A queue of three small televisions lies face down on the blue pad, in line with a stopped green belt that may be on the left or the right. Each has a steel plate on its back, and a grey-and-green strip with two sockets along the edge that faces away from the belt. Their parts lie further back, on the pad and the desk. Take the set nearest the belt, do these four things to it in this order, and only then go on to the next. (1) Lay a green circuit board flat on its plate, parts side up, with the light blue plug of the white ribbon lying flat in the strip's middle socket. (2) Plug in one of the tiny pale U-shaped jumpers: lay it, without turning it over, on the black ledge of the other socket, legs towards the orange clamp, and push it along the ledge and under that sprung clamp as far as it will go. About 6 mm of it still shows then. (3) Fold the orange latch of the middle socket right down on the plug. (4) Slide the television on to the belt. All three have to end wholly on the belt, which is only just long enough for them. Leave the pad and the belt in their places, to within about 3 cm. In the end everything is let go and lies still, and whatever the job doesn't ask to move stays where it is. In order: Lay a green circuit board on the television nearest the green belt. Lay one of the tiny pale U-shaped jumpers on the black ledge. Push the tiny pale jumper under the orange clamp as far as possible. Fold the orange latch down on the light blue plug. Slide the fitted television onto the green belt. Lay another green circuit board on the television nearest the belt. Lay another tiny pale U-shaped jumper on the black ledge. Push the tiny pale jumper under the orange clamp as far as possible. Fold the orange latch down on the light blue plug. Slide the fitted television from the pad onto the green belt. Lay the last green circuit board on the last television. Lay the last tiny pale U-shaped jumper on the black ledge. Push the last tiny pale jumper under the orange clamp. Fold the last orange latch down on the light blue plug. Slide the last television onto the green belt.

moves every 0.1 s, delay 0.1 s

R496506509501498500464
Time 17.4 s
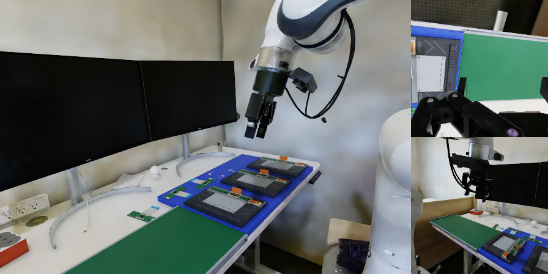C514 R531540399472595490453477415088e638468324

R492511517501496500464
R487518529503490499466
R483524537505485498476
R483521535505485497485
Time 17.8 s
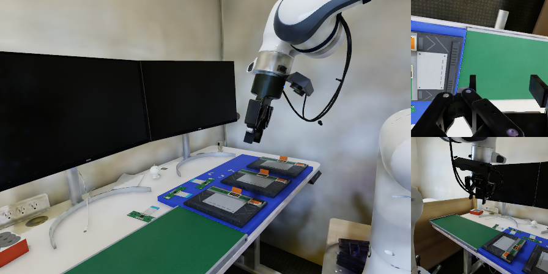C514 R530543402471595490456478413062e636466327

R481522538506483497494
R480521542507482497500
R482518538506484497500
R482519541506483497500
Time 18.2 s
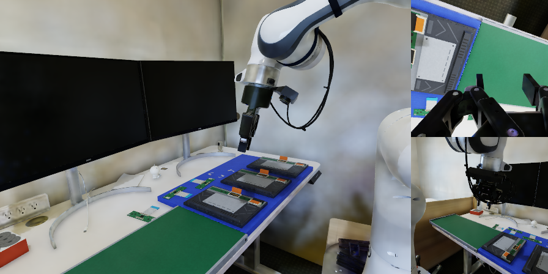C514 R525551412475596491472484406052e626458338

R481521543506481497500
R483518539506483497500
R482520541506482497500
R481521543507481497500
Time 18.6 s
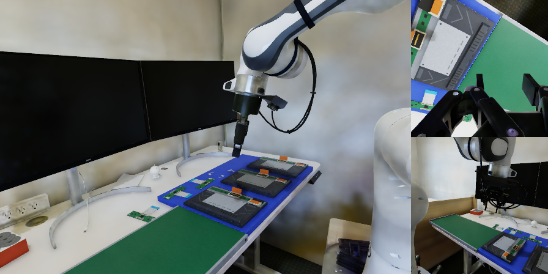C514 R522556420477597491485488402052e617454347

R482518539506483497500
R481520541506483497500
R479521542506482497500
R480518538505484498500
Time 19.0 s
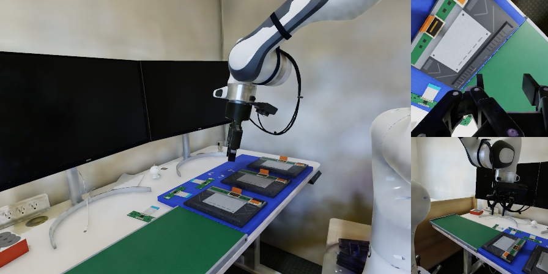C514 R518562430482598493501493400052e606451354

R479520540504483498500
R478522543505482498500
R480519539504484498500
R479521542505483497500
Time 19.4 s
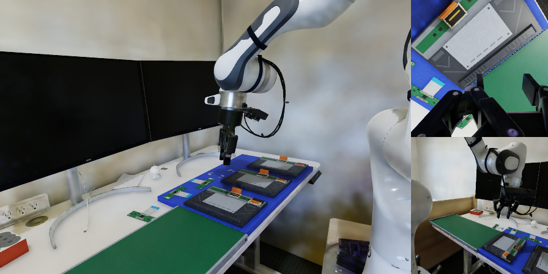C514 R514568438484599493518496402052e592451360

R478522544505482497500
R479519540505484498500
R479521542505483498500
R479523544505481497500
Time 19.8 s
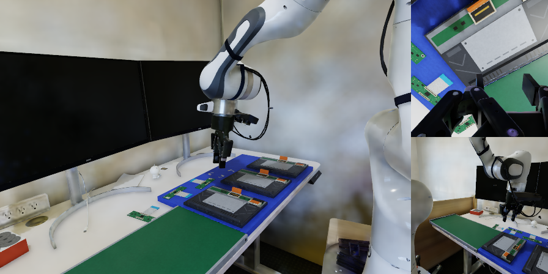C514 R509574448488599494533499406052e576453364

R481519540505483498500
R481521542504483497500
R480523543504482497500
R481520537502484498500
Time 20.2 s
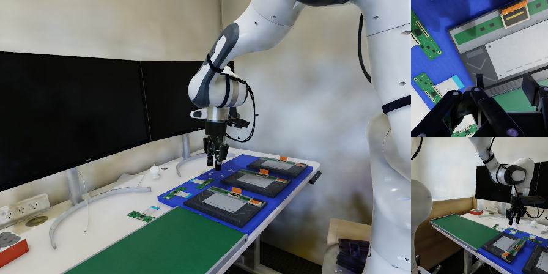C514 R505580457491600497548502412052e562458368

R480522539502483498500
R479523540501481497500
R481519535501483498500
R480520536500483498500
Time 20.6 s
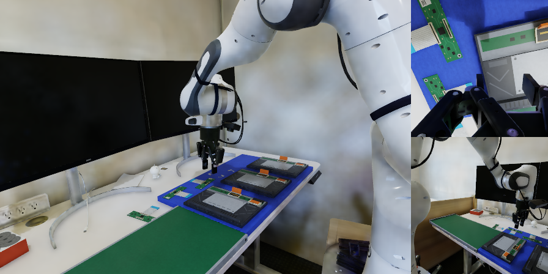C514 R501586467495600499562503422052e552465374

R480519534500483498500
R480518532499484498500
R483513525499488499500
R485512521499490500500
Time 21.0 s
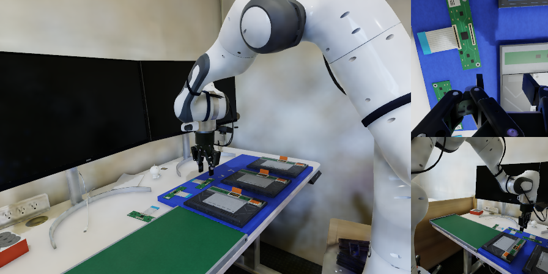C514 R497592477499600500574501433052e545473380

R486511518499491500500
R487509516499491501500
R489508514499492501500
R490507512498493501500
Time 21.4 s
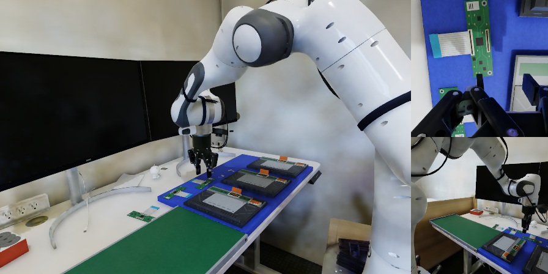C514 R495596481500600501579501438052e542477384

R491506510498494501500
R490505510498494501500
R490505509498494501500
R491504509498495501500
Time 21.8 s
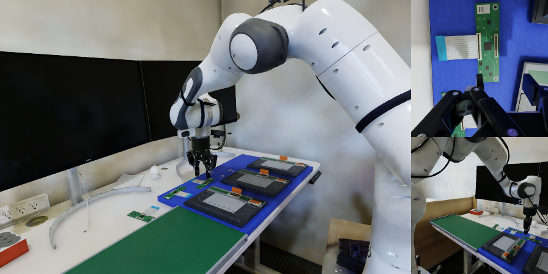C514 R494598483501600501582500443052e540481386

R492502507499496501500
R494501505499497501500
R494499503498498501500
R495498502
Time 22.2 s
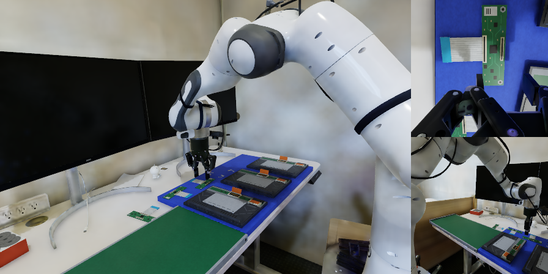C514 R494599485502600501583499444052e540482387

R495498502
R496498502
R497499501
hold
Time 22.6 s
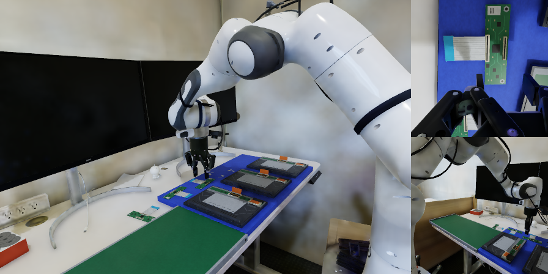C514 R493599485501600500584499446052e540483388

hold
hold
hold
hold
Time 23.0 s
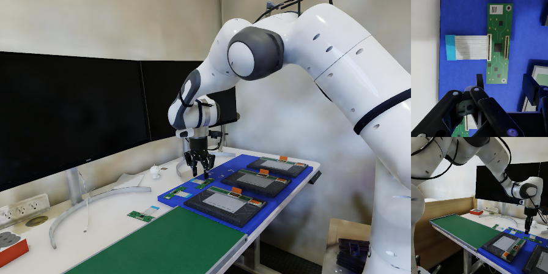C514 R492599485501600499584499446052e540483388

R501508499
R501515499
R501518498
R501519500501499501500
R500517502
R500514504503499501500
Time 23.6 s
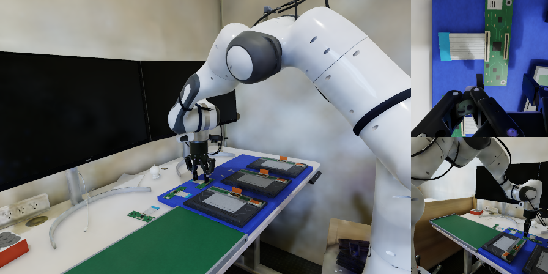C514 R492604484501600497584498446052e539485389

R500512504503500501500
R499509504503500501500
R499509504
R499509505
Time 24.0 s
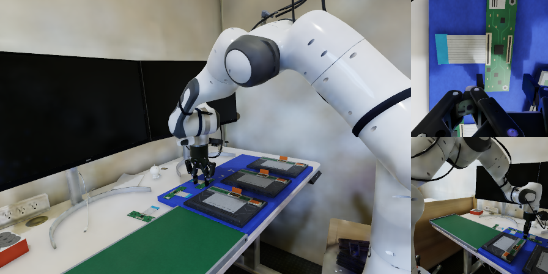C514 R492607484501600498584498446052e538487390

R499508505
R499506505
R498504505
R498502505
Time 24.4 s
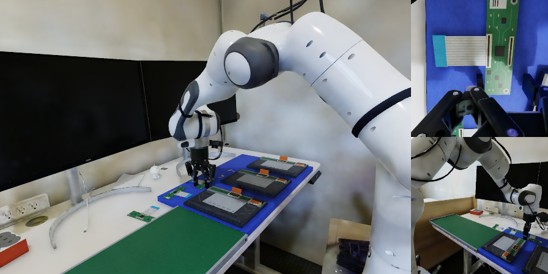C514 R493609484501600498584498446052e538487390

R498501506
R498500506
R498500505
R499501504
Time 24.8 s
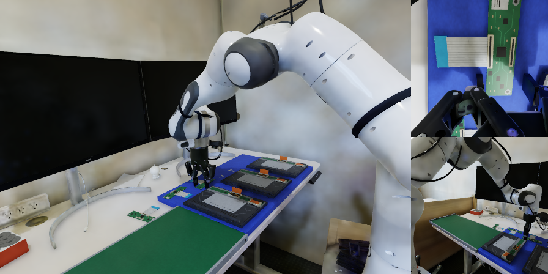C514 R492609484501600498584499446052e538488391

R500501502
hold
hold
hold
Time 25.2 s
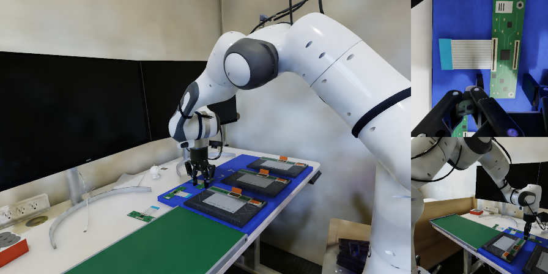C514 R492609485500600500584500446052e538488391

hold
R501500498
R501500498
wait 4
R501499499500500500460
R501499499500500500460
R501497498500500500460
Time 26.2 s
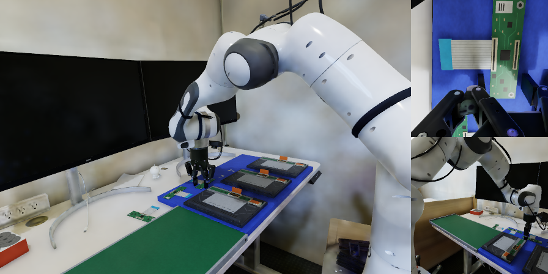C514 R492609485500600500584500446044e538488391

R502498498500500500461
R502498498500500499468
R502498498500500499468
R502498498500500499468
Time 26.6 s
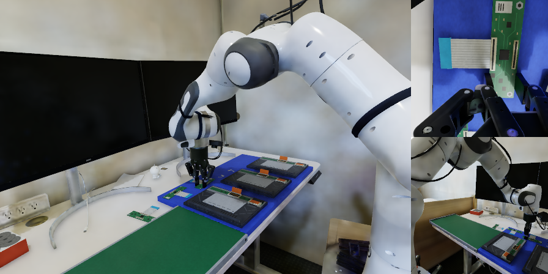C514 R492609485500600500584500446032e538487391

R502498498
R502498498
R502498498
R502498498
R502490498500502499490
R501481498500505500490
R501474499500513499490
R501469499499520499490
R503467495499525499490
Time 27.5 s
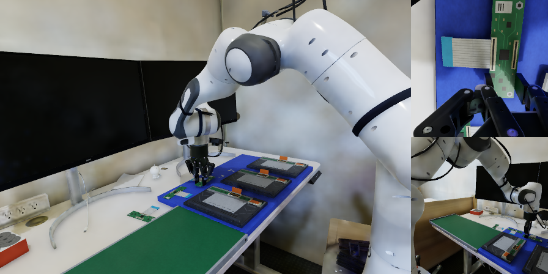C514 R492604486499600501580502440032e539485389

R504468491498527499490
R506472485498528499490
R508476480498529499490
R510482475498529499490
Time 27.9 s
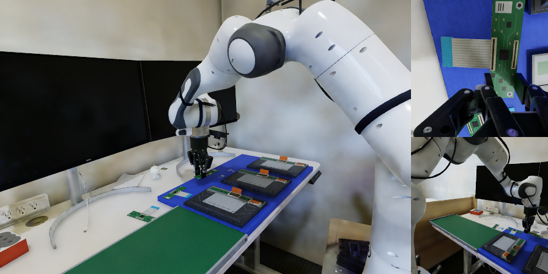C514 R492597484499600501564502423032e540481386

R511485471498529499490
R512489470498529499490
R512492470499529499490
R512494471500529499490
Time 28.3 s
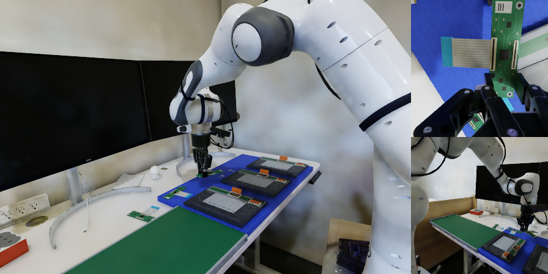C514 R495594477500600500541500409032e541476380

R511495473501529500490
R511495474501529500490
R511495474501529500490
R510494475501530500490
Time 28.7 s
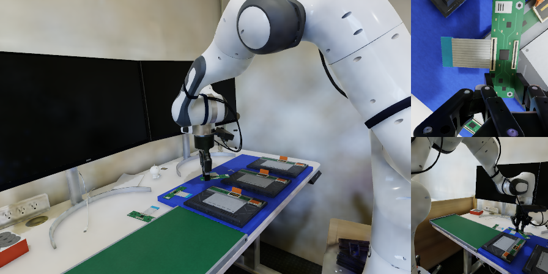C514 R499594467501600499512498401032e544471374

R510494475502530501490
R509494476502529501490
R510494476502529501490
R510495476502529500490
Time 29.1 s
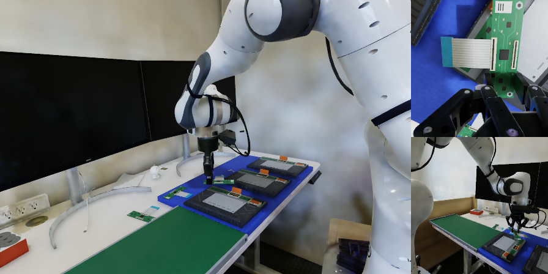C514 R502594459501600499484499401032e546466369

R509496477502529500490
R506495485502521500490
R505497488502519500490
R504499491502518500490
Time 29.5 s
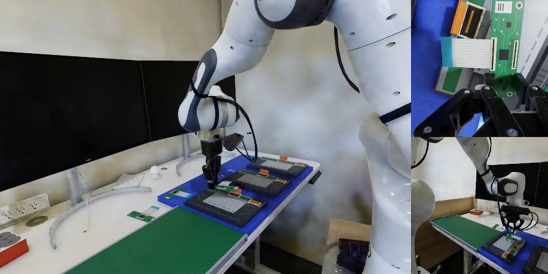C514 R505595452501600498464499407032e549464365

R504500493502518500490
R502498497502514500490
R500499500502513501490
R498500503502512501490
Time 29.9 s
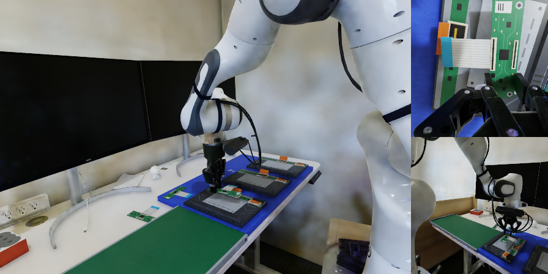C514 R507597448501600498451499413032e550463364

R497501504502512501490
R496502503502513501490
R495503503502513501490
R494503504502511501490
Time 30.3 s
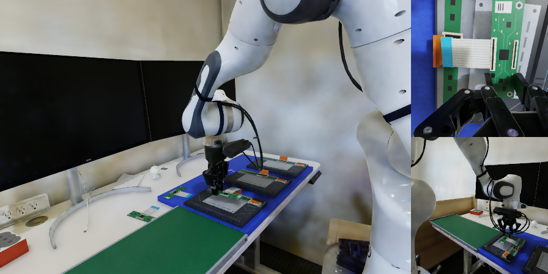C514 R508598447501600498443499418032e550462364

R494501506502508501490
R493500508502506501490
R493499509502505501490
R493498510503504500490
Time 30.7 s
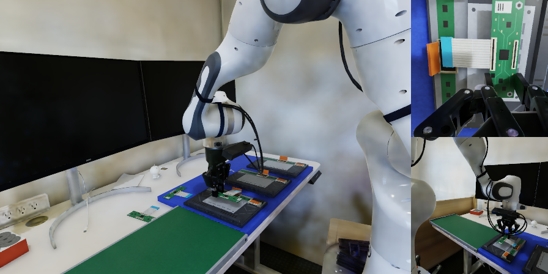C514 R508599446500600498439498421032e550462363

R493498510503504500490
R493498510503503500490
R494499509502503500490
R496499508
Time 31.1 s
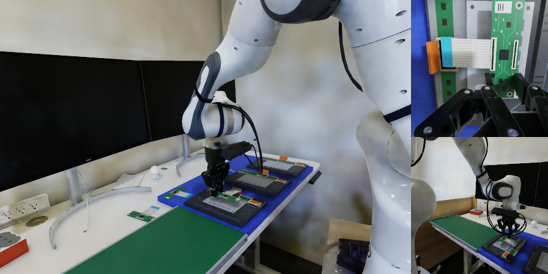C514 R508599447500600499437499422032e550463363

R497500506
R498500504
R499500502
hold
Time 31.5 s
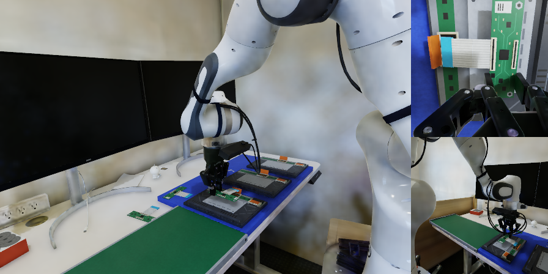C514 R507599448500600500436500423032e549463363

hold
R501500498
R501500498
R501500498
R501500498
R501500498
R501500498
R501500498
R501504498
R501508499
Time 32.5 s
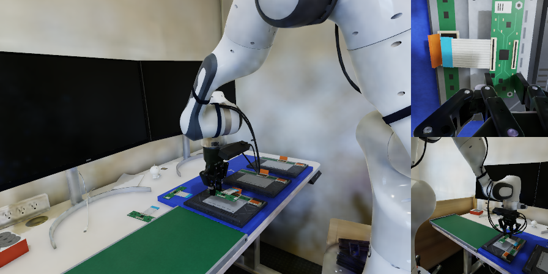C514 R506599449500600500436501423032e548464363

R501511499500498500490
R501513500
R501514500
R501512502
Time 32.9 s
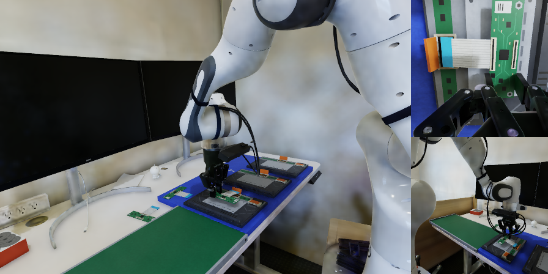C514 R507601448501600499435500424032e547464363

R500511504
R499511506
R499508506
R498506507502498501490
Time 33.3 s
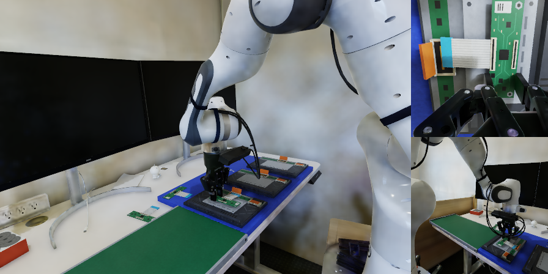C514 R507604447501600498435499424032e546466364

R498504507502498501490
R497503507502498501490
R497502507502498501490
R497502507502498501490
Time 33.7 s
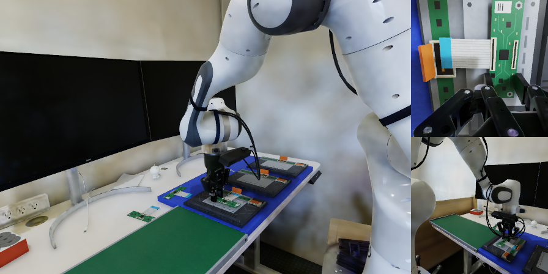C514 R507604447501600498435499424032e545466364

R498502506
R499502504
R500501502
hold
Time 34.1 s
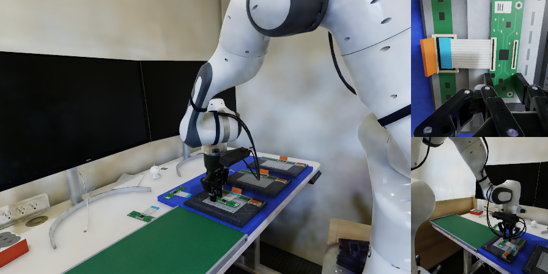C514 R507605448501600500436500423032e545466365

hold
hold
hold
R500499499500500500514
R500499499500500500511
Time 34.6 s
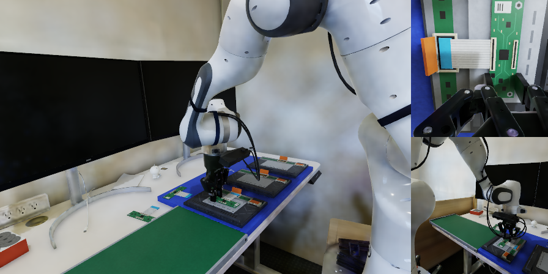C514 R507605449501600500437500423032e545467365

R500499499500500500511
R500499499500500500506
hold
hold
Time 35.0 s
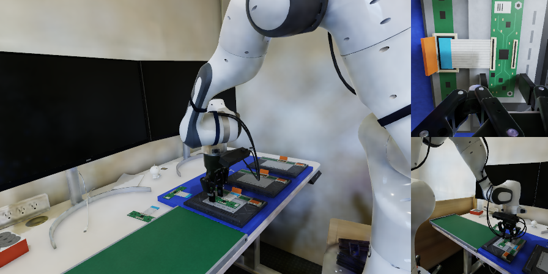C514 R507605449501600500437500423043e545466365

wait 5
R500489500
R500478500
R500472513500502500500
R500470524499504500500
R501474528498506500500
R502483536497506499500
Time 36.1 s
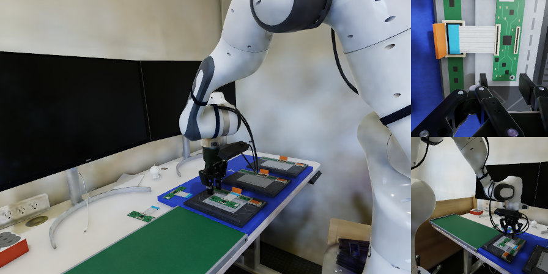C514 R505598453499600502436501423043e547465365

R502491541497506498500
R501498547498506497500
R500504537498505496500
R498509538498505496500
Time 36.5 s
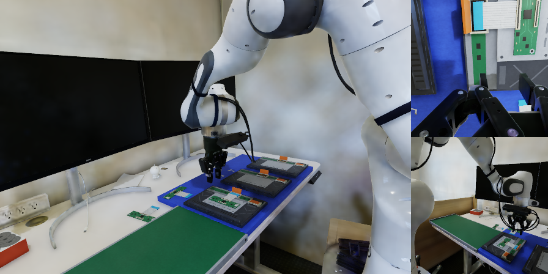C514 R506593465497600502433500426043e546467369

R496510539497505497500
R495509545497506498500
R496508537497505498500
R496508540497505498500
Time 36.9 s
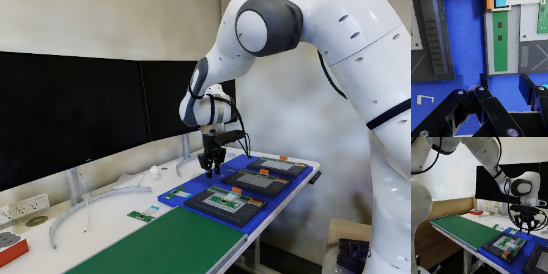C514 R505593476499600502430500429043e542472375

R495508541497505498500
R494507546497506499500
R495508537497505499500
R496508539497506498500
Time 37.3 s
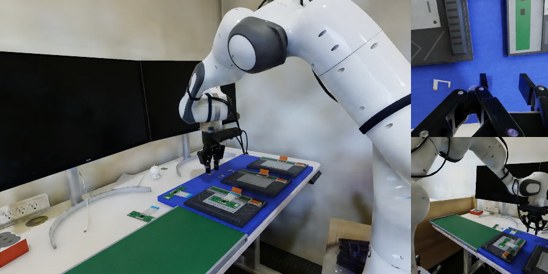C514 R504593487499600502428501431043e539479382

R495509541497506498500
R494508547497507499500
R495508538497506499500
R496510540497506499500
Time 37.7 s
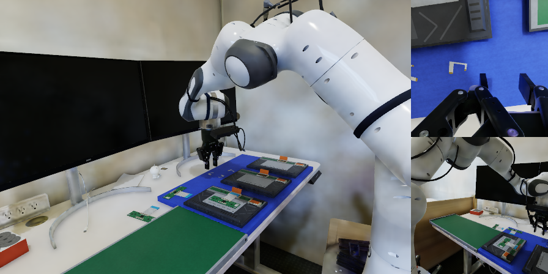C514 R504593501499600502425501434043e539487391

R495510539497506499500
R494510539497506499500
R495510536497506499500
R496515530497505499500
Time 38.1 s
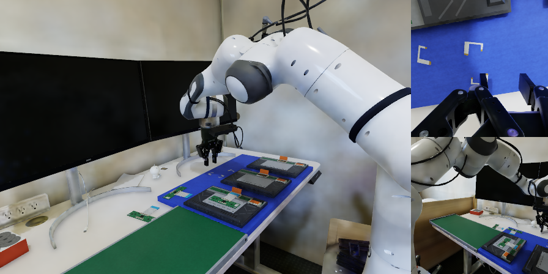C514 R503593510499600502423500436043e539495398

R497518524498505499500
R497519518498505499500
R497518513497504499500
R498515510497504499500
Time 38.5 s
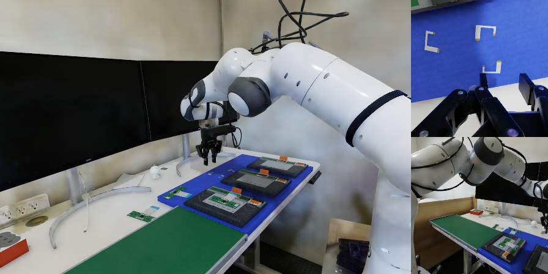C514 R502596517499600502421501438043e541503404

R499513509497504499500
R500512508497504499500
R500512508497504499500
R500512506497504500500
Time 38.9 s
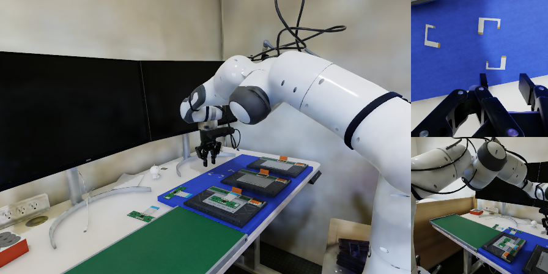C514 R502599520500600502421501439043e542508407

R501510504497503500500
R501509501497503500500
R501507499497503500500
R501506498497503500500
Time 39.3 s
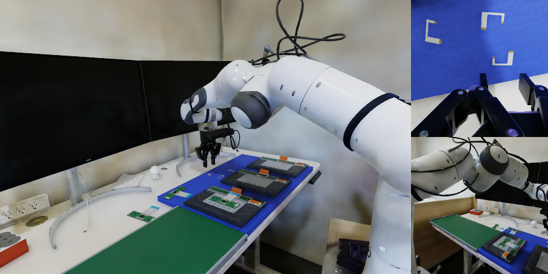C514 R501600522500600502421501439043e542510409

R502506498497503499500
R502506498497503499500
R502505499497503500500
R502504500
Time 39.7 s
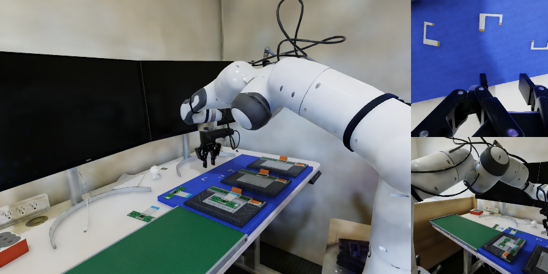C514 R501601521500600501420500441043e543511410

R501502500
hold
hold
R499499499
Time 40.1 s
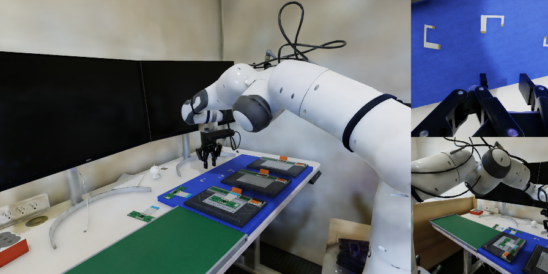C514 R502602521500600499419499442043e544513411

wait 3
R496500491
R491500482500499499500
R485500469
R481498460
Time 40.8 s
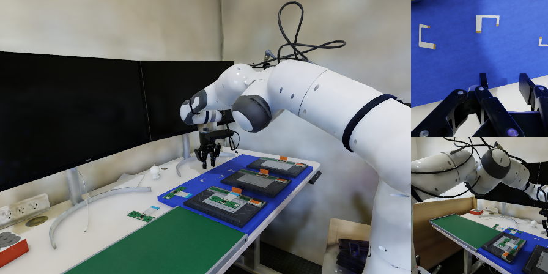C514 R500602520500600499419499441043e543512410

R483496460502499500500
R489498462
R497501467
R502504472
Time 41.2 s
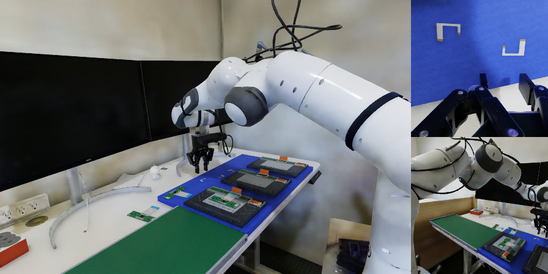C514 R492603510500600499420499440043e537507403

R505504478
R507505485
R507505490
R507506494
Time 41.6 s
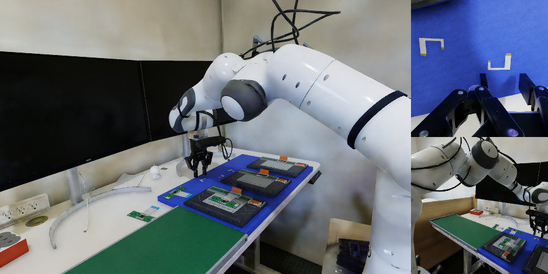C514 R491606504500600498420499440043e535504400

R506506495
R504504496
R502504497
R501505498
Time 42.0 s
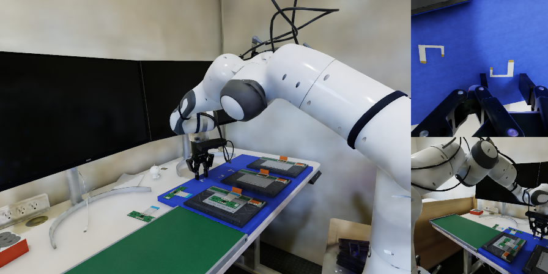C514 R492608504501600498420500441043e535504399

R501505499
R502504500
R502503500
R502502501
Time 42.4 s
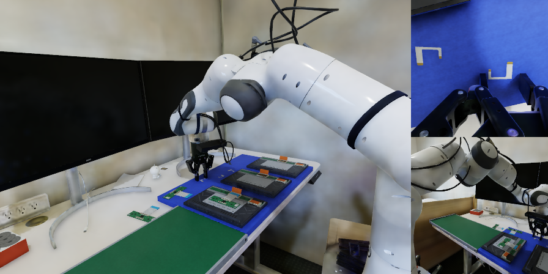C514 R492609503501600498420499441043e535504399

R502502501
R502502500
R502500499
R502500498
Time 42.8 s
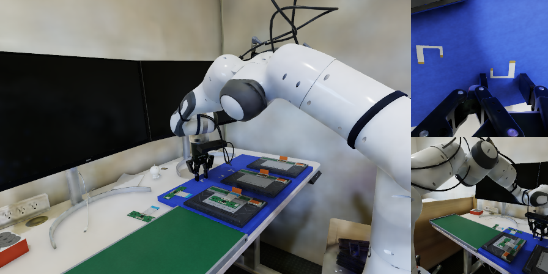C514 R492609504500600500419500441043e535504399

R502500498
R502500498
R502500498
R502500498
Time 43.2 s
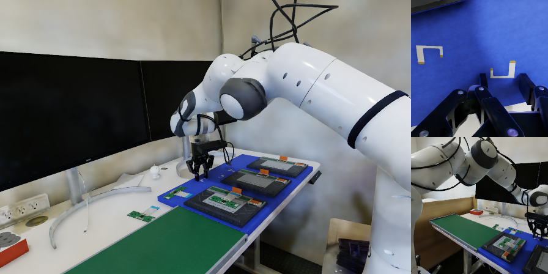C514 R492609504500600501419500441043e535503399

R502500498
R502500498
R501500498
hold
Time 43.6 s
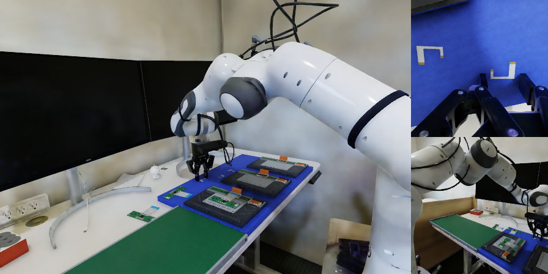C514 R492609504500600501420500441043e535503399

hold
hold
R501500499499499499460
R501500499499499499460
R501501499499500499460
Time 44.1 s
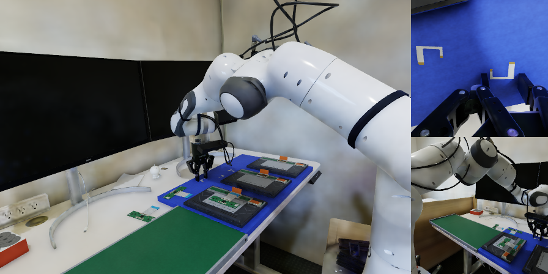C514 R492609503499600500420500440036e535502398

R503502501499500499468
R504502501499500499472
R504502501499500499472
R504502501499500499472
R504502501
R503502502
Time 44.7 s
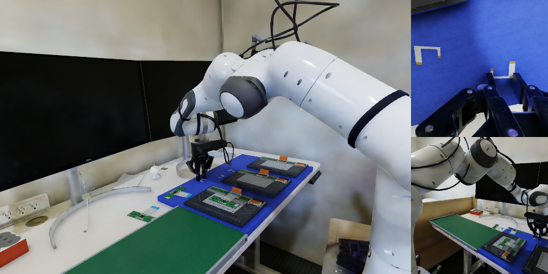C514 R492609503500600500420500440027e535502398

R502502502
R501502502
R500491502501502499490
R500480502502504499490
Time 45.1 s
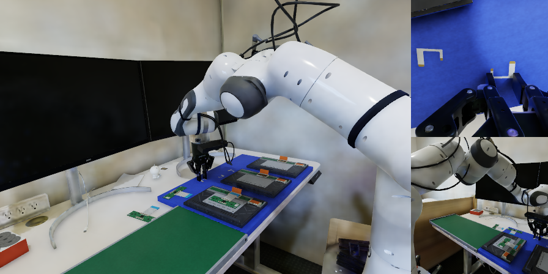C514 R493609503500600499420500440028e535502398

R502467499504511498490
R502454495505517498490
R508454482506522498490
R514459470507523498490
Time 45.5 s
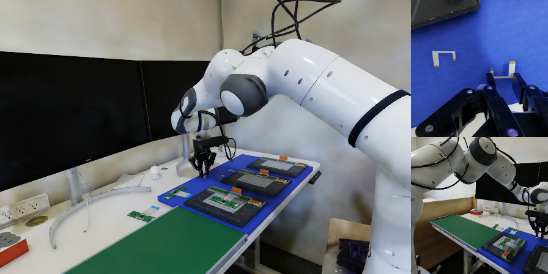C514 R496604504504600502415504447028e535499396

R522471460508524499490
R526481457509524500490
R529488456510525500490
R530490456510525501490
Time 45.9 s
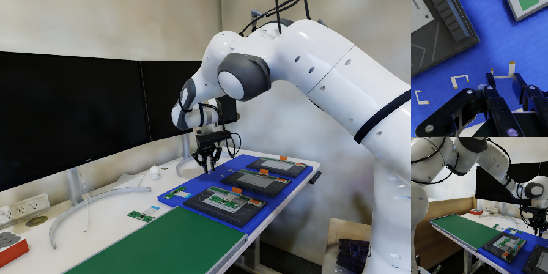C514 R503598496510599506407511466028e533489386

R530490456510524501490
R529489457511524502490
R528488458511524503490
R528488459512524504490
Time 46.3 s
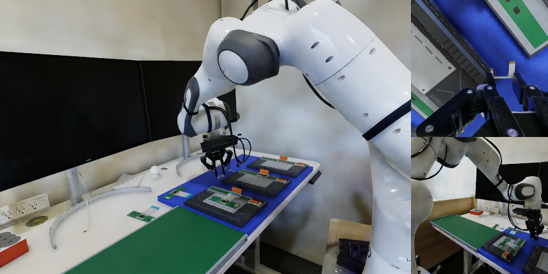C514 R514598485516598511402517489028e533481374

R527488459512524504490
R527489460513523504490
R526489460513523505490
R526490461513523505490
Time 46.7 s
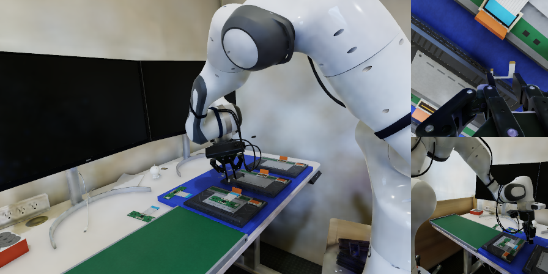C514 R525597474520596517402518512028e534475363

R526491461513523506490
R526491463513523506490
R525492464514522506490
R524492465514522507490
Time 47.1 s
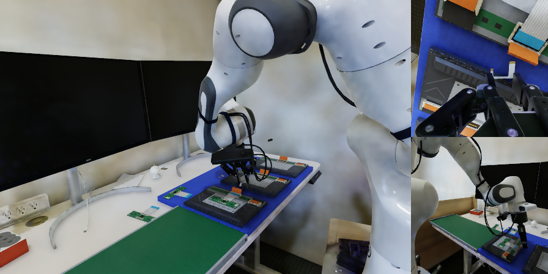C514 R535596462525594522408517534028e536471351

R514493476512516507490
R510496479511515507490
R508498483511514507490
R508498486511514507490
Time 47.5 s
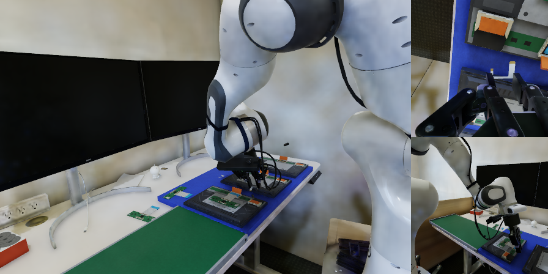C514 R543597453528593525414513549028e538470342

R505497491510511506490
R501499496510509505490
R497501500509508505490
R495502502509507505490
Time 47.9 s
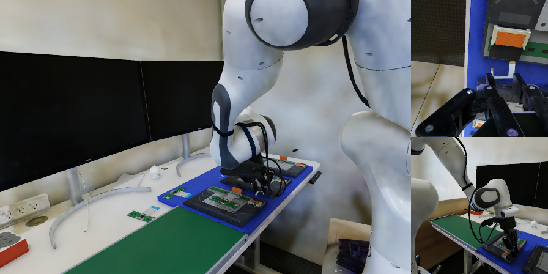C514 R547599448529592527418509557027e538470338

R494503503508506505490
R494503504508505504490
R494503505507505504490
R494503506507505504490
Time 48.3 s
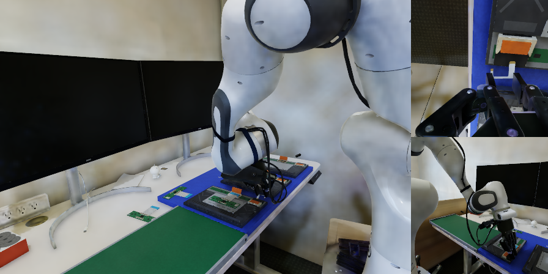C514 R548602445529591528420507560027e537471338

R494502507507505504490
R493499508507505504490
R492497508507504504490
R492496509506503504490
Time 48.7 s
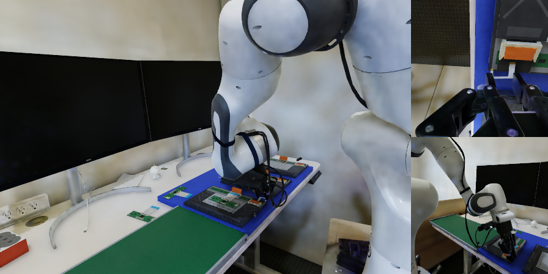C514 R548603445530591528421507562027e536472338

R492495509506503505490
R492495509506503505490
R492495509506503505490
R493496506504502504490
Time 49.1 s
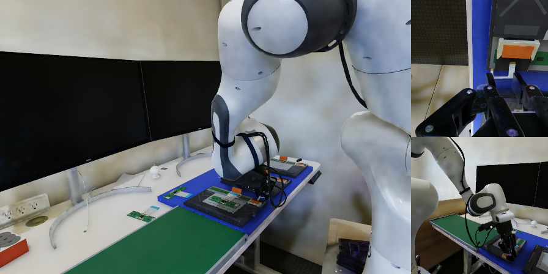C514 R548603446529591530422504562027e536472338

R495498503502502502490
R496499501
R497499501
R497499501
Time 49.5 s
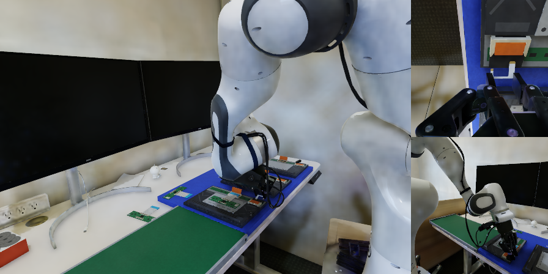C514 R547602447527591532423501564027e536472338

R497499501
R498499500
hold
hold
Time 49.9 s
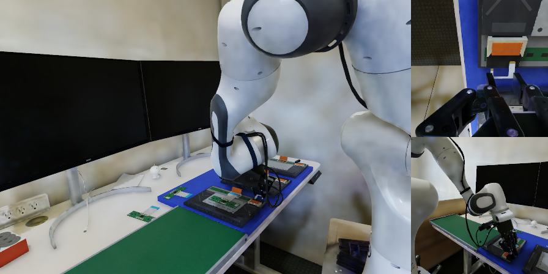C514 R546602447527591532423500564027e536472338

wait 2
R499503499
R498505498
R499505498
R500504499
R499503498
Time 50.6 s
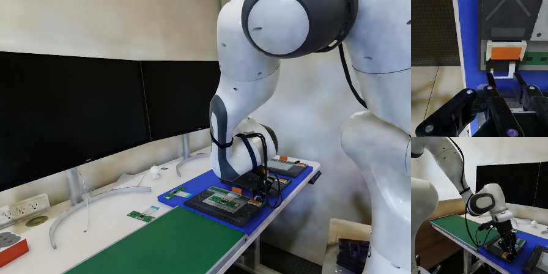C514 R545603446527591532423500564027e536472337

R497502497
R497502496
R495502495
R495501493
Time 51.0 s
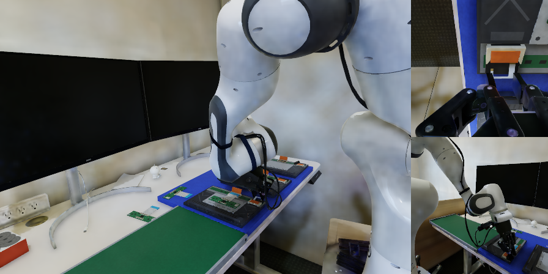C514 R544603446527591532423500564027e536472337

R495501492
R498501494
R500501495
R501503496
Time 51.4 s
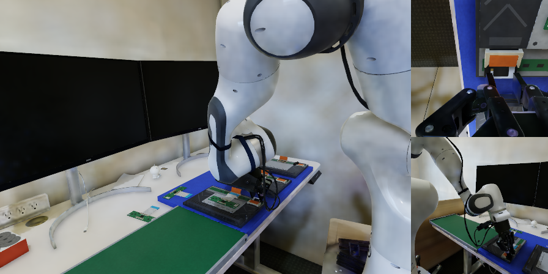C514 R543603445527591533423500564027e536472336

R501504496
R501504496
R501504496
R501504496
R501504497
R501503497
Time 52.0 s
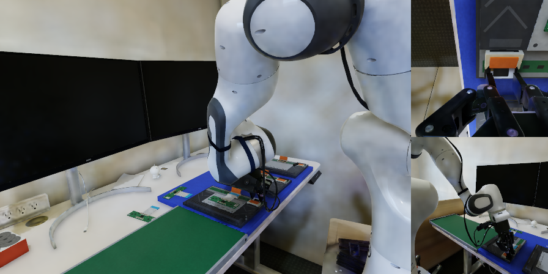C514 R543604444527591533423500564027e535473335

R501503498
R501503498
R501502498
R501502498
R501502498
R501502498
R501502498
R501501498
R501501498
R501501498
R501501498
R501501498
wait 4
R501501499500500500514
R501501499500500500509
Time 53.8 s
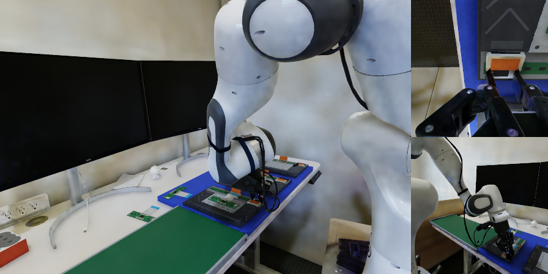C514 R543604444527591532423500564027e535473336

R501500499500500500509
R499498502
R500500500500500500500
hold
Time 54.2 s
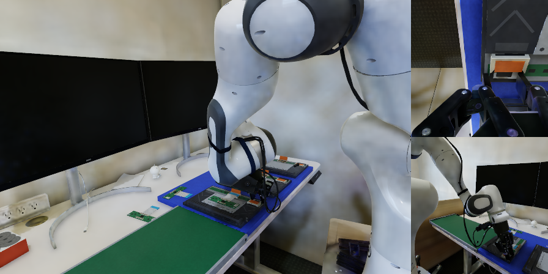C514 R544605443528591531424501564037e535473335

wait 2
R499499501495502498500
R498498502489505497500
R498494502489504497500
R497490503490501498500
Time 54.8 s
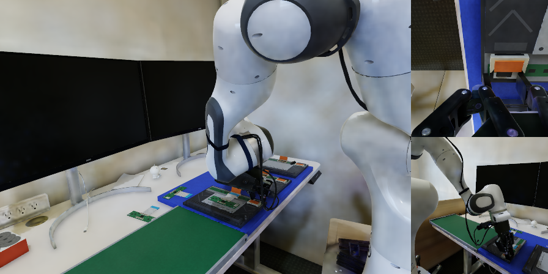C514 R544605443529592526426505567037e535473336

R497489503491496500500
R495488503491492502500
R493488503491489505500
R492488504490488507500
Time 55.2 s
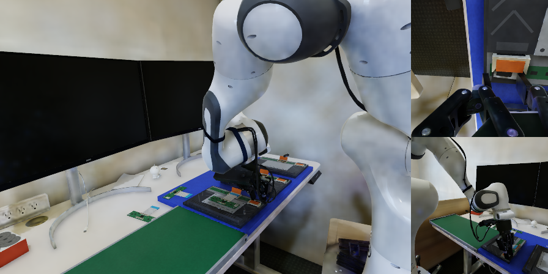C514 R544604441531594516425513565037e535472338

R490489504489488508500
R489489505489487509500
R488490505489487510500
R487490504489487510500
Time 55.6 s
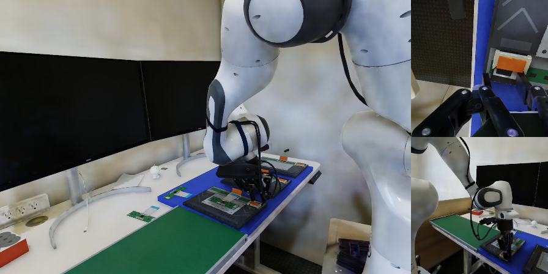C514 R543604440527596509419517556037e540468343

R487490504490487510500
R486491504490487510500
R486491504491487510500
R486492504491487510500
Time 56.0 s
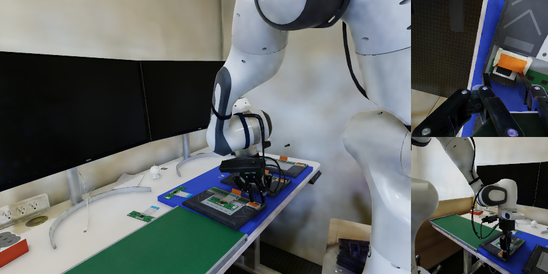C514 R542603438520598500413517546037e545464349

R488492505492468507500
R490492507494448504500
R492492508496433502500
R494493510497426501500
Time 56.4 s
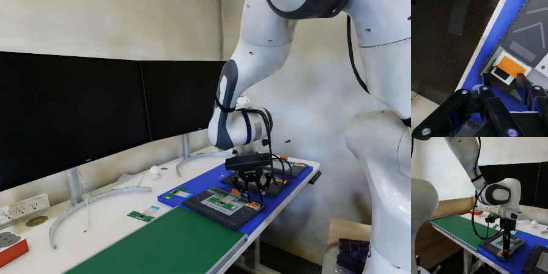C514 R540603437518598495403518514037e551460355

R495493512498424502500
R496494512498423502500
R496495512498443505500
R495496510498464508500
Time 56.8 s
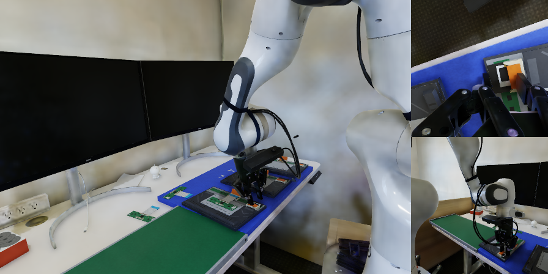C514 R540603437521598503419519444037e558457358

R495497510498479509500
R496497511499486509500
R496497511501491507500
R496496511502495506500
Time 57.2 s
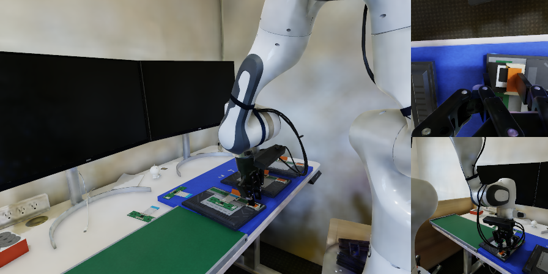C514 R540603437516599501434512426037e562456361

R496496511503496505500
R496496512504497505500
R497496512504498505500
R498496510503499504500
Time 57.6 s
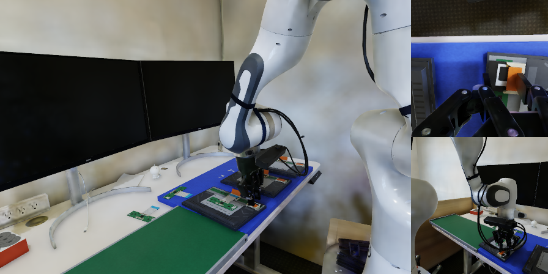C514 R539603438514599502435511424037e564456362

R499497507502499503500
R499497504
R499498502
hold
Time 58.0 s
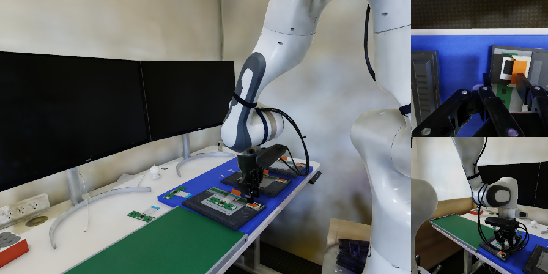C514 R539603440511599504436510424037e565455362

hold
hold
hold
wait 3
R499503495500500499516
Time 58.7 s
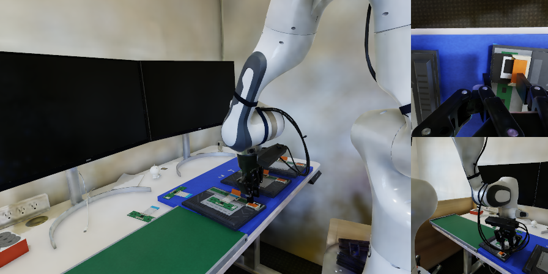C514 R539602440511599504436510424037e565455362

R498505492500500499516
R497506491500500499514
R497506491501501499505
R496506492
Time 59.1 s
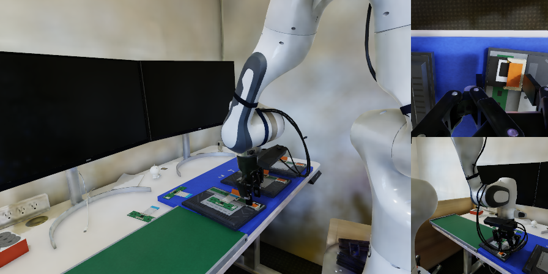C514 R538603438511599504437510423053e565455362

R496506492
R496506493
R497504495
R497503497
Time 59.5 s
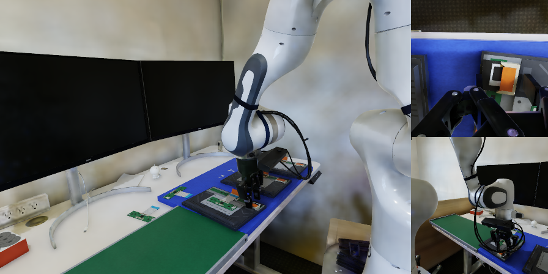C514 R538604436511599504438510422053e565455361

R498505499
R498507500
R498506500
R500506501
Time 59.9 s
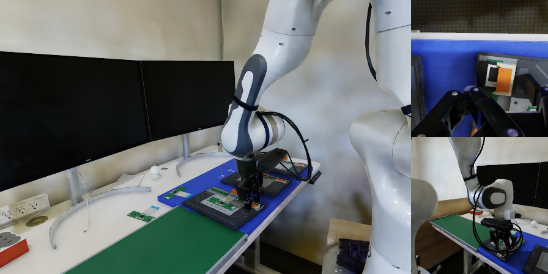C514 R537605435511599504437510423053e565455361

R502505503
R502504503
R502504503
R501503503
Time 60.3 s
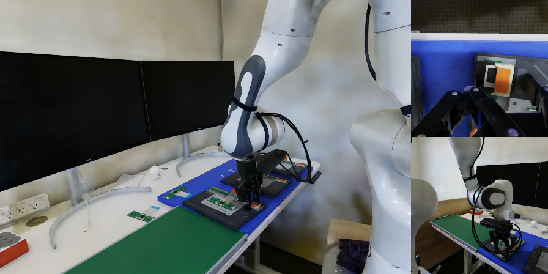C514 R537605434511599504437510423053e564455361

R501503503
R501503503
R501503503
R501503503
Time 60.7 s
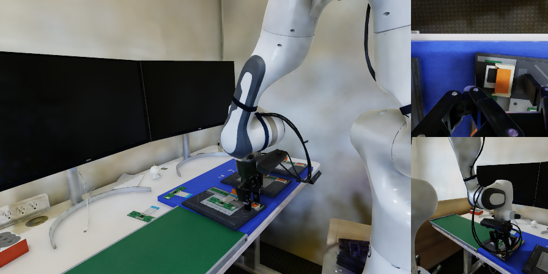C514 R537605434510599504436510424053e564455361

R501503503
R501503503
R501503503
R501503503
R501503503
R501503503501500499472
R501503503501500499472
R502503503501501498475
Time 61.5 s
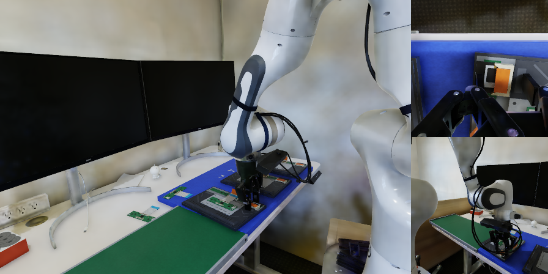C514 R536605434510599504436509423046e564455361

R504501503501501498484e496501499
R506502503501501497494
R500500500500500500500
R500500500
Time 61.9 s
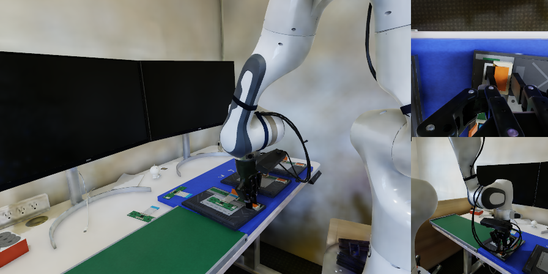C514 R536605434509599504436509423025e565455362

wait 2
R500502501498500505500
R501504502497500510500
R502504502497500510500
R500500500500500500500
R500500500500500500500
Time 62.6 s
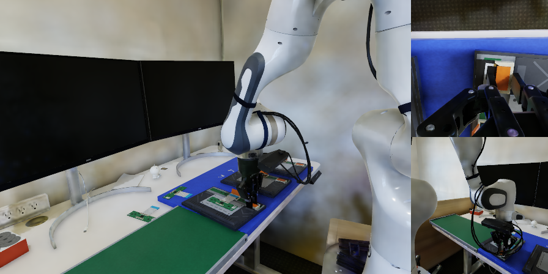C514 R536605435504600501435504424025e566455363

R498496497
R498496497
R498496497e505498498
R498496497
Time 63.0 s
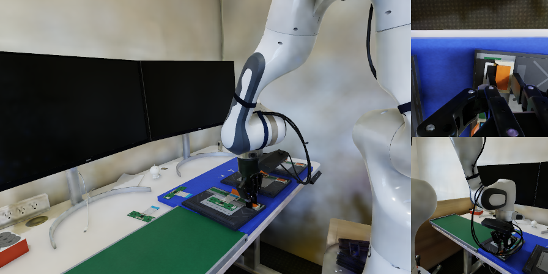C514 R536605435504600502436504424025e566455363

R499497497
R501499497499501502500
R502502497498501504500
R502500498498500504500
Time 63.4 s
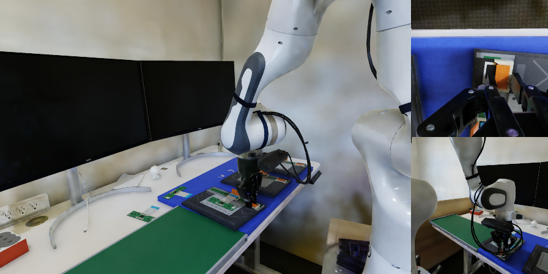C514 R536605435504600502435504424025e566455362

R501498499498500504500
R501498499499499503500
R500498499
R500498498
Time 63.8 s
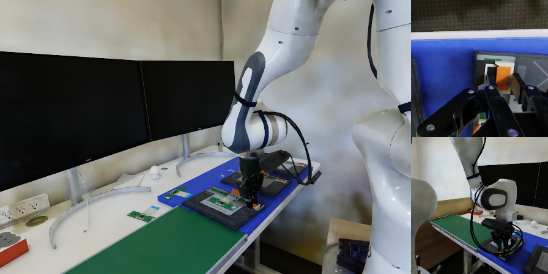C514 R536605435503600501434503425025e567455363

R499498498
R499498499
R499498499
hold
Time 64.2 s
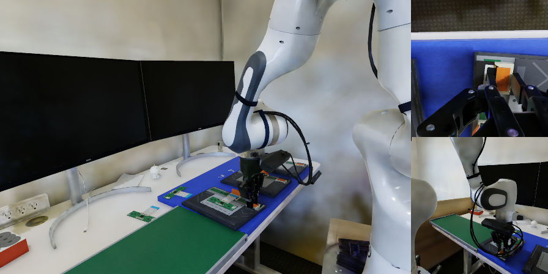C514 R537605435502600501435502424025e568454363

hold
hold
hold
hold
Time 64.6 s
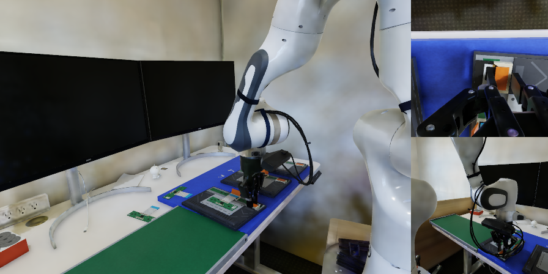C514 R536604434500600500435500424025e569454363

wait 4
R501501501500500499506
R501501501500500499506
hold
hold
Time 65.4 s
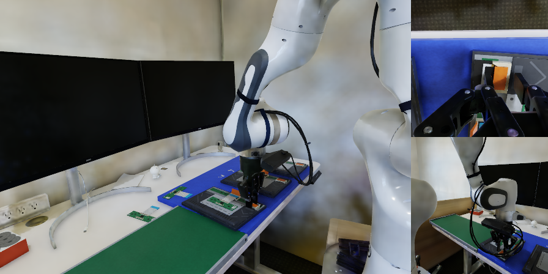C514 R536604434500600500435500424032e569454363

hold
hold
hold
hold
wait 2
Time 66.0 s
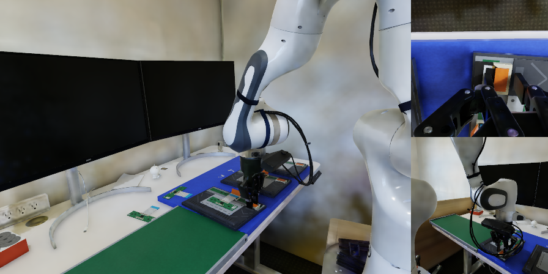C514 R537605434501600500435501424032e569454363

R498494502
R496490502
R497491501
R497494498
R497496495
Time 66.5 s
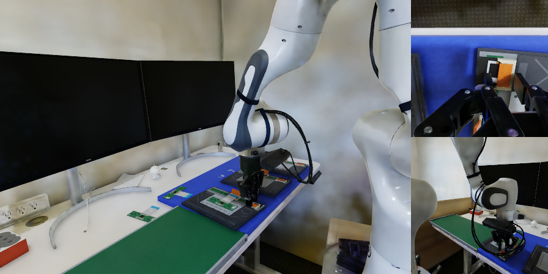C514 R536604436501600502436502423032e569454363

R498497495
R498497495
R498497495
R498497495
R498497495
R498497495
R498497496
R499497497
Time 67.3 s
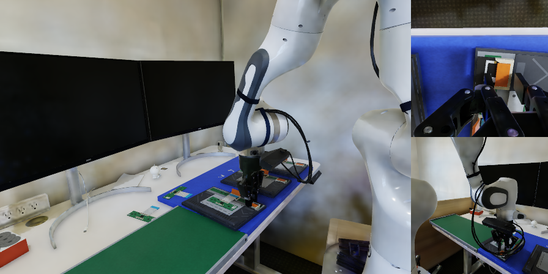C514 R536603435501600501436502424032e570454363

R500498498
hold
hold
hold
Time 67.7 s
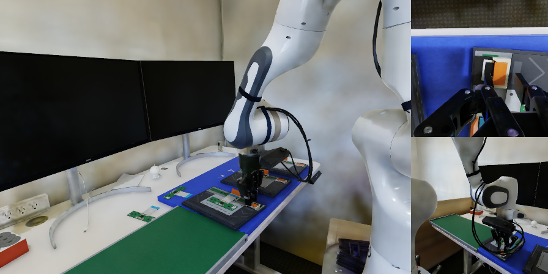C514 R536602435501600500435501424032e571454363

R501502499
R501502499
hold
hold
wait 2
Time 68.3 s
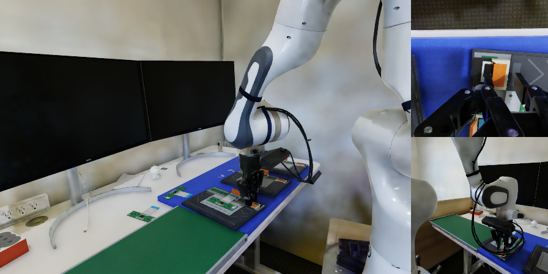C514 R536603434501600500435500424032e571453363

hold
R500504502500500500523
R501507503500500500523
R502509504500500500520
R504510506501499499511
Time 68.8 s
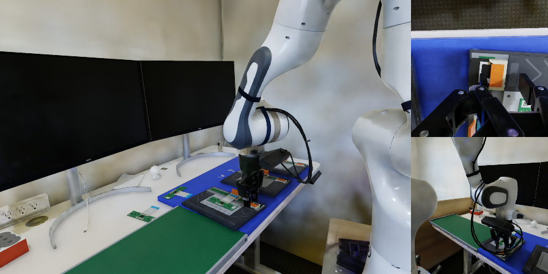C514 R535603434500600499435499424047e571454363

R504507508
R503504509
R501503509
R501504509
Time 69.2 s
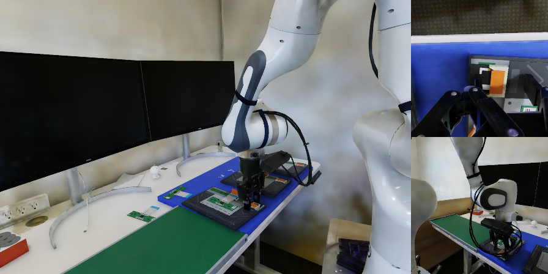C514 R536605433502600498434500424054e568454363

R500505509
R501505509
R501504507
R501503507
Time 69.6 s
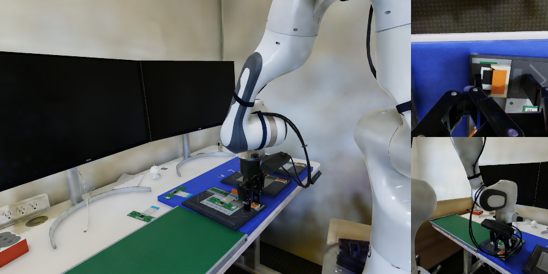C514 R536606434501600499435500424054e566455363

R501503507
R501503507
R501503507
R501503506
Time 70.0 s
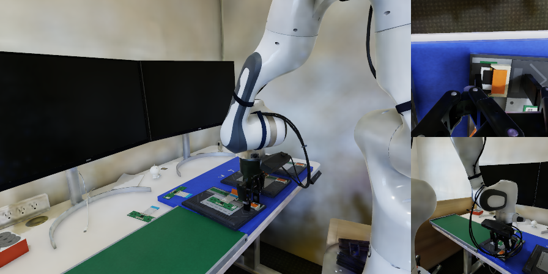C514 R536606434500600499434499425054e566455363

R501503506
R501503506
R502503506
R502503506
R502503506
R502503506
R502503506
R501496505
R500489503
R501484505
R500480504
R498486500
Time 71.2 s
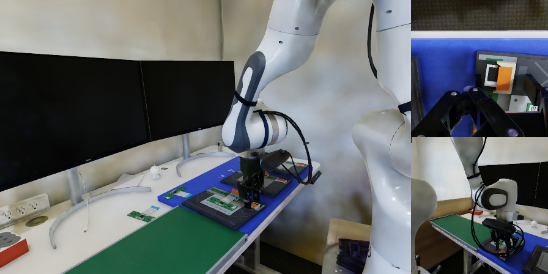C514 R537604436503600501436503423054e568455363

R498494496498502503500
R498502494497501502500
R500507493
R500506495
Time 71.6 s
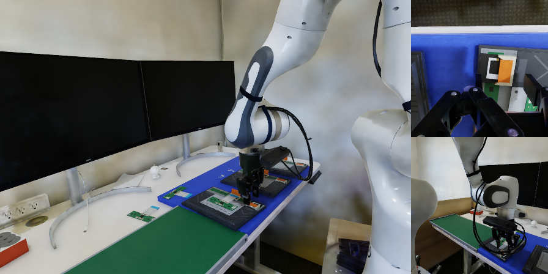C514 R536602436501600501435501424054e571454363

R502505497
R503503499
R503502500
R503502500
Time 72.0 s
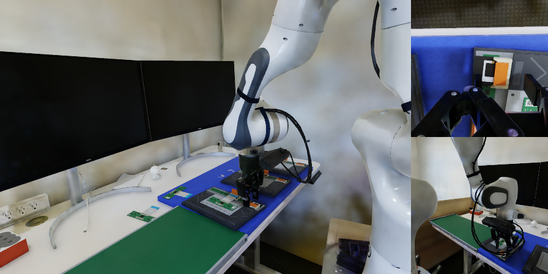C514 R536603435501600501435501424054e570454363

R502501500
R502501500
hold
hold
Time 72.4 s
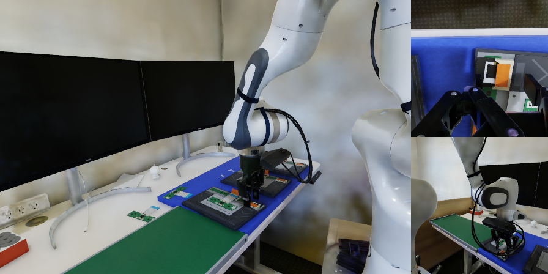C514 R536603435501600500435501424054e569454363

hold
hold
hold
R500502501
R500505501
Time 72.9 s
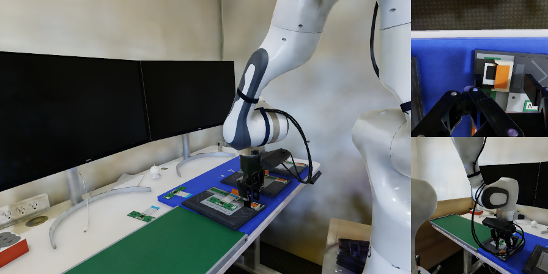C514 R536603435501600500436500424054e569454363

R501507501
R501506501
R501504502
R501503503
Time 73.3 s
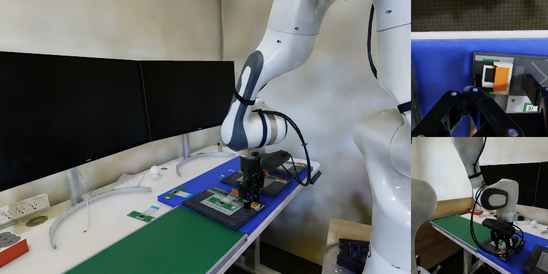C514 R536605434501600499435500424054e567455363

R500503503
R500504503
R500504503
R501503503
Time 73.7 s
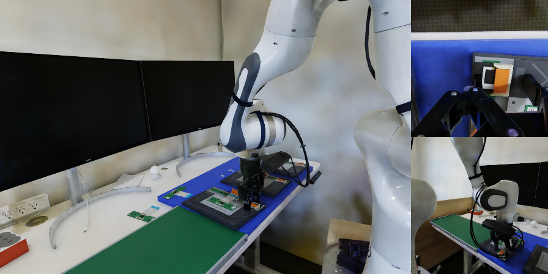C514 R536606434501600498435499424054e565455363

R501502504
R501502503
R501502503
R502502503
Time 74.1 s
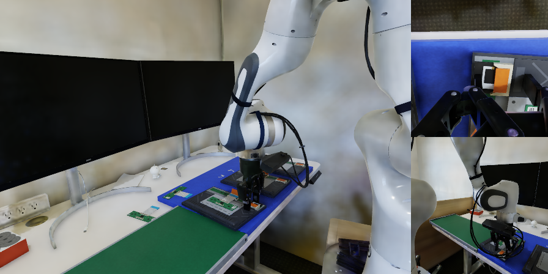C514 R536606434500600498435499424054e565455363

R502502503
R502502503
R502502503
R502502503
R502502503
R502502503
R502502503
R502502503
R502502503502500499471
R502502503502500499471
R502500501502500499474e501499499
R500501497502499499483
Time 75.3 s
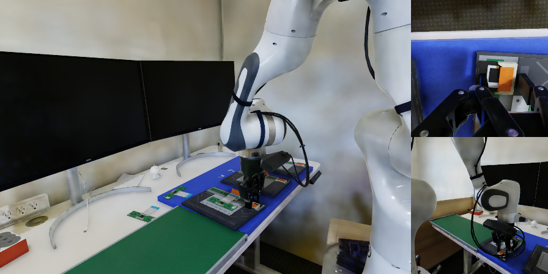C514 R537606436500600499434499425038e565455364

R499502495501498499492
R501502495
R501503495
R501503495
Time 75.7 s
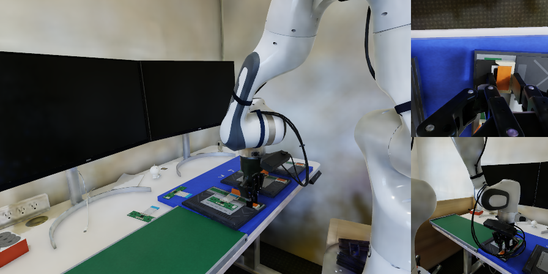C514 R536605436500600499435499424026e565455364

R501502495
R501502495
R501502495
R501502495
R501501496
R502499497
R502499497
R502499497
R502499497
R501499497
R501499497
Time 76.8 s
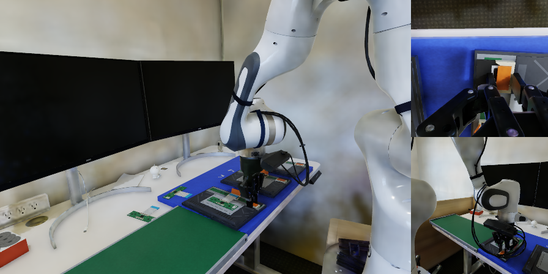C514 R537605436501600499436500423026e565455364

R501499496
R501499497
R500499497
R500499498
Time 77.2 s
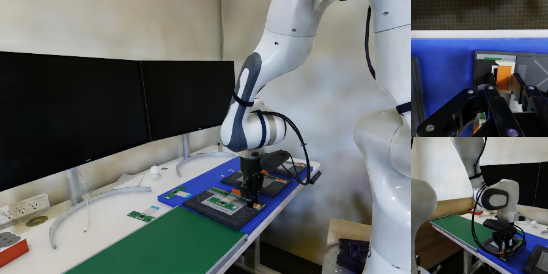C514 R537605436502600500436501423026e566455363

R499499498
hold
hold
R498499501
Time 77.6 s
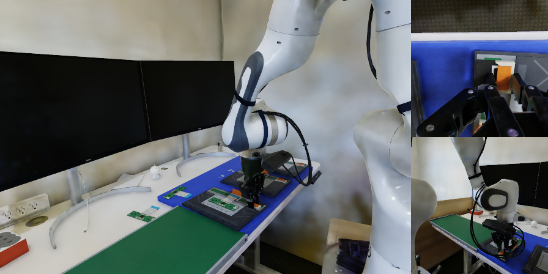C514 R537605435501600500435500424026e567455363

R498499502
R498499502
R498499502
R498499502501500500510
R498499502501500500510
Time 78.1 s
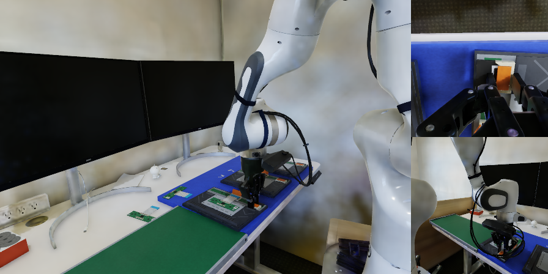C514 R537605435501600500435500424027e567455363

R498499502501500500509
hold
hold
R502501501
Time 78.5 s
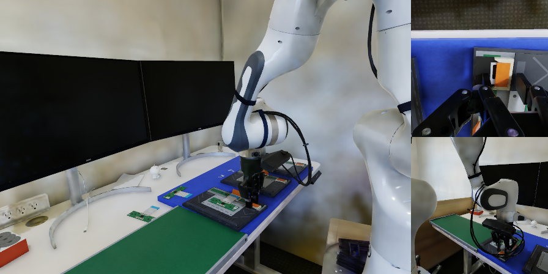C514 R536605435500600500435500424037e568454363

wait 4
R502494501500502499500
R501486501500505499500
R501484504499512500500
R500485504498519502500
R502490506497524503500
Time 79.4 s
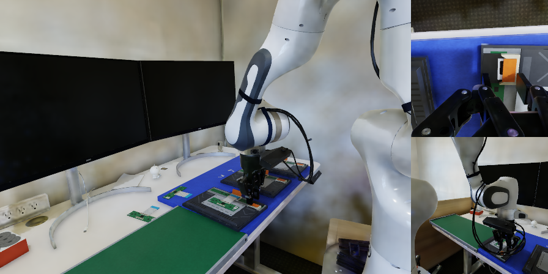C514 R538602438502600503428504430037e570454363

R504493509497527502500
R504496511497528501500
R503497513496528501500
R505499515497528500500
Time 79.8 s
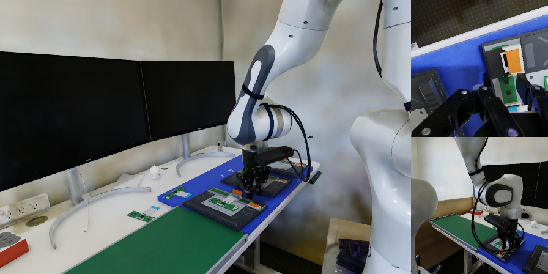C514 R539600441500600502414501449037e572453364

R507500518497528499500
R506501518497528498500
R504502518497529498500
R501503518497529498500
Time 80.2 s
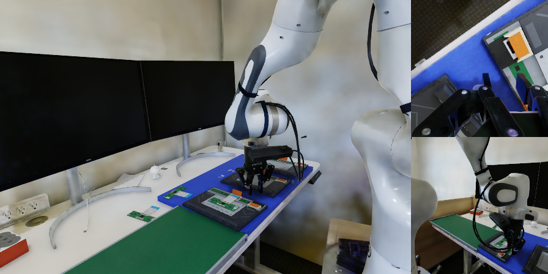C514 R541599446499600502402499479037e567455364

R498503518497528498500
R495504518497528498500
R492504518497528499500
R489505516497528499500e469515505
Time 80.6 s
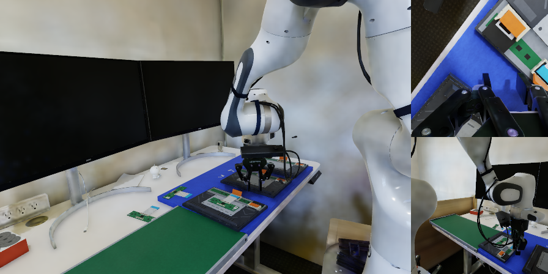C514 R541599451500600501400500504037e561457364

R487505515497529499500
R485505513497529499500
R483505512497529500500
R486505508497520500500
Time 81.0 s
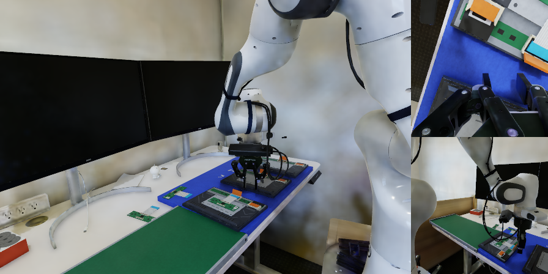C514 R538599456500600502405500532037e555460364

R486506506497518500500
R487507504497517500500
R487507503497518501500
R489506502497513501500
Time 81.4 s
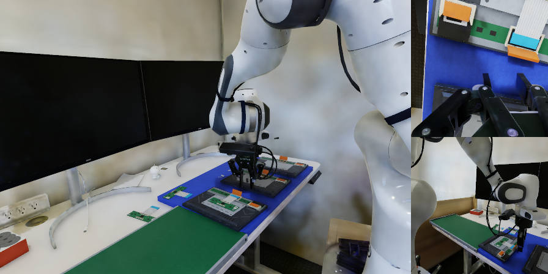C514 R535599458501600502413500550037e550463364

R488506500497512501500
R487506499497513501500
R485506498496514501500
R485507497496514501500
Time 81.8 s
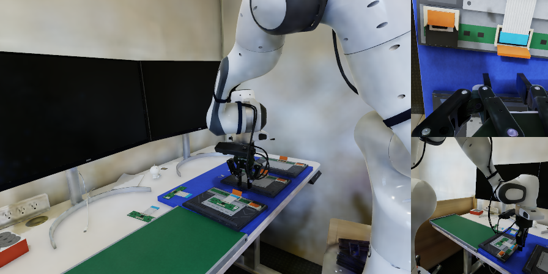C514 R533599459501600502421499561037e548464364

R487506497497509501500
R490506497497505501500
R492506496497503501500
R493505496497502501500
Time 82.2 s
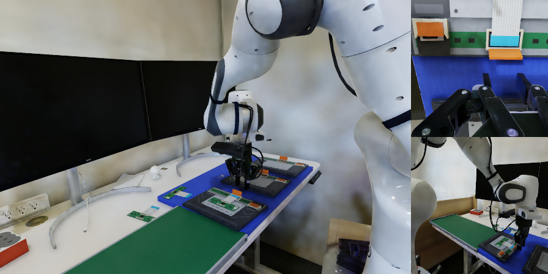C514 R532600460501600502426500568037e546465364

R493505496497501501500
R492504495497501501500
R493504497
R496503498
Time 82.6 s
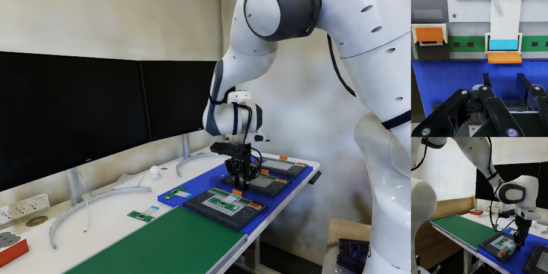C514 R531600459501600500427500569037e545466364

R499502500
hold
hold
hold
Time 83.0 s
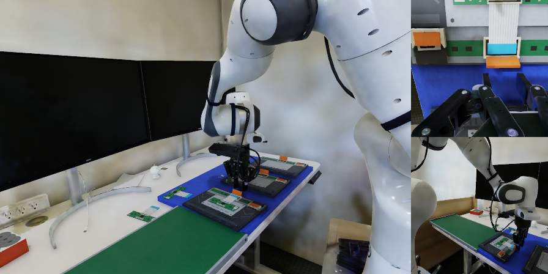C514 R530601458501600499428501569037e543467364

hold
hold
R496499496499499501486
R491499491499499501486
R488500487500499501489
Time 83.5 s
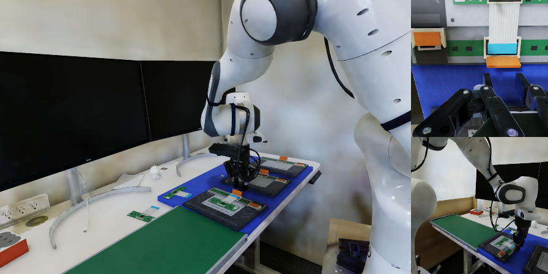C514 R530601458501600499428501569029e543467364

R486500485
R485500483
R486501482
R487501482
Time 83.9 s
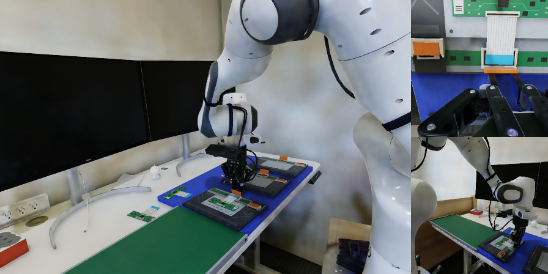C514 R526601456501600499426502567023e543467362

R488501482
R492500485
R495499489
R498499492
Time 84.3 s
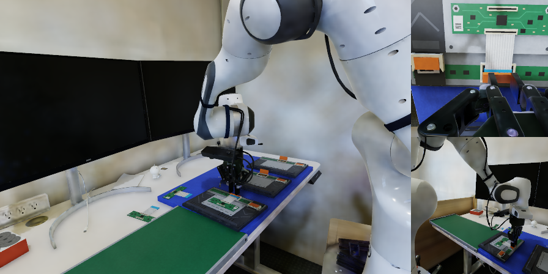C514 R523602453501600498426502567023e542467360

R500498494501503501500
R501503495501503501500
R502507495501503501500
R502511496
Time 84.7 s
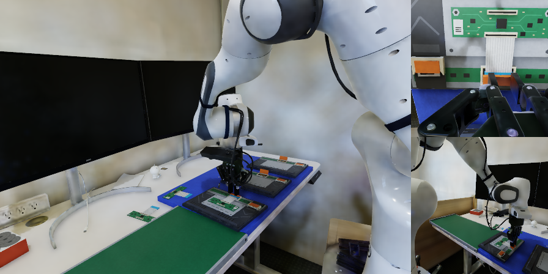C514 R523602452501600498426502568023e542467360

R502515498
R503512500
R504510501
R504510501
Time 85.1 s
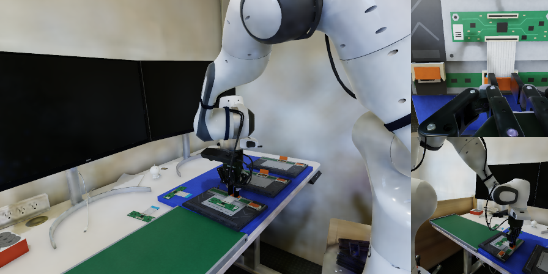C514 R522604451499600497428501569022e542467361

R504510501
R504510501
R504510501
R504503501
R505495502
R508491506
R512487510
R517489515
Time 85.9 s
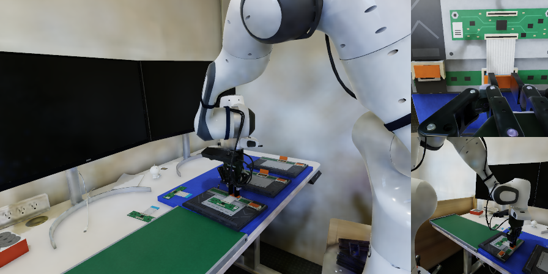C514 R523603452499600498428501570023e543467361

R520492518
R521496520
R521498521
R516499517500497499500
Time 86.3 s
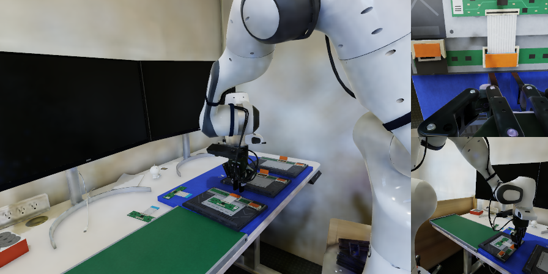C514 R530601458499600499429500571023e543467363

R509500510499497499500e504500511
R503501504499497499500e503500507
R499505500499497499500
R498507499499497499500
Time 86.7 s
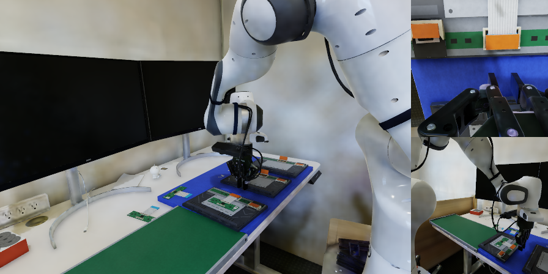C514 R532601460499600499429500571023e544467365

R498509499500497499500
R499510500
R499510502
R500511503
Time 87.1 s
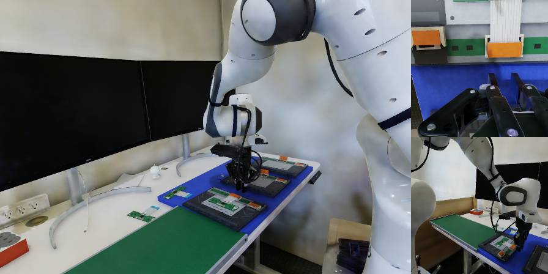C514 R531603459499600498428501570023e544467366

R500512504
R500511505
R501509506502498499500
R501506506502498499500
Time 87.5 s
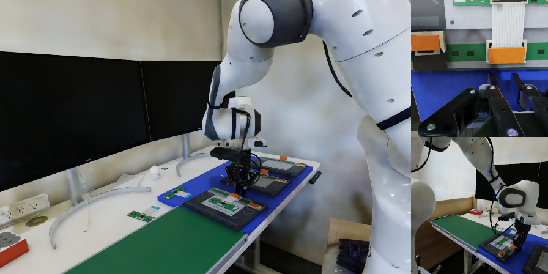C514 R530606458499600497428501570023e543468367

R501504507502498499500
R501503507
R501503507
R501503507
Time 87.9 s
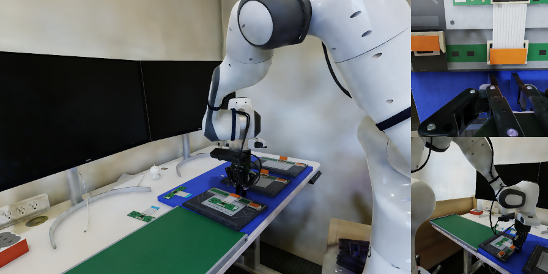C514 R530606458499600497428501570023e542469367

R501503506
R501502504
R501501502
hold
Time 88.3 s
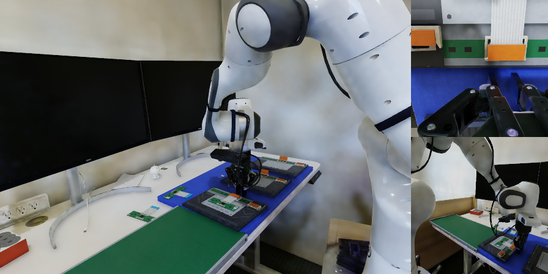C514 R531607459500600499427501569023e542469367

hold
hold
hold
R499499499500500500513
R498498499500500500513
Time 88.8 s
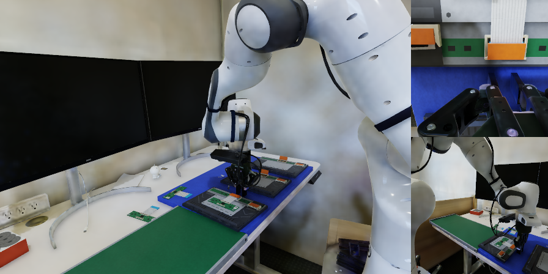C514 R531607459500600499427501568024e541470367

R498498499500500500510
R498499498
R498501497500499500500
R498503496
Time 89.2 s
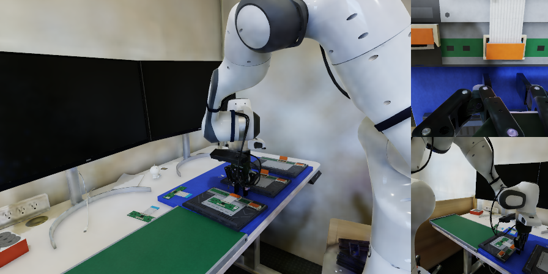C514 R530607460500600499427501568036e541470367

R495503495500497500500
R493502495500496500500
R489501493500496500500
R486500492500496500500
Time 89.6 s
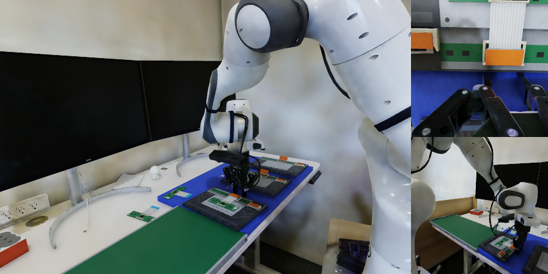C514 R529608459500600499425501566036e541470367

R481499484500497500500
R476499477
R471499467
R469499459
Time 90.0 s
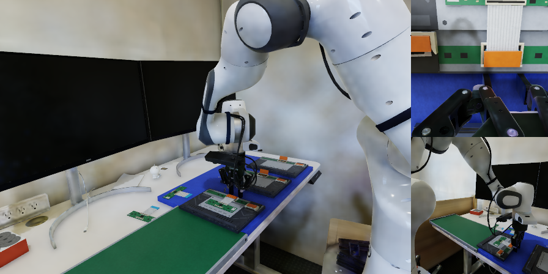C514 R524608456500600500423500563036e540470365

R469499453
R470498451
R472497451
R473495452
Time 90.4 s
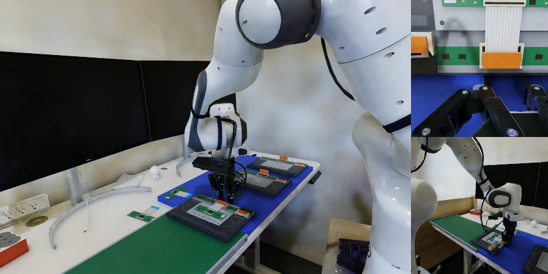C514 R514609446501600500422500562036e539469359

R474495452
R474495453
R474495453
R474495454e515487486
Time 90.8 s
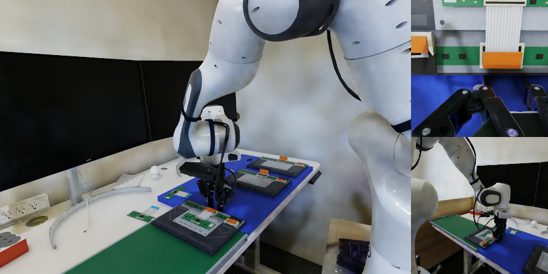C514 R504609435500600500422500563036e540468352

R474495454e515488487
R474495454
R473495454
R473496454
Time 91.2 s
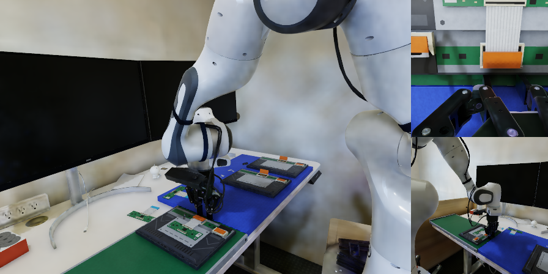C514 R495609424500600500422500563036e541467347

R473496454
R472496454
R471496455
R470496456
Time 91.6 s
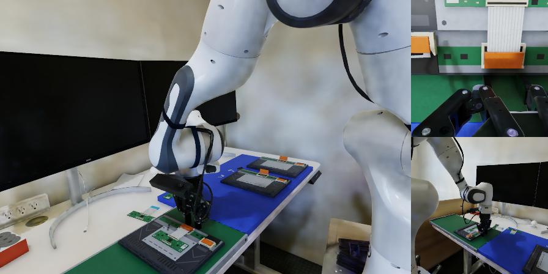C514 R486609412500600500422500563036e541467343

R470496457
R471496458
R471497459
R471498459
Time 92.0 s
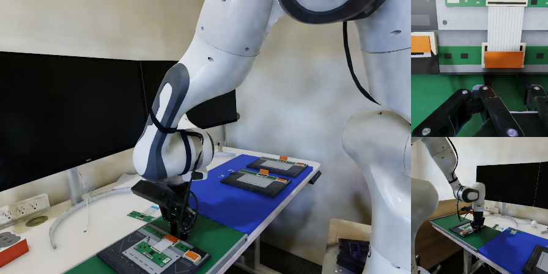C514 R477608400498600499422499563036e541467338

R471499460500502497500
R471500460500502497500
R472500460500501496500e494507487
R472501460500501496500e494508488
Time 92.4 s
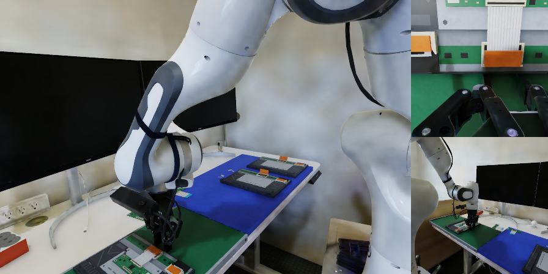C514 R467608389497600499422498563036e541468334

R472501460500502496500
R472500460499502496500
R472500461500502496500
R471500461500502496500
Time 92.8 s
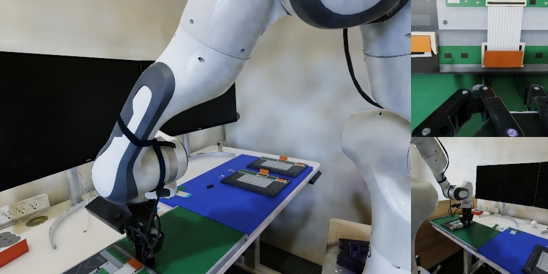C514 R457608376497600498422499563036e539471330

R471501461501502496500
R471501461501502496500
R480502472501502496500
R483501474501501496500
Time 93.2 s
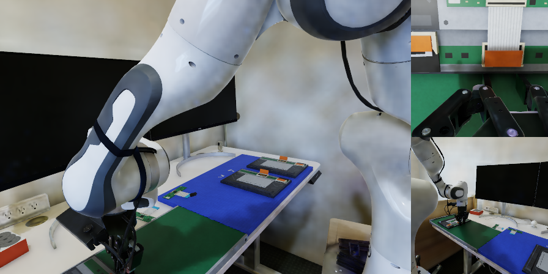C514 R449608366497600498422499563036e537473327

R485501477501502496500
R486500476501502497500
R490499481501502497500
R491499482501502497500
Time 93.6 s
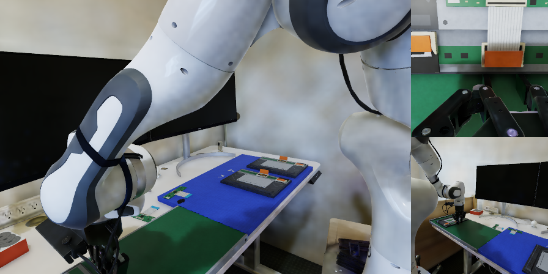C514 R444608360497600498422499563036e536476324

R493499484501502496500
R494499485501502496500
R495499486501502496500
R495500487501501497500
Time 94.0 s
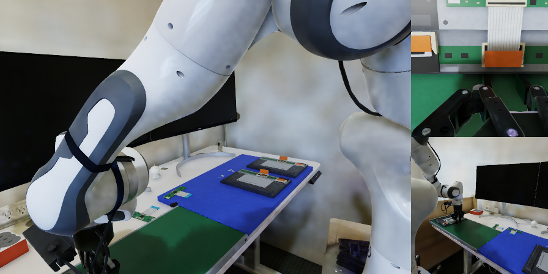C514 R441608356497600498422499563036e535477322

R496500488501501497500
R497500488501502497500
R497499488501502497500
R498499490501502496500
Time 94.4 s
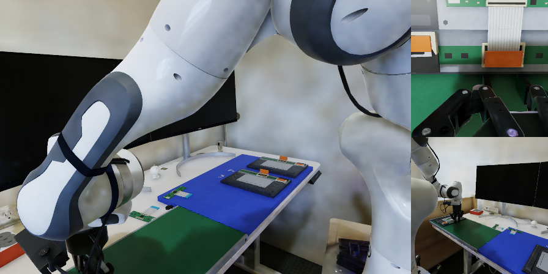C514 R439608354497600498422499563036e534478322

R500499492501502496500
R501500494501502496500
R502500495501502497500
R503500496501502497500
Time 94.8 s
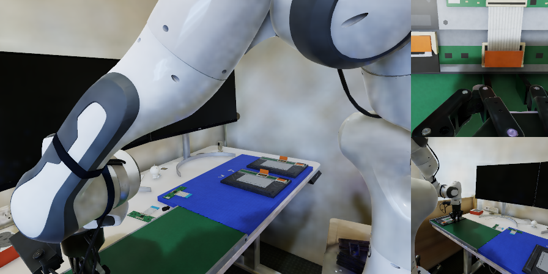C514 R438608352498600498422499563036e534479321

R503499496501502497500
R503499497501501497500
R502499498
hold
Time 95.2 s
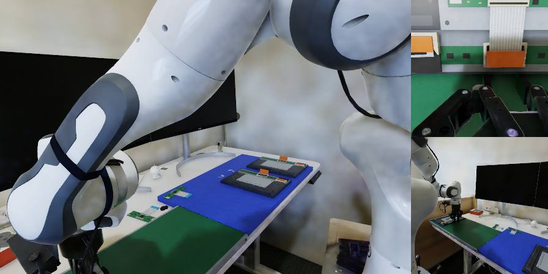C514 R438608351500600499423501564036e534479321

hold
hold
hold
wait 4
R503494504500499500516
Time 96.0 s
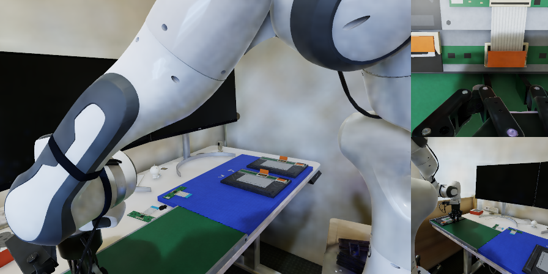C514 R438608351500600499423501564036e534479321

R505488506500499500516
R505475510500491500513
R504463512499483500500
R503465522498477500500
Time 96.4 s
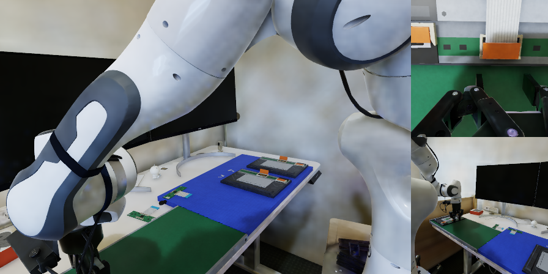C514 R439605354501600501421500562052e535479321

R502470531496474501500
R502481529496479501500
R502490535496479500500
R500495537497477500500
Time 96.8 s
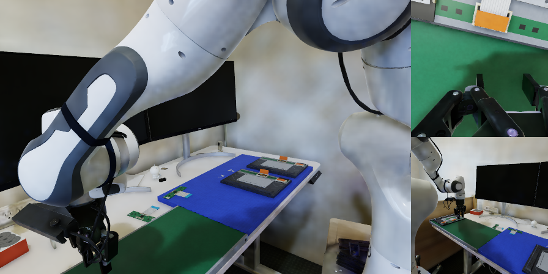C514 R438598363501600502410500544051e536475326

R499497528497480500500
R497498531497478500500
R496498534497476500500
R495499529497479501500
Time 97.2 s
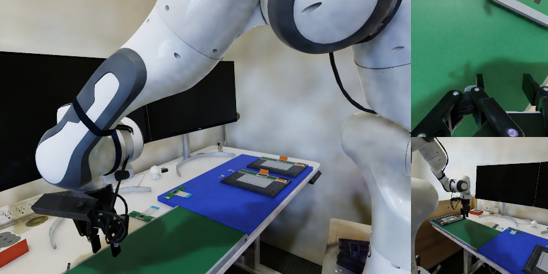C514 R439597374501600501404501526051e534475331

R495500534497478501500
R494501537498477500500
R494501531498480500500
R493502535498478500500
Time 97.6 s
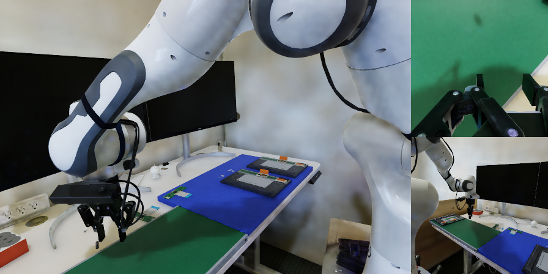C514 R438596385501600500400501507051e532476337

R492502538499476500500
R493502532499479500500
R493502536499478501500e492508527
R492502538498477501500
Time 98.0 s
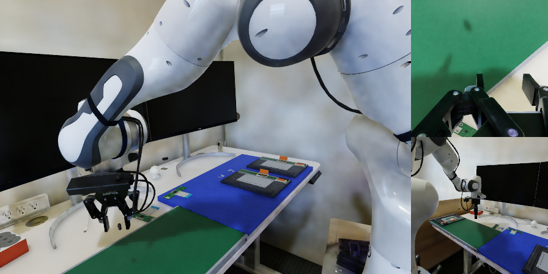C514 R437596398502600501401502486051e529478343

R493502532498480501500
R492501537498479501500
R492501539498476500500
R492502532499479500500
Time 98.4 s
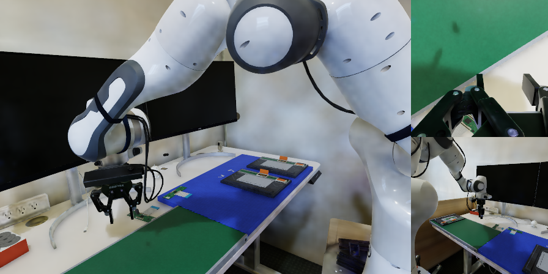C514 R437596407502600501405502469051e528480349

R491502536499478501500
R491503539499476501500
R491502533498479501500
R491502538498478501500
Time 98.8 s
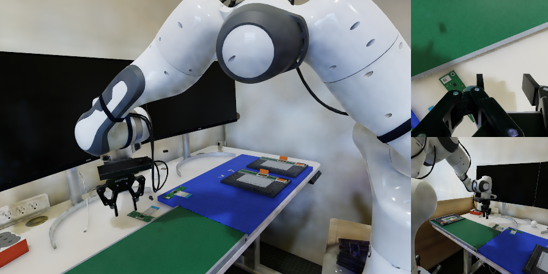C514 R436596418502600501413502451051e526483355

R490501541499477501500
R490501535499480501500
R490503536499479501500
R490505534499479501500
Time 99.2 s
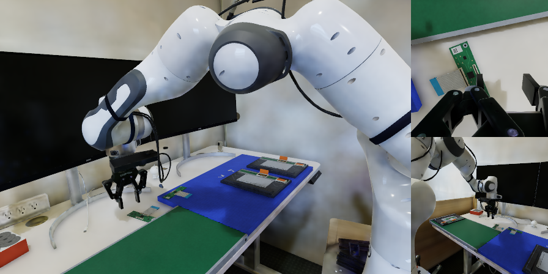C514 R435596429502600501423502436051e524487362

R490506533499480501500
R491505525499485501500
R492509520499486501500
R492511514499487501500
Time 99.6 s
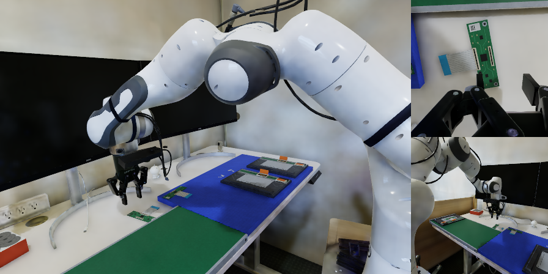C514 R435598438502600501434502425051e523492367

R492512511499488501500
R493511510499489501500
R494509510499490502500
R494508509499491502500
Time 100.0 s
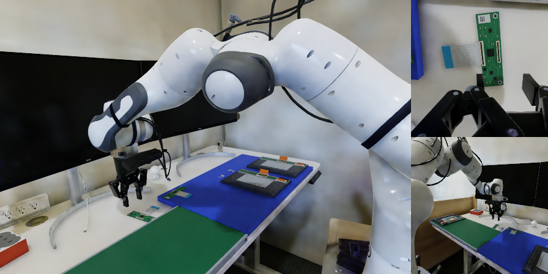C514 R434601441503600501441503419051e521496370

R494507509499491502500
R494507509499491502500
R494506508499492502500
R494503507499494502500
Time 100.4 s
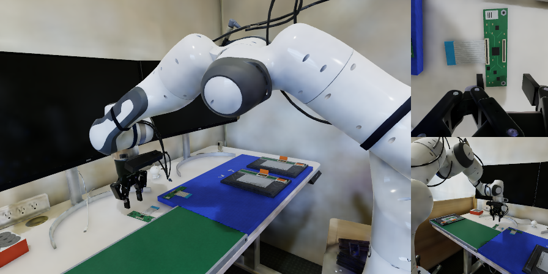C514 R434603442503600501446503416051e521498371

R495501505499496502500
R495500504499496502500
R495499503499497502500
R496499503499497502500
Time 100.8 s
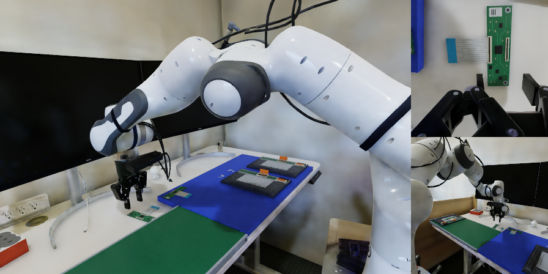C514 R434604443503600501448503415051e521499372

R497499503499498502500
R498500503
R498500501
hold
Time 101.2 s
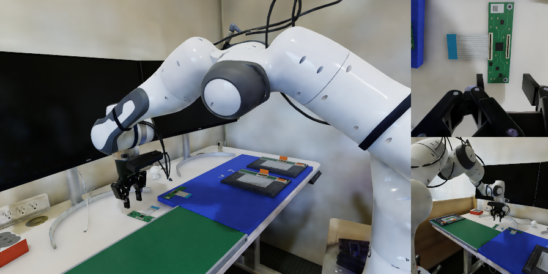C514 R433604444502600500449501414051e521499373

hold
hold
hold
hold
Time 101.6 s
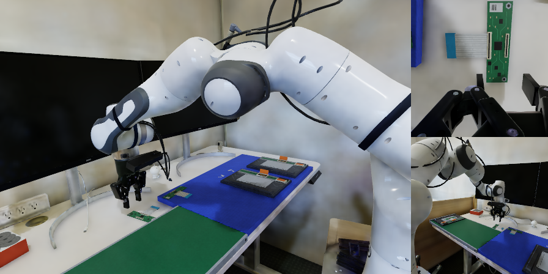C514 R433604444501600500450501414051e521499374

R501509500
R502515499
R503519499
R502519499
R502517499
R501514498
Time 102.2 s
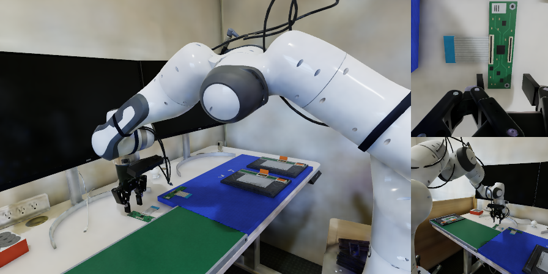C514 R433609444502600500450501413051e520501374

R501511498
R501508498
R500508499
R499508499
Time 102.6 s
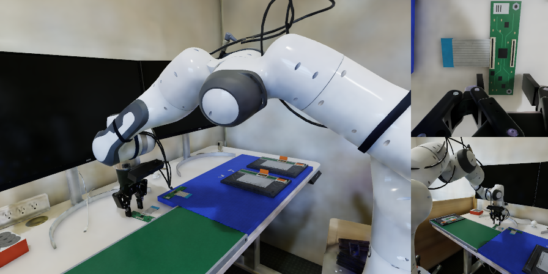C514 R433612443503600501450502413051e520503374

R499508500
R499506500
R498504500
R498501500
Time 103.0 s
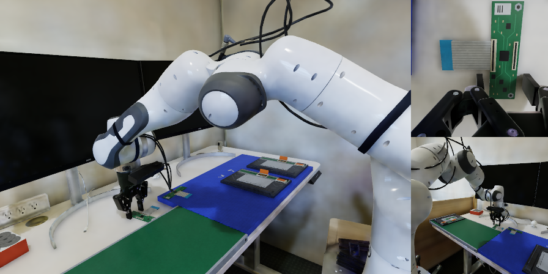C514 R434614443503600501450502413051e519504374

R498500500
R498500500
R498500500
R498500499
hold
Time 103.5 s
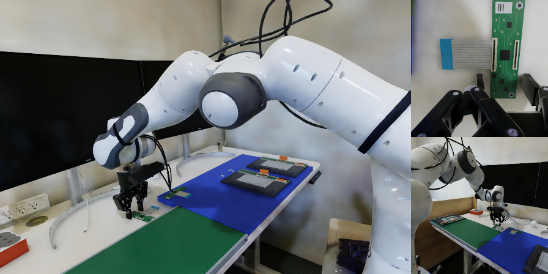C514 R433614444502600501450502413051e519504374

hold
hold
hold
hold
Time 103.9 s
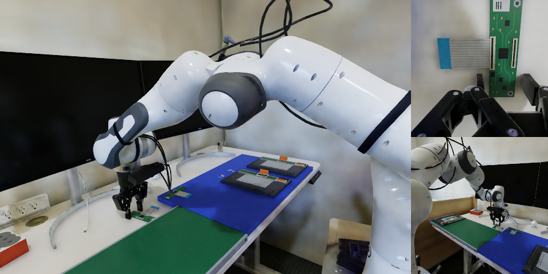C514 R433614444501600501449501414051e519504374

hold
R502500499500499500460
R501500500500499500460
R501500500500499500460
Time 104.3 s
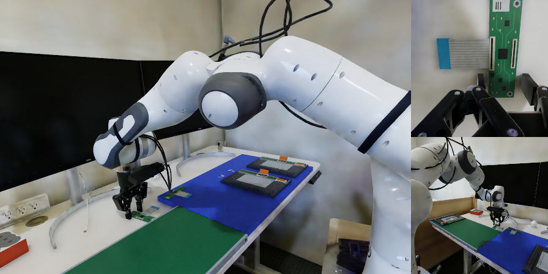C514 R433614443501600500450501414044e519504374

R503500500500500499461
R504501501500500499467
R504501501500500499467
R504501501500500499467
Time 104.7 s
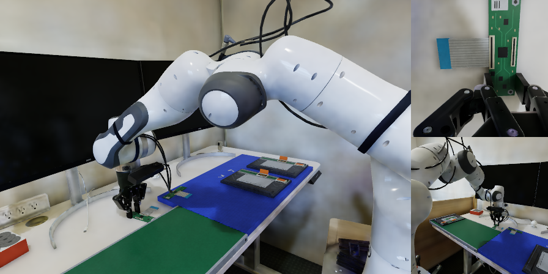C514 R432614443500600500450500413033e520503374

R504501501
R503501500
R503501500
R503501500
R503490500
R503479500
R505460501500501499490
R507443501
R522436505500502499490
R537436509500503498490
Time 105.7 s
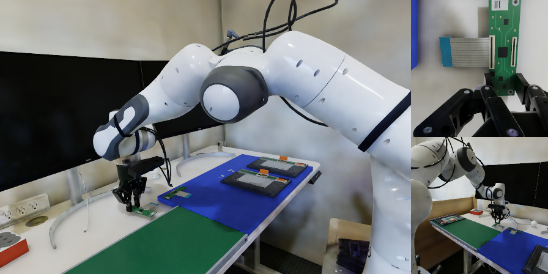C514 R432607445499600500449500414033e521500374

R549454511500503497490
R555471511499502497490
R555485510499502497490
R541492505
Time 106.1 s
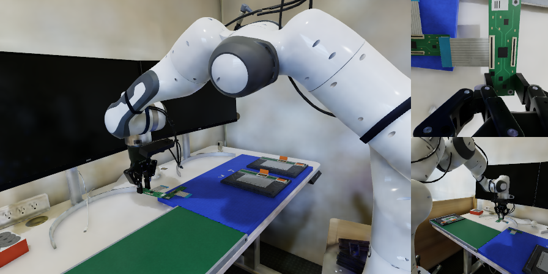C514 R444594451500600500446500416033e527489373

R537493508
R537493511
R542492515502501500490
R534491512
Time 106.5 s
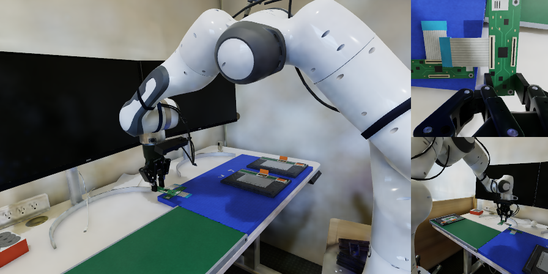C514 R456595454502600499445500416033e530484373

R535489513
R536489513501501501490
R540489516
R532490513
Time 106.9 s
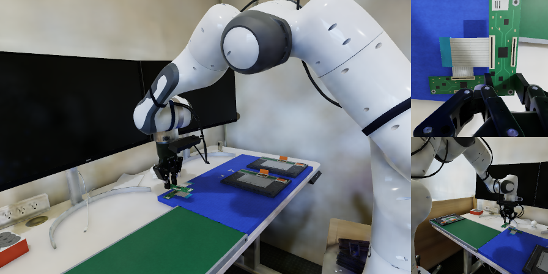C514 R467595458502600499444500417032e534480374

R533490514502501501490
R535490515
R539490517502501500490
R531490513
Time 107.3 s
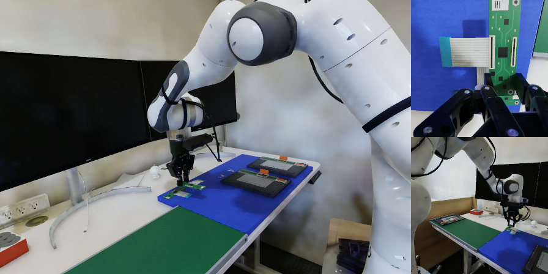C514 R478595463501600499443500418032e538476375

R532489514501501500490e519485505
R534489516502501501490e520486505
R538490518
R529490514502501501490
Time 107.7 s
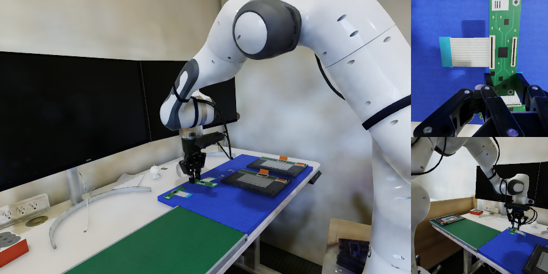C514 R490595468502600499441500419032e542474377

R531490514
R532490515502501500490
R538490518
R530490516502501500490
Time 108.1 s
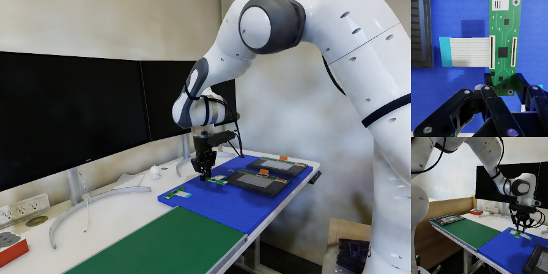C514 R499595472502600499440500420032e545472379

R532490517
R534490518502501501490
R538490520
R530490517
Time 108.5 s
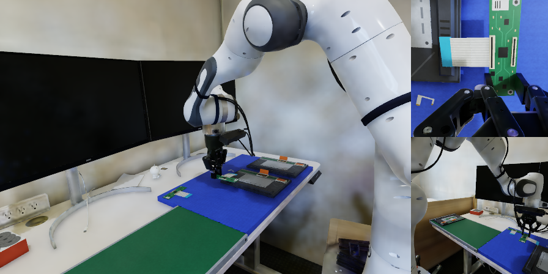C514 R510595476502600499439500421032e548471381

R531490517502502501490
R532490518
R536490520
R528490517
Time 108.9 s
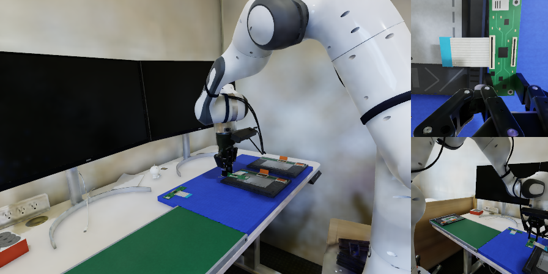C514 R521595481502600499438500422032e551470383

R530491518502502501490
R529492518
R529493518
R526493518
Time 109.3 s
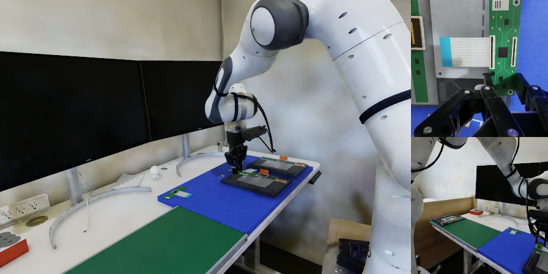C514 R532595485502600499437501422032e553470385

R519498516502502502490
R512501513
R507504511
R504506511
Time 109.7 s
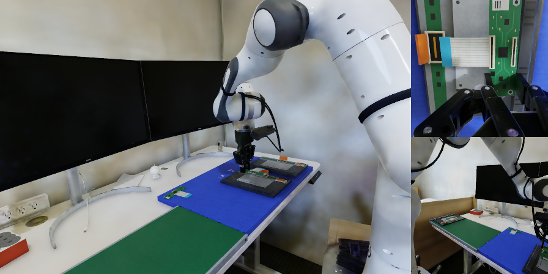C514 R539595487502600499436500423032e555470387

R502506512
R502506512
R502506512
R502505513
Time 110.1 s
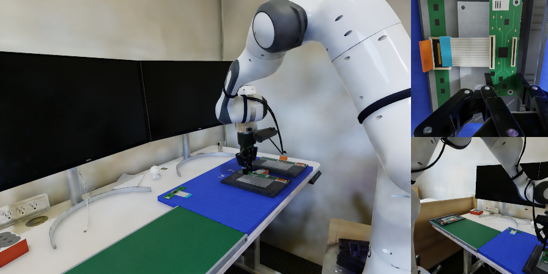C514 R542598488502600499436500423032e555470388

R500504512
R498501512
R496499511
R495498511
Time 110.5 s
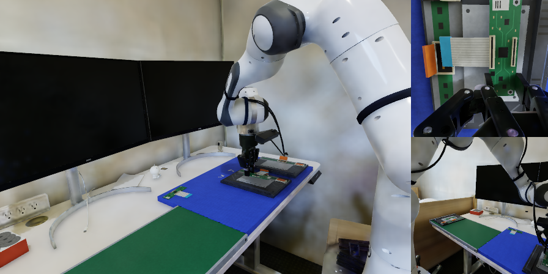C514 R543599488502600498436500423032e555471389

R495497511
R495497511
R496498510
R497498508
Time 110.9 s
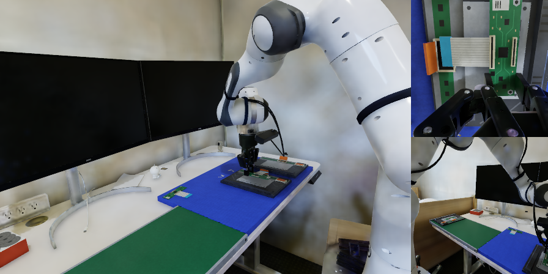C514 R543599489501600500436500424032e555471389

R498500505
R499501503
hold
hold
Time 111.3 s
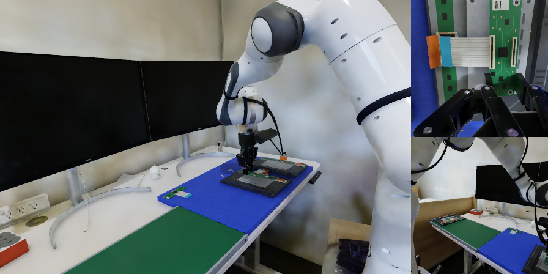C514 R542599491501600501435501424032e555472390

hold
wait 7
R500504500499502500490
R499507501
R499510502
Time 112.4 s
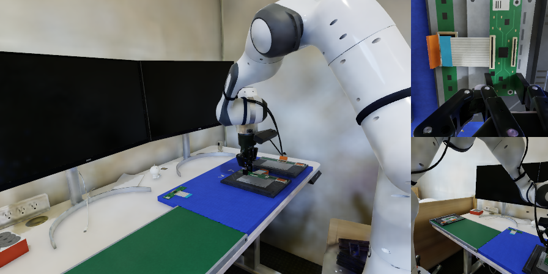C514 R542599491500600500435501424032e554473391

R499512502
R499513503500502499490
R500512503
R500511504
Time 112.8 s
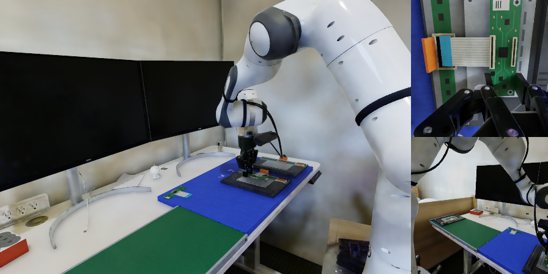C514 R542602491500600499434500425032e554474391

R500511504
R499508504
R499506504
R499504503
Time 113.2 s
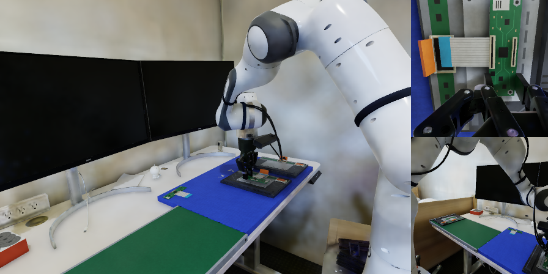C514 R542604491501600499434500425032e553475392

R500503503
R500502503
R500502503
R500502502
R500502502
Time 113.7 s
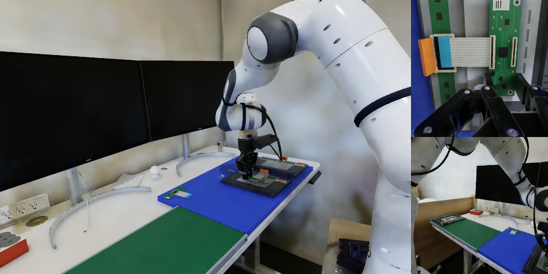C514 R542605492501600500434500425032e553475393

hold
hold
hold
hold
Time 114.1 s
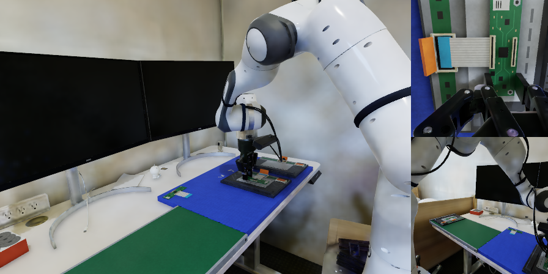C514 R542605492501600500434501425032e552476393

hold
R499500499500501500514
R499500499500501500511
R500500499500500500511
R500500499500500500506
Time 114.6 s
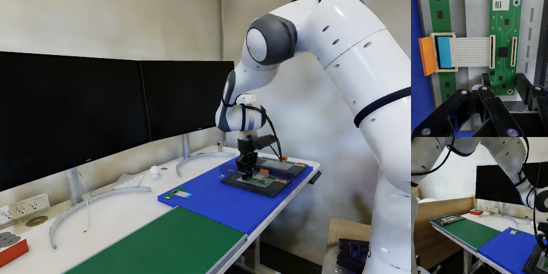C514 R542605492501600500434501425040e552476393

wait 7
R500491499
R500482499500501500500
R491473505500504500500
R482465509499507500500
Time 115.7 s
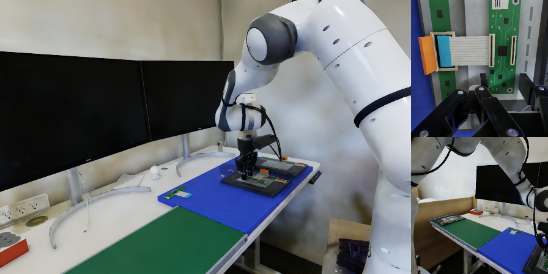C514 R541604493501600501433501426043e553476393

R471469513498509499500
R464477516498509498500
R466487516498508497500
R468497518498507496500
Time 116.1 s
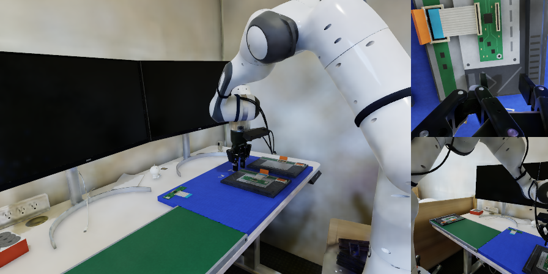C514 R532596497497600502426499433043e552475392

R471504518498507496500
R474507518497507496500
R478506515497505496500
R482508513497505497500
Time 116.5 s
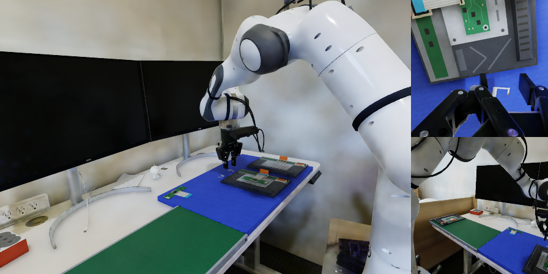C514 R523596502499600502421500438043e548480394

R486509510498504498500
R489510507498503499500
R492509505497503499500
R493508504497503499500
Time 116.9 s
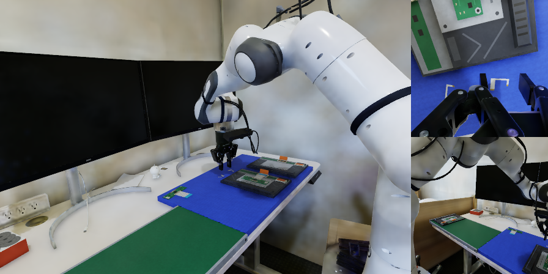C514 R519598505500600502419502442043e545485397

R493507504497502499500
R493506504497502499500
R493506503497502500500
R495504502
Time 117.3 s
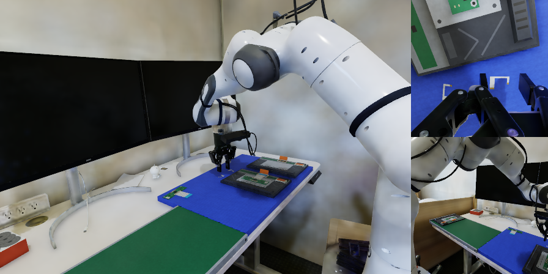C514 R517601506501600502417502444043e544488398

R497502501
hold
R498499499
R498499498
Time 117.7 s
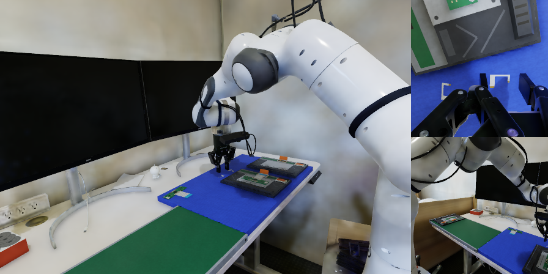C514 R516602507501600502417501444043e544490399

R498499497
R499499498
hold
hold
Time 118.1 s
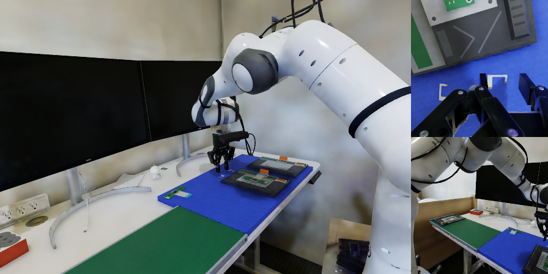C514 R516601506501600500417500444043e544490399

hold
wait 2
R501506499
R501511499
R502515499
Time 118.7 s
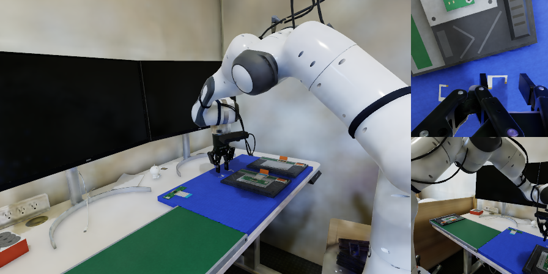C514 R516602506501600499417500445043e544491400

R502515499
R501514501
R499512502
R498509504
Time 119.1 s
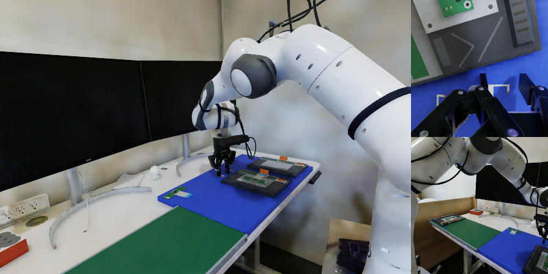C514 R517606505502600497416500445043e543492400

R498509505503499501500
R498509506503499501500
R498508506503499501500
R498505506503499501500
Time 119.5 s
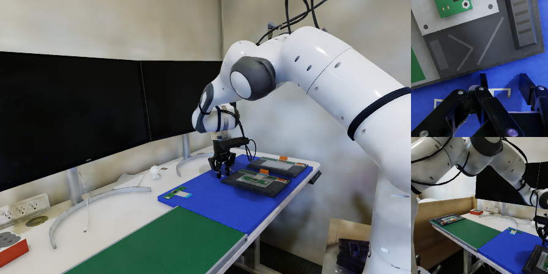C514 R517608505502600497416500445043e543493401

R498503506503499501500
R498501506503499501500
R498501505503499501500
R499501505503499501500
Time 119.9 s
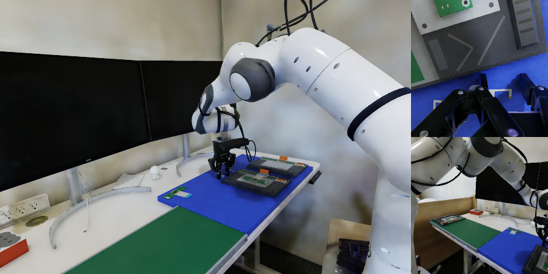C514 R517609505502600498416500445043e542494401

R499501503
hold
hold
R501501499
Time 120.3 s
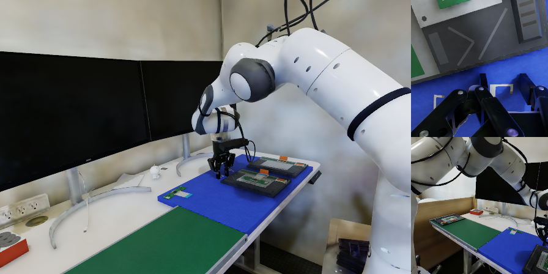C514 R516609507501600500416501445043e543494401

R502501498
R502500498
R502500498
R502500498
R502500498
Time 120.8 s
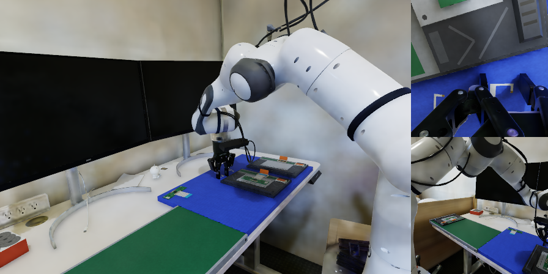C514 R516609507501600500417501445043e543494401

R502500498
R502500498499500500460
R502500498499500500460
R502501498499500499460
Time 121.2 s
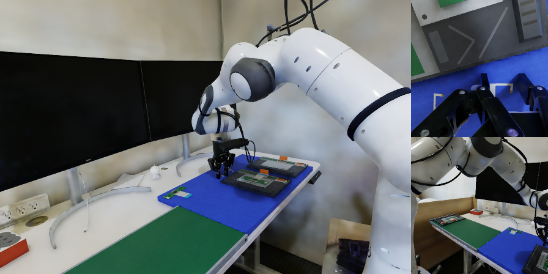C514 R516609507500600500417500445036e543494401

R503502498499500499469
R503502498499500499473
R503502498499500499472
R503502498499500499473
R503502498
R503502498
R503502498
R503502498
R503492498500498499490
R503483498500495498490
R504473498502488497490
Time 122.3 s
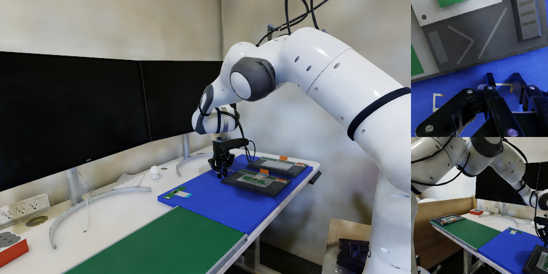C514 R516609507501600500418501443027e543493401

R503463499503482496490
R506458497504479496490
R510457495504477496490
R517464492504476496490
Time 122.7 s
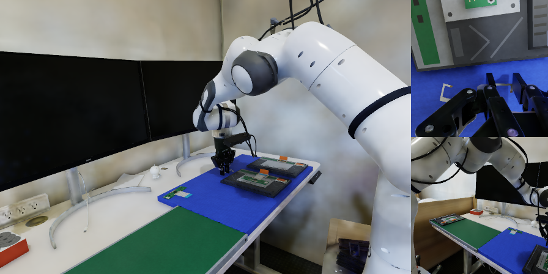C514 R519604507505600502428505431027e544490399

R523471491505476496490
R526479491505476496490
R527483491505476496490
R527485491505475496490
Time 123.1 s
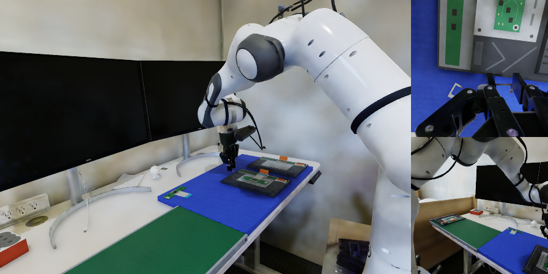C514 R529599504509599506449510414027e547482395

R527485491505475495490
R526485491505475495490
R526484492504476495490
R525484493504476495490
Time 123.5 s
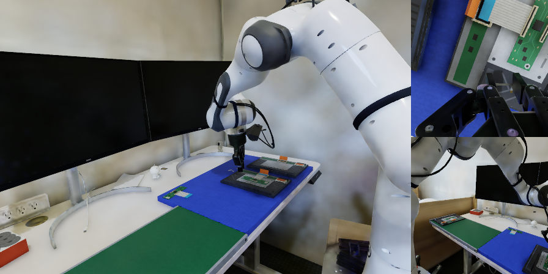C514 R538599501513599510470513406027e550478393

R526484494504476495490
R526484494504476495490
R526484494504476495490
R526484495504476495490
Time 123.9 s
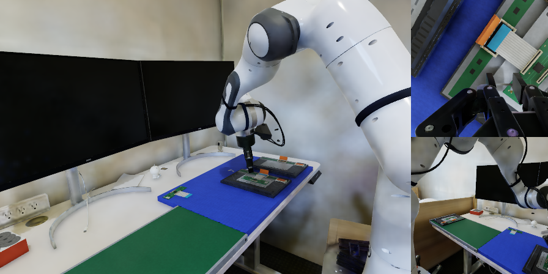C514 R549599498517597515498515401027e554473390

R526484496504476494490
R526484497503476494490
R526484497503476494490
R527484498503477494490
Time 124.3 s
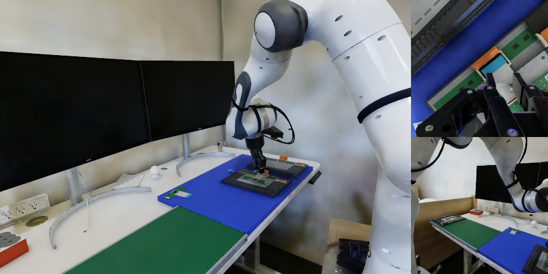C514 R558599495521596519520515403027e557470389

R527484498503477494490
R527484498502477494490
R527484499502477493490
R527484500502477493490
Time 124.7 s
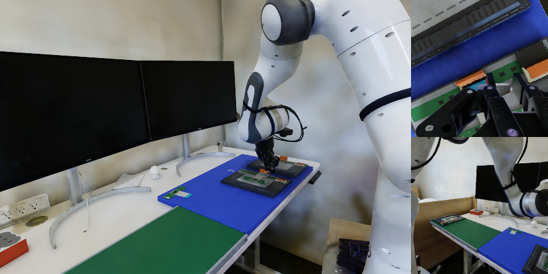C514 R568599493524594523544511411027e561467387

R527485500502477493490e521487493
R524489500502479493490e518490495
R521492501502481494490
R516493503502484496490
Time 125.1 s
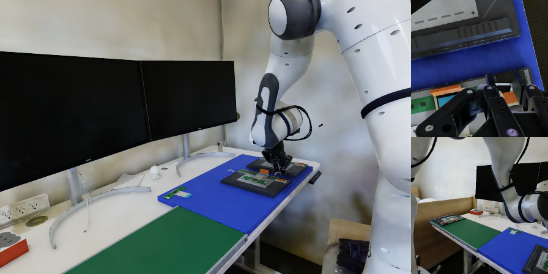C514 R577599490527592527563504423027e564465386

R509495505502488497490
R503496508502492499490
R500496510503494499490
R499496512503496499490
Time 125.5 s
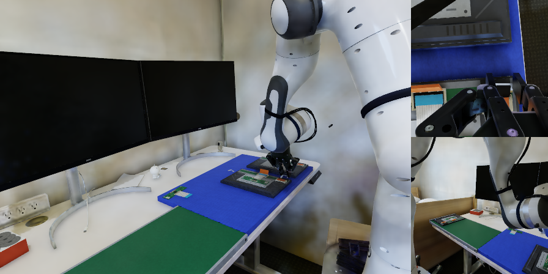C514 R581602487528592529572500431027e566464387

R500498512504496499490
R501501512503496499490
R501501513504497499490
R501498514504498500490
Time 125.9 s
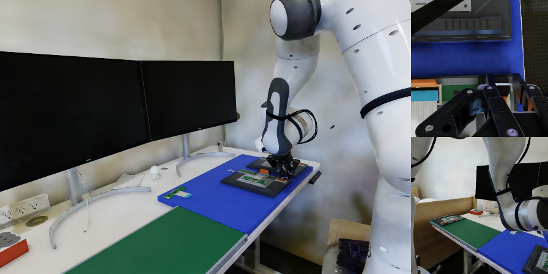C514 R582604486528591530575499434027e565465387

R500495516504499500490
R500492516504499500490
R499492516504499500490
R499492516504499500490
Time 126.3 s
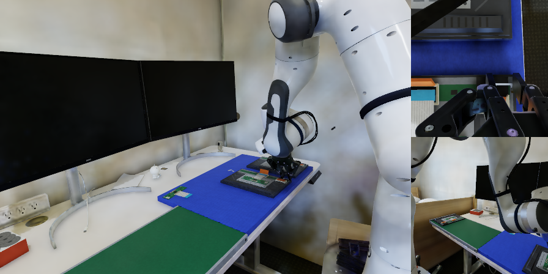C514 R582604486527591530576499435027e565466388

R499492516504500500490
R500493514503500500490
R500494512
R500496508
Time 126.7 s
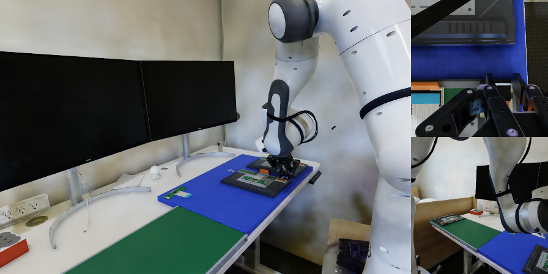C514 R582603488527591532576501435027e565466388

R500498505
hold
hold
hold
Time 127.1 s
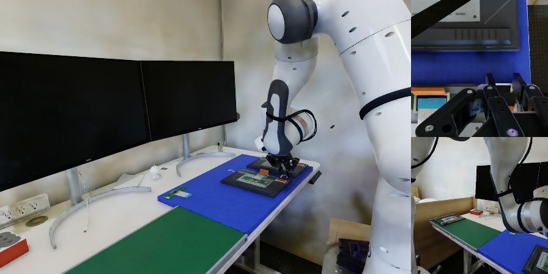C514 R582602490527590533576501435027e564466389

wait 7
R498502498
R497504498
R497504498
R498504498
R497504497
R495503495
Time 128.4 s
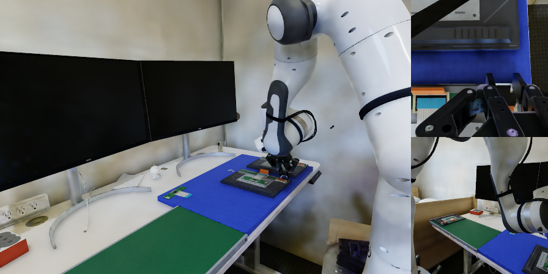C514 R582603490527590533576501435027e564466389

R493503493
R492502491
R491502489
R492502488
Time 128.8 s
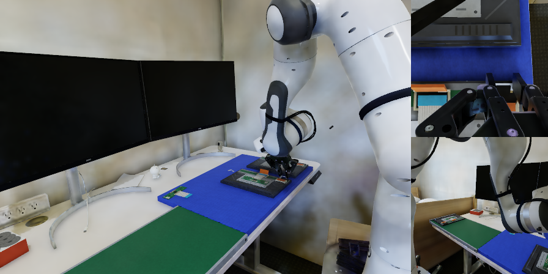C514 R580603489527590533576501435027e564466389

R495501490
R497500492
R497502494
R497503495
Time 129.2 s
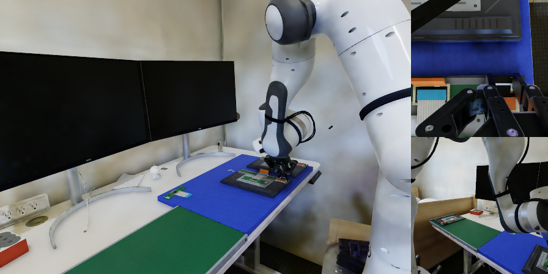C514 R580604488528590533576501435027e563466388

R497503495
R497503495
R497502495
R497502495
R497502496
R498502496
R499501498
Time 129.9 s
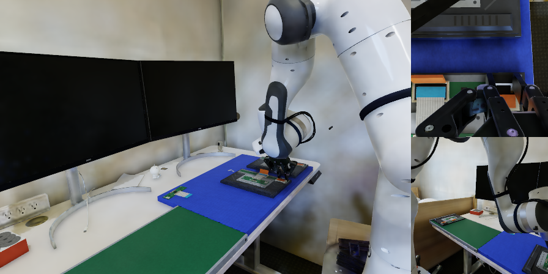C514 R579604487527590533576501435027e562466388

hold
hold
hold
hold
R501500500500500500514
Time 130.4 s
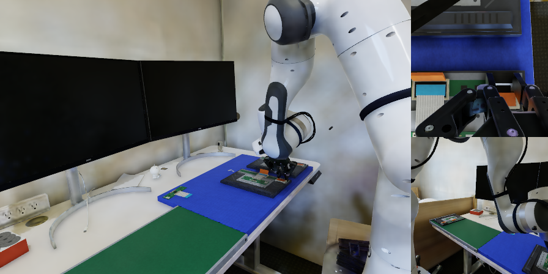C514 R579604487527590533576501435027e562466387

R501500500500500500509
R501500500500500500509
hold
hold
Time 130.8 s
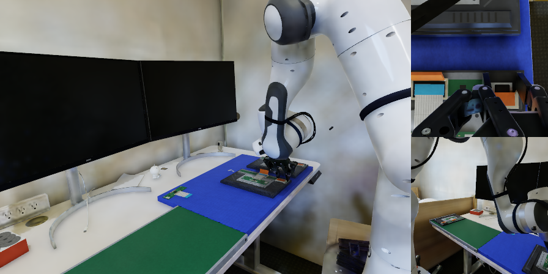C514 R579605486527590533576501435036e562466387

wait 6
R499495501500501501500
R498491500499502502500
R497490499497504505500
R496490498495507508500
R496491496493509510500
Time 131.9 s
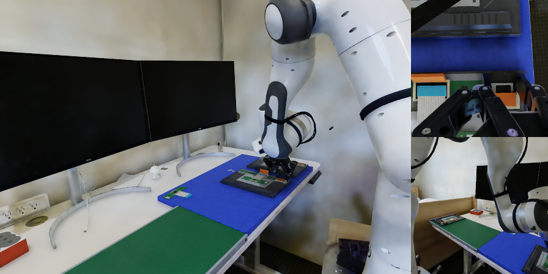C514 R578604487526591533574503433036e563466387

R496491495491509510500
R495492493491508511500
R493492493490508511500
R493493492490508510500
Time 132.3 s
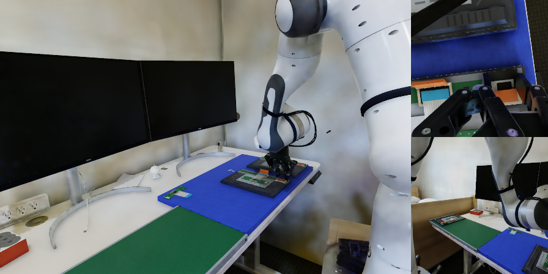C514 R578604486520595525566506425036e569464388

R492493492490508510500
R492493492490507510500
R491494492489507510500
R492494493489507510500
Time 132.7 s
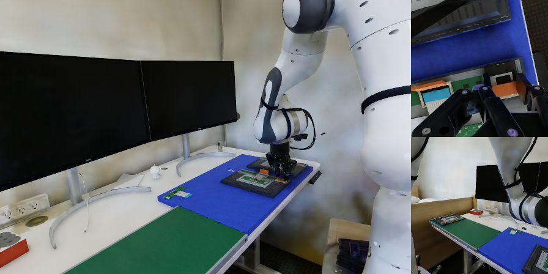C514 R577604485513598516557506418036e573463389

R491493493489508510500
R492493495493527510500
R493494496497547509500
R494495497499563507500
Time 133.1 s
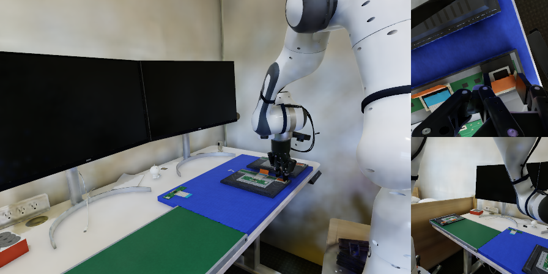C514 R576603484506599508540505409036e574463390

R494496496500570506500
R493497497500573505500
R493498498500575505500
R494501498497556505500
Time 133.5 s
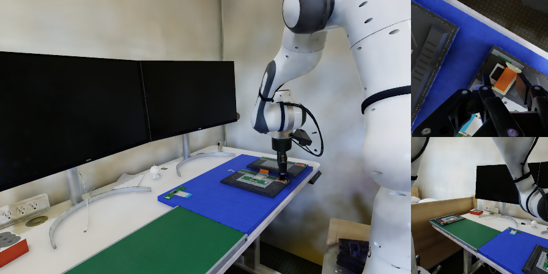C514 R576602483505600507462508408036e572463389

R495503499494536506500
R496503500494519505500
R498502501495510503500
R498501501496505502500
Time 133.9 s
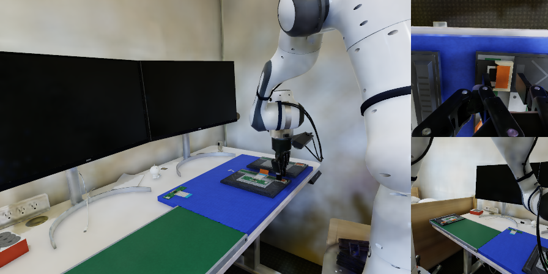C514 R575603483503600503437504422036e570464389

R496500500496502502500
R496500500497501502500
R496499500497501501500
R497499500
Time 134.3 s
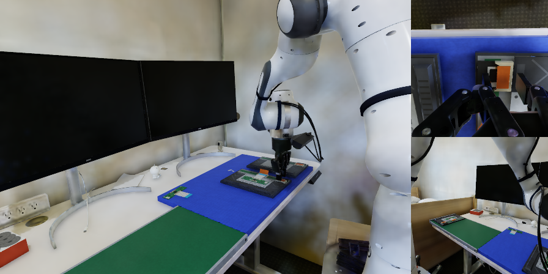C514 R575603483502600502435503424036e570465390

R498500500
hold
hold
hold
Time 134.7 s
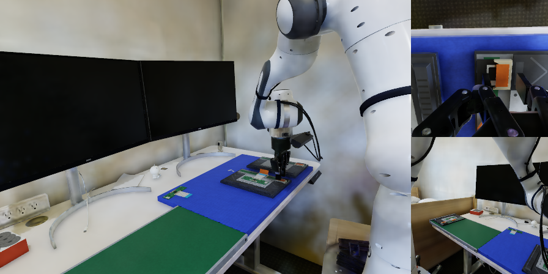C514 R575603483502600500435501424036e570465390

hold
hold
R499503500500500501514
R499505500500500501514
R500508499500500500511
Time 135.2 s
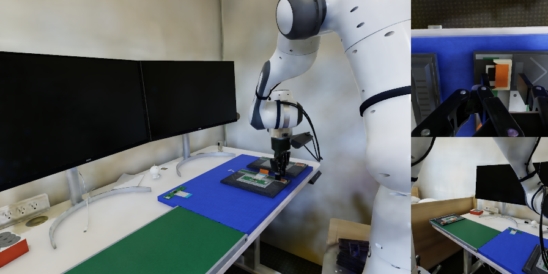C514 R574603483501600500434501425043e570465390

R501507500
R501505501
R501503502
R501503503
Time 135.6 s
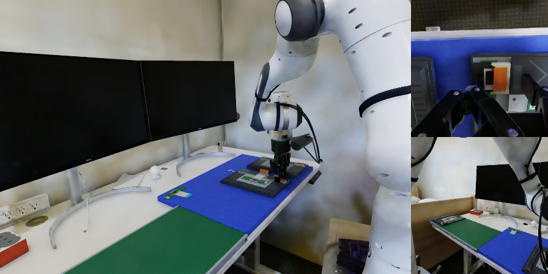C514 R574605482501600499434500425051e569466391

R501505503
R501505503
R501504503
R501502503
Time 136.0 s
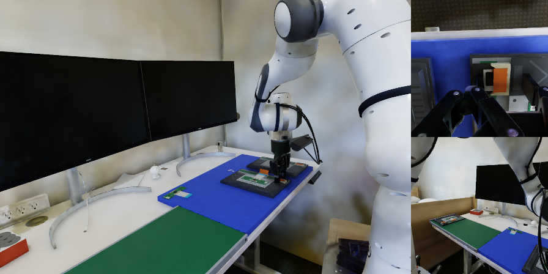C514 R574606482501600498433499425051e569466392

R501501503
R501500503
hold
hold
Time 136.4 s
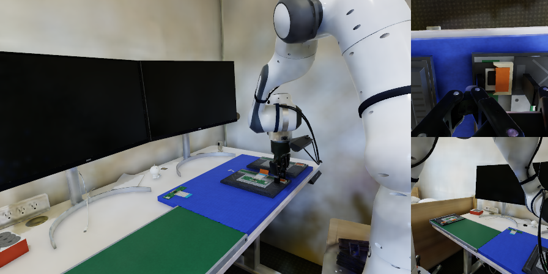C514 R574606483501600499434501425051e569467392

hold
hold
hold
hold
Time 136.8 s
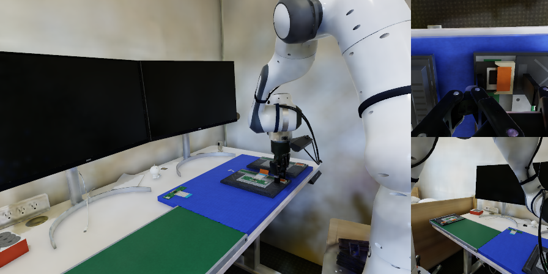C514 R574606483501600500434501424051e569467392

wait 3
R501500498500500500475
R501500498500500500475
R500500498500500500478
R498501495499500500488
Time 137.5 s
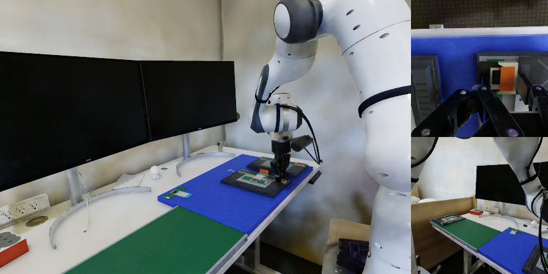C514 R575606484501600501434502425034e569467392

R498500495
R499501495
R499501496
R499501496
R499501496
R499501496
R499501496
R499501496
R500500496
R500499497
R500499497
R500499497
R500499497
R500499497
R500499497
R500499497
R500499497
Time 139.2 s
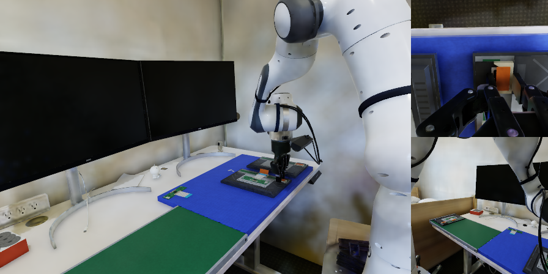C514 R575606483501600501434502424026e569466392

R500499497
R500499498
R500499498
R500499498
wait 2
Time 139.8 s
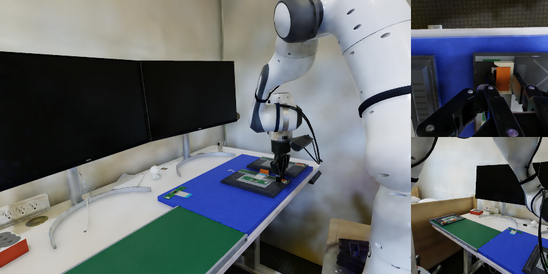C514 R575606483502600500435501424026e569466392

hold
hold
hold
R501499501500500501511
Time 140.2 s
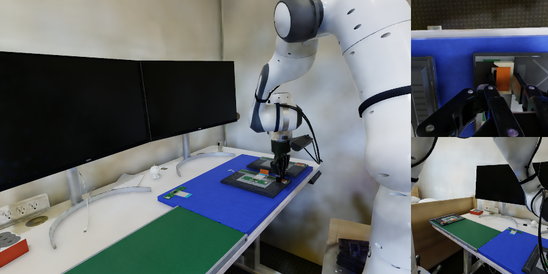C514 R575606482502600500434501425026e569466392

R501499501500500501511
R501499502501500500508
R501498505
R501498506
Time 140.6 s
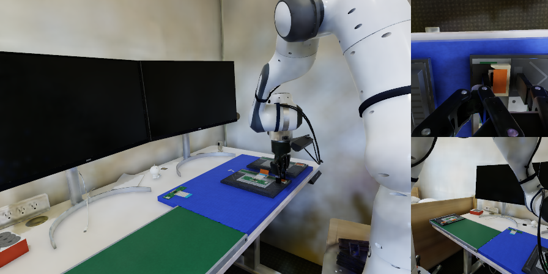C514 R574606481501600499434500425037e569466391

R501499506
R501499506
R501499506
R501499505
R501499504
R501492503500502500500
R500485502500504500500
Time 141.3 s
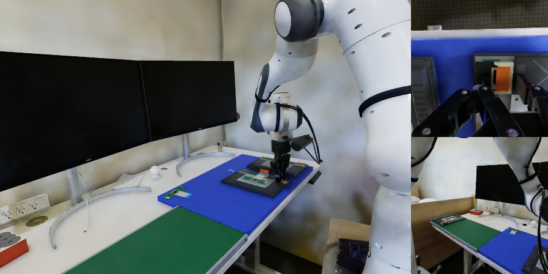C514 R575605482502600500434501425037e569466391

R501483506500512500500
R501484509499518501500
R500489511498523501500
R501494514497525500500
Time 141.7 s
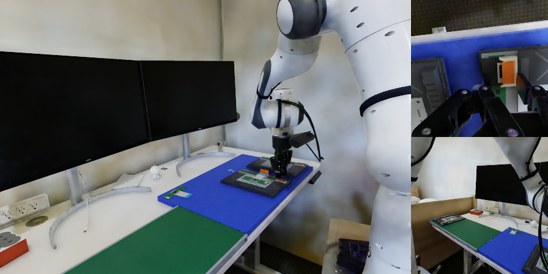C514 R576601485501600502426502433037e570465390

R500498516497527500500
R500502518497528500500
R499506520498528500500
R499507521498528500500
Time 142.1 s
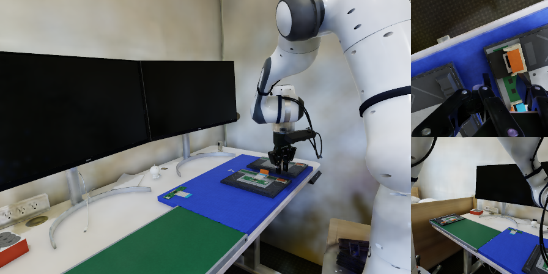C514 R578598489501600502411502455037e569466391

R498508521497528500500
R498507522497527500500
R495507522497527500500
R493506523497527500500
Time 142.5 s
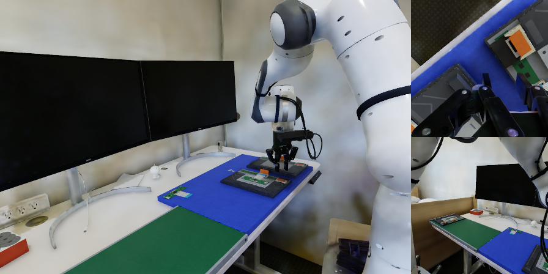C514 R579599494501600502402501481037e567469394

R490507521497528500500
R487507521497528500500
R484507519498528500500
R482507518498527500500
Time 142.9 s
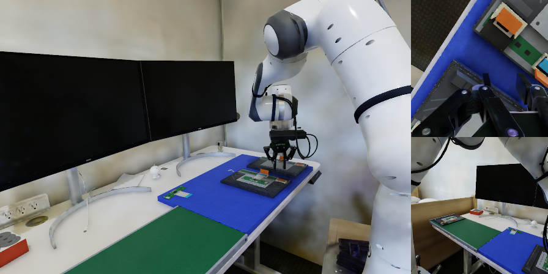C514 R578599500501600501400501510037e564473397

R480507516498527500500
R480507514497527501500
R484507510497520501500
R485507509497518500500
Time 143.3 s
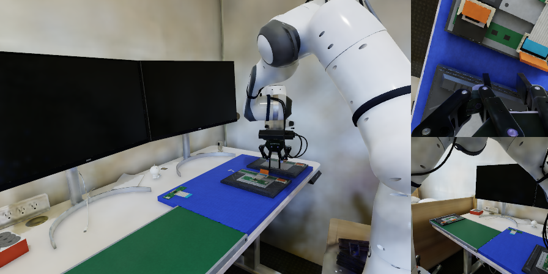C514 R573599504501600501407500536037e560476399

R486507507497517500500
R485506506497517500500
R486506505497512501500
R486507503498511501500
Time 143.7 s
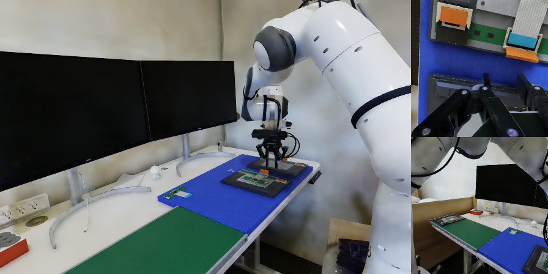C514 R571599505501600501414500551037e558478400

R486507502498512501500
R486507501497514500500
R485507501497513500500
R487507501497509500500
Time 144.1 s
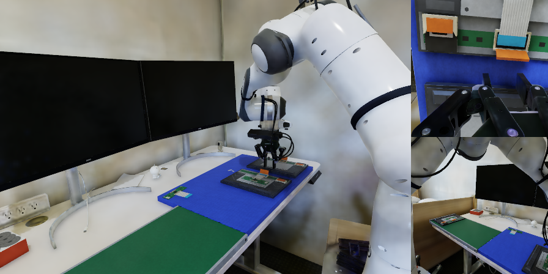C514 R569600506501600501421500561037e557479400

R490507501498505501500
R492506500497503501500
R494506500497502501500
R494505500
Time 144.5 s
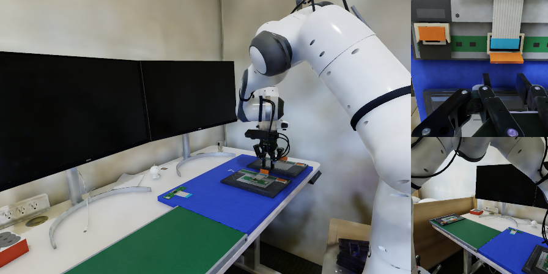C514 R568600506501600501424500565037e556480400

R493505500
R494505501
R496504501
R498503501
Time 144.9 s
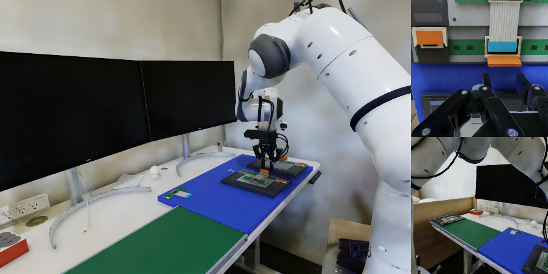C514 R566601506500600499425501566037e555481401

hold
hold
R501498499
R501498499
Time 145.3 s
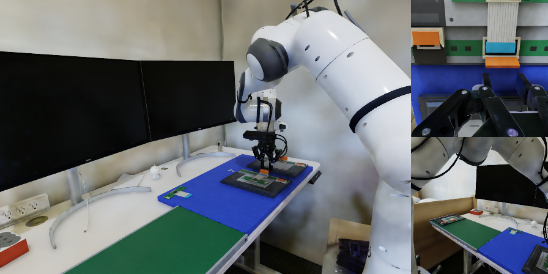C514 R566602506500600498425501566037e554482401

R500498499
R499499499
R499499498
R499499498
R499499498
R499499498
R495499493500500500487
R491499489500500500487
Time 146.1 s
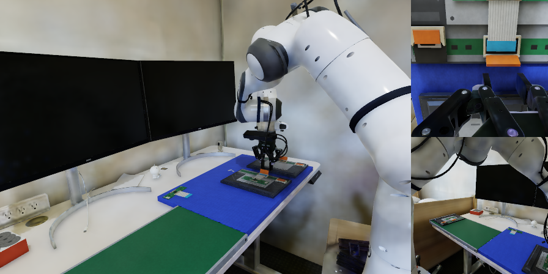C514 R566602507501600498425501566035e554482401

R488499485500500500489
R487499482
R489499482
R491500482
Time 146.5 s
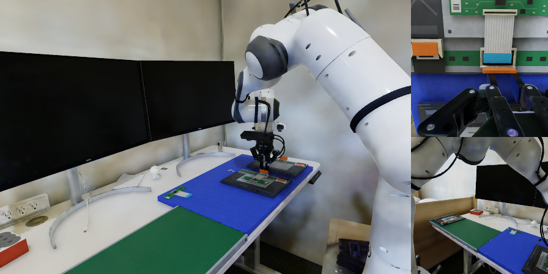C514 R562602504500600497425502566023e553481399

R492500484
R493500485
R496500489
R500500493
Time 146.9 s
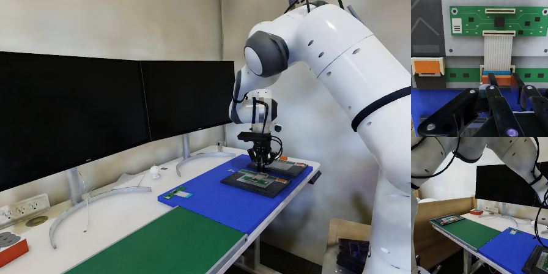C514 R559602500500600496425502566023e552480397

R503499496503500499500
R505499498503500499500
R505503499
R504508500
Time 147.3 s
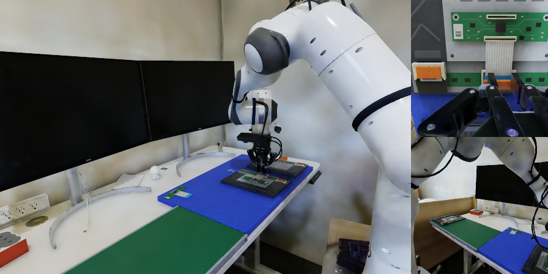C514 R559602498500600498425501566023e552479396

R502512501
R501515502
R500514503
R500512504
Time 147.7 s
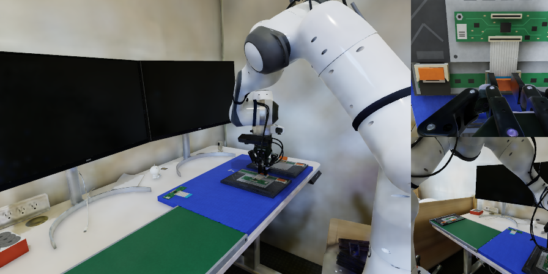C514 R559603498500600499425501566023e552478395

R500510505
R500510505
R500510505
R500510505
R501503505
R501495506
R505491510
R509487514
R514488521
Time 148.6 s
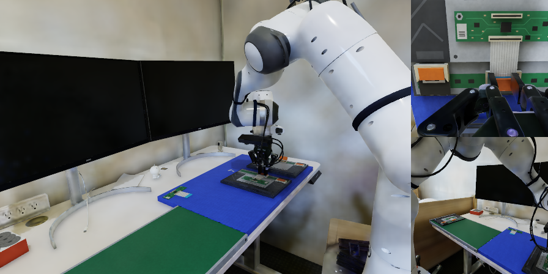C514 R560603499500600499425500567023e552479396

R519491525
R521495525
R519499524498498499500
R513501519497498500500
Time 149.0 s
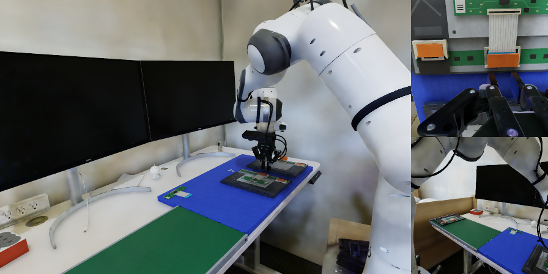C514 R565601504500600501426499568023e554479398

R505502513497497500500
R500501508497497500500
R496504504497497500500
R495507502498497500500
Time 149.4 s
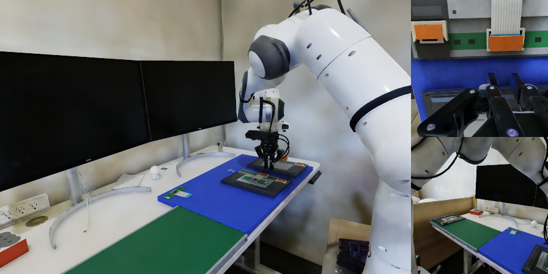C514 R568602507500600501426500568023e555482401

R495509501498498500500
R496509501
R496508502
R496508503
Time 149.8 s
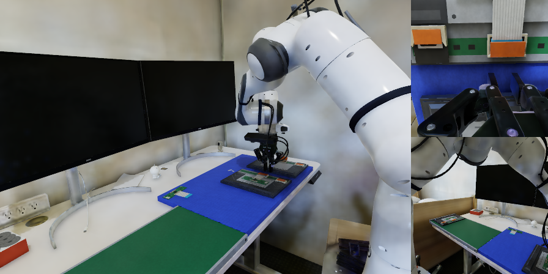C514 R568604506501600499426501567023e554483402

R496508503
R496508504
R497505505
R498503505
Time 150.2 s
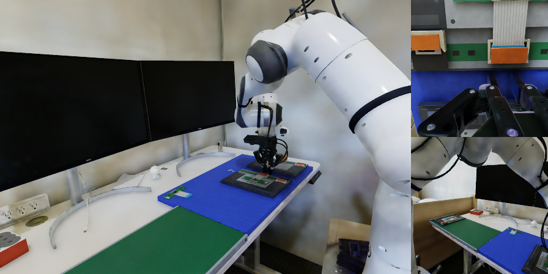C514 R567607505501600499426502567023e554484402

R499501506
R499500506
R499499506
R499499506
R499499506
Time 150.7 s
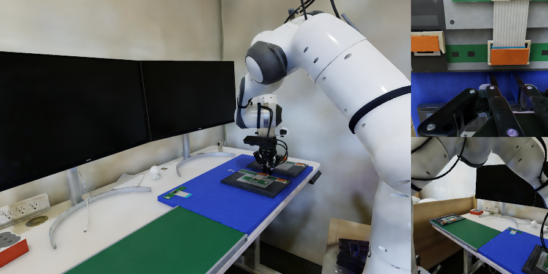C514 R567607505501600499426502567023e554484402

R499500505
R499501503
hold
hold
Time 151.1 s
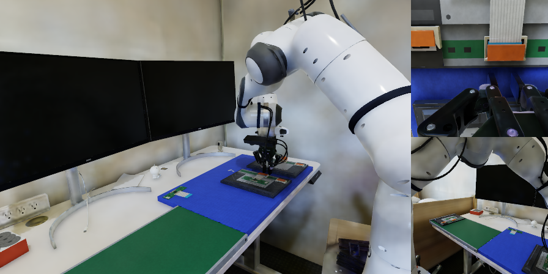C514 R567607507501600500425501566023e554485403

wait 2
R500499498
R500499498
R500499498
R500499498
R500499498
R497499496499499501513
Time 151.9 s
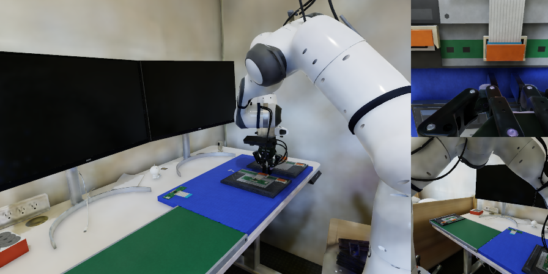C514 R567607507501600500425501566023e553485403

R495500494499499501513
R492500492499498501510
R490500490
R485499484500498500500
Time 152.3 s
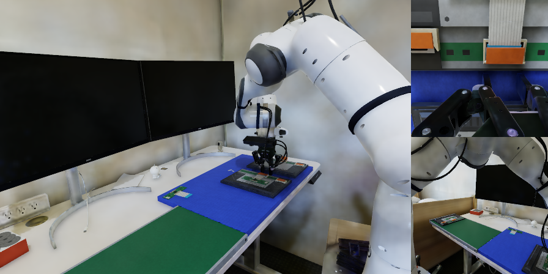C514 R566608506500600499424501565036e553485403

R482498478
R477497467
R472496457
R476496458
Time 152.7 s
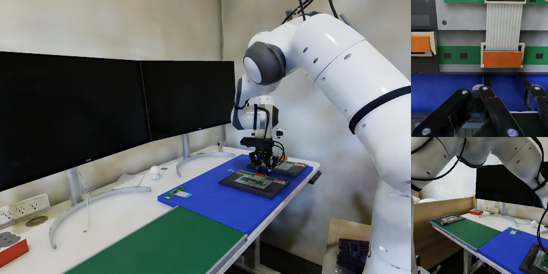C514 R561608503500600498423501563036e552484401

R474496454
R474495453
R477495455
R475495453
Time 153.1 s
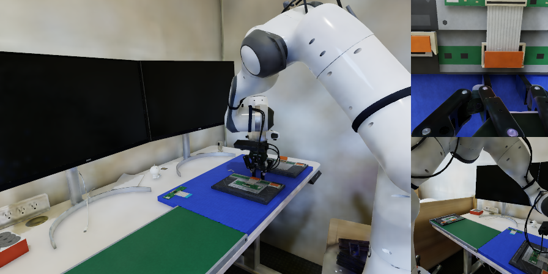C514 R553608494500600498422501562036e549480394

R474496451
R476496453
R475496452
R475496451
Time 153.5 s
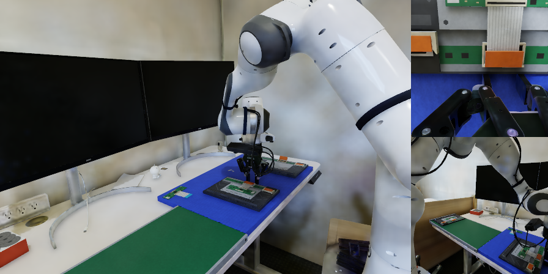C514 R544608483499600498422501563036e547475387

R478496454
R477496453
R476496452
R481496459
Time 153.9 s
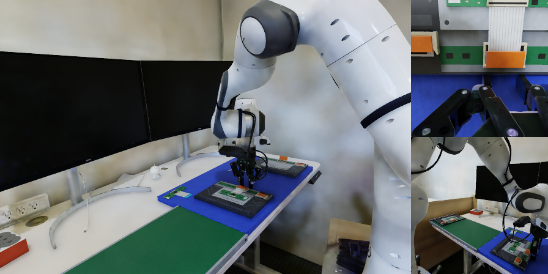C514 R537608473499600498422501563036e547472381

R479496458
R478496458
R475496455e512482477
R473496453e513482476
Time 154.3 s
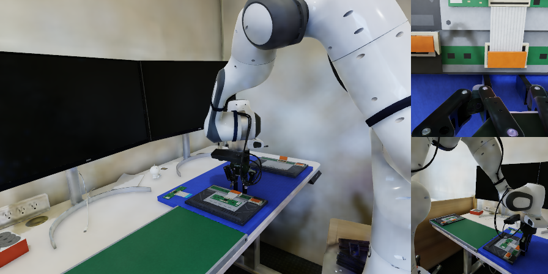C514 R529608464500600498423501563036e547469375

R471496451
R470496451
R470496451
R470497451
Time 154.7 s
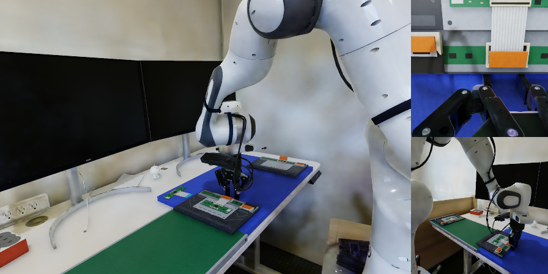C514 R520608453500600498423502563036e547466370

R471497452
R471497453
R472497454
R472497454
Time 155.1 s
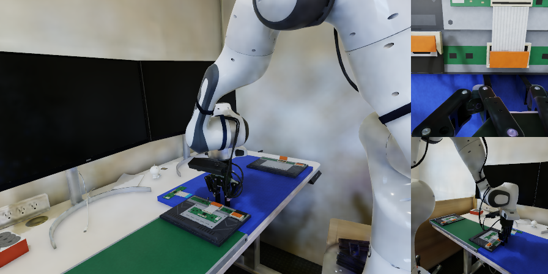C514 R510608440501600498423502563036e547464364

R472497454
R472497454
R471496455
R471497455
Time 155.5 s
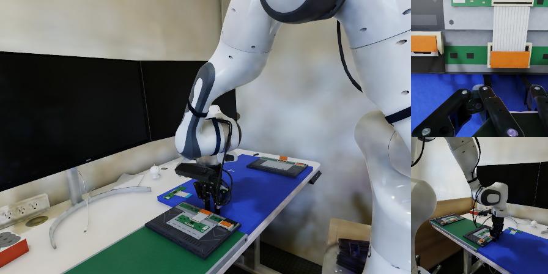C514 R502608430501600498423502563036e547464359

R471497456
R472497456
R472497456
R471497456
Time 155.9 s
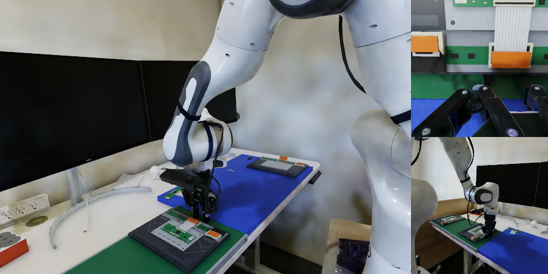C514 R491609417501600498423502563036e546463354

R471496456
R470496457
R469496457
R469496458
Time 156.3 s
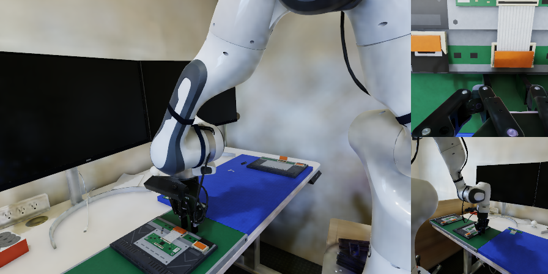C514 R484608407501600498423502563036e546463351

R471497460
R474498465
R479499471
R486500481
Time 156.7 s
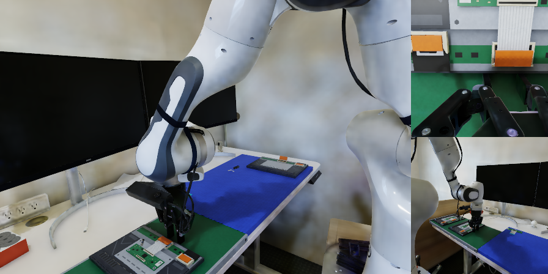C514 R474607395499600498423501563036e546464347

R489501484
R491502485
R491503483
R491504482
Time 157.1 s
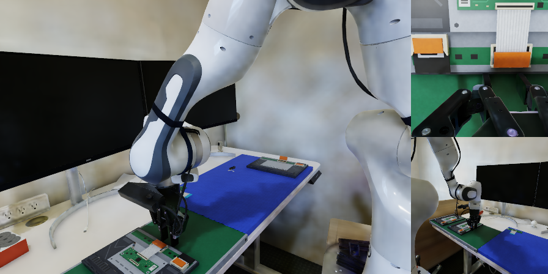C514 R472606393498600498423500564036e545464346

R491505482
R493505484
R493505486
R493505485
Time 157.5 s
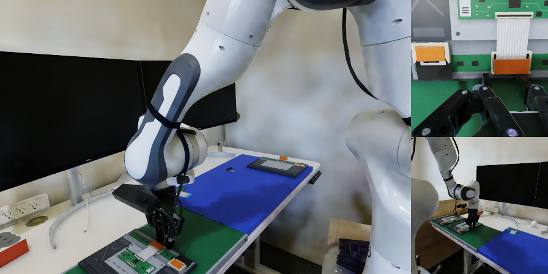C514 R470606390498600498423500564036e545464345

R494505486
R496505488
R500500500500500500500
hold
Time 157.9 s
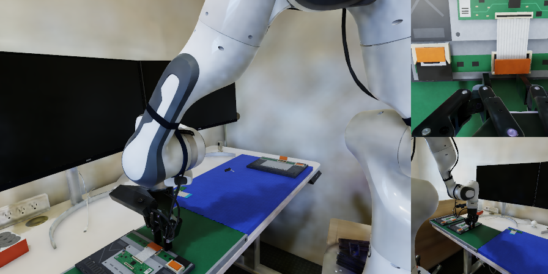C514 R469606390498600498423500564036e545464344

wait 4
R500500502
R499499506501500499500
R499499509
R499499511
R500500510
R501501508
R502501505
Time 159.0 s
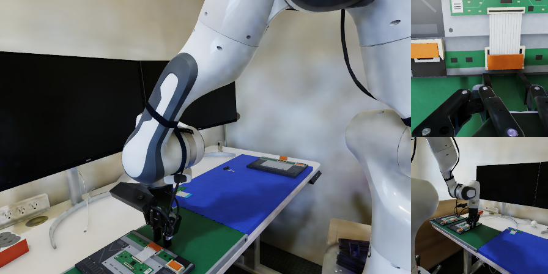C514 R468606392498600498424500564036e544464345

R502501503
R501503502502498498500
R501505502502498498500
R500507502502499498500
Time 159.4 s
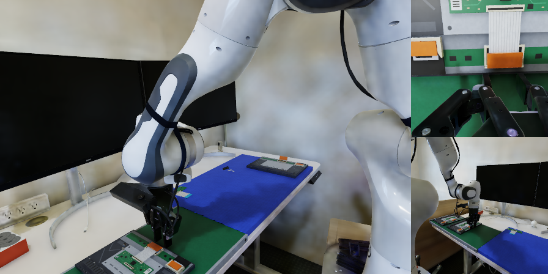C514 R468606392498600498423500564036e544465345

R500508501
R498506497
R496505495
R495505492
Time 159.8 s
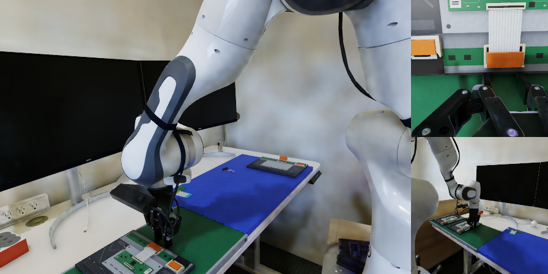C514 R468607392499600498423500564036e543465345

R494505490
R493505487
R492505485
R492506484
R492506483
R495506486
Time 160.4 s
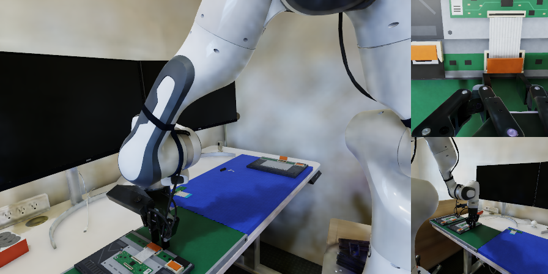C514 R466606390499600499422500562036e543465344

R496506488
R497506489
R497506489
R497506489
R497506489
R497506489
R497506489
R497506489
R497506489
R497506489
R497506489
R497506489
R499502493501502499516
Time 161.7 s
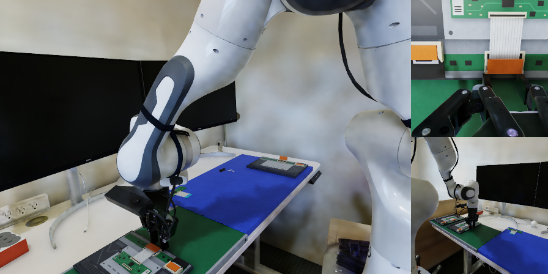C514 R466606390499600499422500562036e543465344

R500498497501502499516
R501488499501501499513
R501478502
R502472515
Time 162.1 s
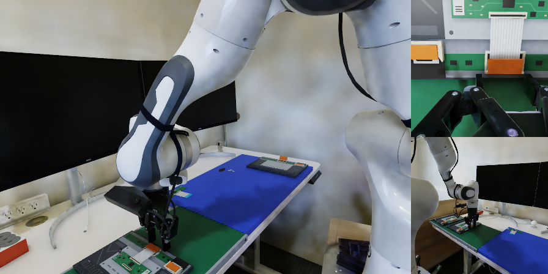C514 R466605390500600499421500561052e544465344

R503470526501501500500
R504473529
R505480535
R505488538499499500500
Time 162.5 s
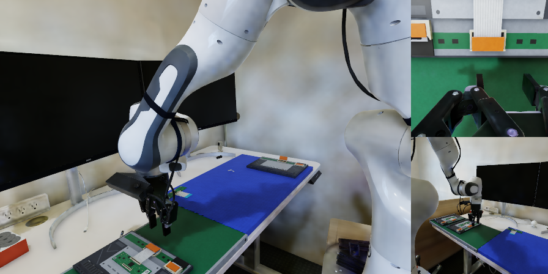C514 R466598399500600501422499562052e545464346

R505493543
R503496534
R501499536500498499500
R499502537
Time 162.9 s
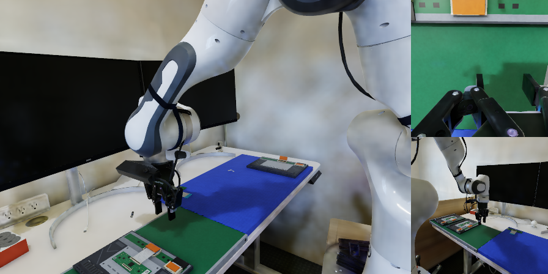C514 R468596410500600500421500561052e545464350

R498503542
R497504533
R496504535499499500500
R495504537499498501500
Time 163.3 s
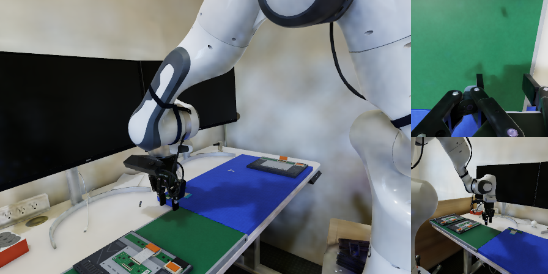C514 R469596423501600501420500560052e541467354

R495503542
R496503534
R496503536499499500500
R495503537
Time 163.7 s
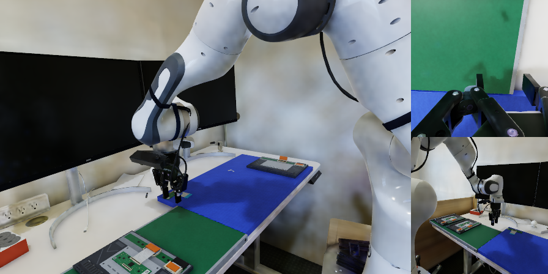C514 R470596435501600500419500559052e538470359

R494503542499498501500
R494503534
R495504537
R495503538500499500500
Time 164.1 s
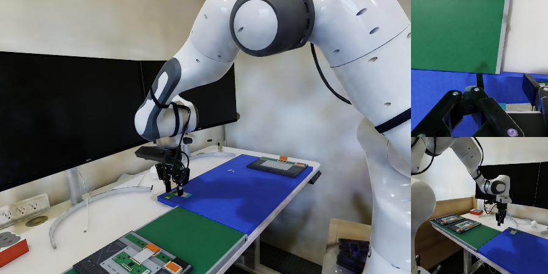C514 R470596445501600500418500558052e535474363

R494503543500498500500
R494503535
R494504538
R494504539
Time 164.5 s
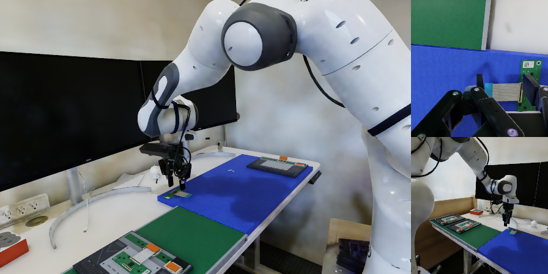C514 R471596457501600501417501556052e533479369

R493503540499499501500
R493503536
R493505532
R493506526
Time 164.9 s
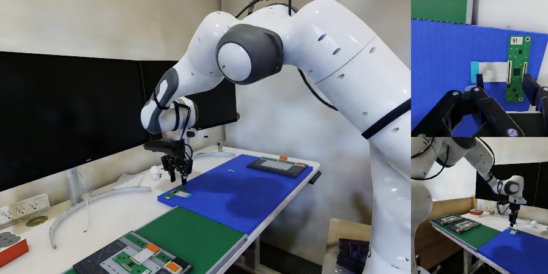C514 R471596468501600500417501556052e531484375

R492506521500499501500
R492506517
R492505514
R493504512
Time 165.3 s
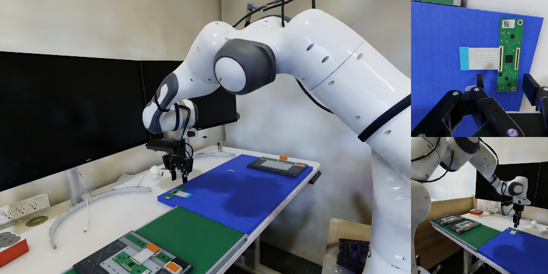C514 R471598474502600501416501555052e530488380

R494503511e501509513
R495503511
R496502511499499502500
R497501509
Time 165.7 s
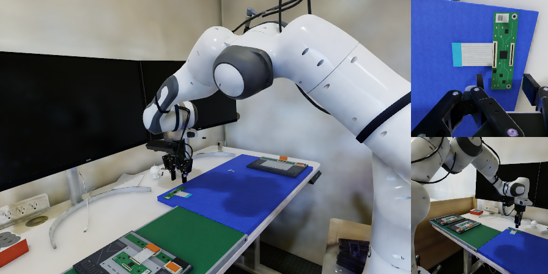C514 R470599477501600500416500555052e530490382

R497501506
R496501503
R496500501
R496500501
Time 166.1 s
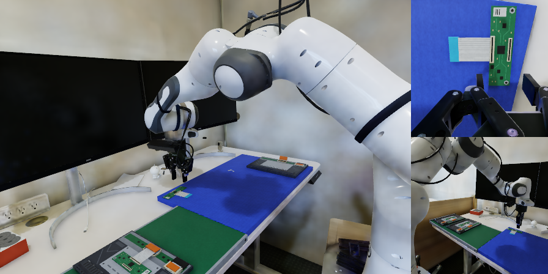C514 R470599479500600500416500554052e530491384

R498500501
hold
hold
hold
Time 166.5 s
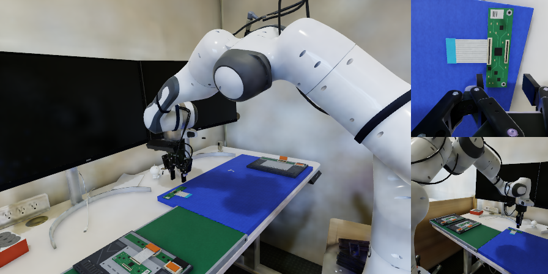C514 R469599479500600500416500554052e530492384

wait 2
R502508500
R504515500
R505518501
R505519502
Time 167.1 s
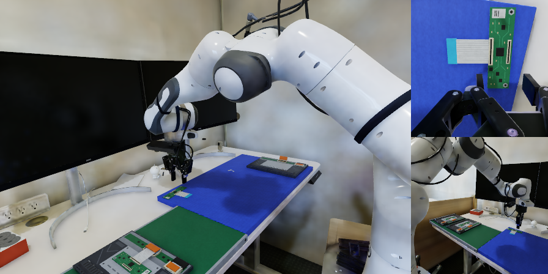C514 R470601479500600499416501554052e530492385

R503516503
R501513504
R499512504
R498509504
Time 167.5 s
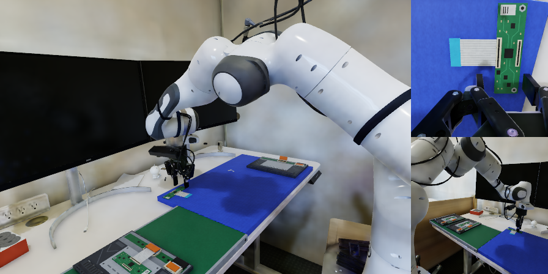C514 R472606479502600498416503554052e529494386

R497509504
R497509505502500502500
R496509505502500502500
R496507505502500502500
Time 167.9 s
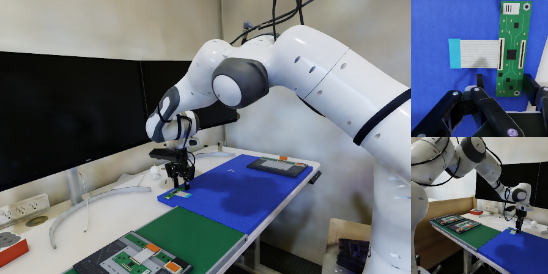C514 R472608479502600498416503554052e529495386

R495504505502500503500
R495502505502500503500
R496502505502501503500
R496502504502501503500
R496502504502500503500
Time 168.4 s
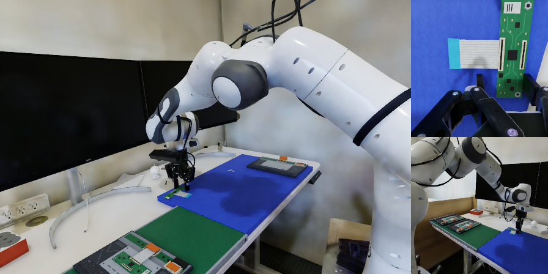C514 R472609479502600498416503554052e529496386

R496502502
R498502501
hold
hold
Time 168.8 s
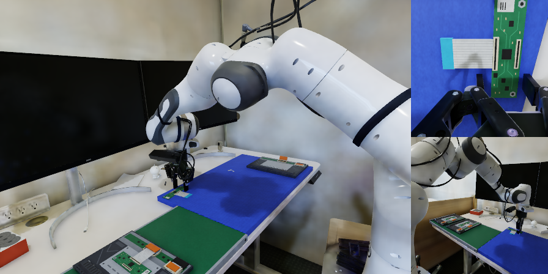C514 R471610480500600500416500554052e529497386

hold
R502500498
R502499498
R502499498
R502499498
R502499498
R502499498
R502499498500501500460
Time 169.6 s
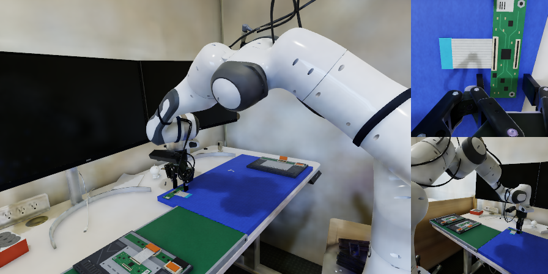C514 R471610480500600500416500554052e529497386

R501499498500501499460
R501500498500500499460
R500501498500500499460
R500502498500500499467
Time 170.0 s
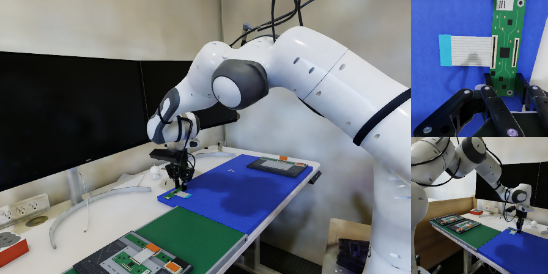C514 R471609480499600500416500554033e529496386

R500502499500500499468
R500502499500500499468
R500502499
R500502499
R500502499
hold
R501490500500499499490
R501479500500497499490
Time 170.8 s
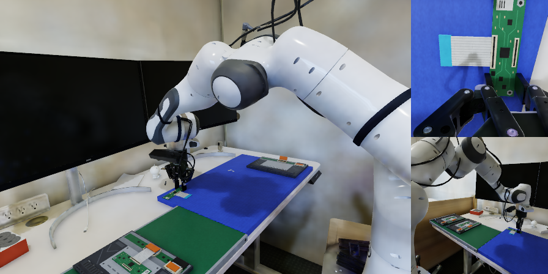C514 R471609480499600500416500554032e529496386

R509461504500491499490
R515444508500485500490
R528446514499482501490
R539455518498482501490
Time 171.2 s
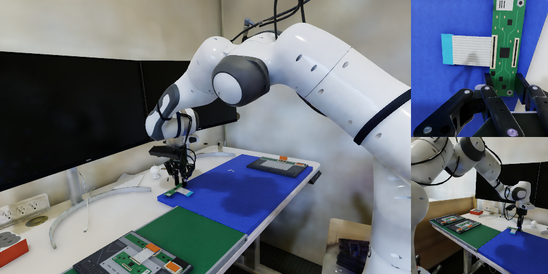C514 R472603481501600501411500547032e530493385

R547468520498482501490
R538480516498487501490
R537486516498487501490
R537488517499485501490
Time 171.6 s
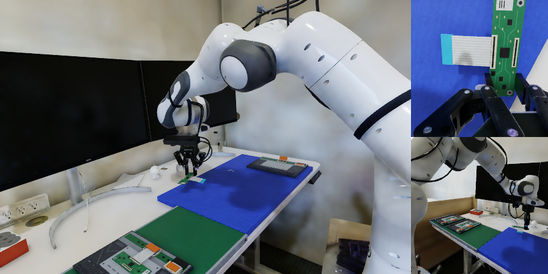C514 R483596487501600501405501533032e535487387

R540488520499483501490
R533488518500486502490
R534487520500486502490
R535486521500485503490
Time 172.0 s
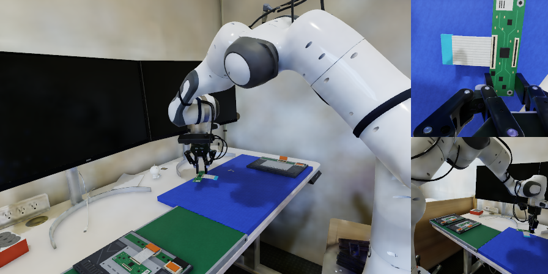C514 R495596491502600499402503519032e538486390

R538487524501484503490
R531487521501487503490
R533487522501486503490
R534487523502485503490
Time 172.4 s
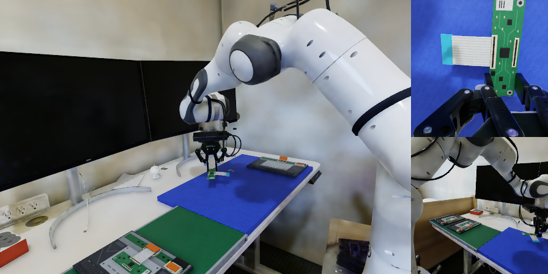C514 R506596496502600498400503506032e542485393

R537487525502483503490
R531488522502487503490
R532487523502486503490
R534487524502485502490
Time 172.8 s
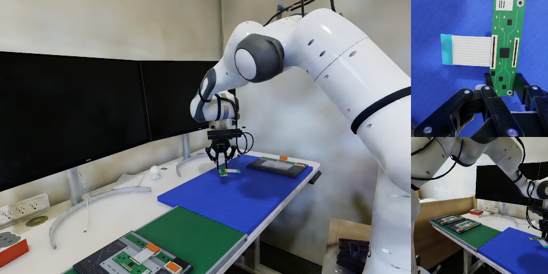C514 R516596501502600498400502493032e546484396

R538487527502483502490
R532488524502487502490
R533487525502486503490
R534487527502485503490
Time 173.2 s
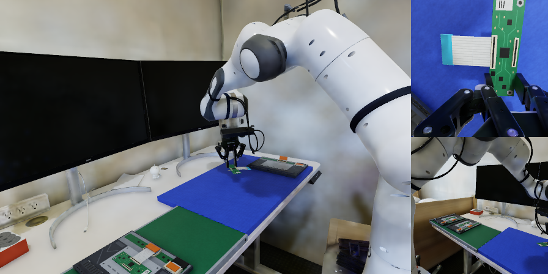C514 R527596506502600498402502479032e550484399

R538487530502483503490
R531486528502487502490
R532486529502486502490
R534487530502485502490
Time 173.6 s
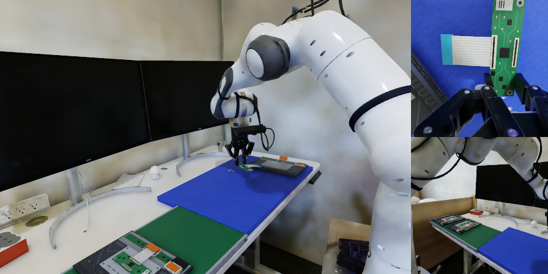C514 R538596511501600498406500466032e554484403

R538489532502483501490
R532490529502487501490
R534491530502486501490
R536492531501485501490
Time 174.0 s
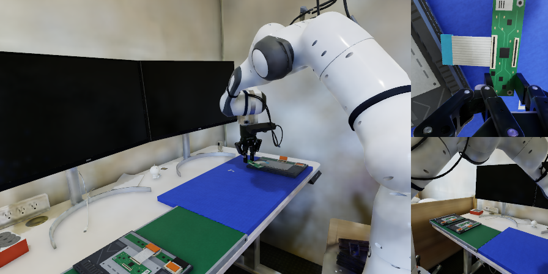C514 R548595516501600499411500454032e559484406

R540492534501483500490
R534492530501487500490
R536493531501486500490
R535494531500486501490
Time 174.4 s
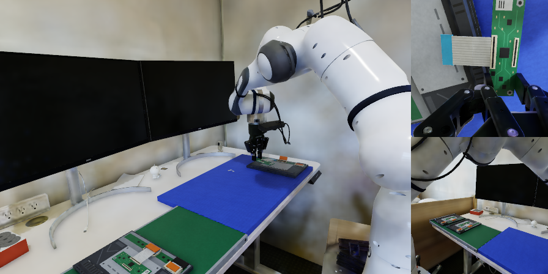C514 R560595522501600500419500441032e564487410

R535494531500485501490
R534494530500487501490
R528498526501488500490
R521502523501490500490
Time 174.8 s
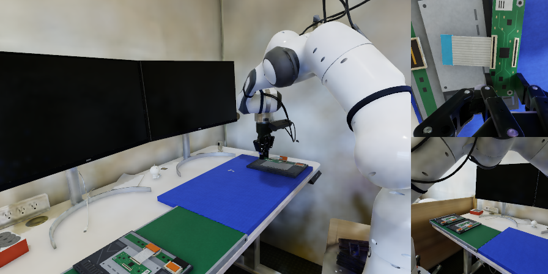C514 R569595526500600499426499433032e568489413

R515503520501491500490
R512503518501492500490
R512501517501493500490
R512499517501494500490
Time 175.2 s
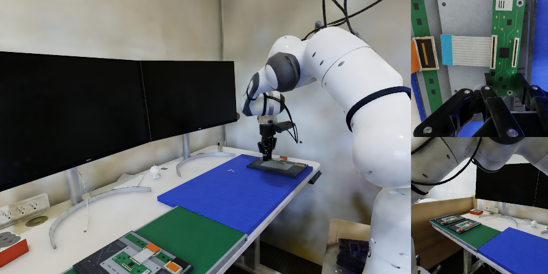C514 R572599528500600499431499427032e570493416

R512498517501495500490
R512498517501495500490
R511497516501495501490
R509495515501496501490e513507507
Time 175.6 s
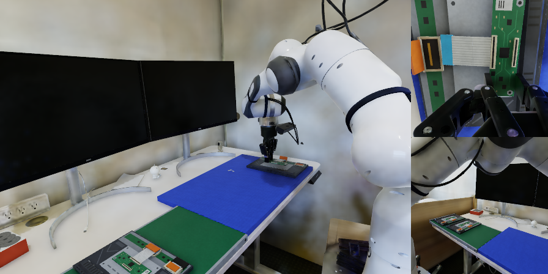C514 R574601529501600499434499425032e571495417

R508493514501497501490
R507492513
R506491512
R506491512
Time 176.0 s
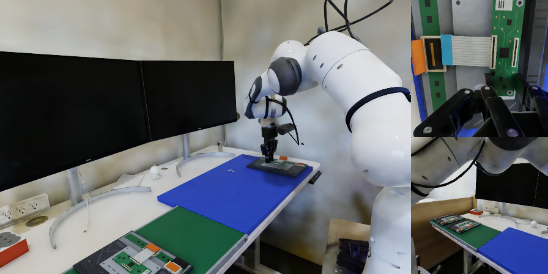C514 R575602530500600498435499424032e572495418

R505491512
R505492510
R504495507
R502498504
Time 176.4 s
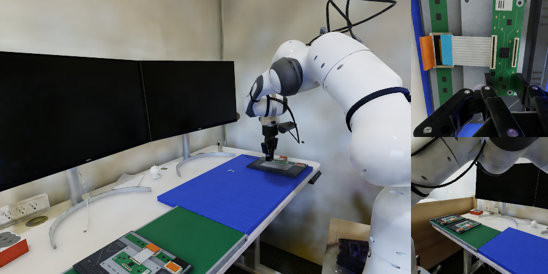C514 R576600532500600499436499423032e573496419

hold
R498501500
R498501499
hold
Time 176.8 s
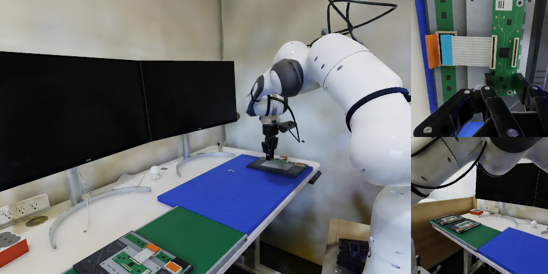C514 R576600533500600499437499423032e574497419

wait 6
R501503500
R501507501
R502510502501499499490
R502512503
R502513504
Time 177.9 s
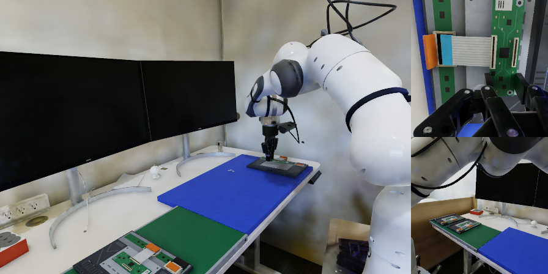C514 R576601533500600499437499423032e574498420

R501512505
R501511506
R500511508
R500509508
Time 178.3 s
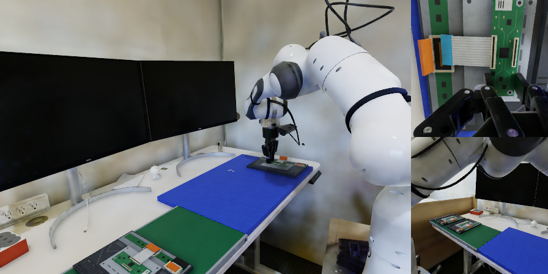C514 R577603532500600498437498423032e574498420

R500507508
R500505508
R500504508
R499503508
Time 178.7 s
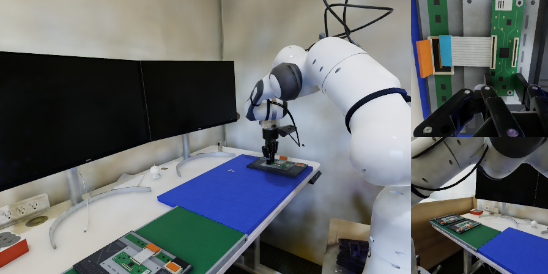C514 R577605532501600498437499422032e574499420

R500503508
R499503506
R499503504
R499502502
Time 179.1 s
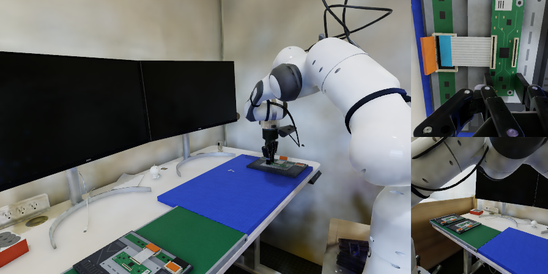C514 R577605534501600500437500422032e574500421

hold
hold
hold
hold
R499500500499501501514
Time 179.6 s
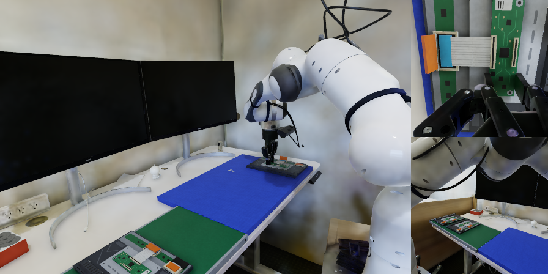C514 R577605534501600500438501422032e574500421

R499500500499501501512
R499500500499501501512
R500500499499501501506
hold
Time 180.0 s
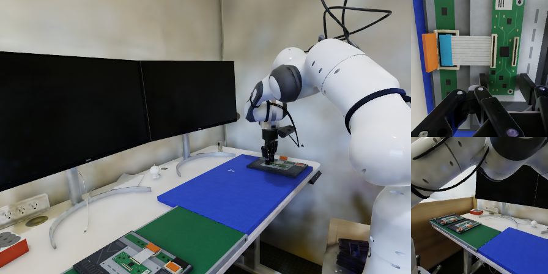C514 R577605535501600501438501422044e574500421

R500500498
R500500498
R499499498
hold
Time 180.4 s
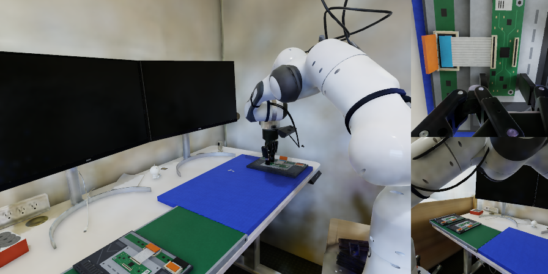C514 R577605535500600500437500422044e574500421

hold
hold
R500492499500502500500
R500484500500505500500
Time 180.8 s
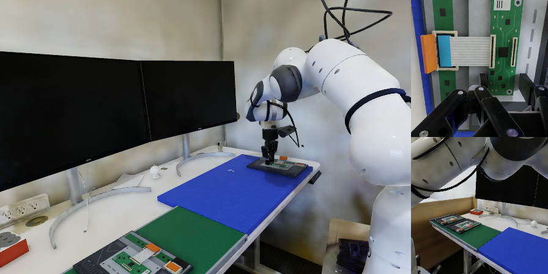C514 R577605534500600500437500422044e574500421

R498478499500513500500
R496473498500520500500
R490475495500525499500
R485478492500527499500
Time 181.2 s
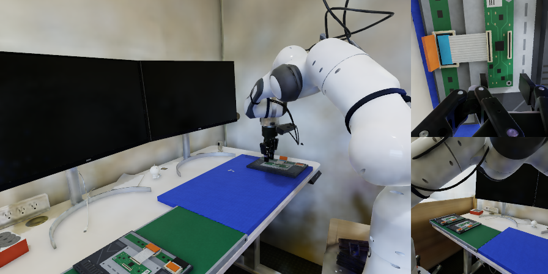C514 R576601535499600500428499430044e574500421

R479484490500528499500
R477488489500528499500
R478492488499528498500
R480494487499529498500
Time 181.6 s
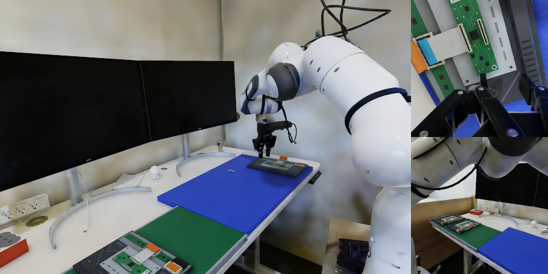C514 R568597535499600500411499454044e570498419

R481495487499529498500
R481496487499529499500
R482497487499529499500
R482497488500529498500
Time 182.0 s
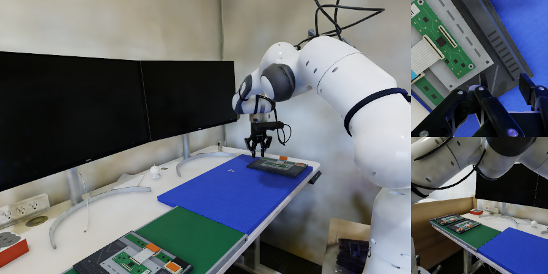C514 R561596533499600500403499477044e566498418

R482497488500529498500
R482498489500530498500
R481498489500530498500
R482498489499529498500
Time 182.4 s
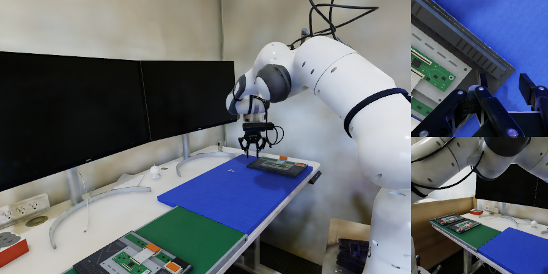C514 R554596532498600500400498505044e563498416

R483499490499529498500
R483500491500529498500
R483500492500529498500
R483500492500529498500
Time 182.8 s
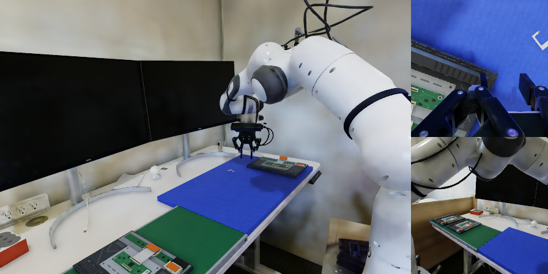C514 R546596530498600500405498532044e559498414

R482500492500530498500
R482500493500530498500
R483502493500529497500
R483503494500529497500
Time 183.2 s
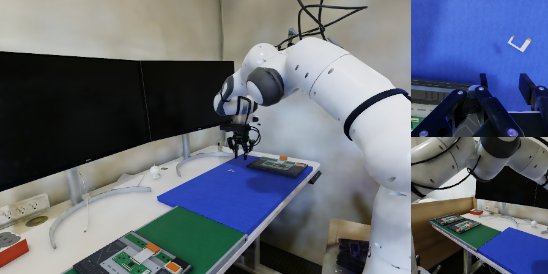C514 R538596528498600500420498560044e555499413

R490502496500521497500
R491503497500520498500
R493504498500519498500
R494504499500518498500
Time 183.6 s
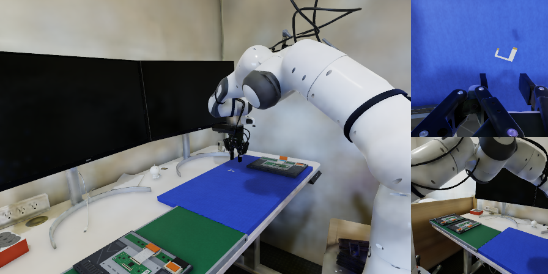C514 R533597526498600500433499574044e552500412

R497503499500514498500
R499504500500512498500
R500505500500512498500
R501506500500513498500
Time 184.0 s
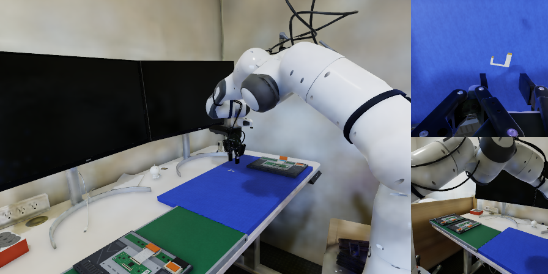C514 R531599526498600499443499582044e551501412

R500507500500513498500
R500507499501513497500
R501504500501509497500
R502502500501506497500
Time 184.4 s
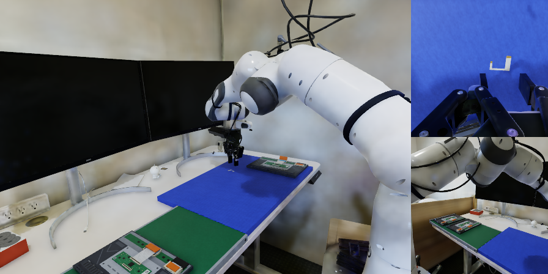C514 R530601526498600499452500588044e550503412

R503499502501504498500
R504498502501503498500
R505498502501503498500
R504498502501503498500
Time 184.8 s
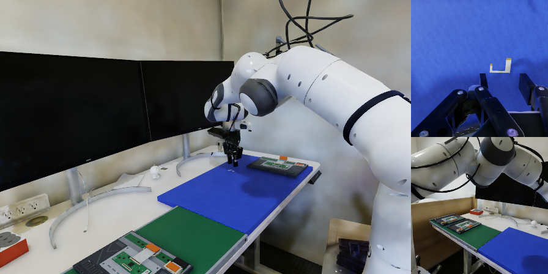C514 R530602526499600499454501589044e550504412

R503499501
hold
hold
hold
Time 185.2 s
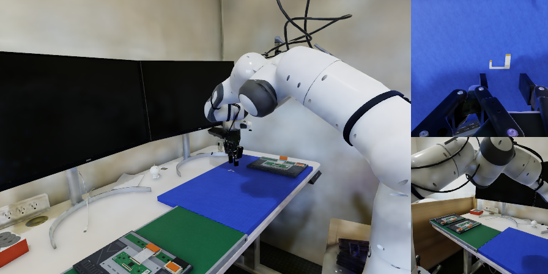C514 R531602526500600500456500590044e549504412

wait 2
R501506499
R501511498
R501515498
R500515499
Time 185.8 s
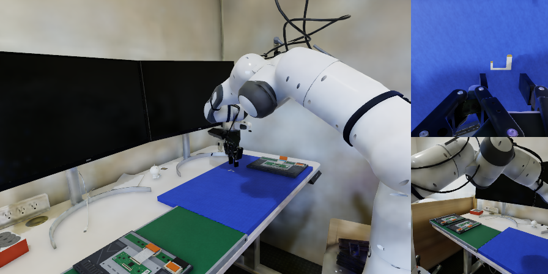C514 R531603526501600499456501590044e549505412

R500514500
R499512502
R498509503
R497509504
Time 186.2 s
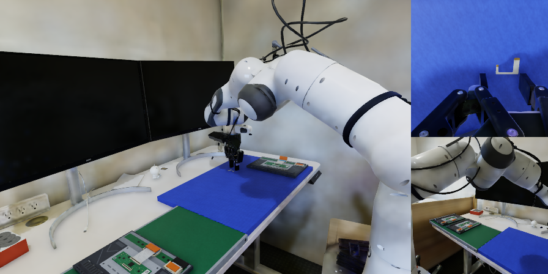C514 R531607525501600498457503590044e548506412

R497509505
R496508505
R496506505
R496504505502500502500
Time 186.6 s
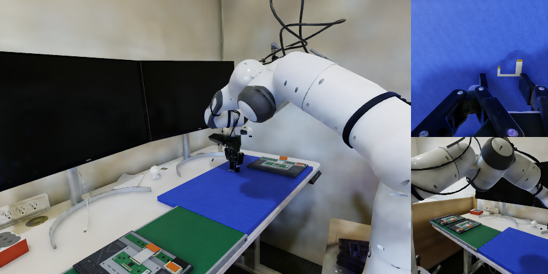C514 R532609524502600498457503590044e548507412

R496502505502500502500
R496502505
R497502505
R497502504
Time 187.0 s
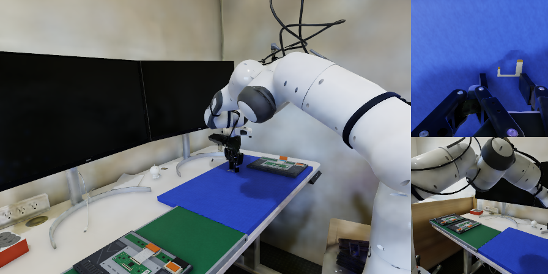C514 R531609525501600498457502590044e548507412

R499502503
R500502502
hold
hold
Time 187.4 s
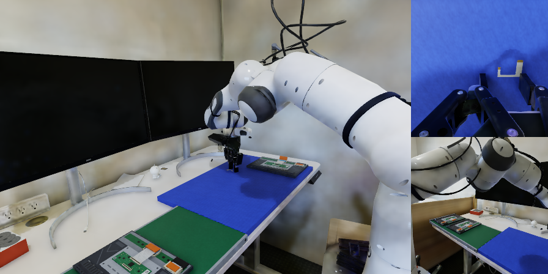C514 R530609526500600500457500590044e549508413

hold
R501501499
R501501499
R501501499
R501501499
R501501499
R501501499
R499499500
R498496502
R497493504
R495490506
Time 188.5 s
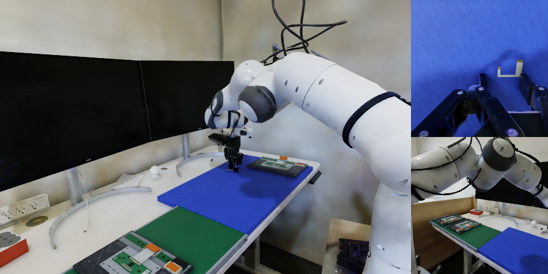C514 R530609526500600500457500590044e549508413

R496491505
R498491504
R500494502
R500497501
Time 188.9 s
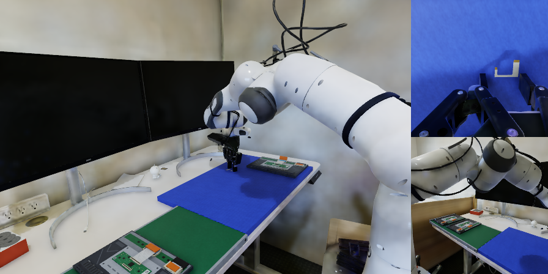C514 R529609527499600501456499590044e549509413

R500500500
R500501500
hold
hold
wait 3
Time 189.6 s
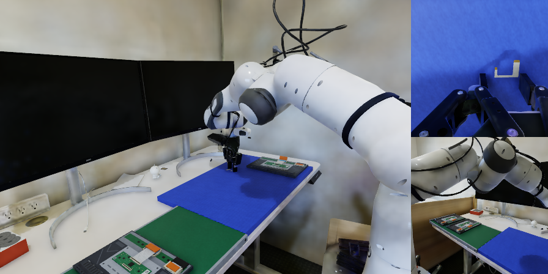C514 R529610528499600500457499590044e549509414

hold
hold
hold
R500500500500500500460
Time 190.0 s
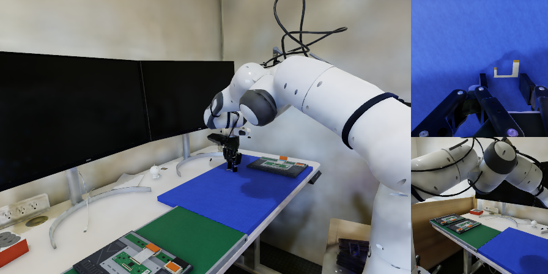C514 R529610528500600499457500590044e550510414

R500500500500500500460
R501500499500500500460
R502501497500500500468
R502502497499500500473
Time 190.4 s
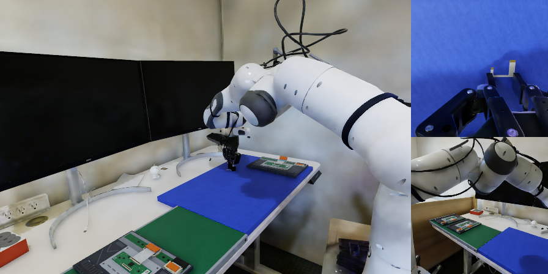C514 R529609528500600500457500590027e550510414

R502502497499500500472
R502502497499500500473
R502502497
R502502497
R502502497
R502502497
R502491497500499499490
R502480497
R511465497502496497490
R520449498504494496490
R532451498505493496490
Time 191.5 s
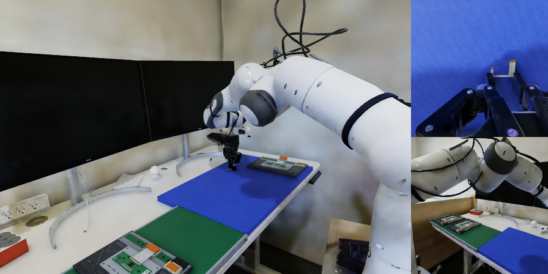C514 R530607529502600501456500590027e550509414

R541459495505492497490
R548471493505491497490
R537481492504493498490
R537486492504493498490
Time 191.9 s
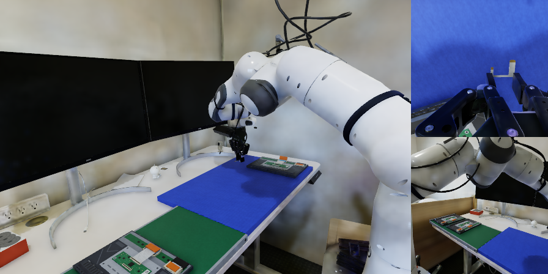C514 R541599531507600505451499587027e550503412

R538487493505492497490
R544487494506491497490
R534486493505493498490
R536485493504493498490
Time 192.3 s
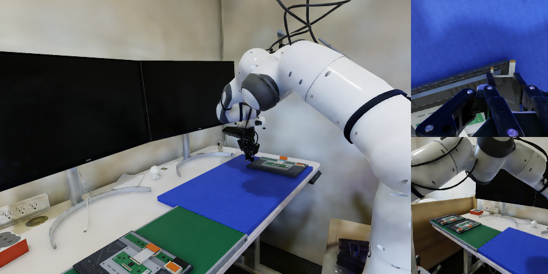C514 R555599532511599510446498584027e551499411

R538484493505492497490
R544484495505491497490
R535485494504492498490
R537485494504493498490
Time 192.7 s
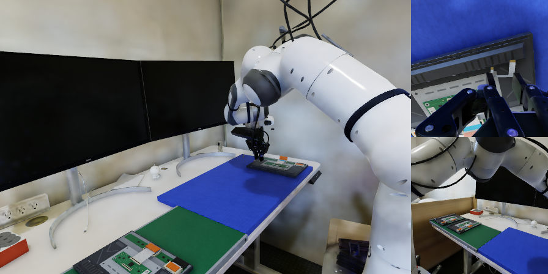C514 R566599532515598513442498581027e552496410

R539485495505492497490
R546485496506491497490
R536486495505493498490
R538486495504493498490
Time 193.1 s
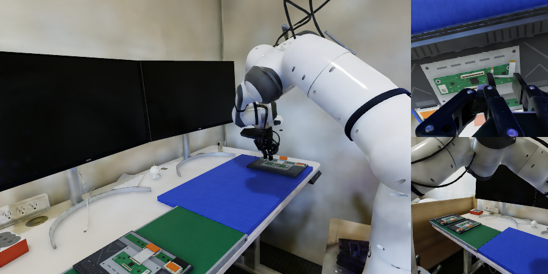C514 R576599532518597517438498578027e554495410

R540485496504492497490
R545484497505491496490e516477495
R536484496504493498490e515478494
R536485495504493498490
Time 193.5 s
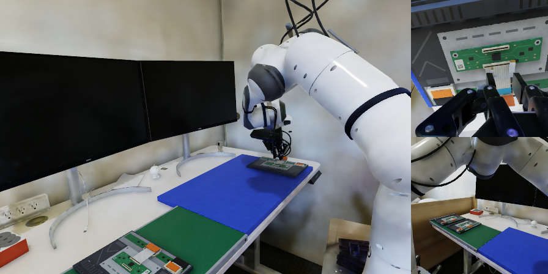C514 R588599533522595520434499575027e556494411

R536485496504492498490
R541486496505491497490
R531487495504492498490
R532489495504492498490
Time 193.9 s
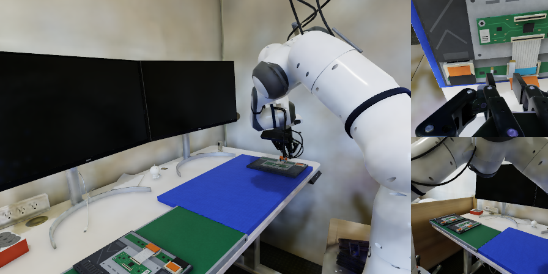C514 R600598534525594524431500572027e560493412

R530490496504492498490
R530490496504492498490
R528490496504493498490
R519489496503494499490
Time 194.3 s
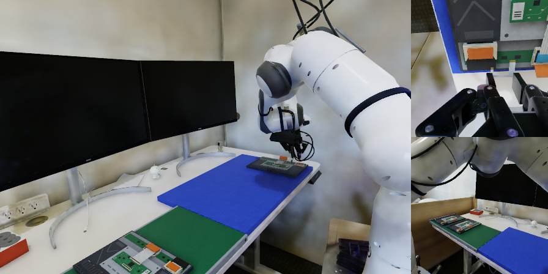C514 R610599534527592527428501569027e563493413

R512493495503495500490
R506496495503495500490
R504498495503495500490
R504498495503496500490
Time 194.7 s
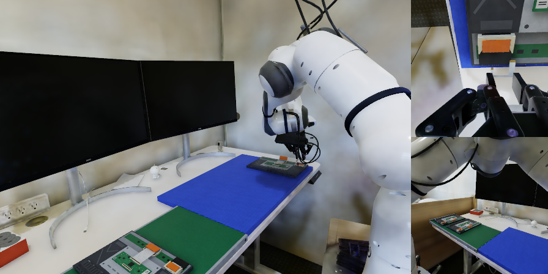C514 R615601533528592529426501567027e565493414

R505498496503496500490
R505497497503497499490
R506498497503497499490
R506497498503497499490
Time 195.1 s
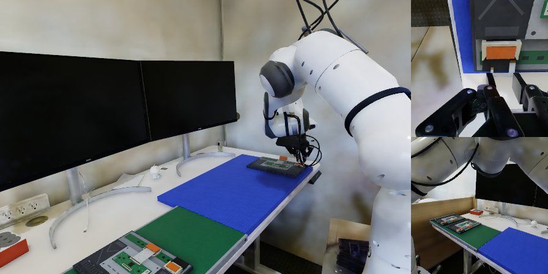C514 R615603533528592529425501566027e565493415

R505496498502497499490
R505493499502497500490
R504492499502497500490
R504492499502497500490
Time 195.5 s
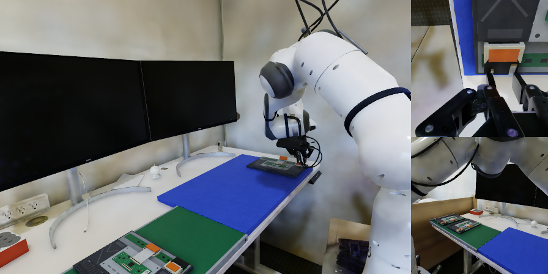C514 R616605533528591530425501566027e565494415

R504492499502497500490
R503493498502498500490
R500493498
R497494497
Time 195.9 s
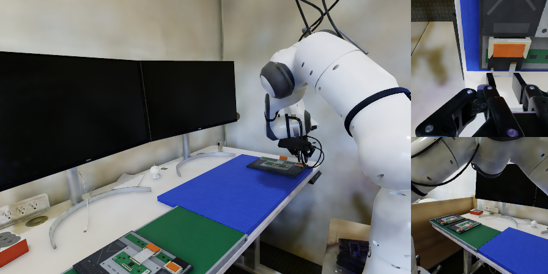C514 R617604533529591531424502565027e566493415

R496495497
R496496497
R497498498
R498500499
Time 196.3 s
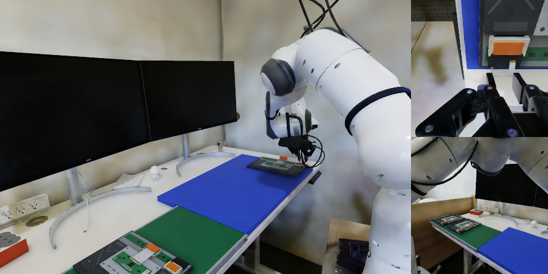C514 R617603533527591532423500564027e566492414

hold
hold
hold
R502501501
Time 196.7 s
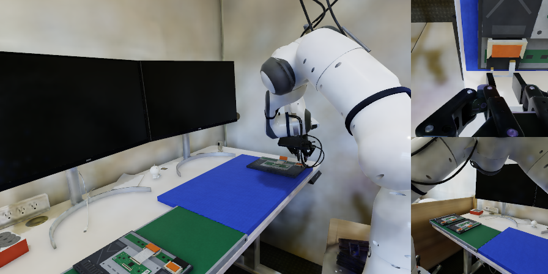C514 R616603532527591532423500564027e566492414

R502500501
R502500501
R502500501
R502500501
R502500501
R501502501
R500504501
R500505501
R500504501
R497504498
R495504496
R495503496
R494503494
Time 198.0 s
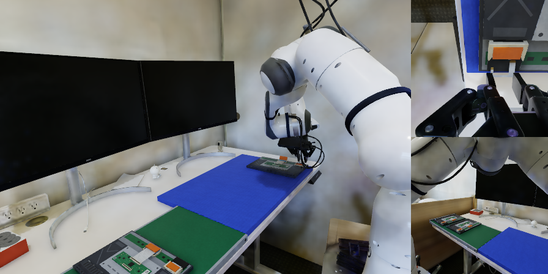C514 R616603531527591532423501564027e565492414

R494501493
R495500494
R496499495
R497498496
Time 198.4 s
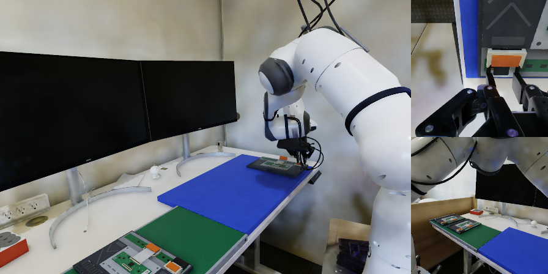C514 R615604530528591532423501564027e564492413

R498499497
R498501497
R498502497
R498503497
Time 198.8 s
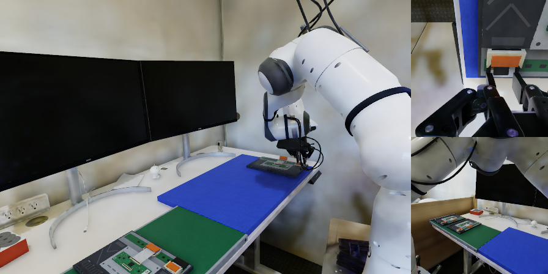C514 R614604530528590532423501564027e564492413

R498503497
R498503497
R498503498
R498503498
R498502498
R498502499
R498501500
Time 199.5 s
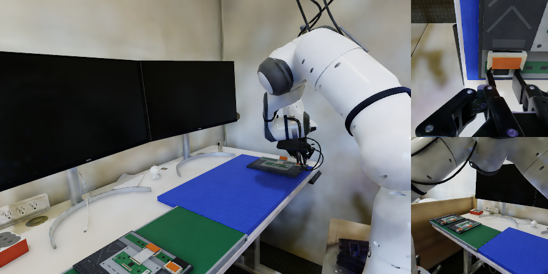C514 R614605530528591532423500564027e564491413

hold
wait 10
R500501500500500500514
R500501500500500500509
R500501500500500500509
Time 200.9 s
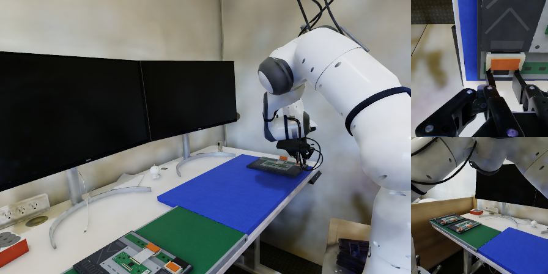C514 R614605530527591532424500564030e564491413

R502499500
R504498500
R504498500
R504498500
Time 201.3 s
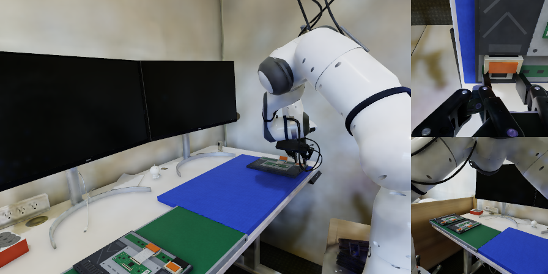C514 R613605529527591532423500564037e564491413

R504498500
R504498500
R503498501
R503499500
R502494501499499500500
R501490501498498500500
R499489500494495502500
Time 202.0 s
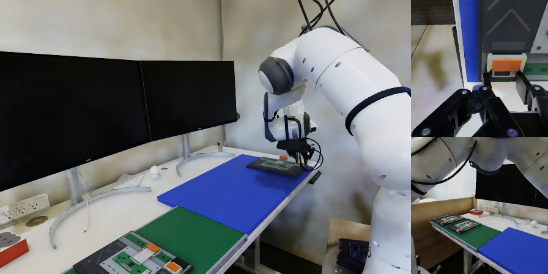C514 R614604530527591532424500565037e565491413

R497490498491492503500
R496492498489489504500
R494494499488488505500
R493497499488487505500
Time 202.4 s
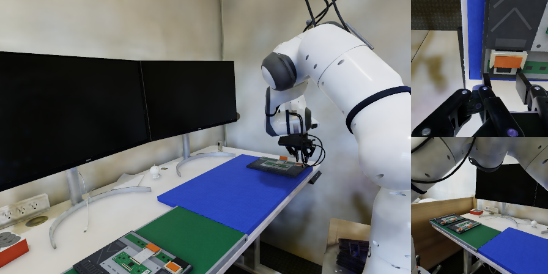C514 R614603528523594527421502561037e567489413

R492499499488487505500
R492500500488487506500
R491500500488487506500
R492500500489487506500
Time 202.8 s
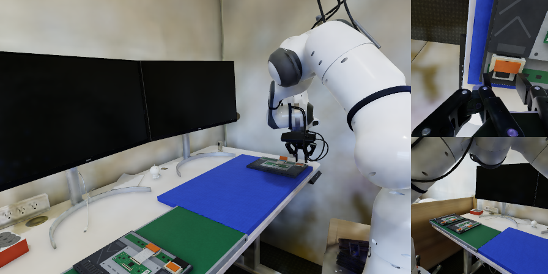C514 R612602526515597518415504553037e571487413

R493500500489486506500
R493500499490486506500
R493500499490486507500
R495501501491467503500
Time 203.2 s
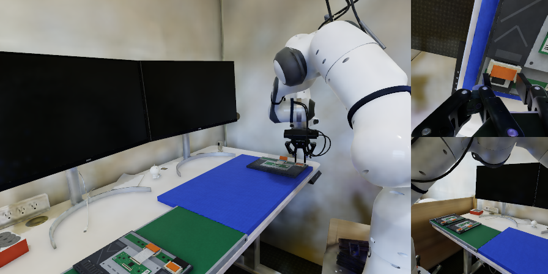C514 R611602525507599509410503543037e576488415

R497501503493448500500
R498502503495433497500
R498502502495427497500
R498501502496424497500
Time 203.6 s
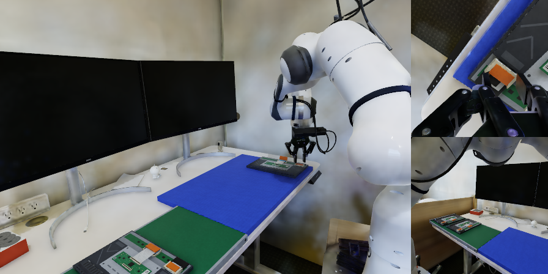C514 R610602525504600505400504495037e581488416

R499500503496423497500
R500502503496442500500
R500504503495462503500
R500505502495479503500
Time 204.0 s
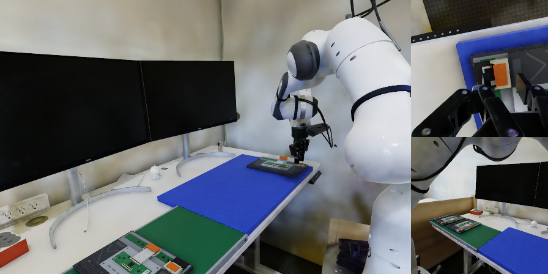C514 R609602525502600503425504434037e586487416

R501505503496488502500
R501506504498493500500
R500507504498496500500
R500508504498497499500
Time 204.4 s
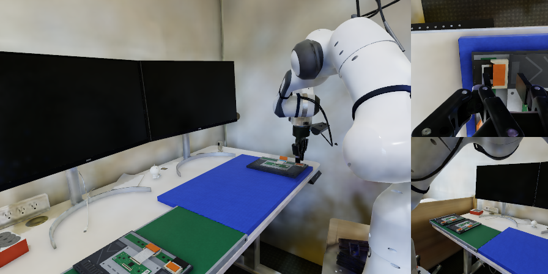C514 R609601524499600501433501425037e588487416

R501508504498497499500
R502508505
R502506504
R501504503
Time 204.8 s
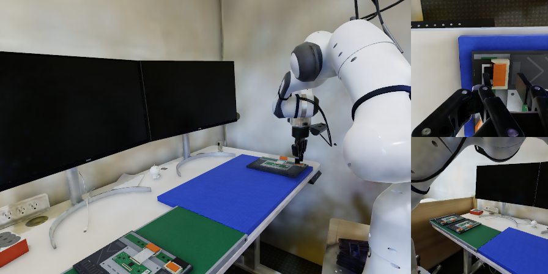C514 R609602525500600500435500424037e588489417

hold
hold
R499498499
R500498499
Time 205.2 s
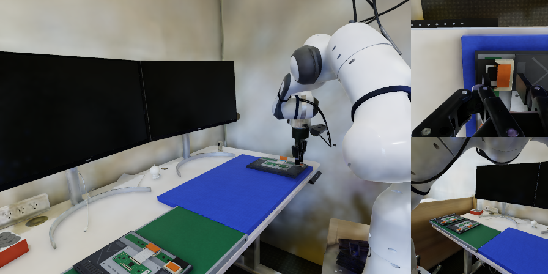C514 R609603526500600500436500423037e588490418

R500498498
R500499498
R500499498
R500499498
R500499498
R500499498
R499502498500500500519
R499505497500500500519
R499508497500500500517
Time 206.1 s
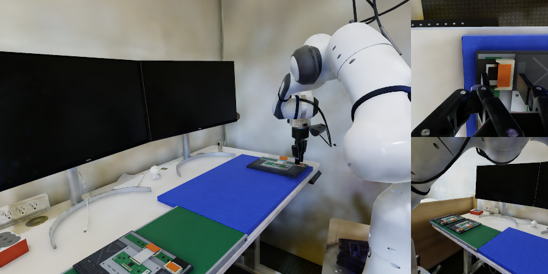C514 R610603526500600500436500424043e588490418

R500508497500500500508
R500507499
R500505500
R500507501
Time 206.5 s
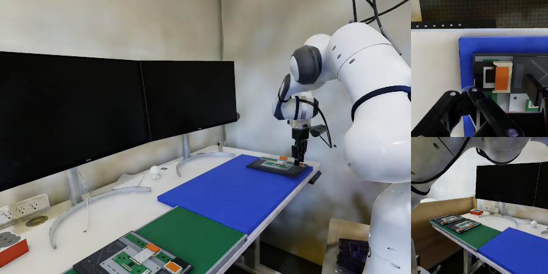C514 R609604525500600499436499424056e588490418

R500509501
R500509501
R501508502
R501506502
R501505503
R501505503
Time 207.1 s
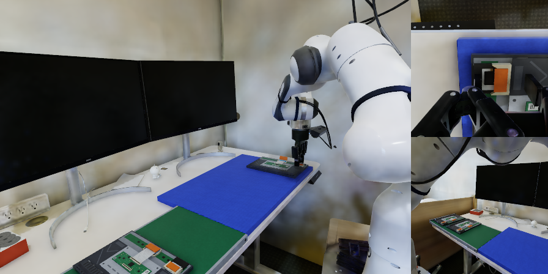C514 R609605524500600498436499424056e588491418

R500505503
R500505503
R500504503
R500503502
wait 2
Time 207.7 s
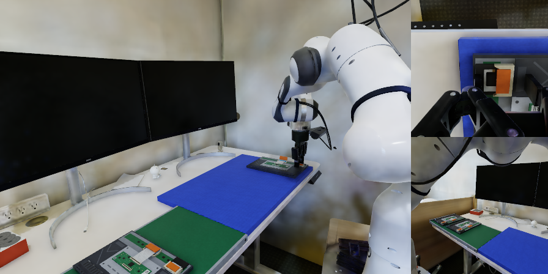C514 R609607525501600499436500423056e588491419

hold
hold
R500500500500500501470
R500500500500500501470
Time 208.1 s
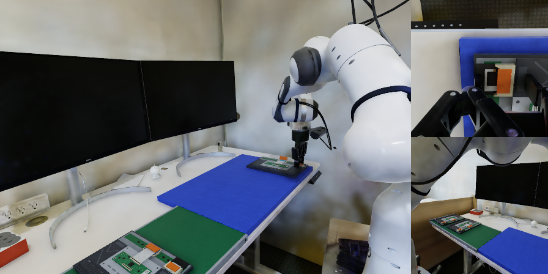C514 R610607525501600500436500423054e588491418

R499500499500500501473
R496501496499500501483
R495500494499500501491
R497501494
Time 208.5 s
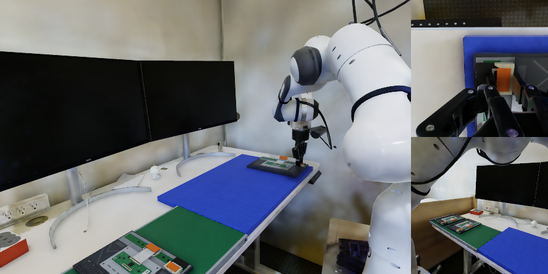C514 R610606526501600501436501423026e588491418

R497501495
R497500495
R497500495
R497500495
R497500495
R497500495
R498499495
R498498496
R499498497
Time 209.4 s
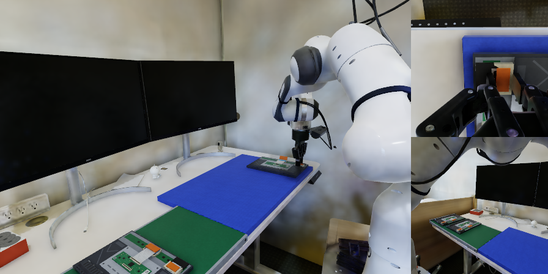C514 R610606526500600501436501423026e588491418

R499498498
R499498498
R499498498
R499498499
R500498499
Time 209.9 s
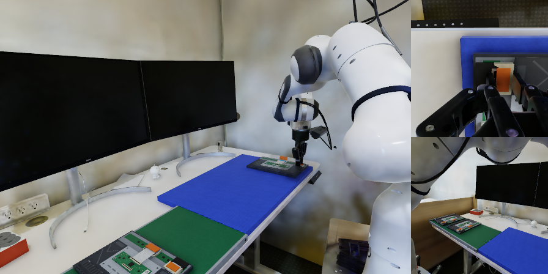C514 R610606525500600501436501423026e588490418

R500498499
R500498499
R500498500
R500498500
R500498500
R500498500
R500498501
R501498501
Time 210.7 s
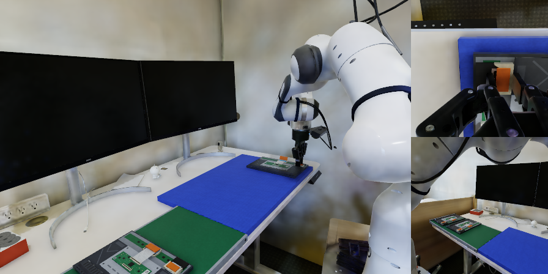C514 R609606525500600500436500423026e588490418

R501498502
R501498502
R501499502
R501499502
R501499502
R501499502500500500511
R501500502500500500511
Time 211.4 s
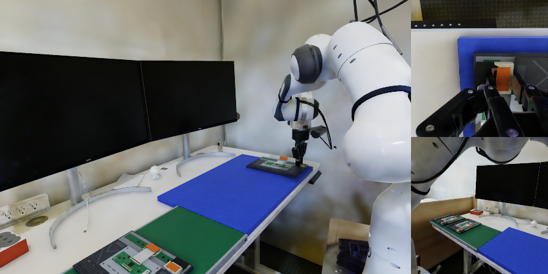C514 R609605524500600500436500423028e588490418

R501500502500500500508
R501500502
R501501502
R501501502
R501501502
R501502501
R501502501
R501502501
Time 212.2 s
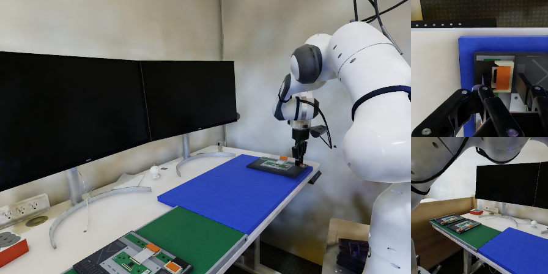C514 R609605525500600500436500423037e588490418

R501495501500502500500
R501488501500504500500
R502486506500512500500
R502486510500520499500
R502490514500525499500
R502495517500528499500
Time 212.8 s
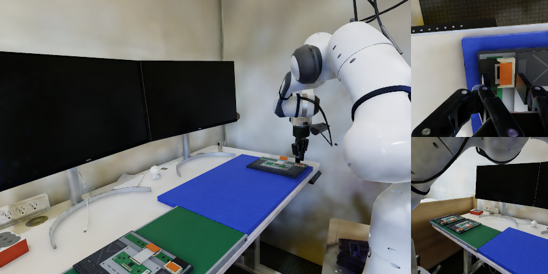C514 R610601526499600500428499430037e588490418

R503501520500529499500
R504504521500530499500
R505505523499530498500
R506505523499530498500
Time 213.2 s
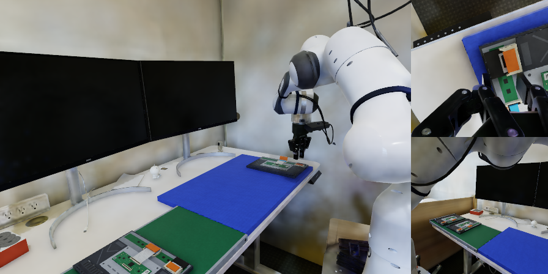C514 R611599531498600500411499455037e588494420

R505505524500530498500
R504505525500530498500
R502505524500530498500
R500504524500530498500
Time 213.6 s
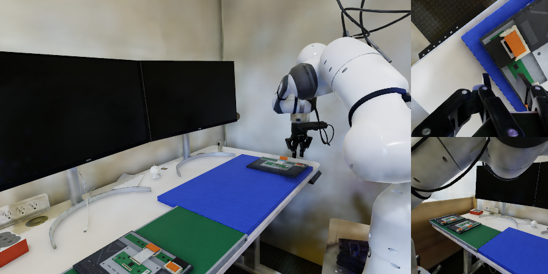C514 R611599536499600500403499478037e588500423

R498504523500530498500
R496504522500531499500
R494504521500531499500
R493505520500531498500
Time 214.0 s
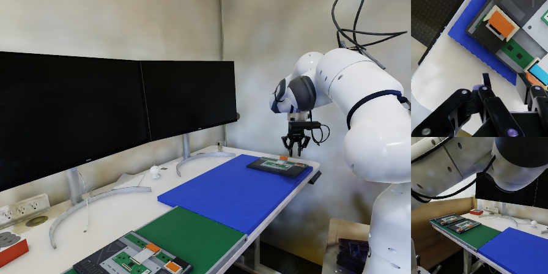C514 R609599542499600499400499509037e589509426

R493505518500531498500
R493505517501531498500
R497505513501523499500
R498504511501521499500e510528505
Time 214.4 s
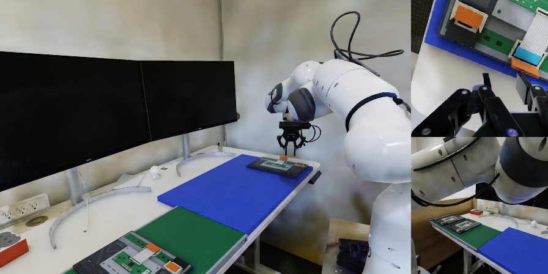C514 R605600545499600499405499532037e589516427

R499503509500520499500
R499503509500521499500
R502503507501516499500
R502504506501515499500e507517502
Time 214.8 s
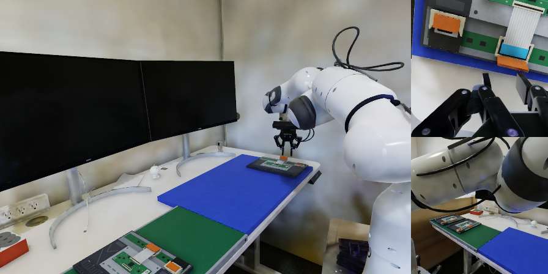C514 R602600547499600499412500547037e590521428

R501504504501516499500e504511501
R499503504501518499500
R498503503500518498500
R500502502500513498500
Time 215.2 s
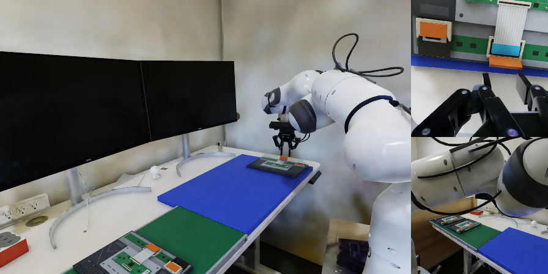C514 R600601548498600500418499557037e590523429

R503502502500509498500e503506501
R506503501500507499500
R508502501500506499500
R510501501500505498500
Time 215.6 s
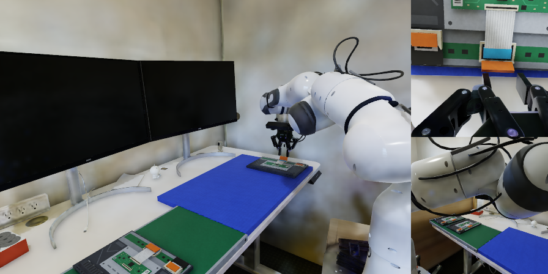C514 R598601548498600499421499562037e590525429

R511501501500505498500
R508501501500504498500e502500500
R505501500e500499500
Re498498500
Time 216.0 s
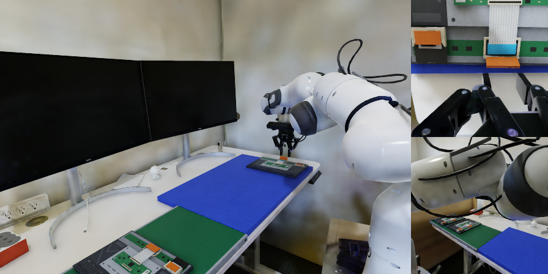C514 R600601548500600499424500565037e592525429

hold
R497500500
R496500500
R497500500
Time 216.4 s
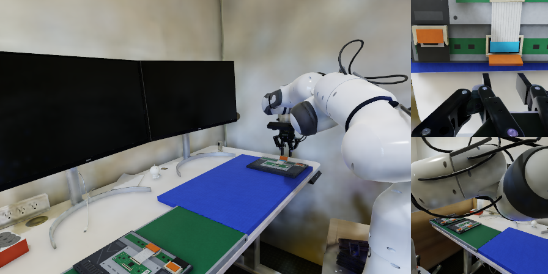C514 R601601548501600499424501565037e592526429

hold
hold
hold
hold
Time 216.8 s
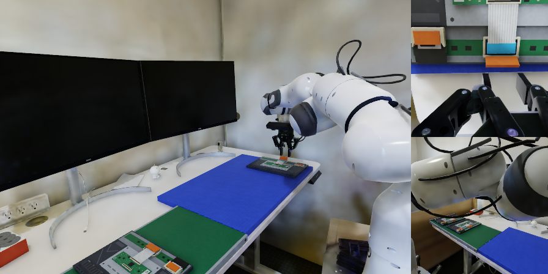C514 R600601548501600500424501565037e591526429

hold
hold
hold
R496501494500499501487
R492502490500499501487
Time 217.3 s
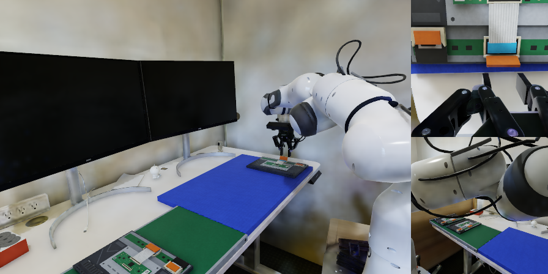C514 R600601548501600500424501565035e591525429

R488500487500499501490
R486497484
R486495483
R487495482
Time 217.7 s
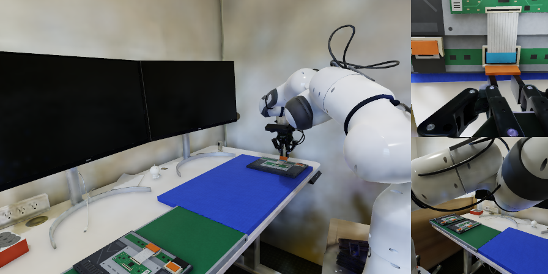C514 R598603546501600499425501566024e587520428

R487496481
R486497481
R489497484
R491497487
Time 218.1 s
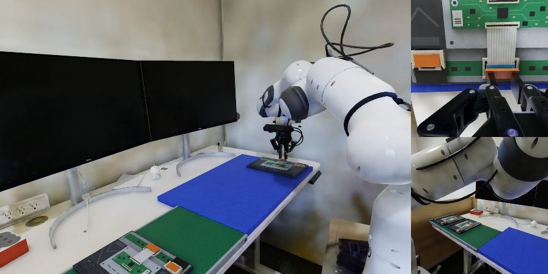C514 R596603543501600499425501566024e583513426

R494497491
R496497495
R498502498
R498506500
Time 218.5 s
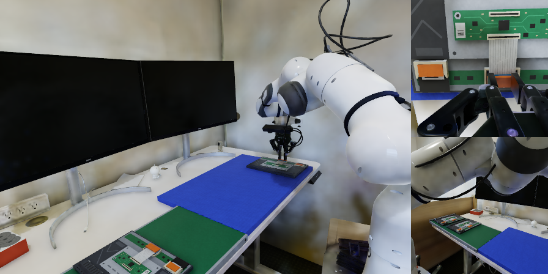C514 R594603541500600498425501566024e581509425

R499510500
R499513501
R499512502
R499511502
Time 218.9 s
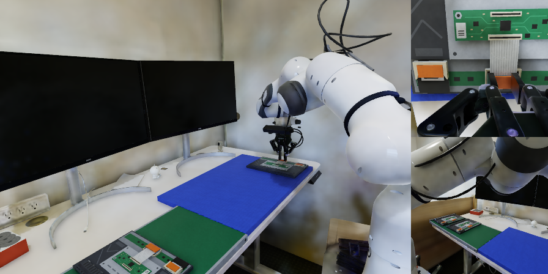C514 R594604541500600498425501566024e581509425

R499511502
R499511502
R499511502
R499511502
R499504502
R500497503
R503492507
R507488511
R513489518
R518492524
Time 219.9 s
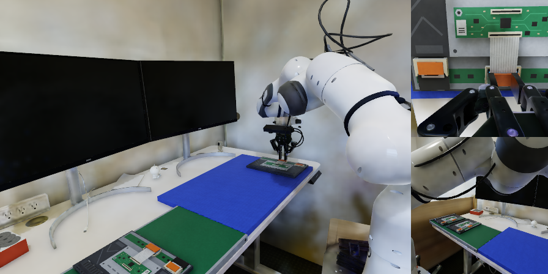C514 R595603542500600499425500566024e582510426

R520497526
R519502527
R514505523
R508504517
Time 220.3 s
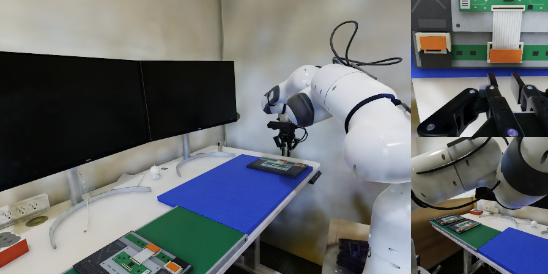C514 R601601547498600499424499564024e589520428

R503501510
R499501505499502497500
R498502502498502497500
R497502503
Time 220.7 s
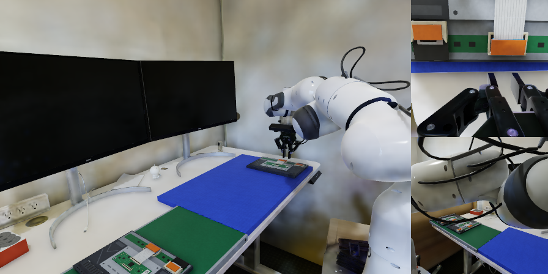C514 R602605549498600500424499565024e594529429

R497499505
R498495505
R498493506
R498493506
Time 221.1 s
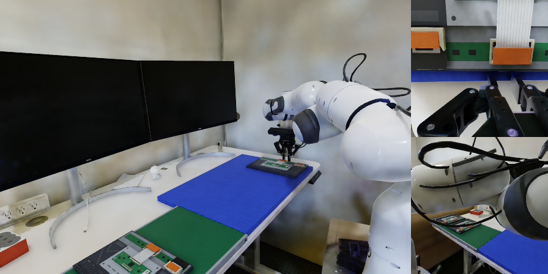C514 R602609548499600498424501565024e594533429

R498493506
R498493506
R498493506
R498493506
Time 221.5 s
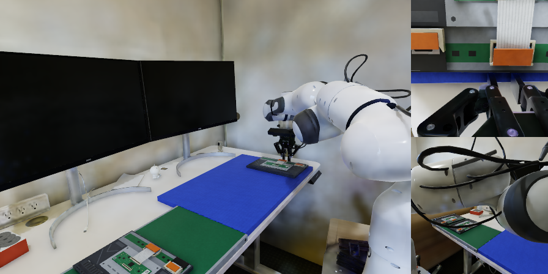C514 R601609547499600498424501565024e594533429

R498493506
R498493506
R499493505
R500493505
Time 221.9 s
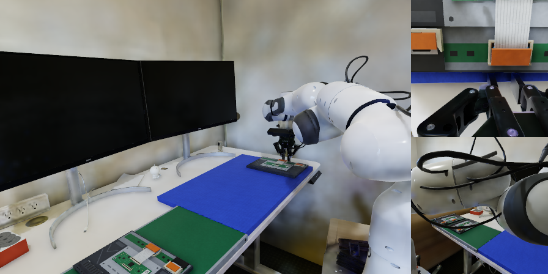C514 R601609548500600499424501565024e595534429

R500494503
R501495501
R500498500
hold
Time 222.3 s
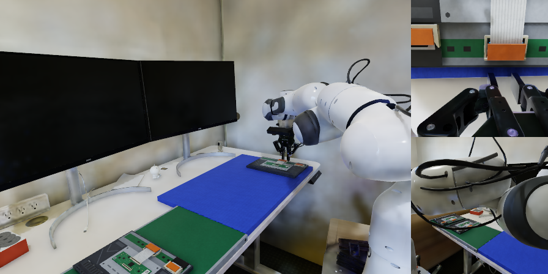C514 R601608549500600500424500565024e595535429

hold
hold
hold
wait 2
R499499499500500500512
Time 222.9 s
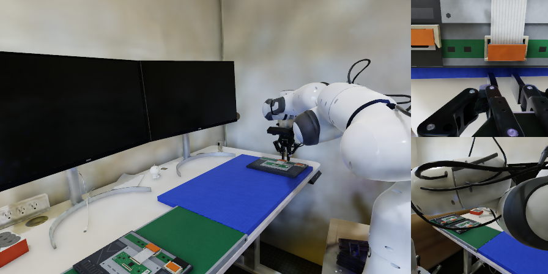C514 R601608549500600500424500565024e595535429

R499498498500500500512
R499498498500500500509
R499498499
R498500498
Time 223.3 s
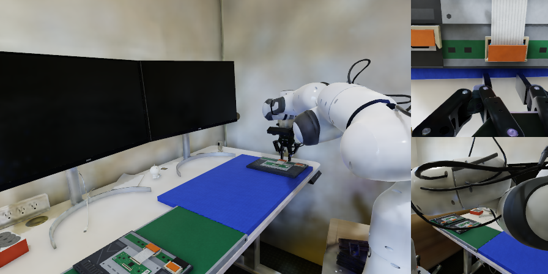C514 R601608549500600500424500565036e595534429

R497502498500499500500
R495502495
R493502493e480452499
R490499490500498500500
R489495484
R485494476499497500500
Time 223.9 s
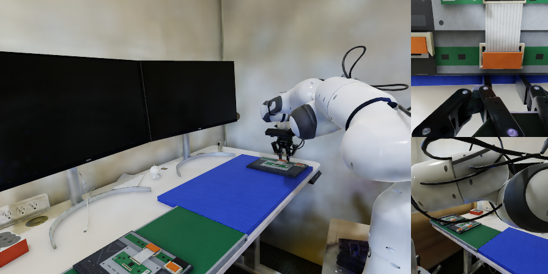C514 R599609549500600500424500565036e591528429

R482495467499497501500
R476495457
R473496448
R479496453
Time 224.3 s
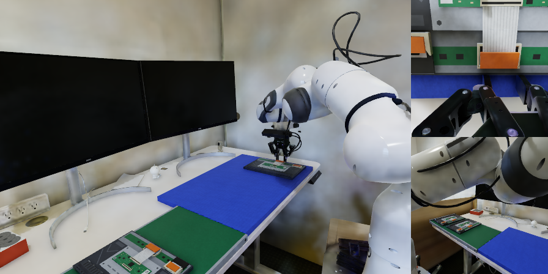C514 R593609545501600501424500564036e585515427

R478496450
R478496449
R485496458
R482496455
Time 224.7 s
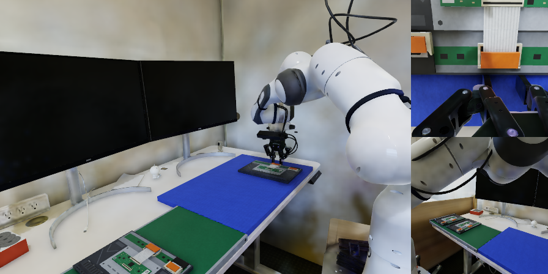C514 R585609535501600500423501564036e578502422

R480495453
R484496460
R481496457
R479496455
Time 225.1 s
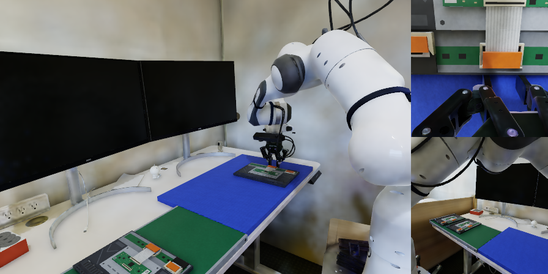C514 R578609526501600499422501562036e574493417

R484496462
R481495459
R479495456
R485496462
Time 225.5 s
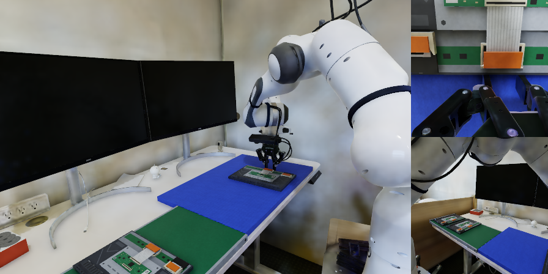C514 R573609518500600499421501562036e571488413

R482496459
R480495457
R486495463
R483495460
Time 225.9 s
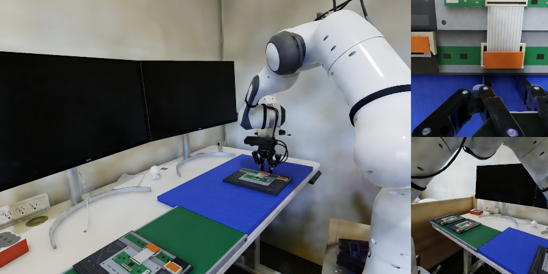C514 R566609510500600498422501562036e568482409

R481495457
R486496464
R483496461
R481496458
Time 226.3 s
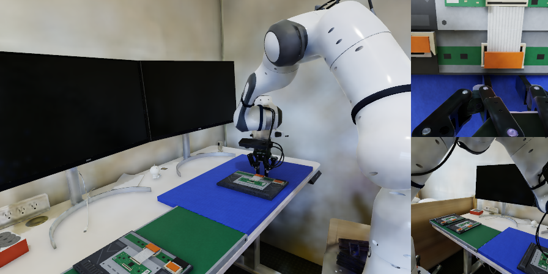C514 R559609502500600498422501562036e566478404

R487495465
R484495461
R482494459
R487495465
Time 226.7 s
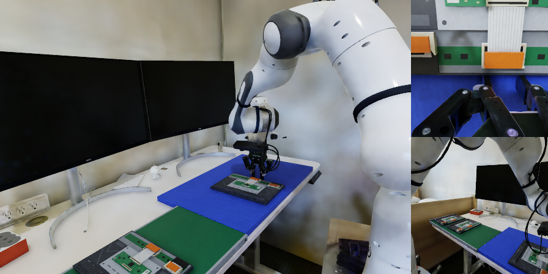C514 R553609494500600498422501562036e564474399

R484495462
R482495460
R487495467
R484495463
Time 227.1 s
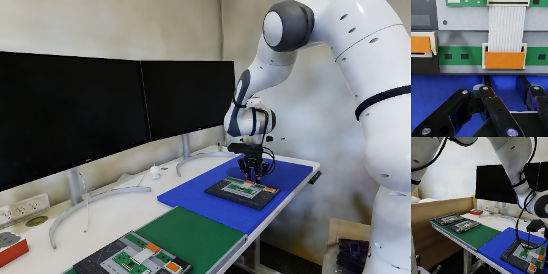C514 R546609485500600498422501562036e563471395

R482495460
R487495466
R483496462
R481496460
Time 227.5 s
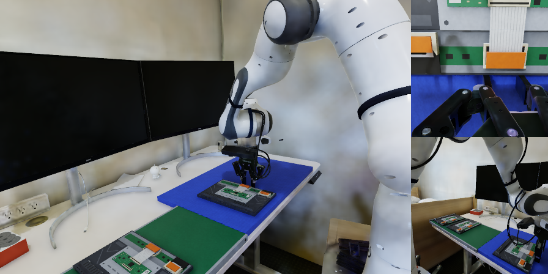C514 R539609476501600498422502562036e561468390

R486496467
R483496463
R481496461
R477496457
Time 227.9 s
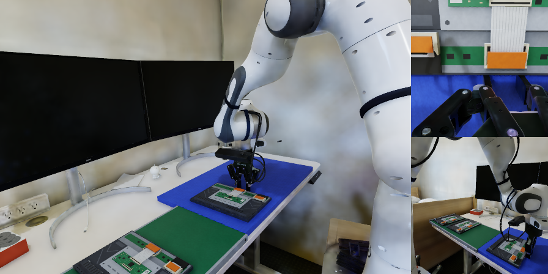C514 R534609469501600498422502562036e560466386

R474495454
R473495453
R473495454
R474496455
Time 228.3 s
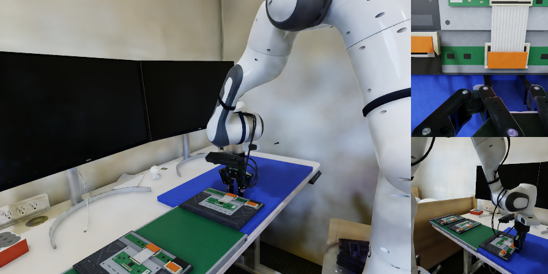C514 R525609458501600498422502562036e559464381

R475496455
R475496456
R475496456
R474496457
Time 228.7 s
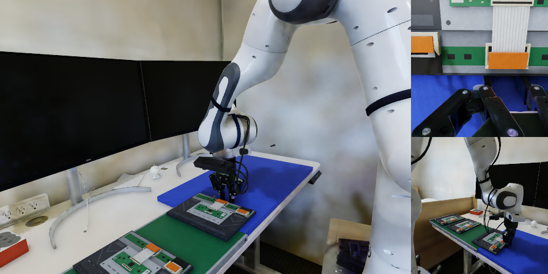C514 R514609445501600498422502562036e558462376

R475496457
R476496459
R480496464
R500500500500500500500
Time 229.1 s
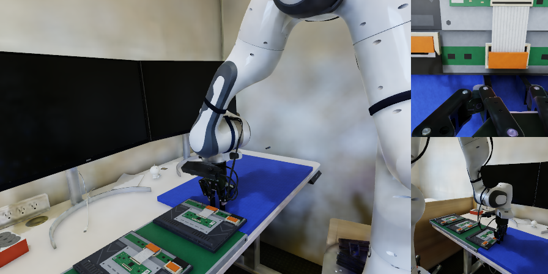C514 R507609437501600499422502562036e557462373

R500500500
R504500505
R505500505
R505500504
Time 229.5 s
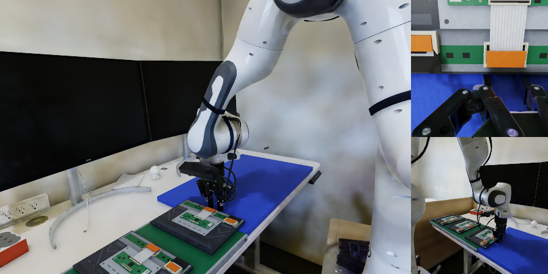C514 R505609436501600499422502562036e557462372

R505501503
R505501503
R505501503
R504501502
R503500501
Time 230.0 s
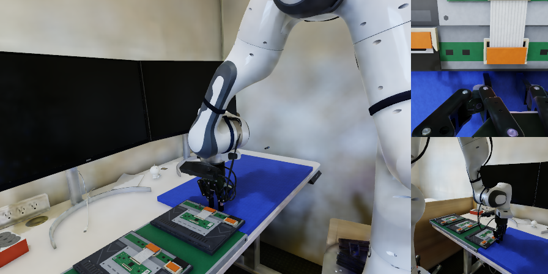C514 R506609437501600499422502563036e557462373

R501498499
R500496498
R500496497
R499496498
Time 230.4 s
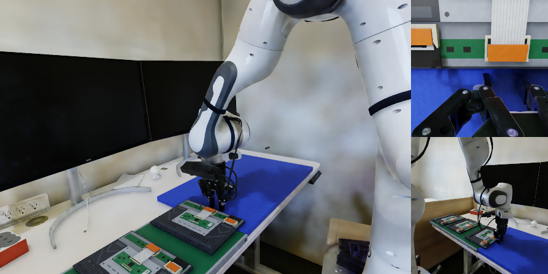C514 R507609437501600499422502562036e557462373

R499496497
R498496496
R497496494501501501500
R495496491
R492496486
R490496482501502502500
R487496478501502502500
R486496475501503502500
R485496473502503502500
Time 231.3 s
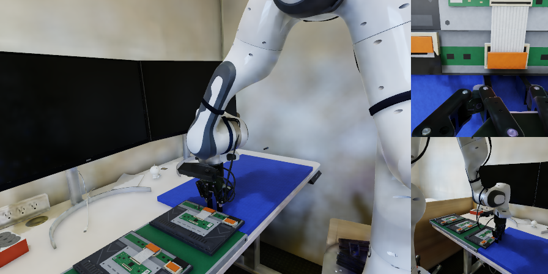C514 R504609435502600498421502562036e556462372

R485496473502503502500
R487496475502502502500
R490496481502502502500
R492497483501502502500
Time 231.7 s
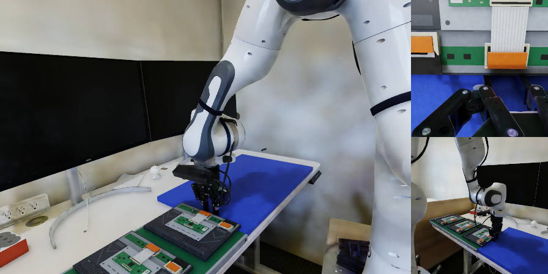C514 R501609430502600499421502562036e556461370

R493496484502502502500
R492496483502502502500
R491496481502502502500
R490496481501502502500
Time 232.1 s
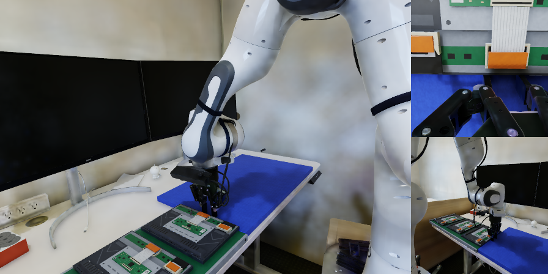C514 R500609428502600499421502562036e555461370

R492496484501502502500
R494497486501502502500
R496497488501503502500
R496497489502503502500
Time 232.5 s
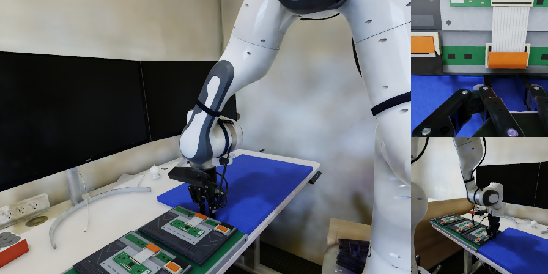C514 R499609427502600499421502562036e555461369

R497496489502503502500
R497496490502502502500
R497496490
R498497493
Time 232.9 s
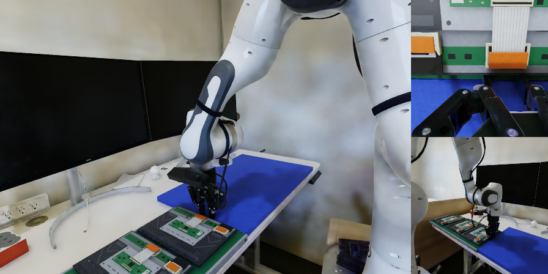C514 R498609425501600499422501563036e556461368

R499498496
hold
hold
R501500502
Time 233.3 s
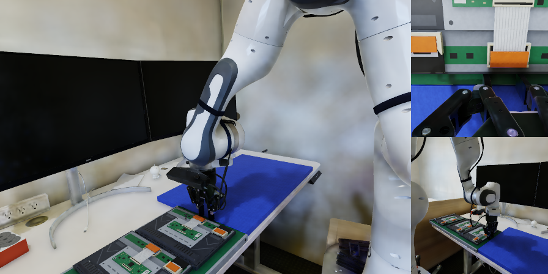C514 R498608423500600500423500563036e557460367

R501500502
R501500502
R501500502
R501500502
R501500502
R501500502
R501500502
R504496504499500500540
R507492506499500500540
R508481508499500500540
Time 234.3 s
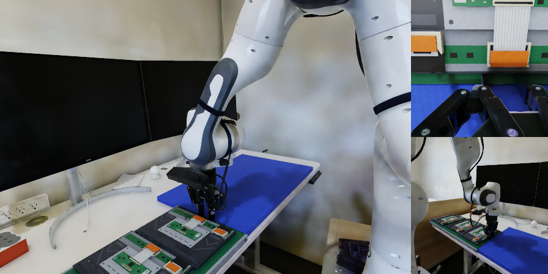C514 R498608424500600500423500563043e557460367

R509471509499500500540
R510459509499499499533
R510451509499500499524
R511447509499500499515
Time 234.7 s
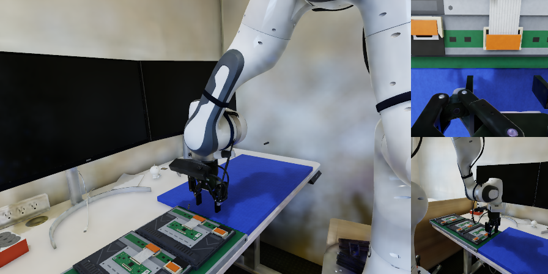C514 R500601427500600501422499563077e562457366

R510446509498501500506
R508461506
R505477503
R503491500
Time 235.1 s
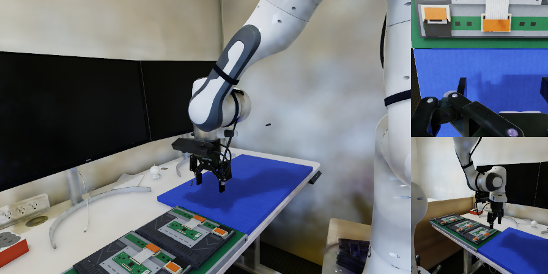C514 R502587430498600501423498563088e572453363

hold
R501502499
hold
hold
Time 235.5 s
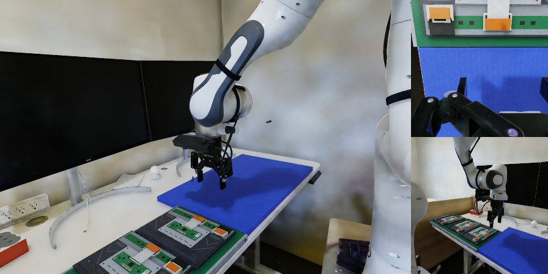C514 R503585429499600500423499564088e574453362

R498501502
R498501502
R498501502
R498501502
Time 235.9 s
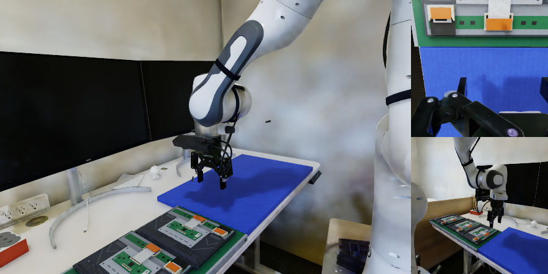C514 R503585430499600499423500563088e573453362

hold
hold
hold
hold
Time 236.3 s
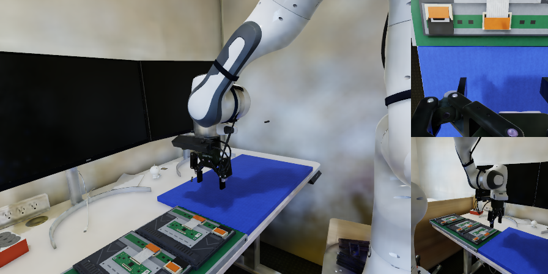C514 R502586430500600500423500563088e573453362

hold
hold
hold
hold
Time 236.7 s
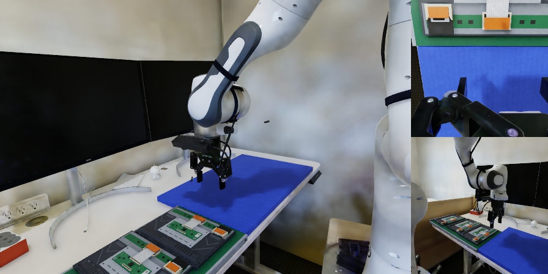C514 R502586430500600500423500564088e572453362

hold
hold
hold
hold
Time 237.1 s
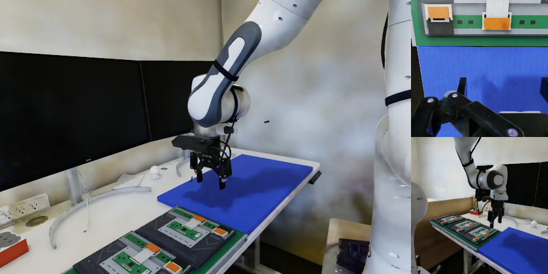C514 R502586430500600500423500564088e572453362

hold
hold
hold
hold
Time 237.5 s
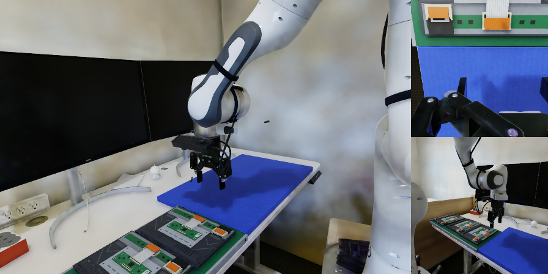C514 R502586430500600500423500564088e572453362

done
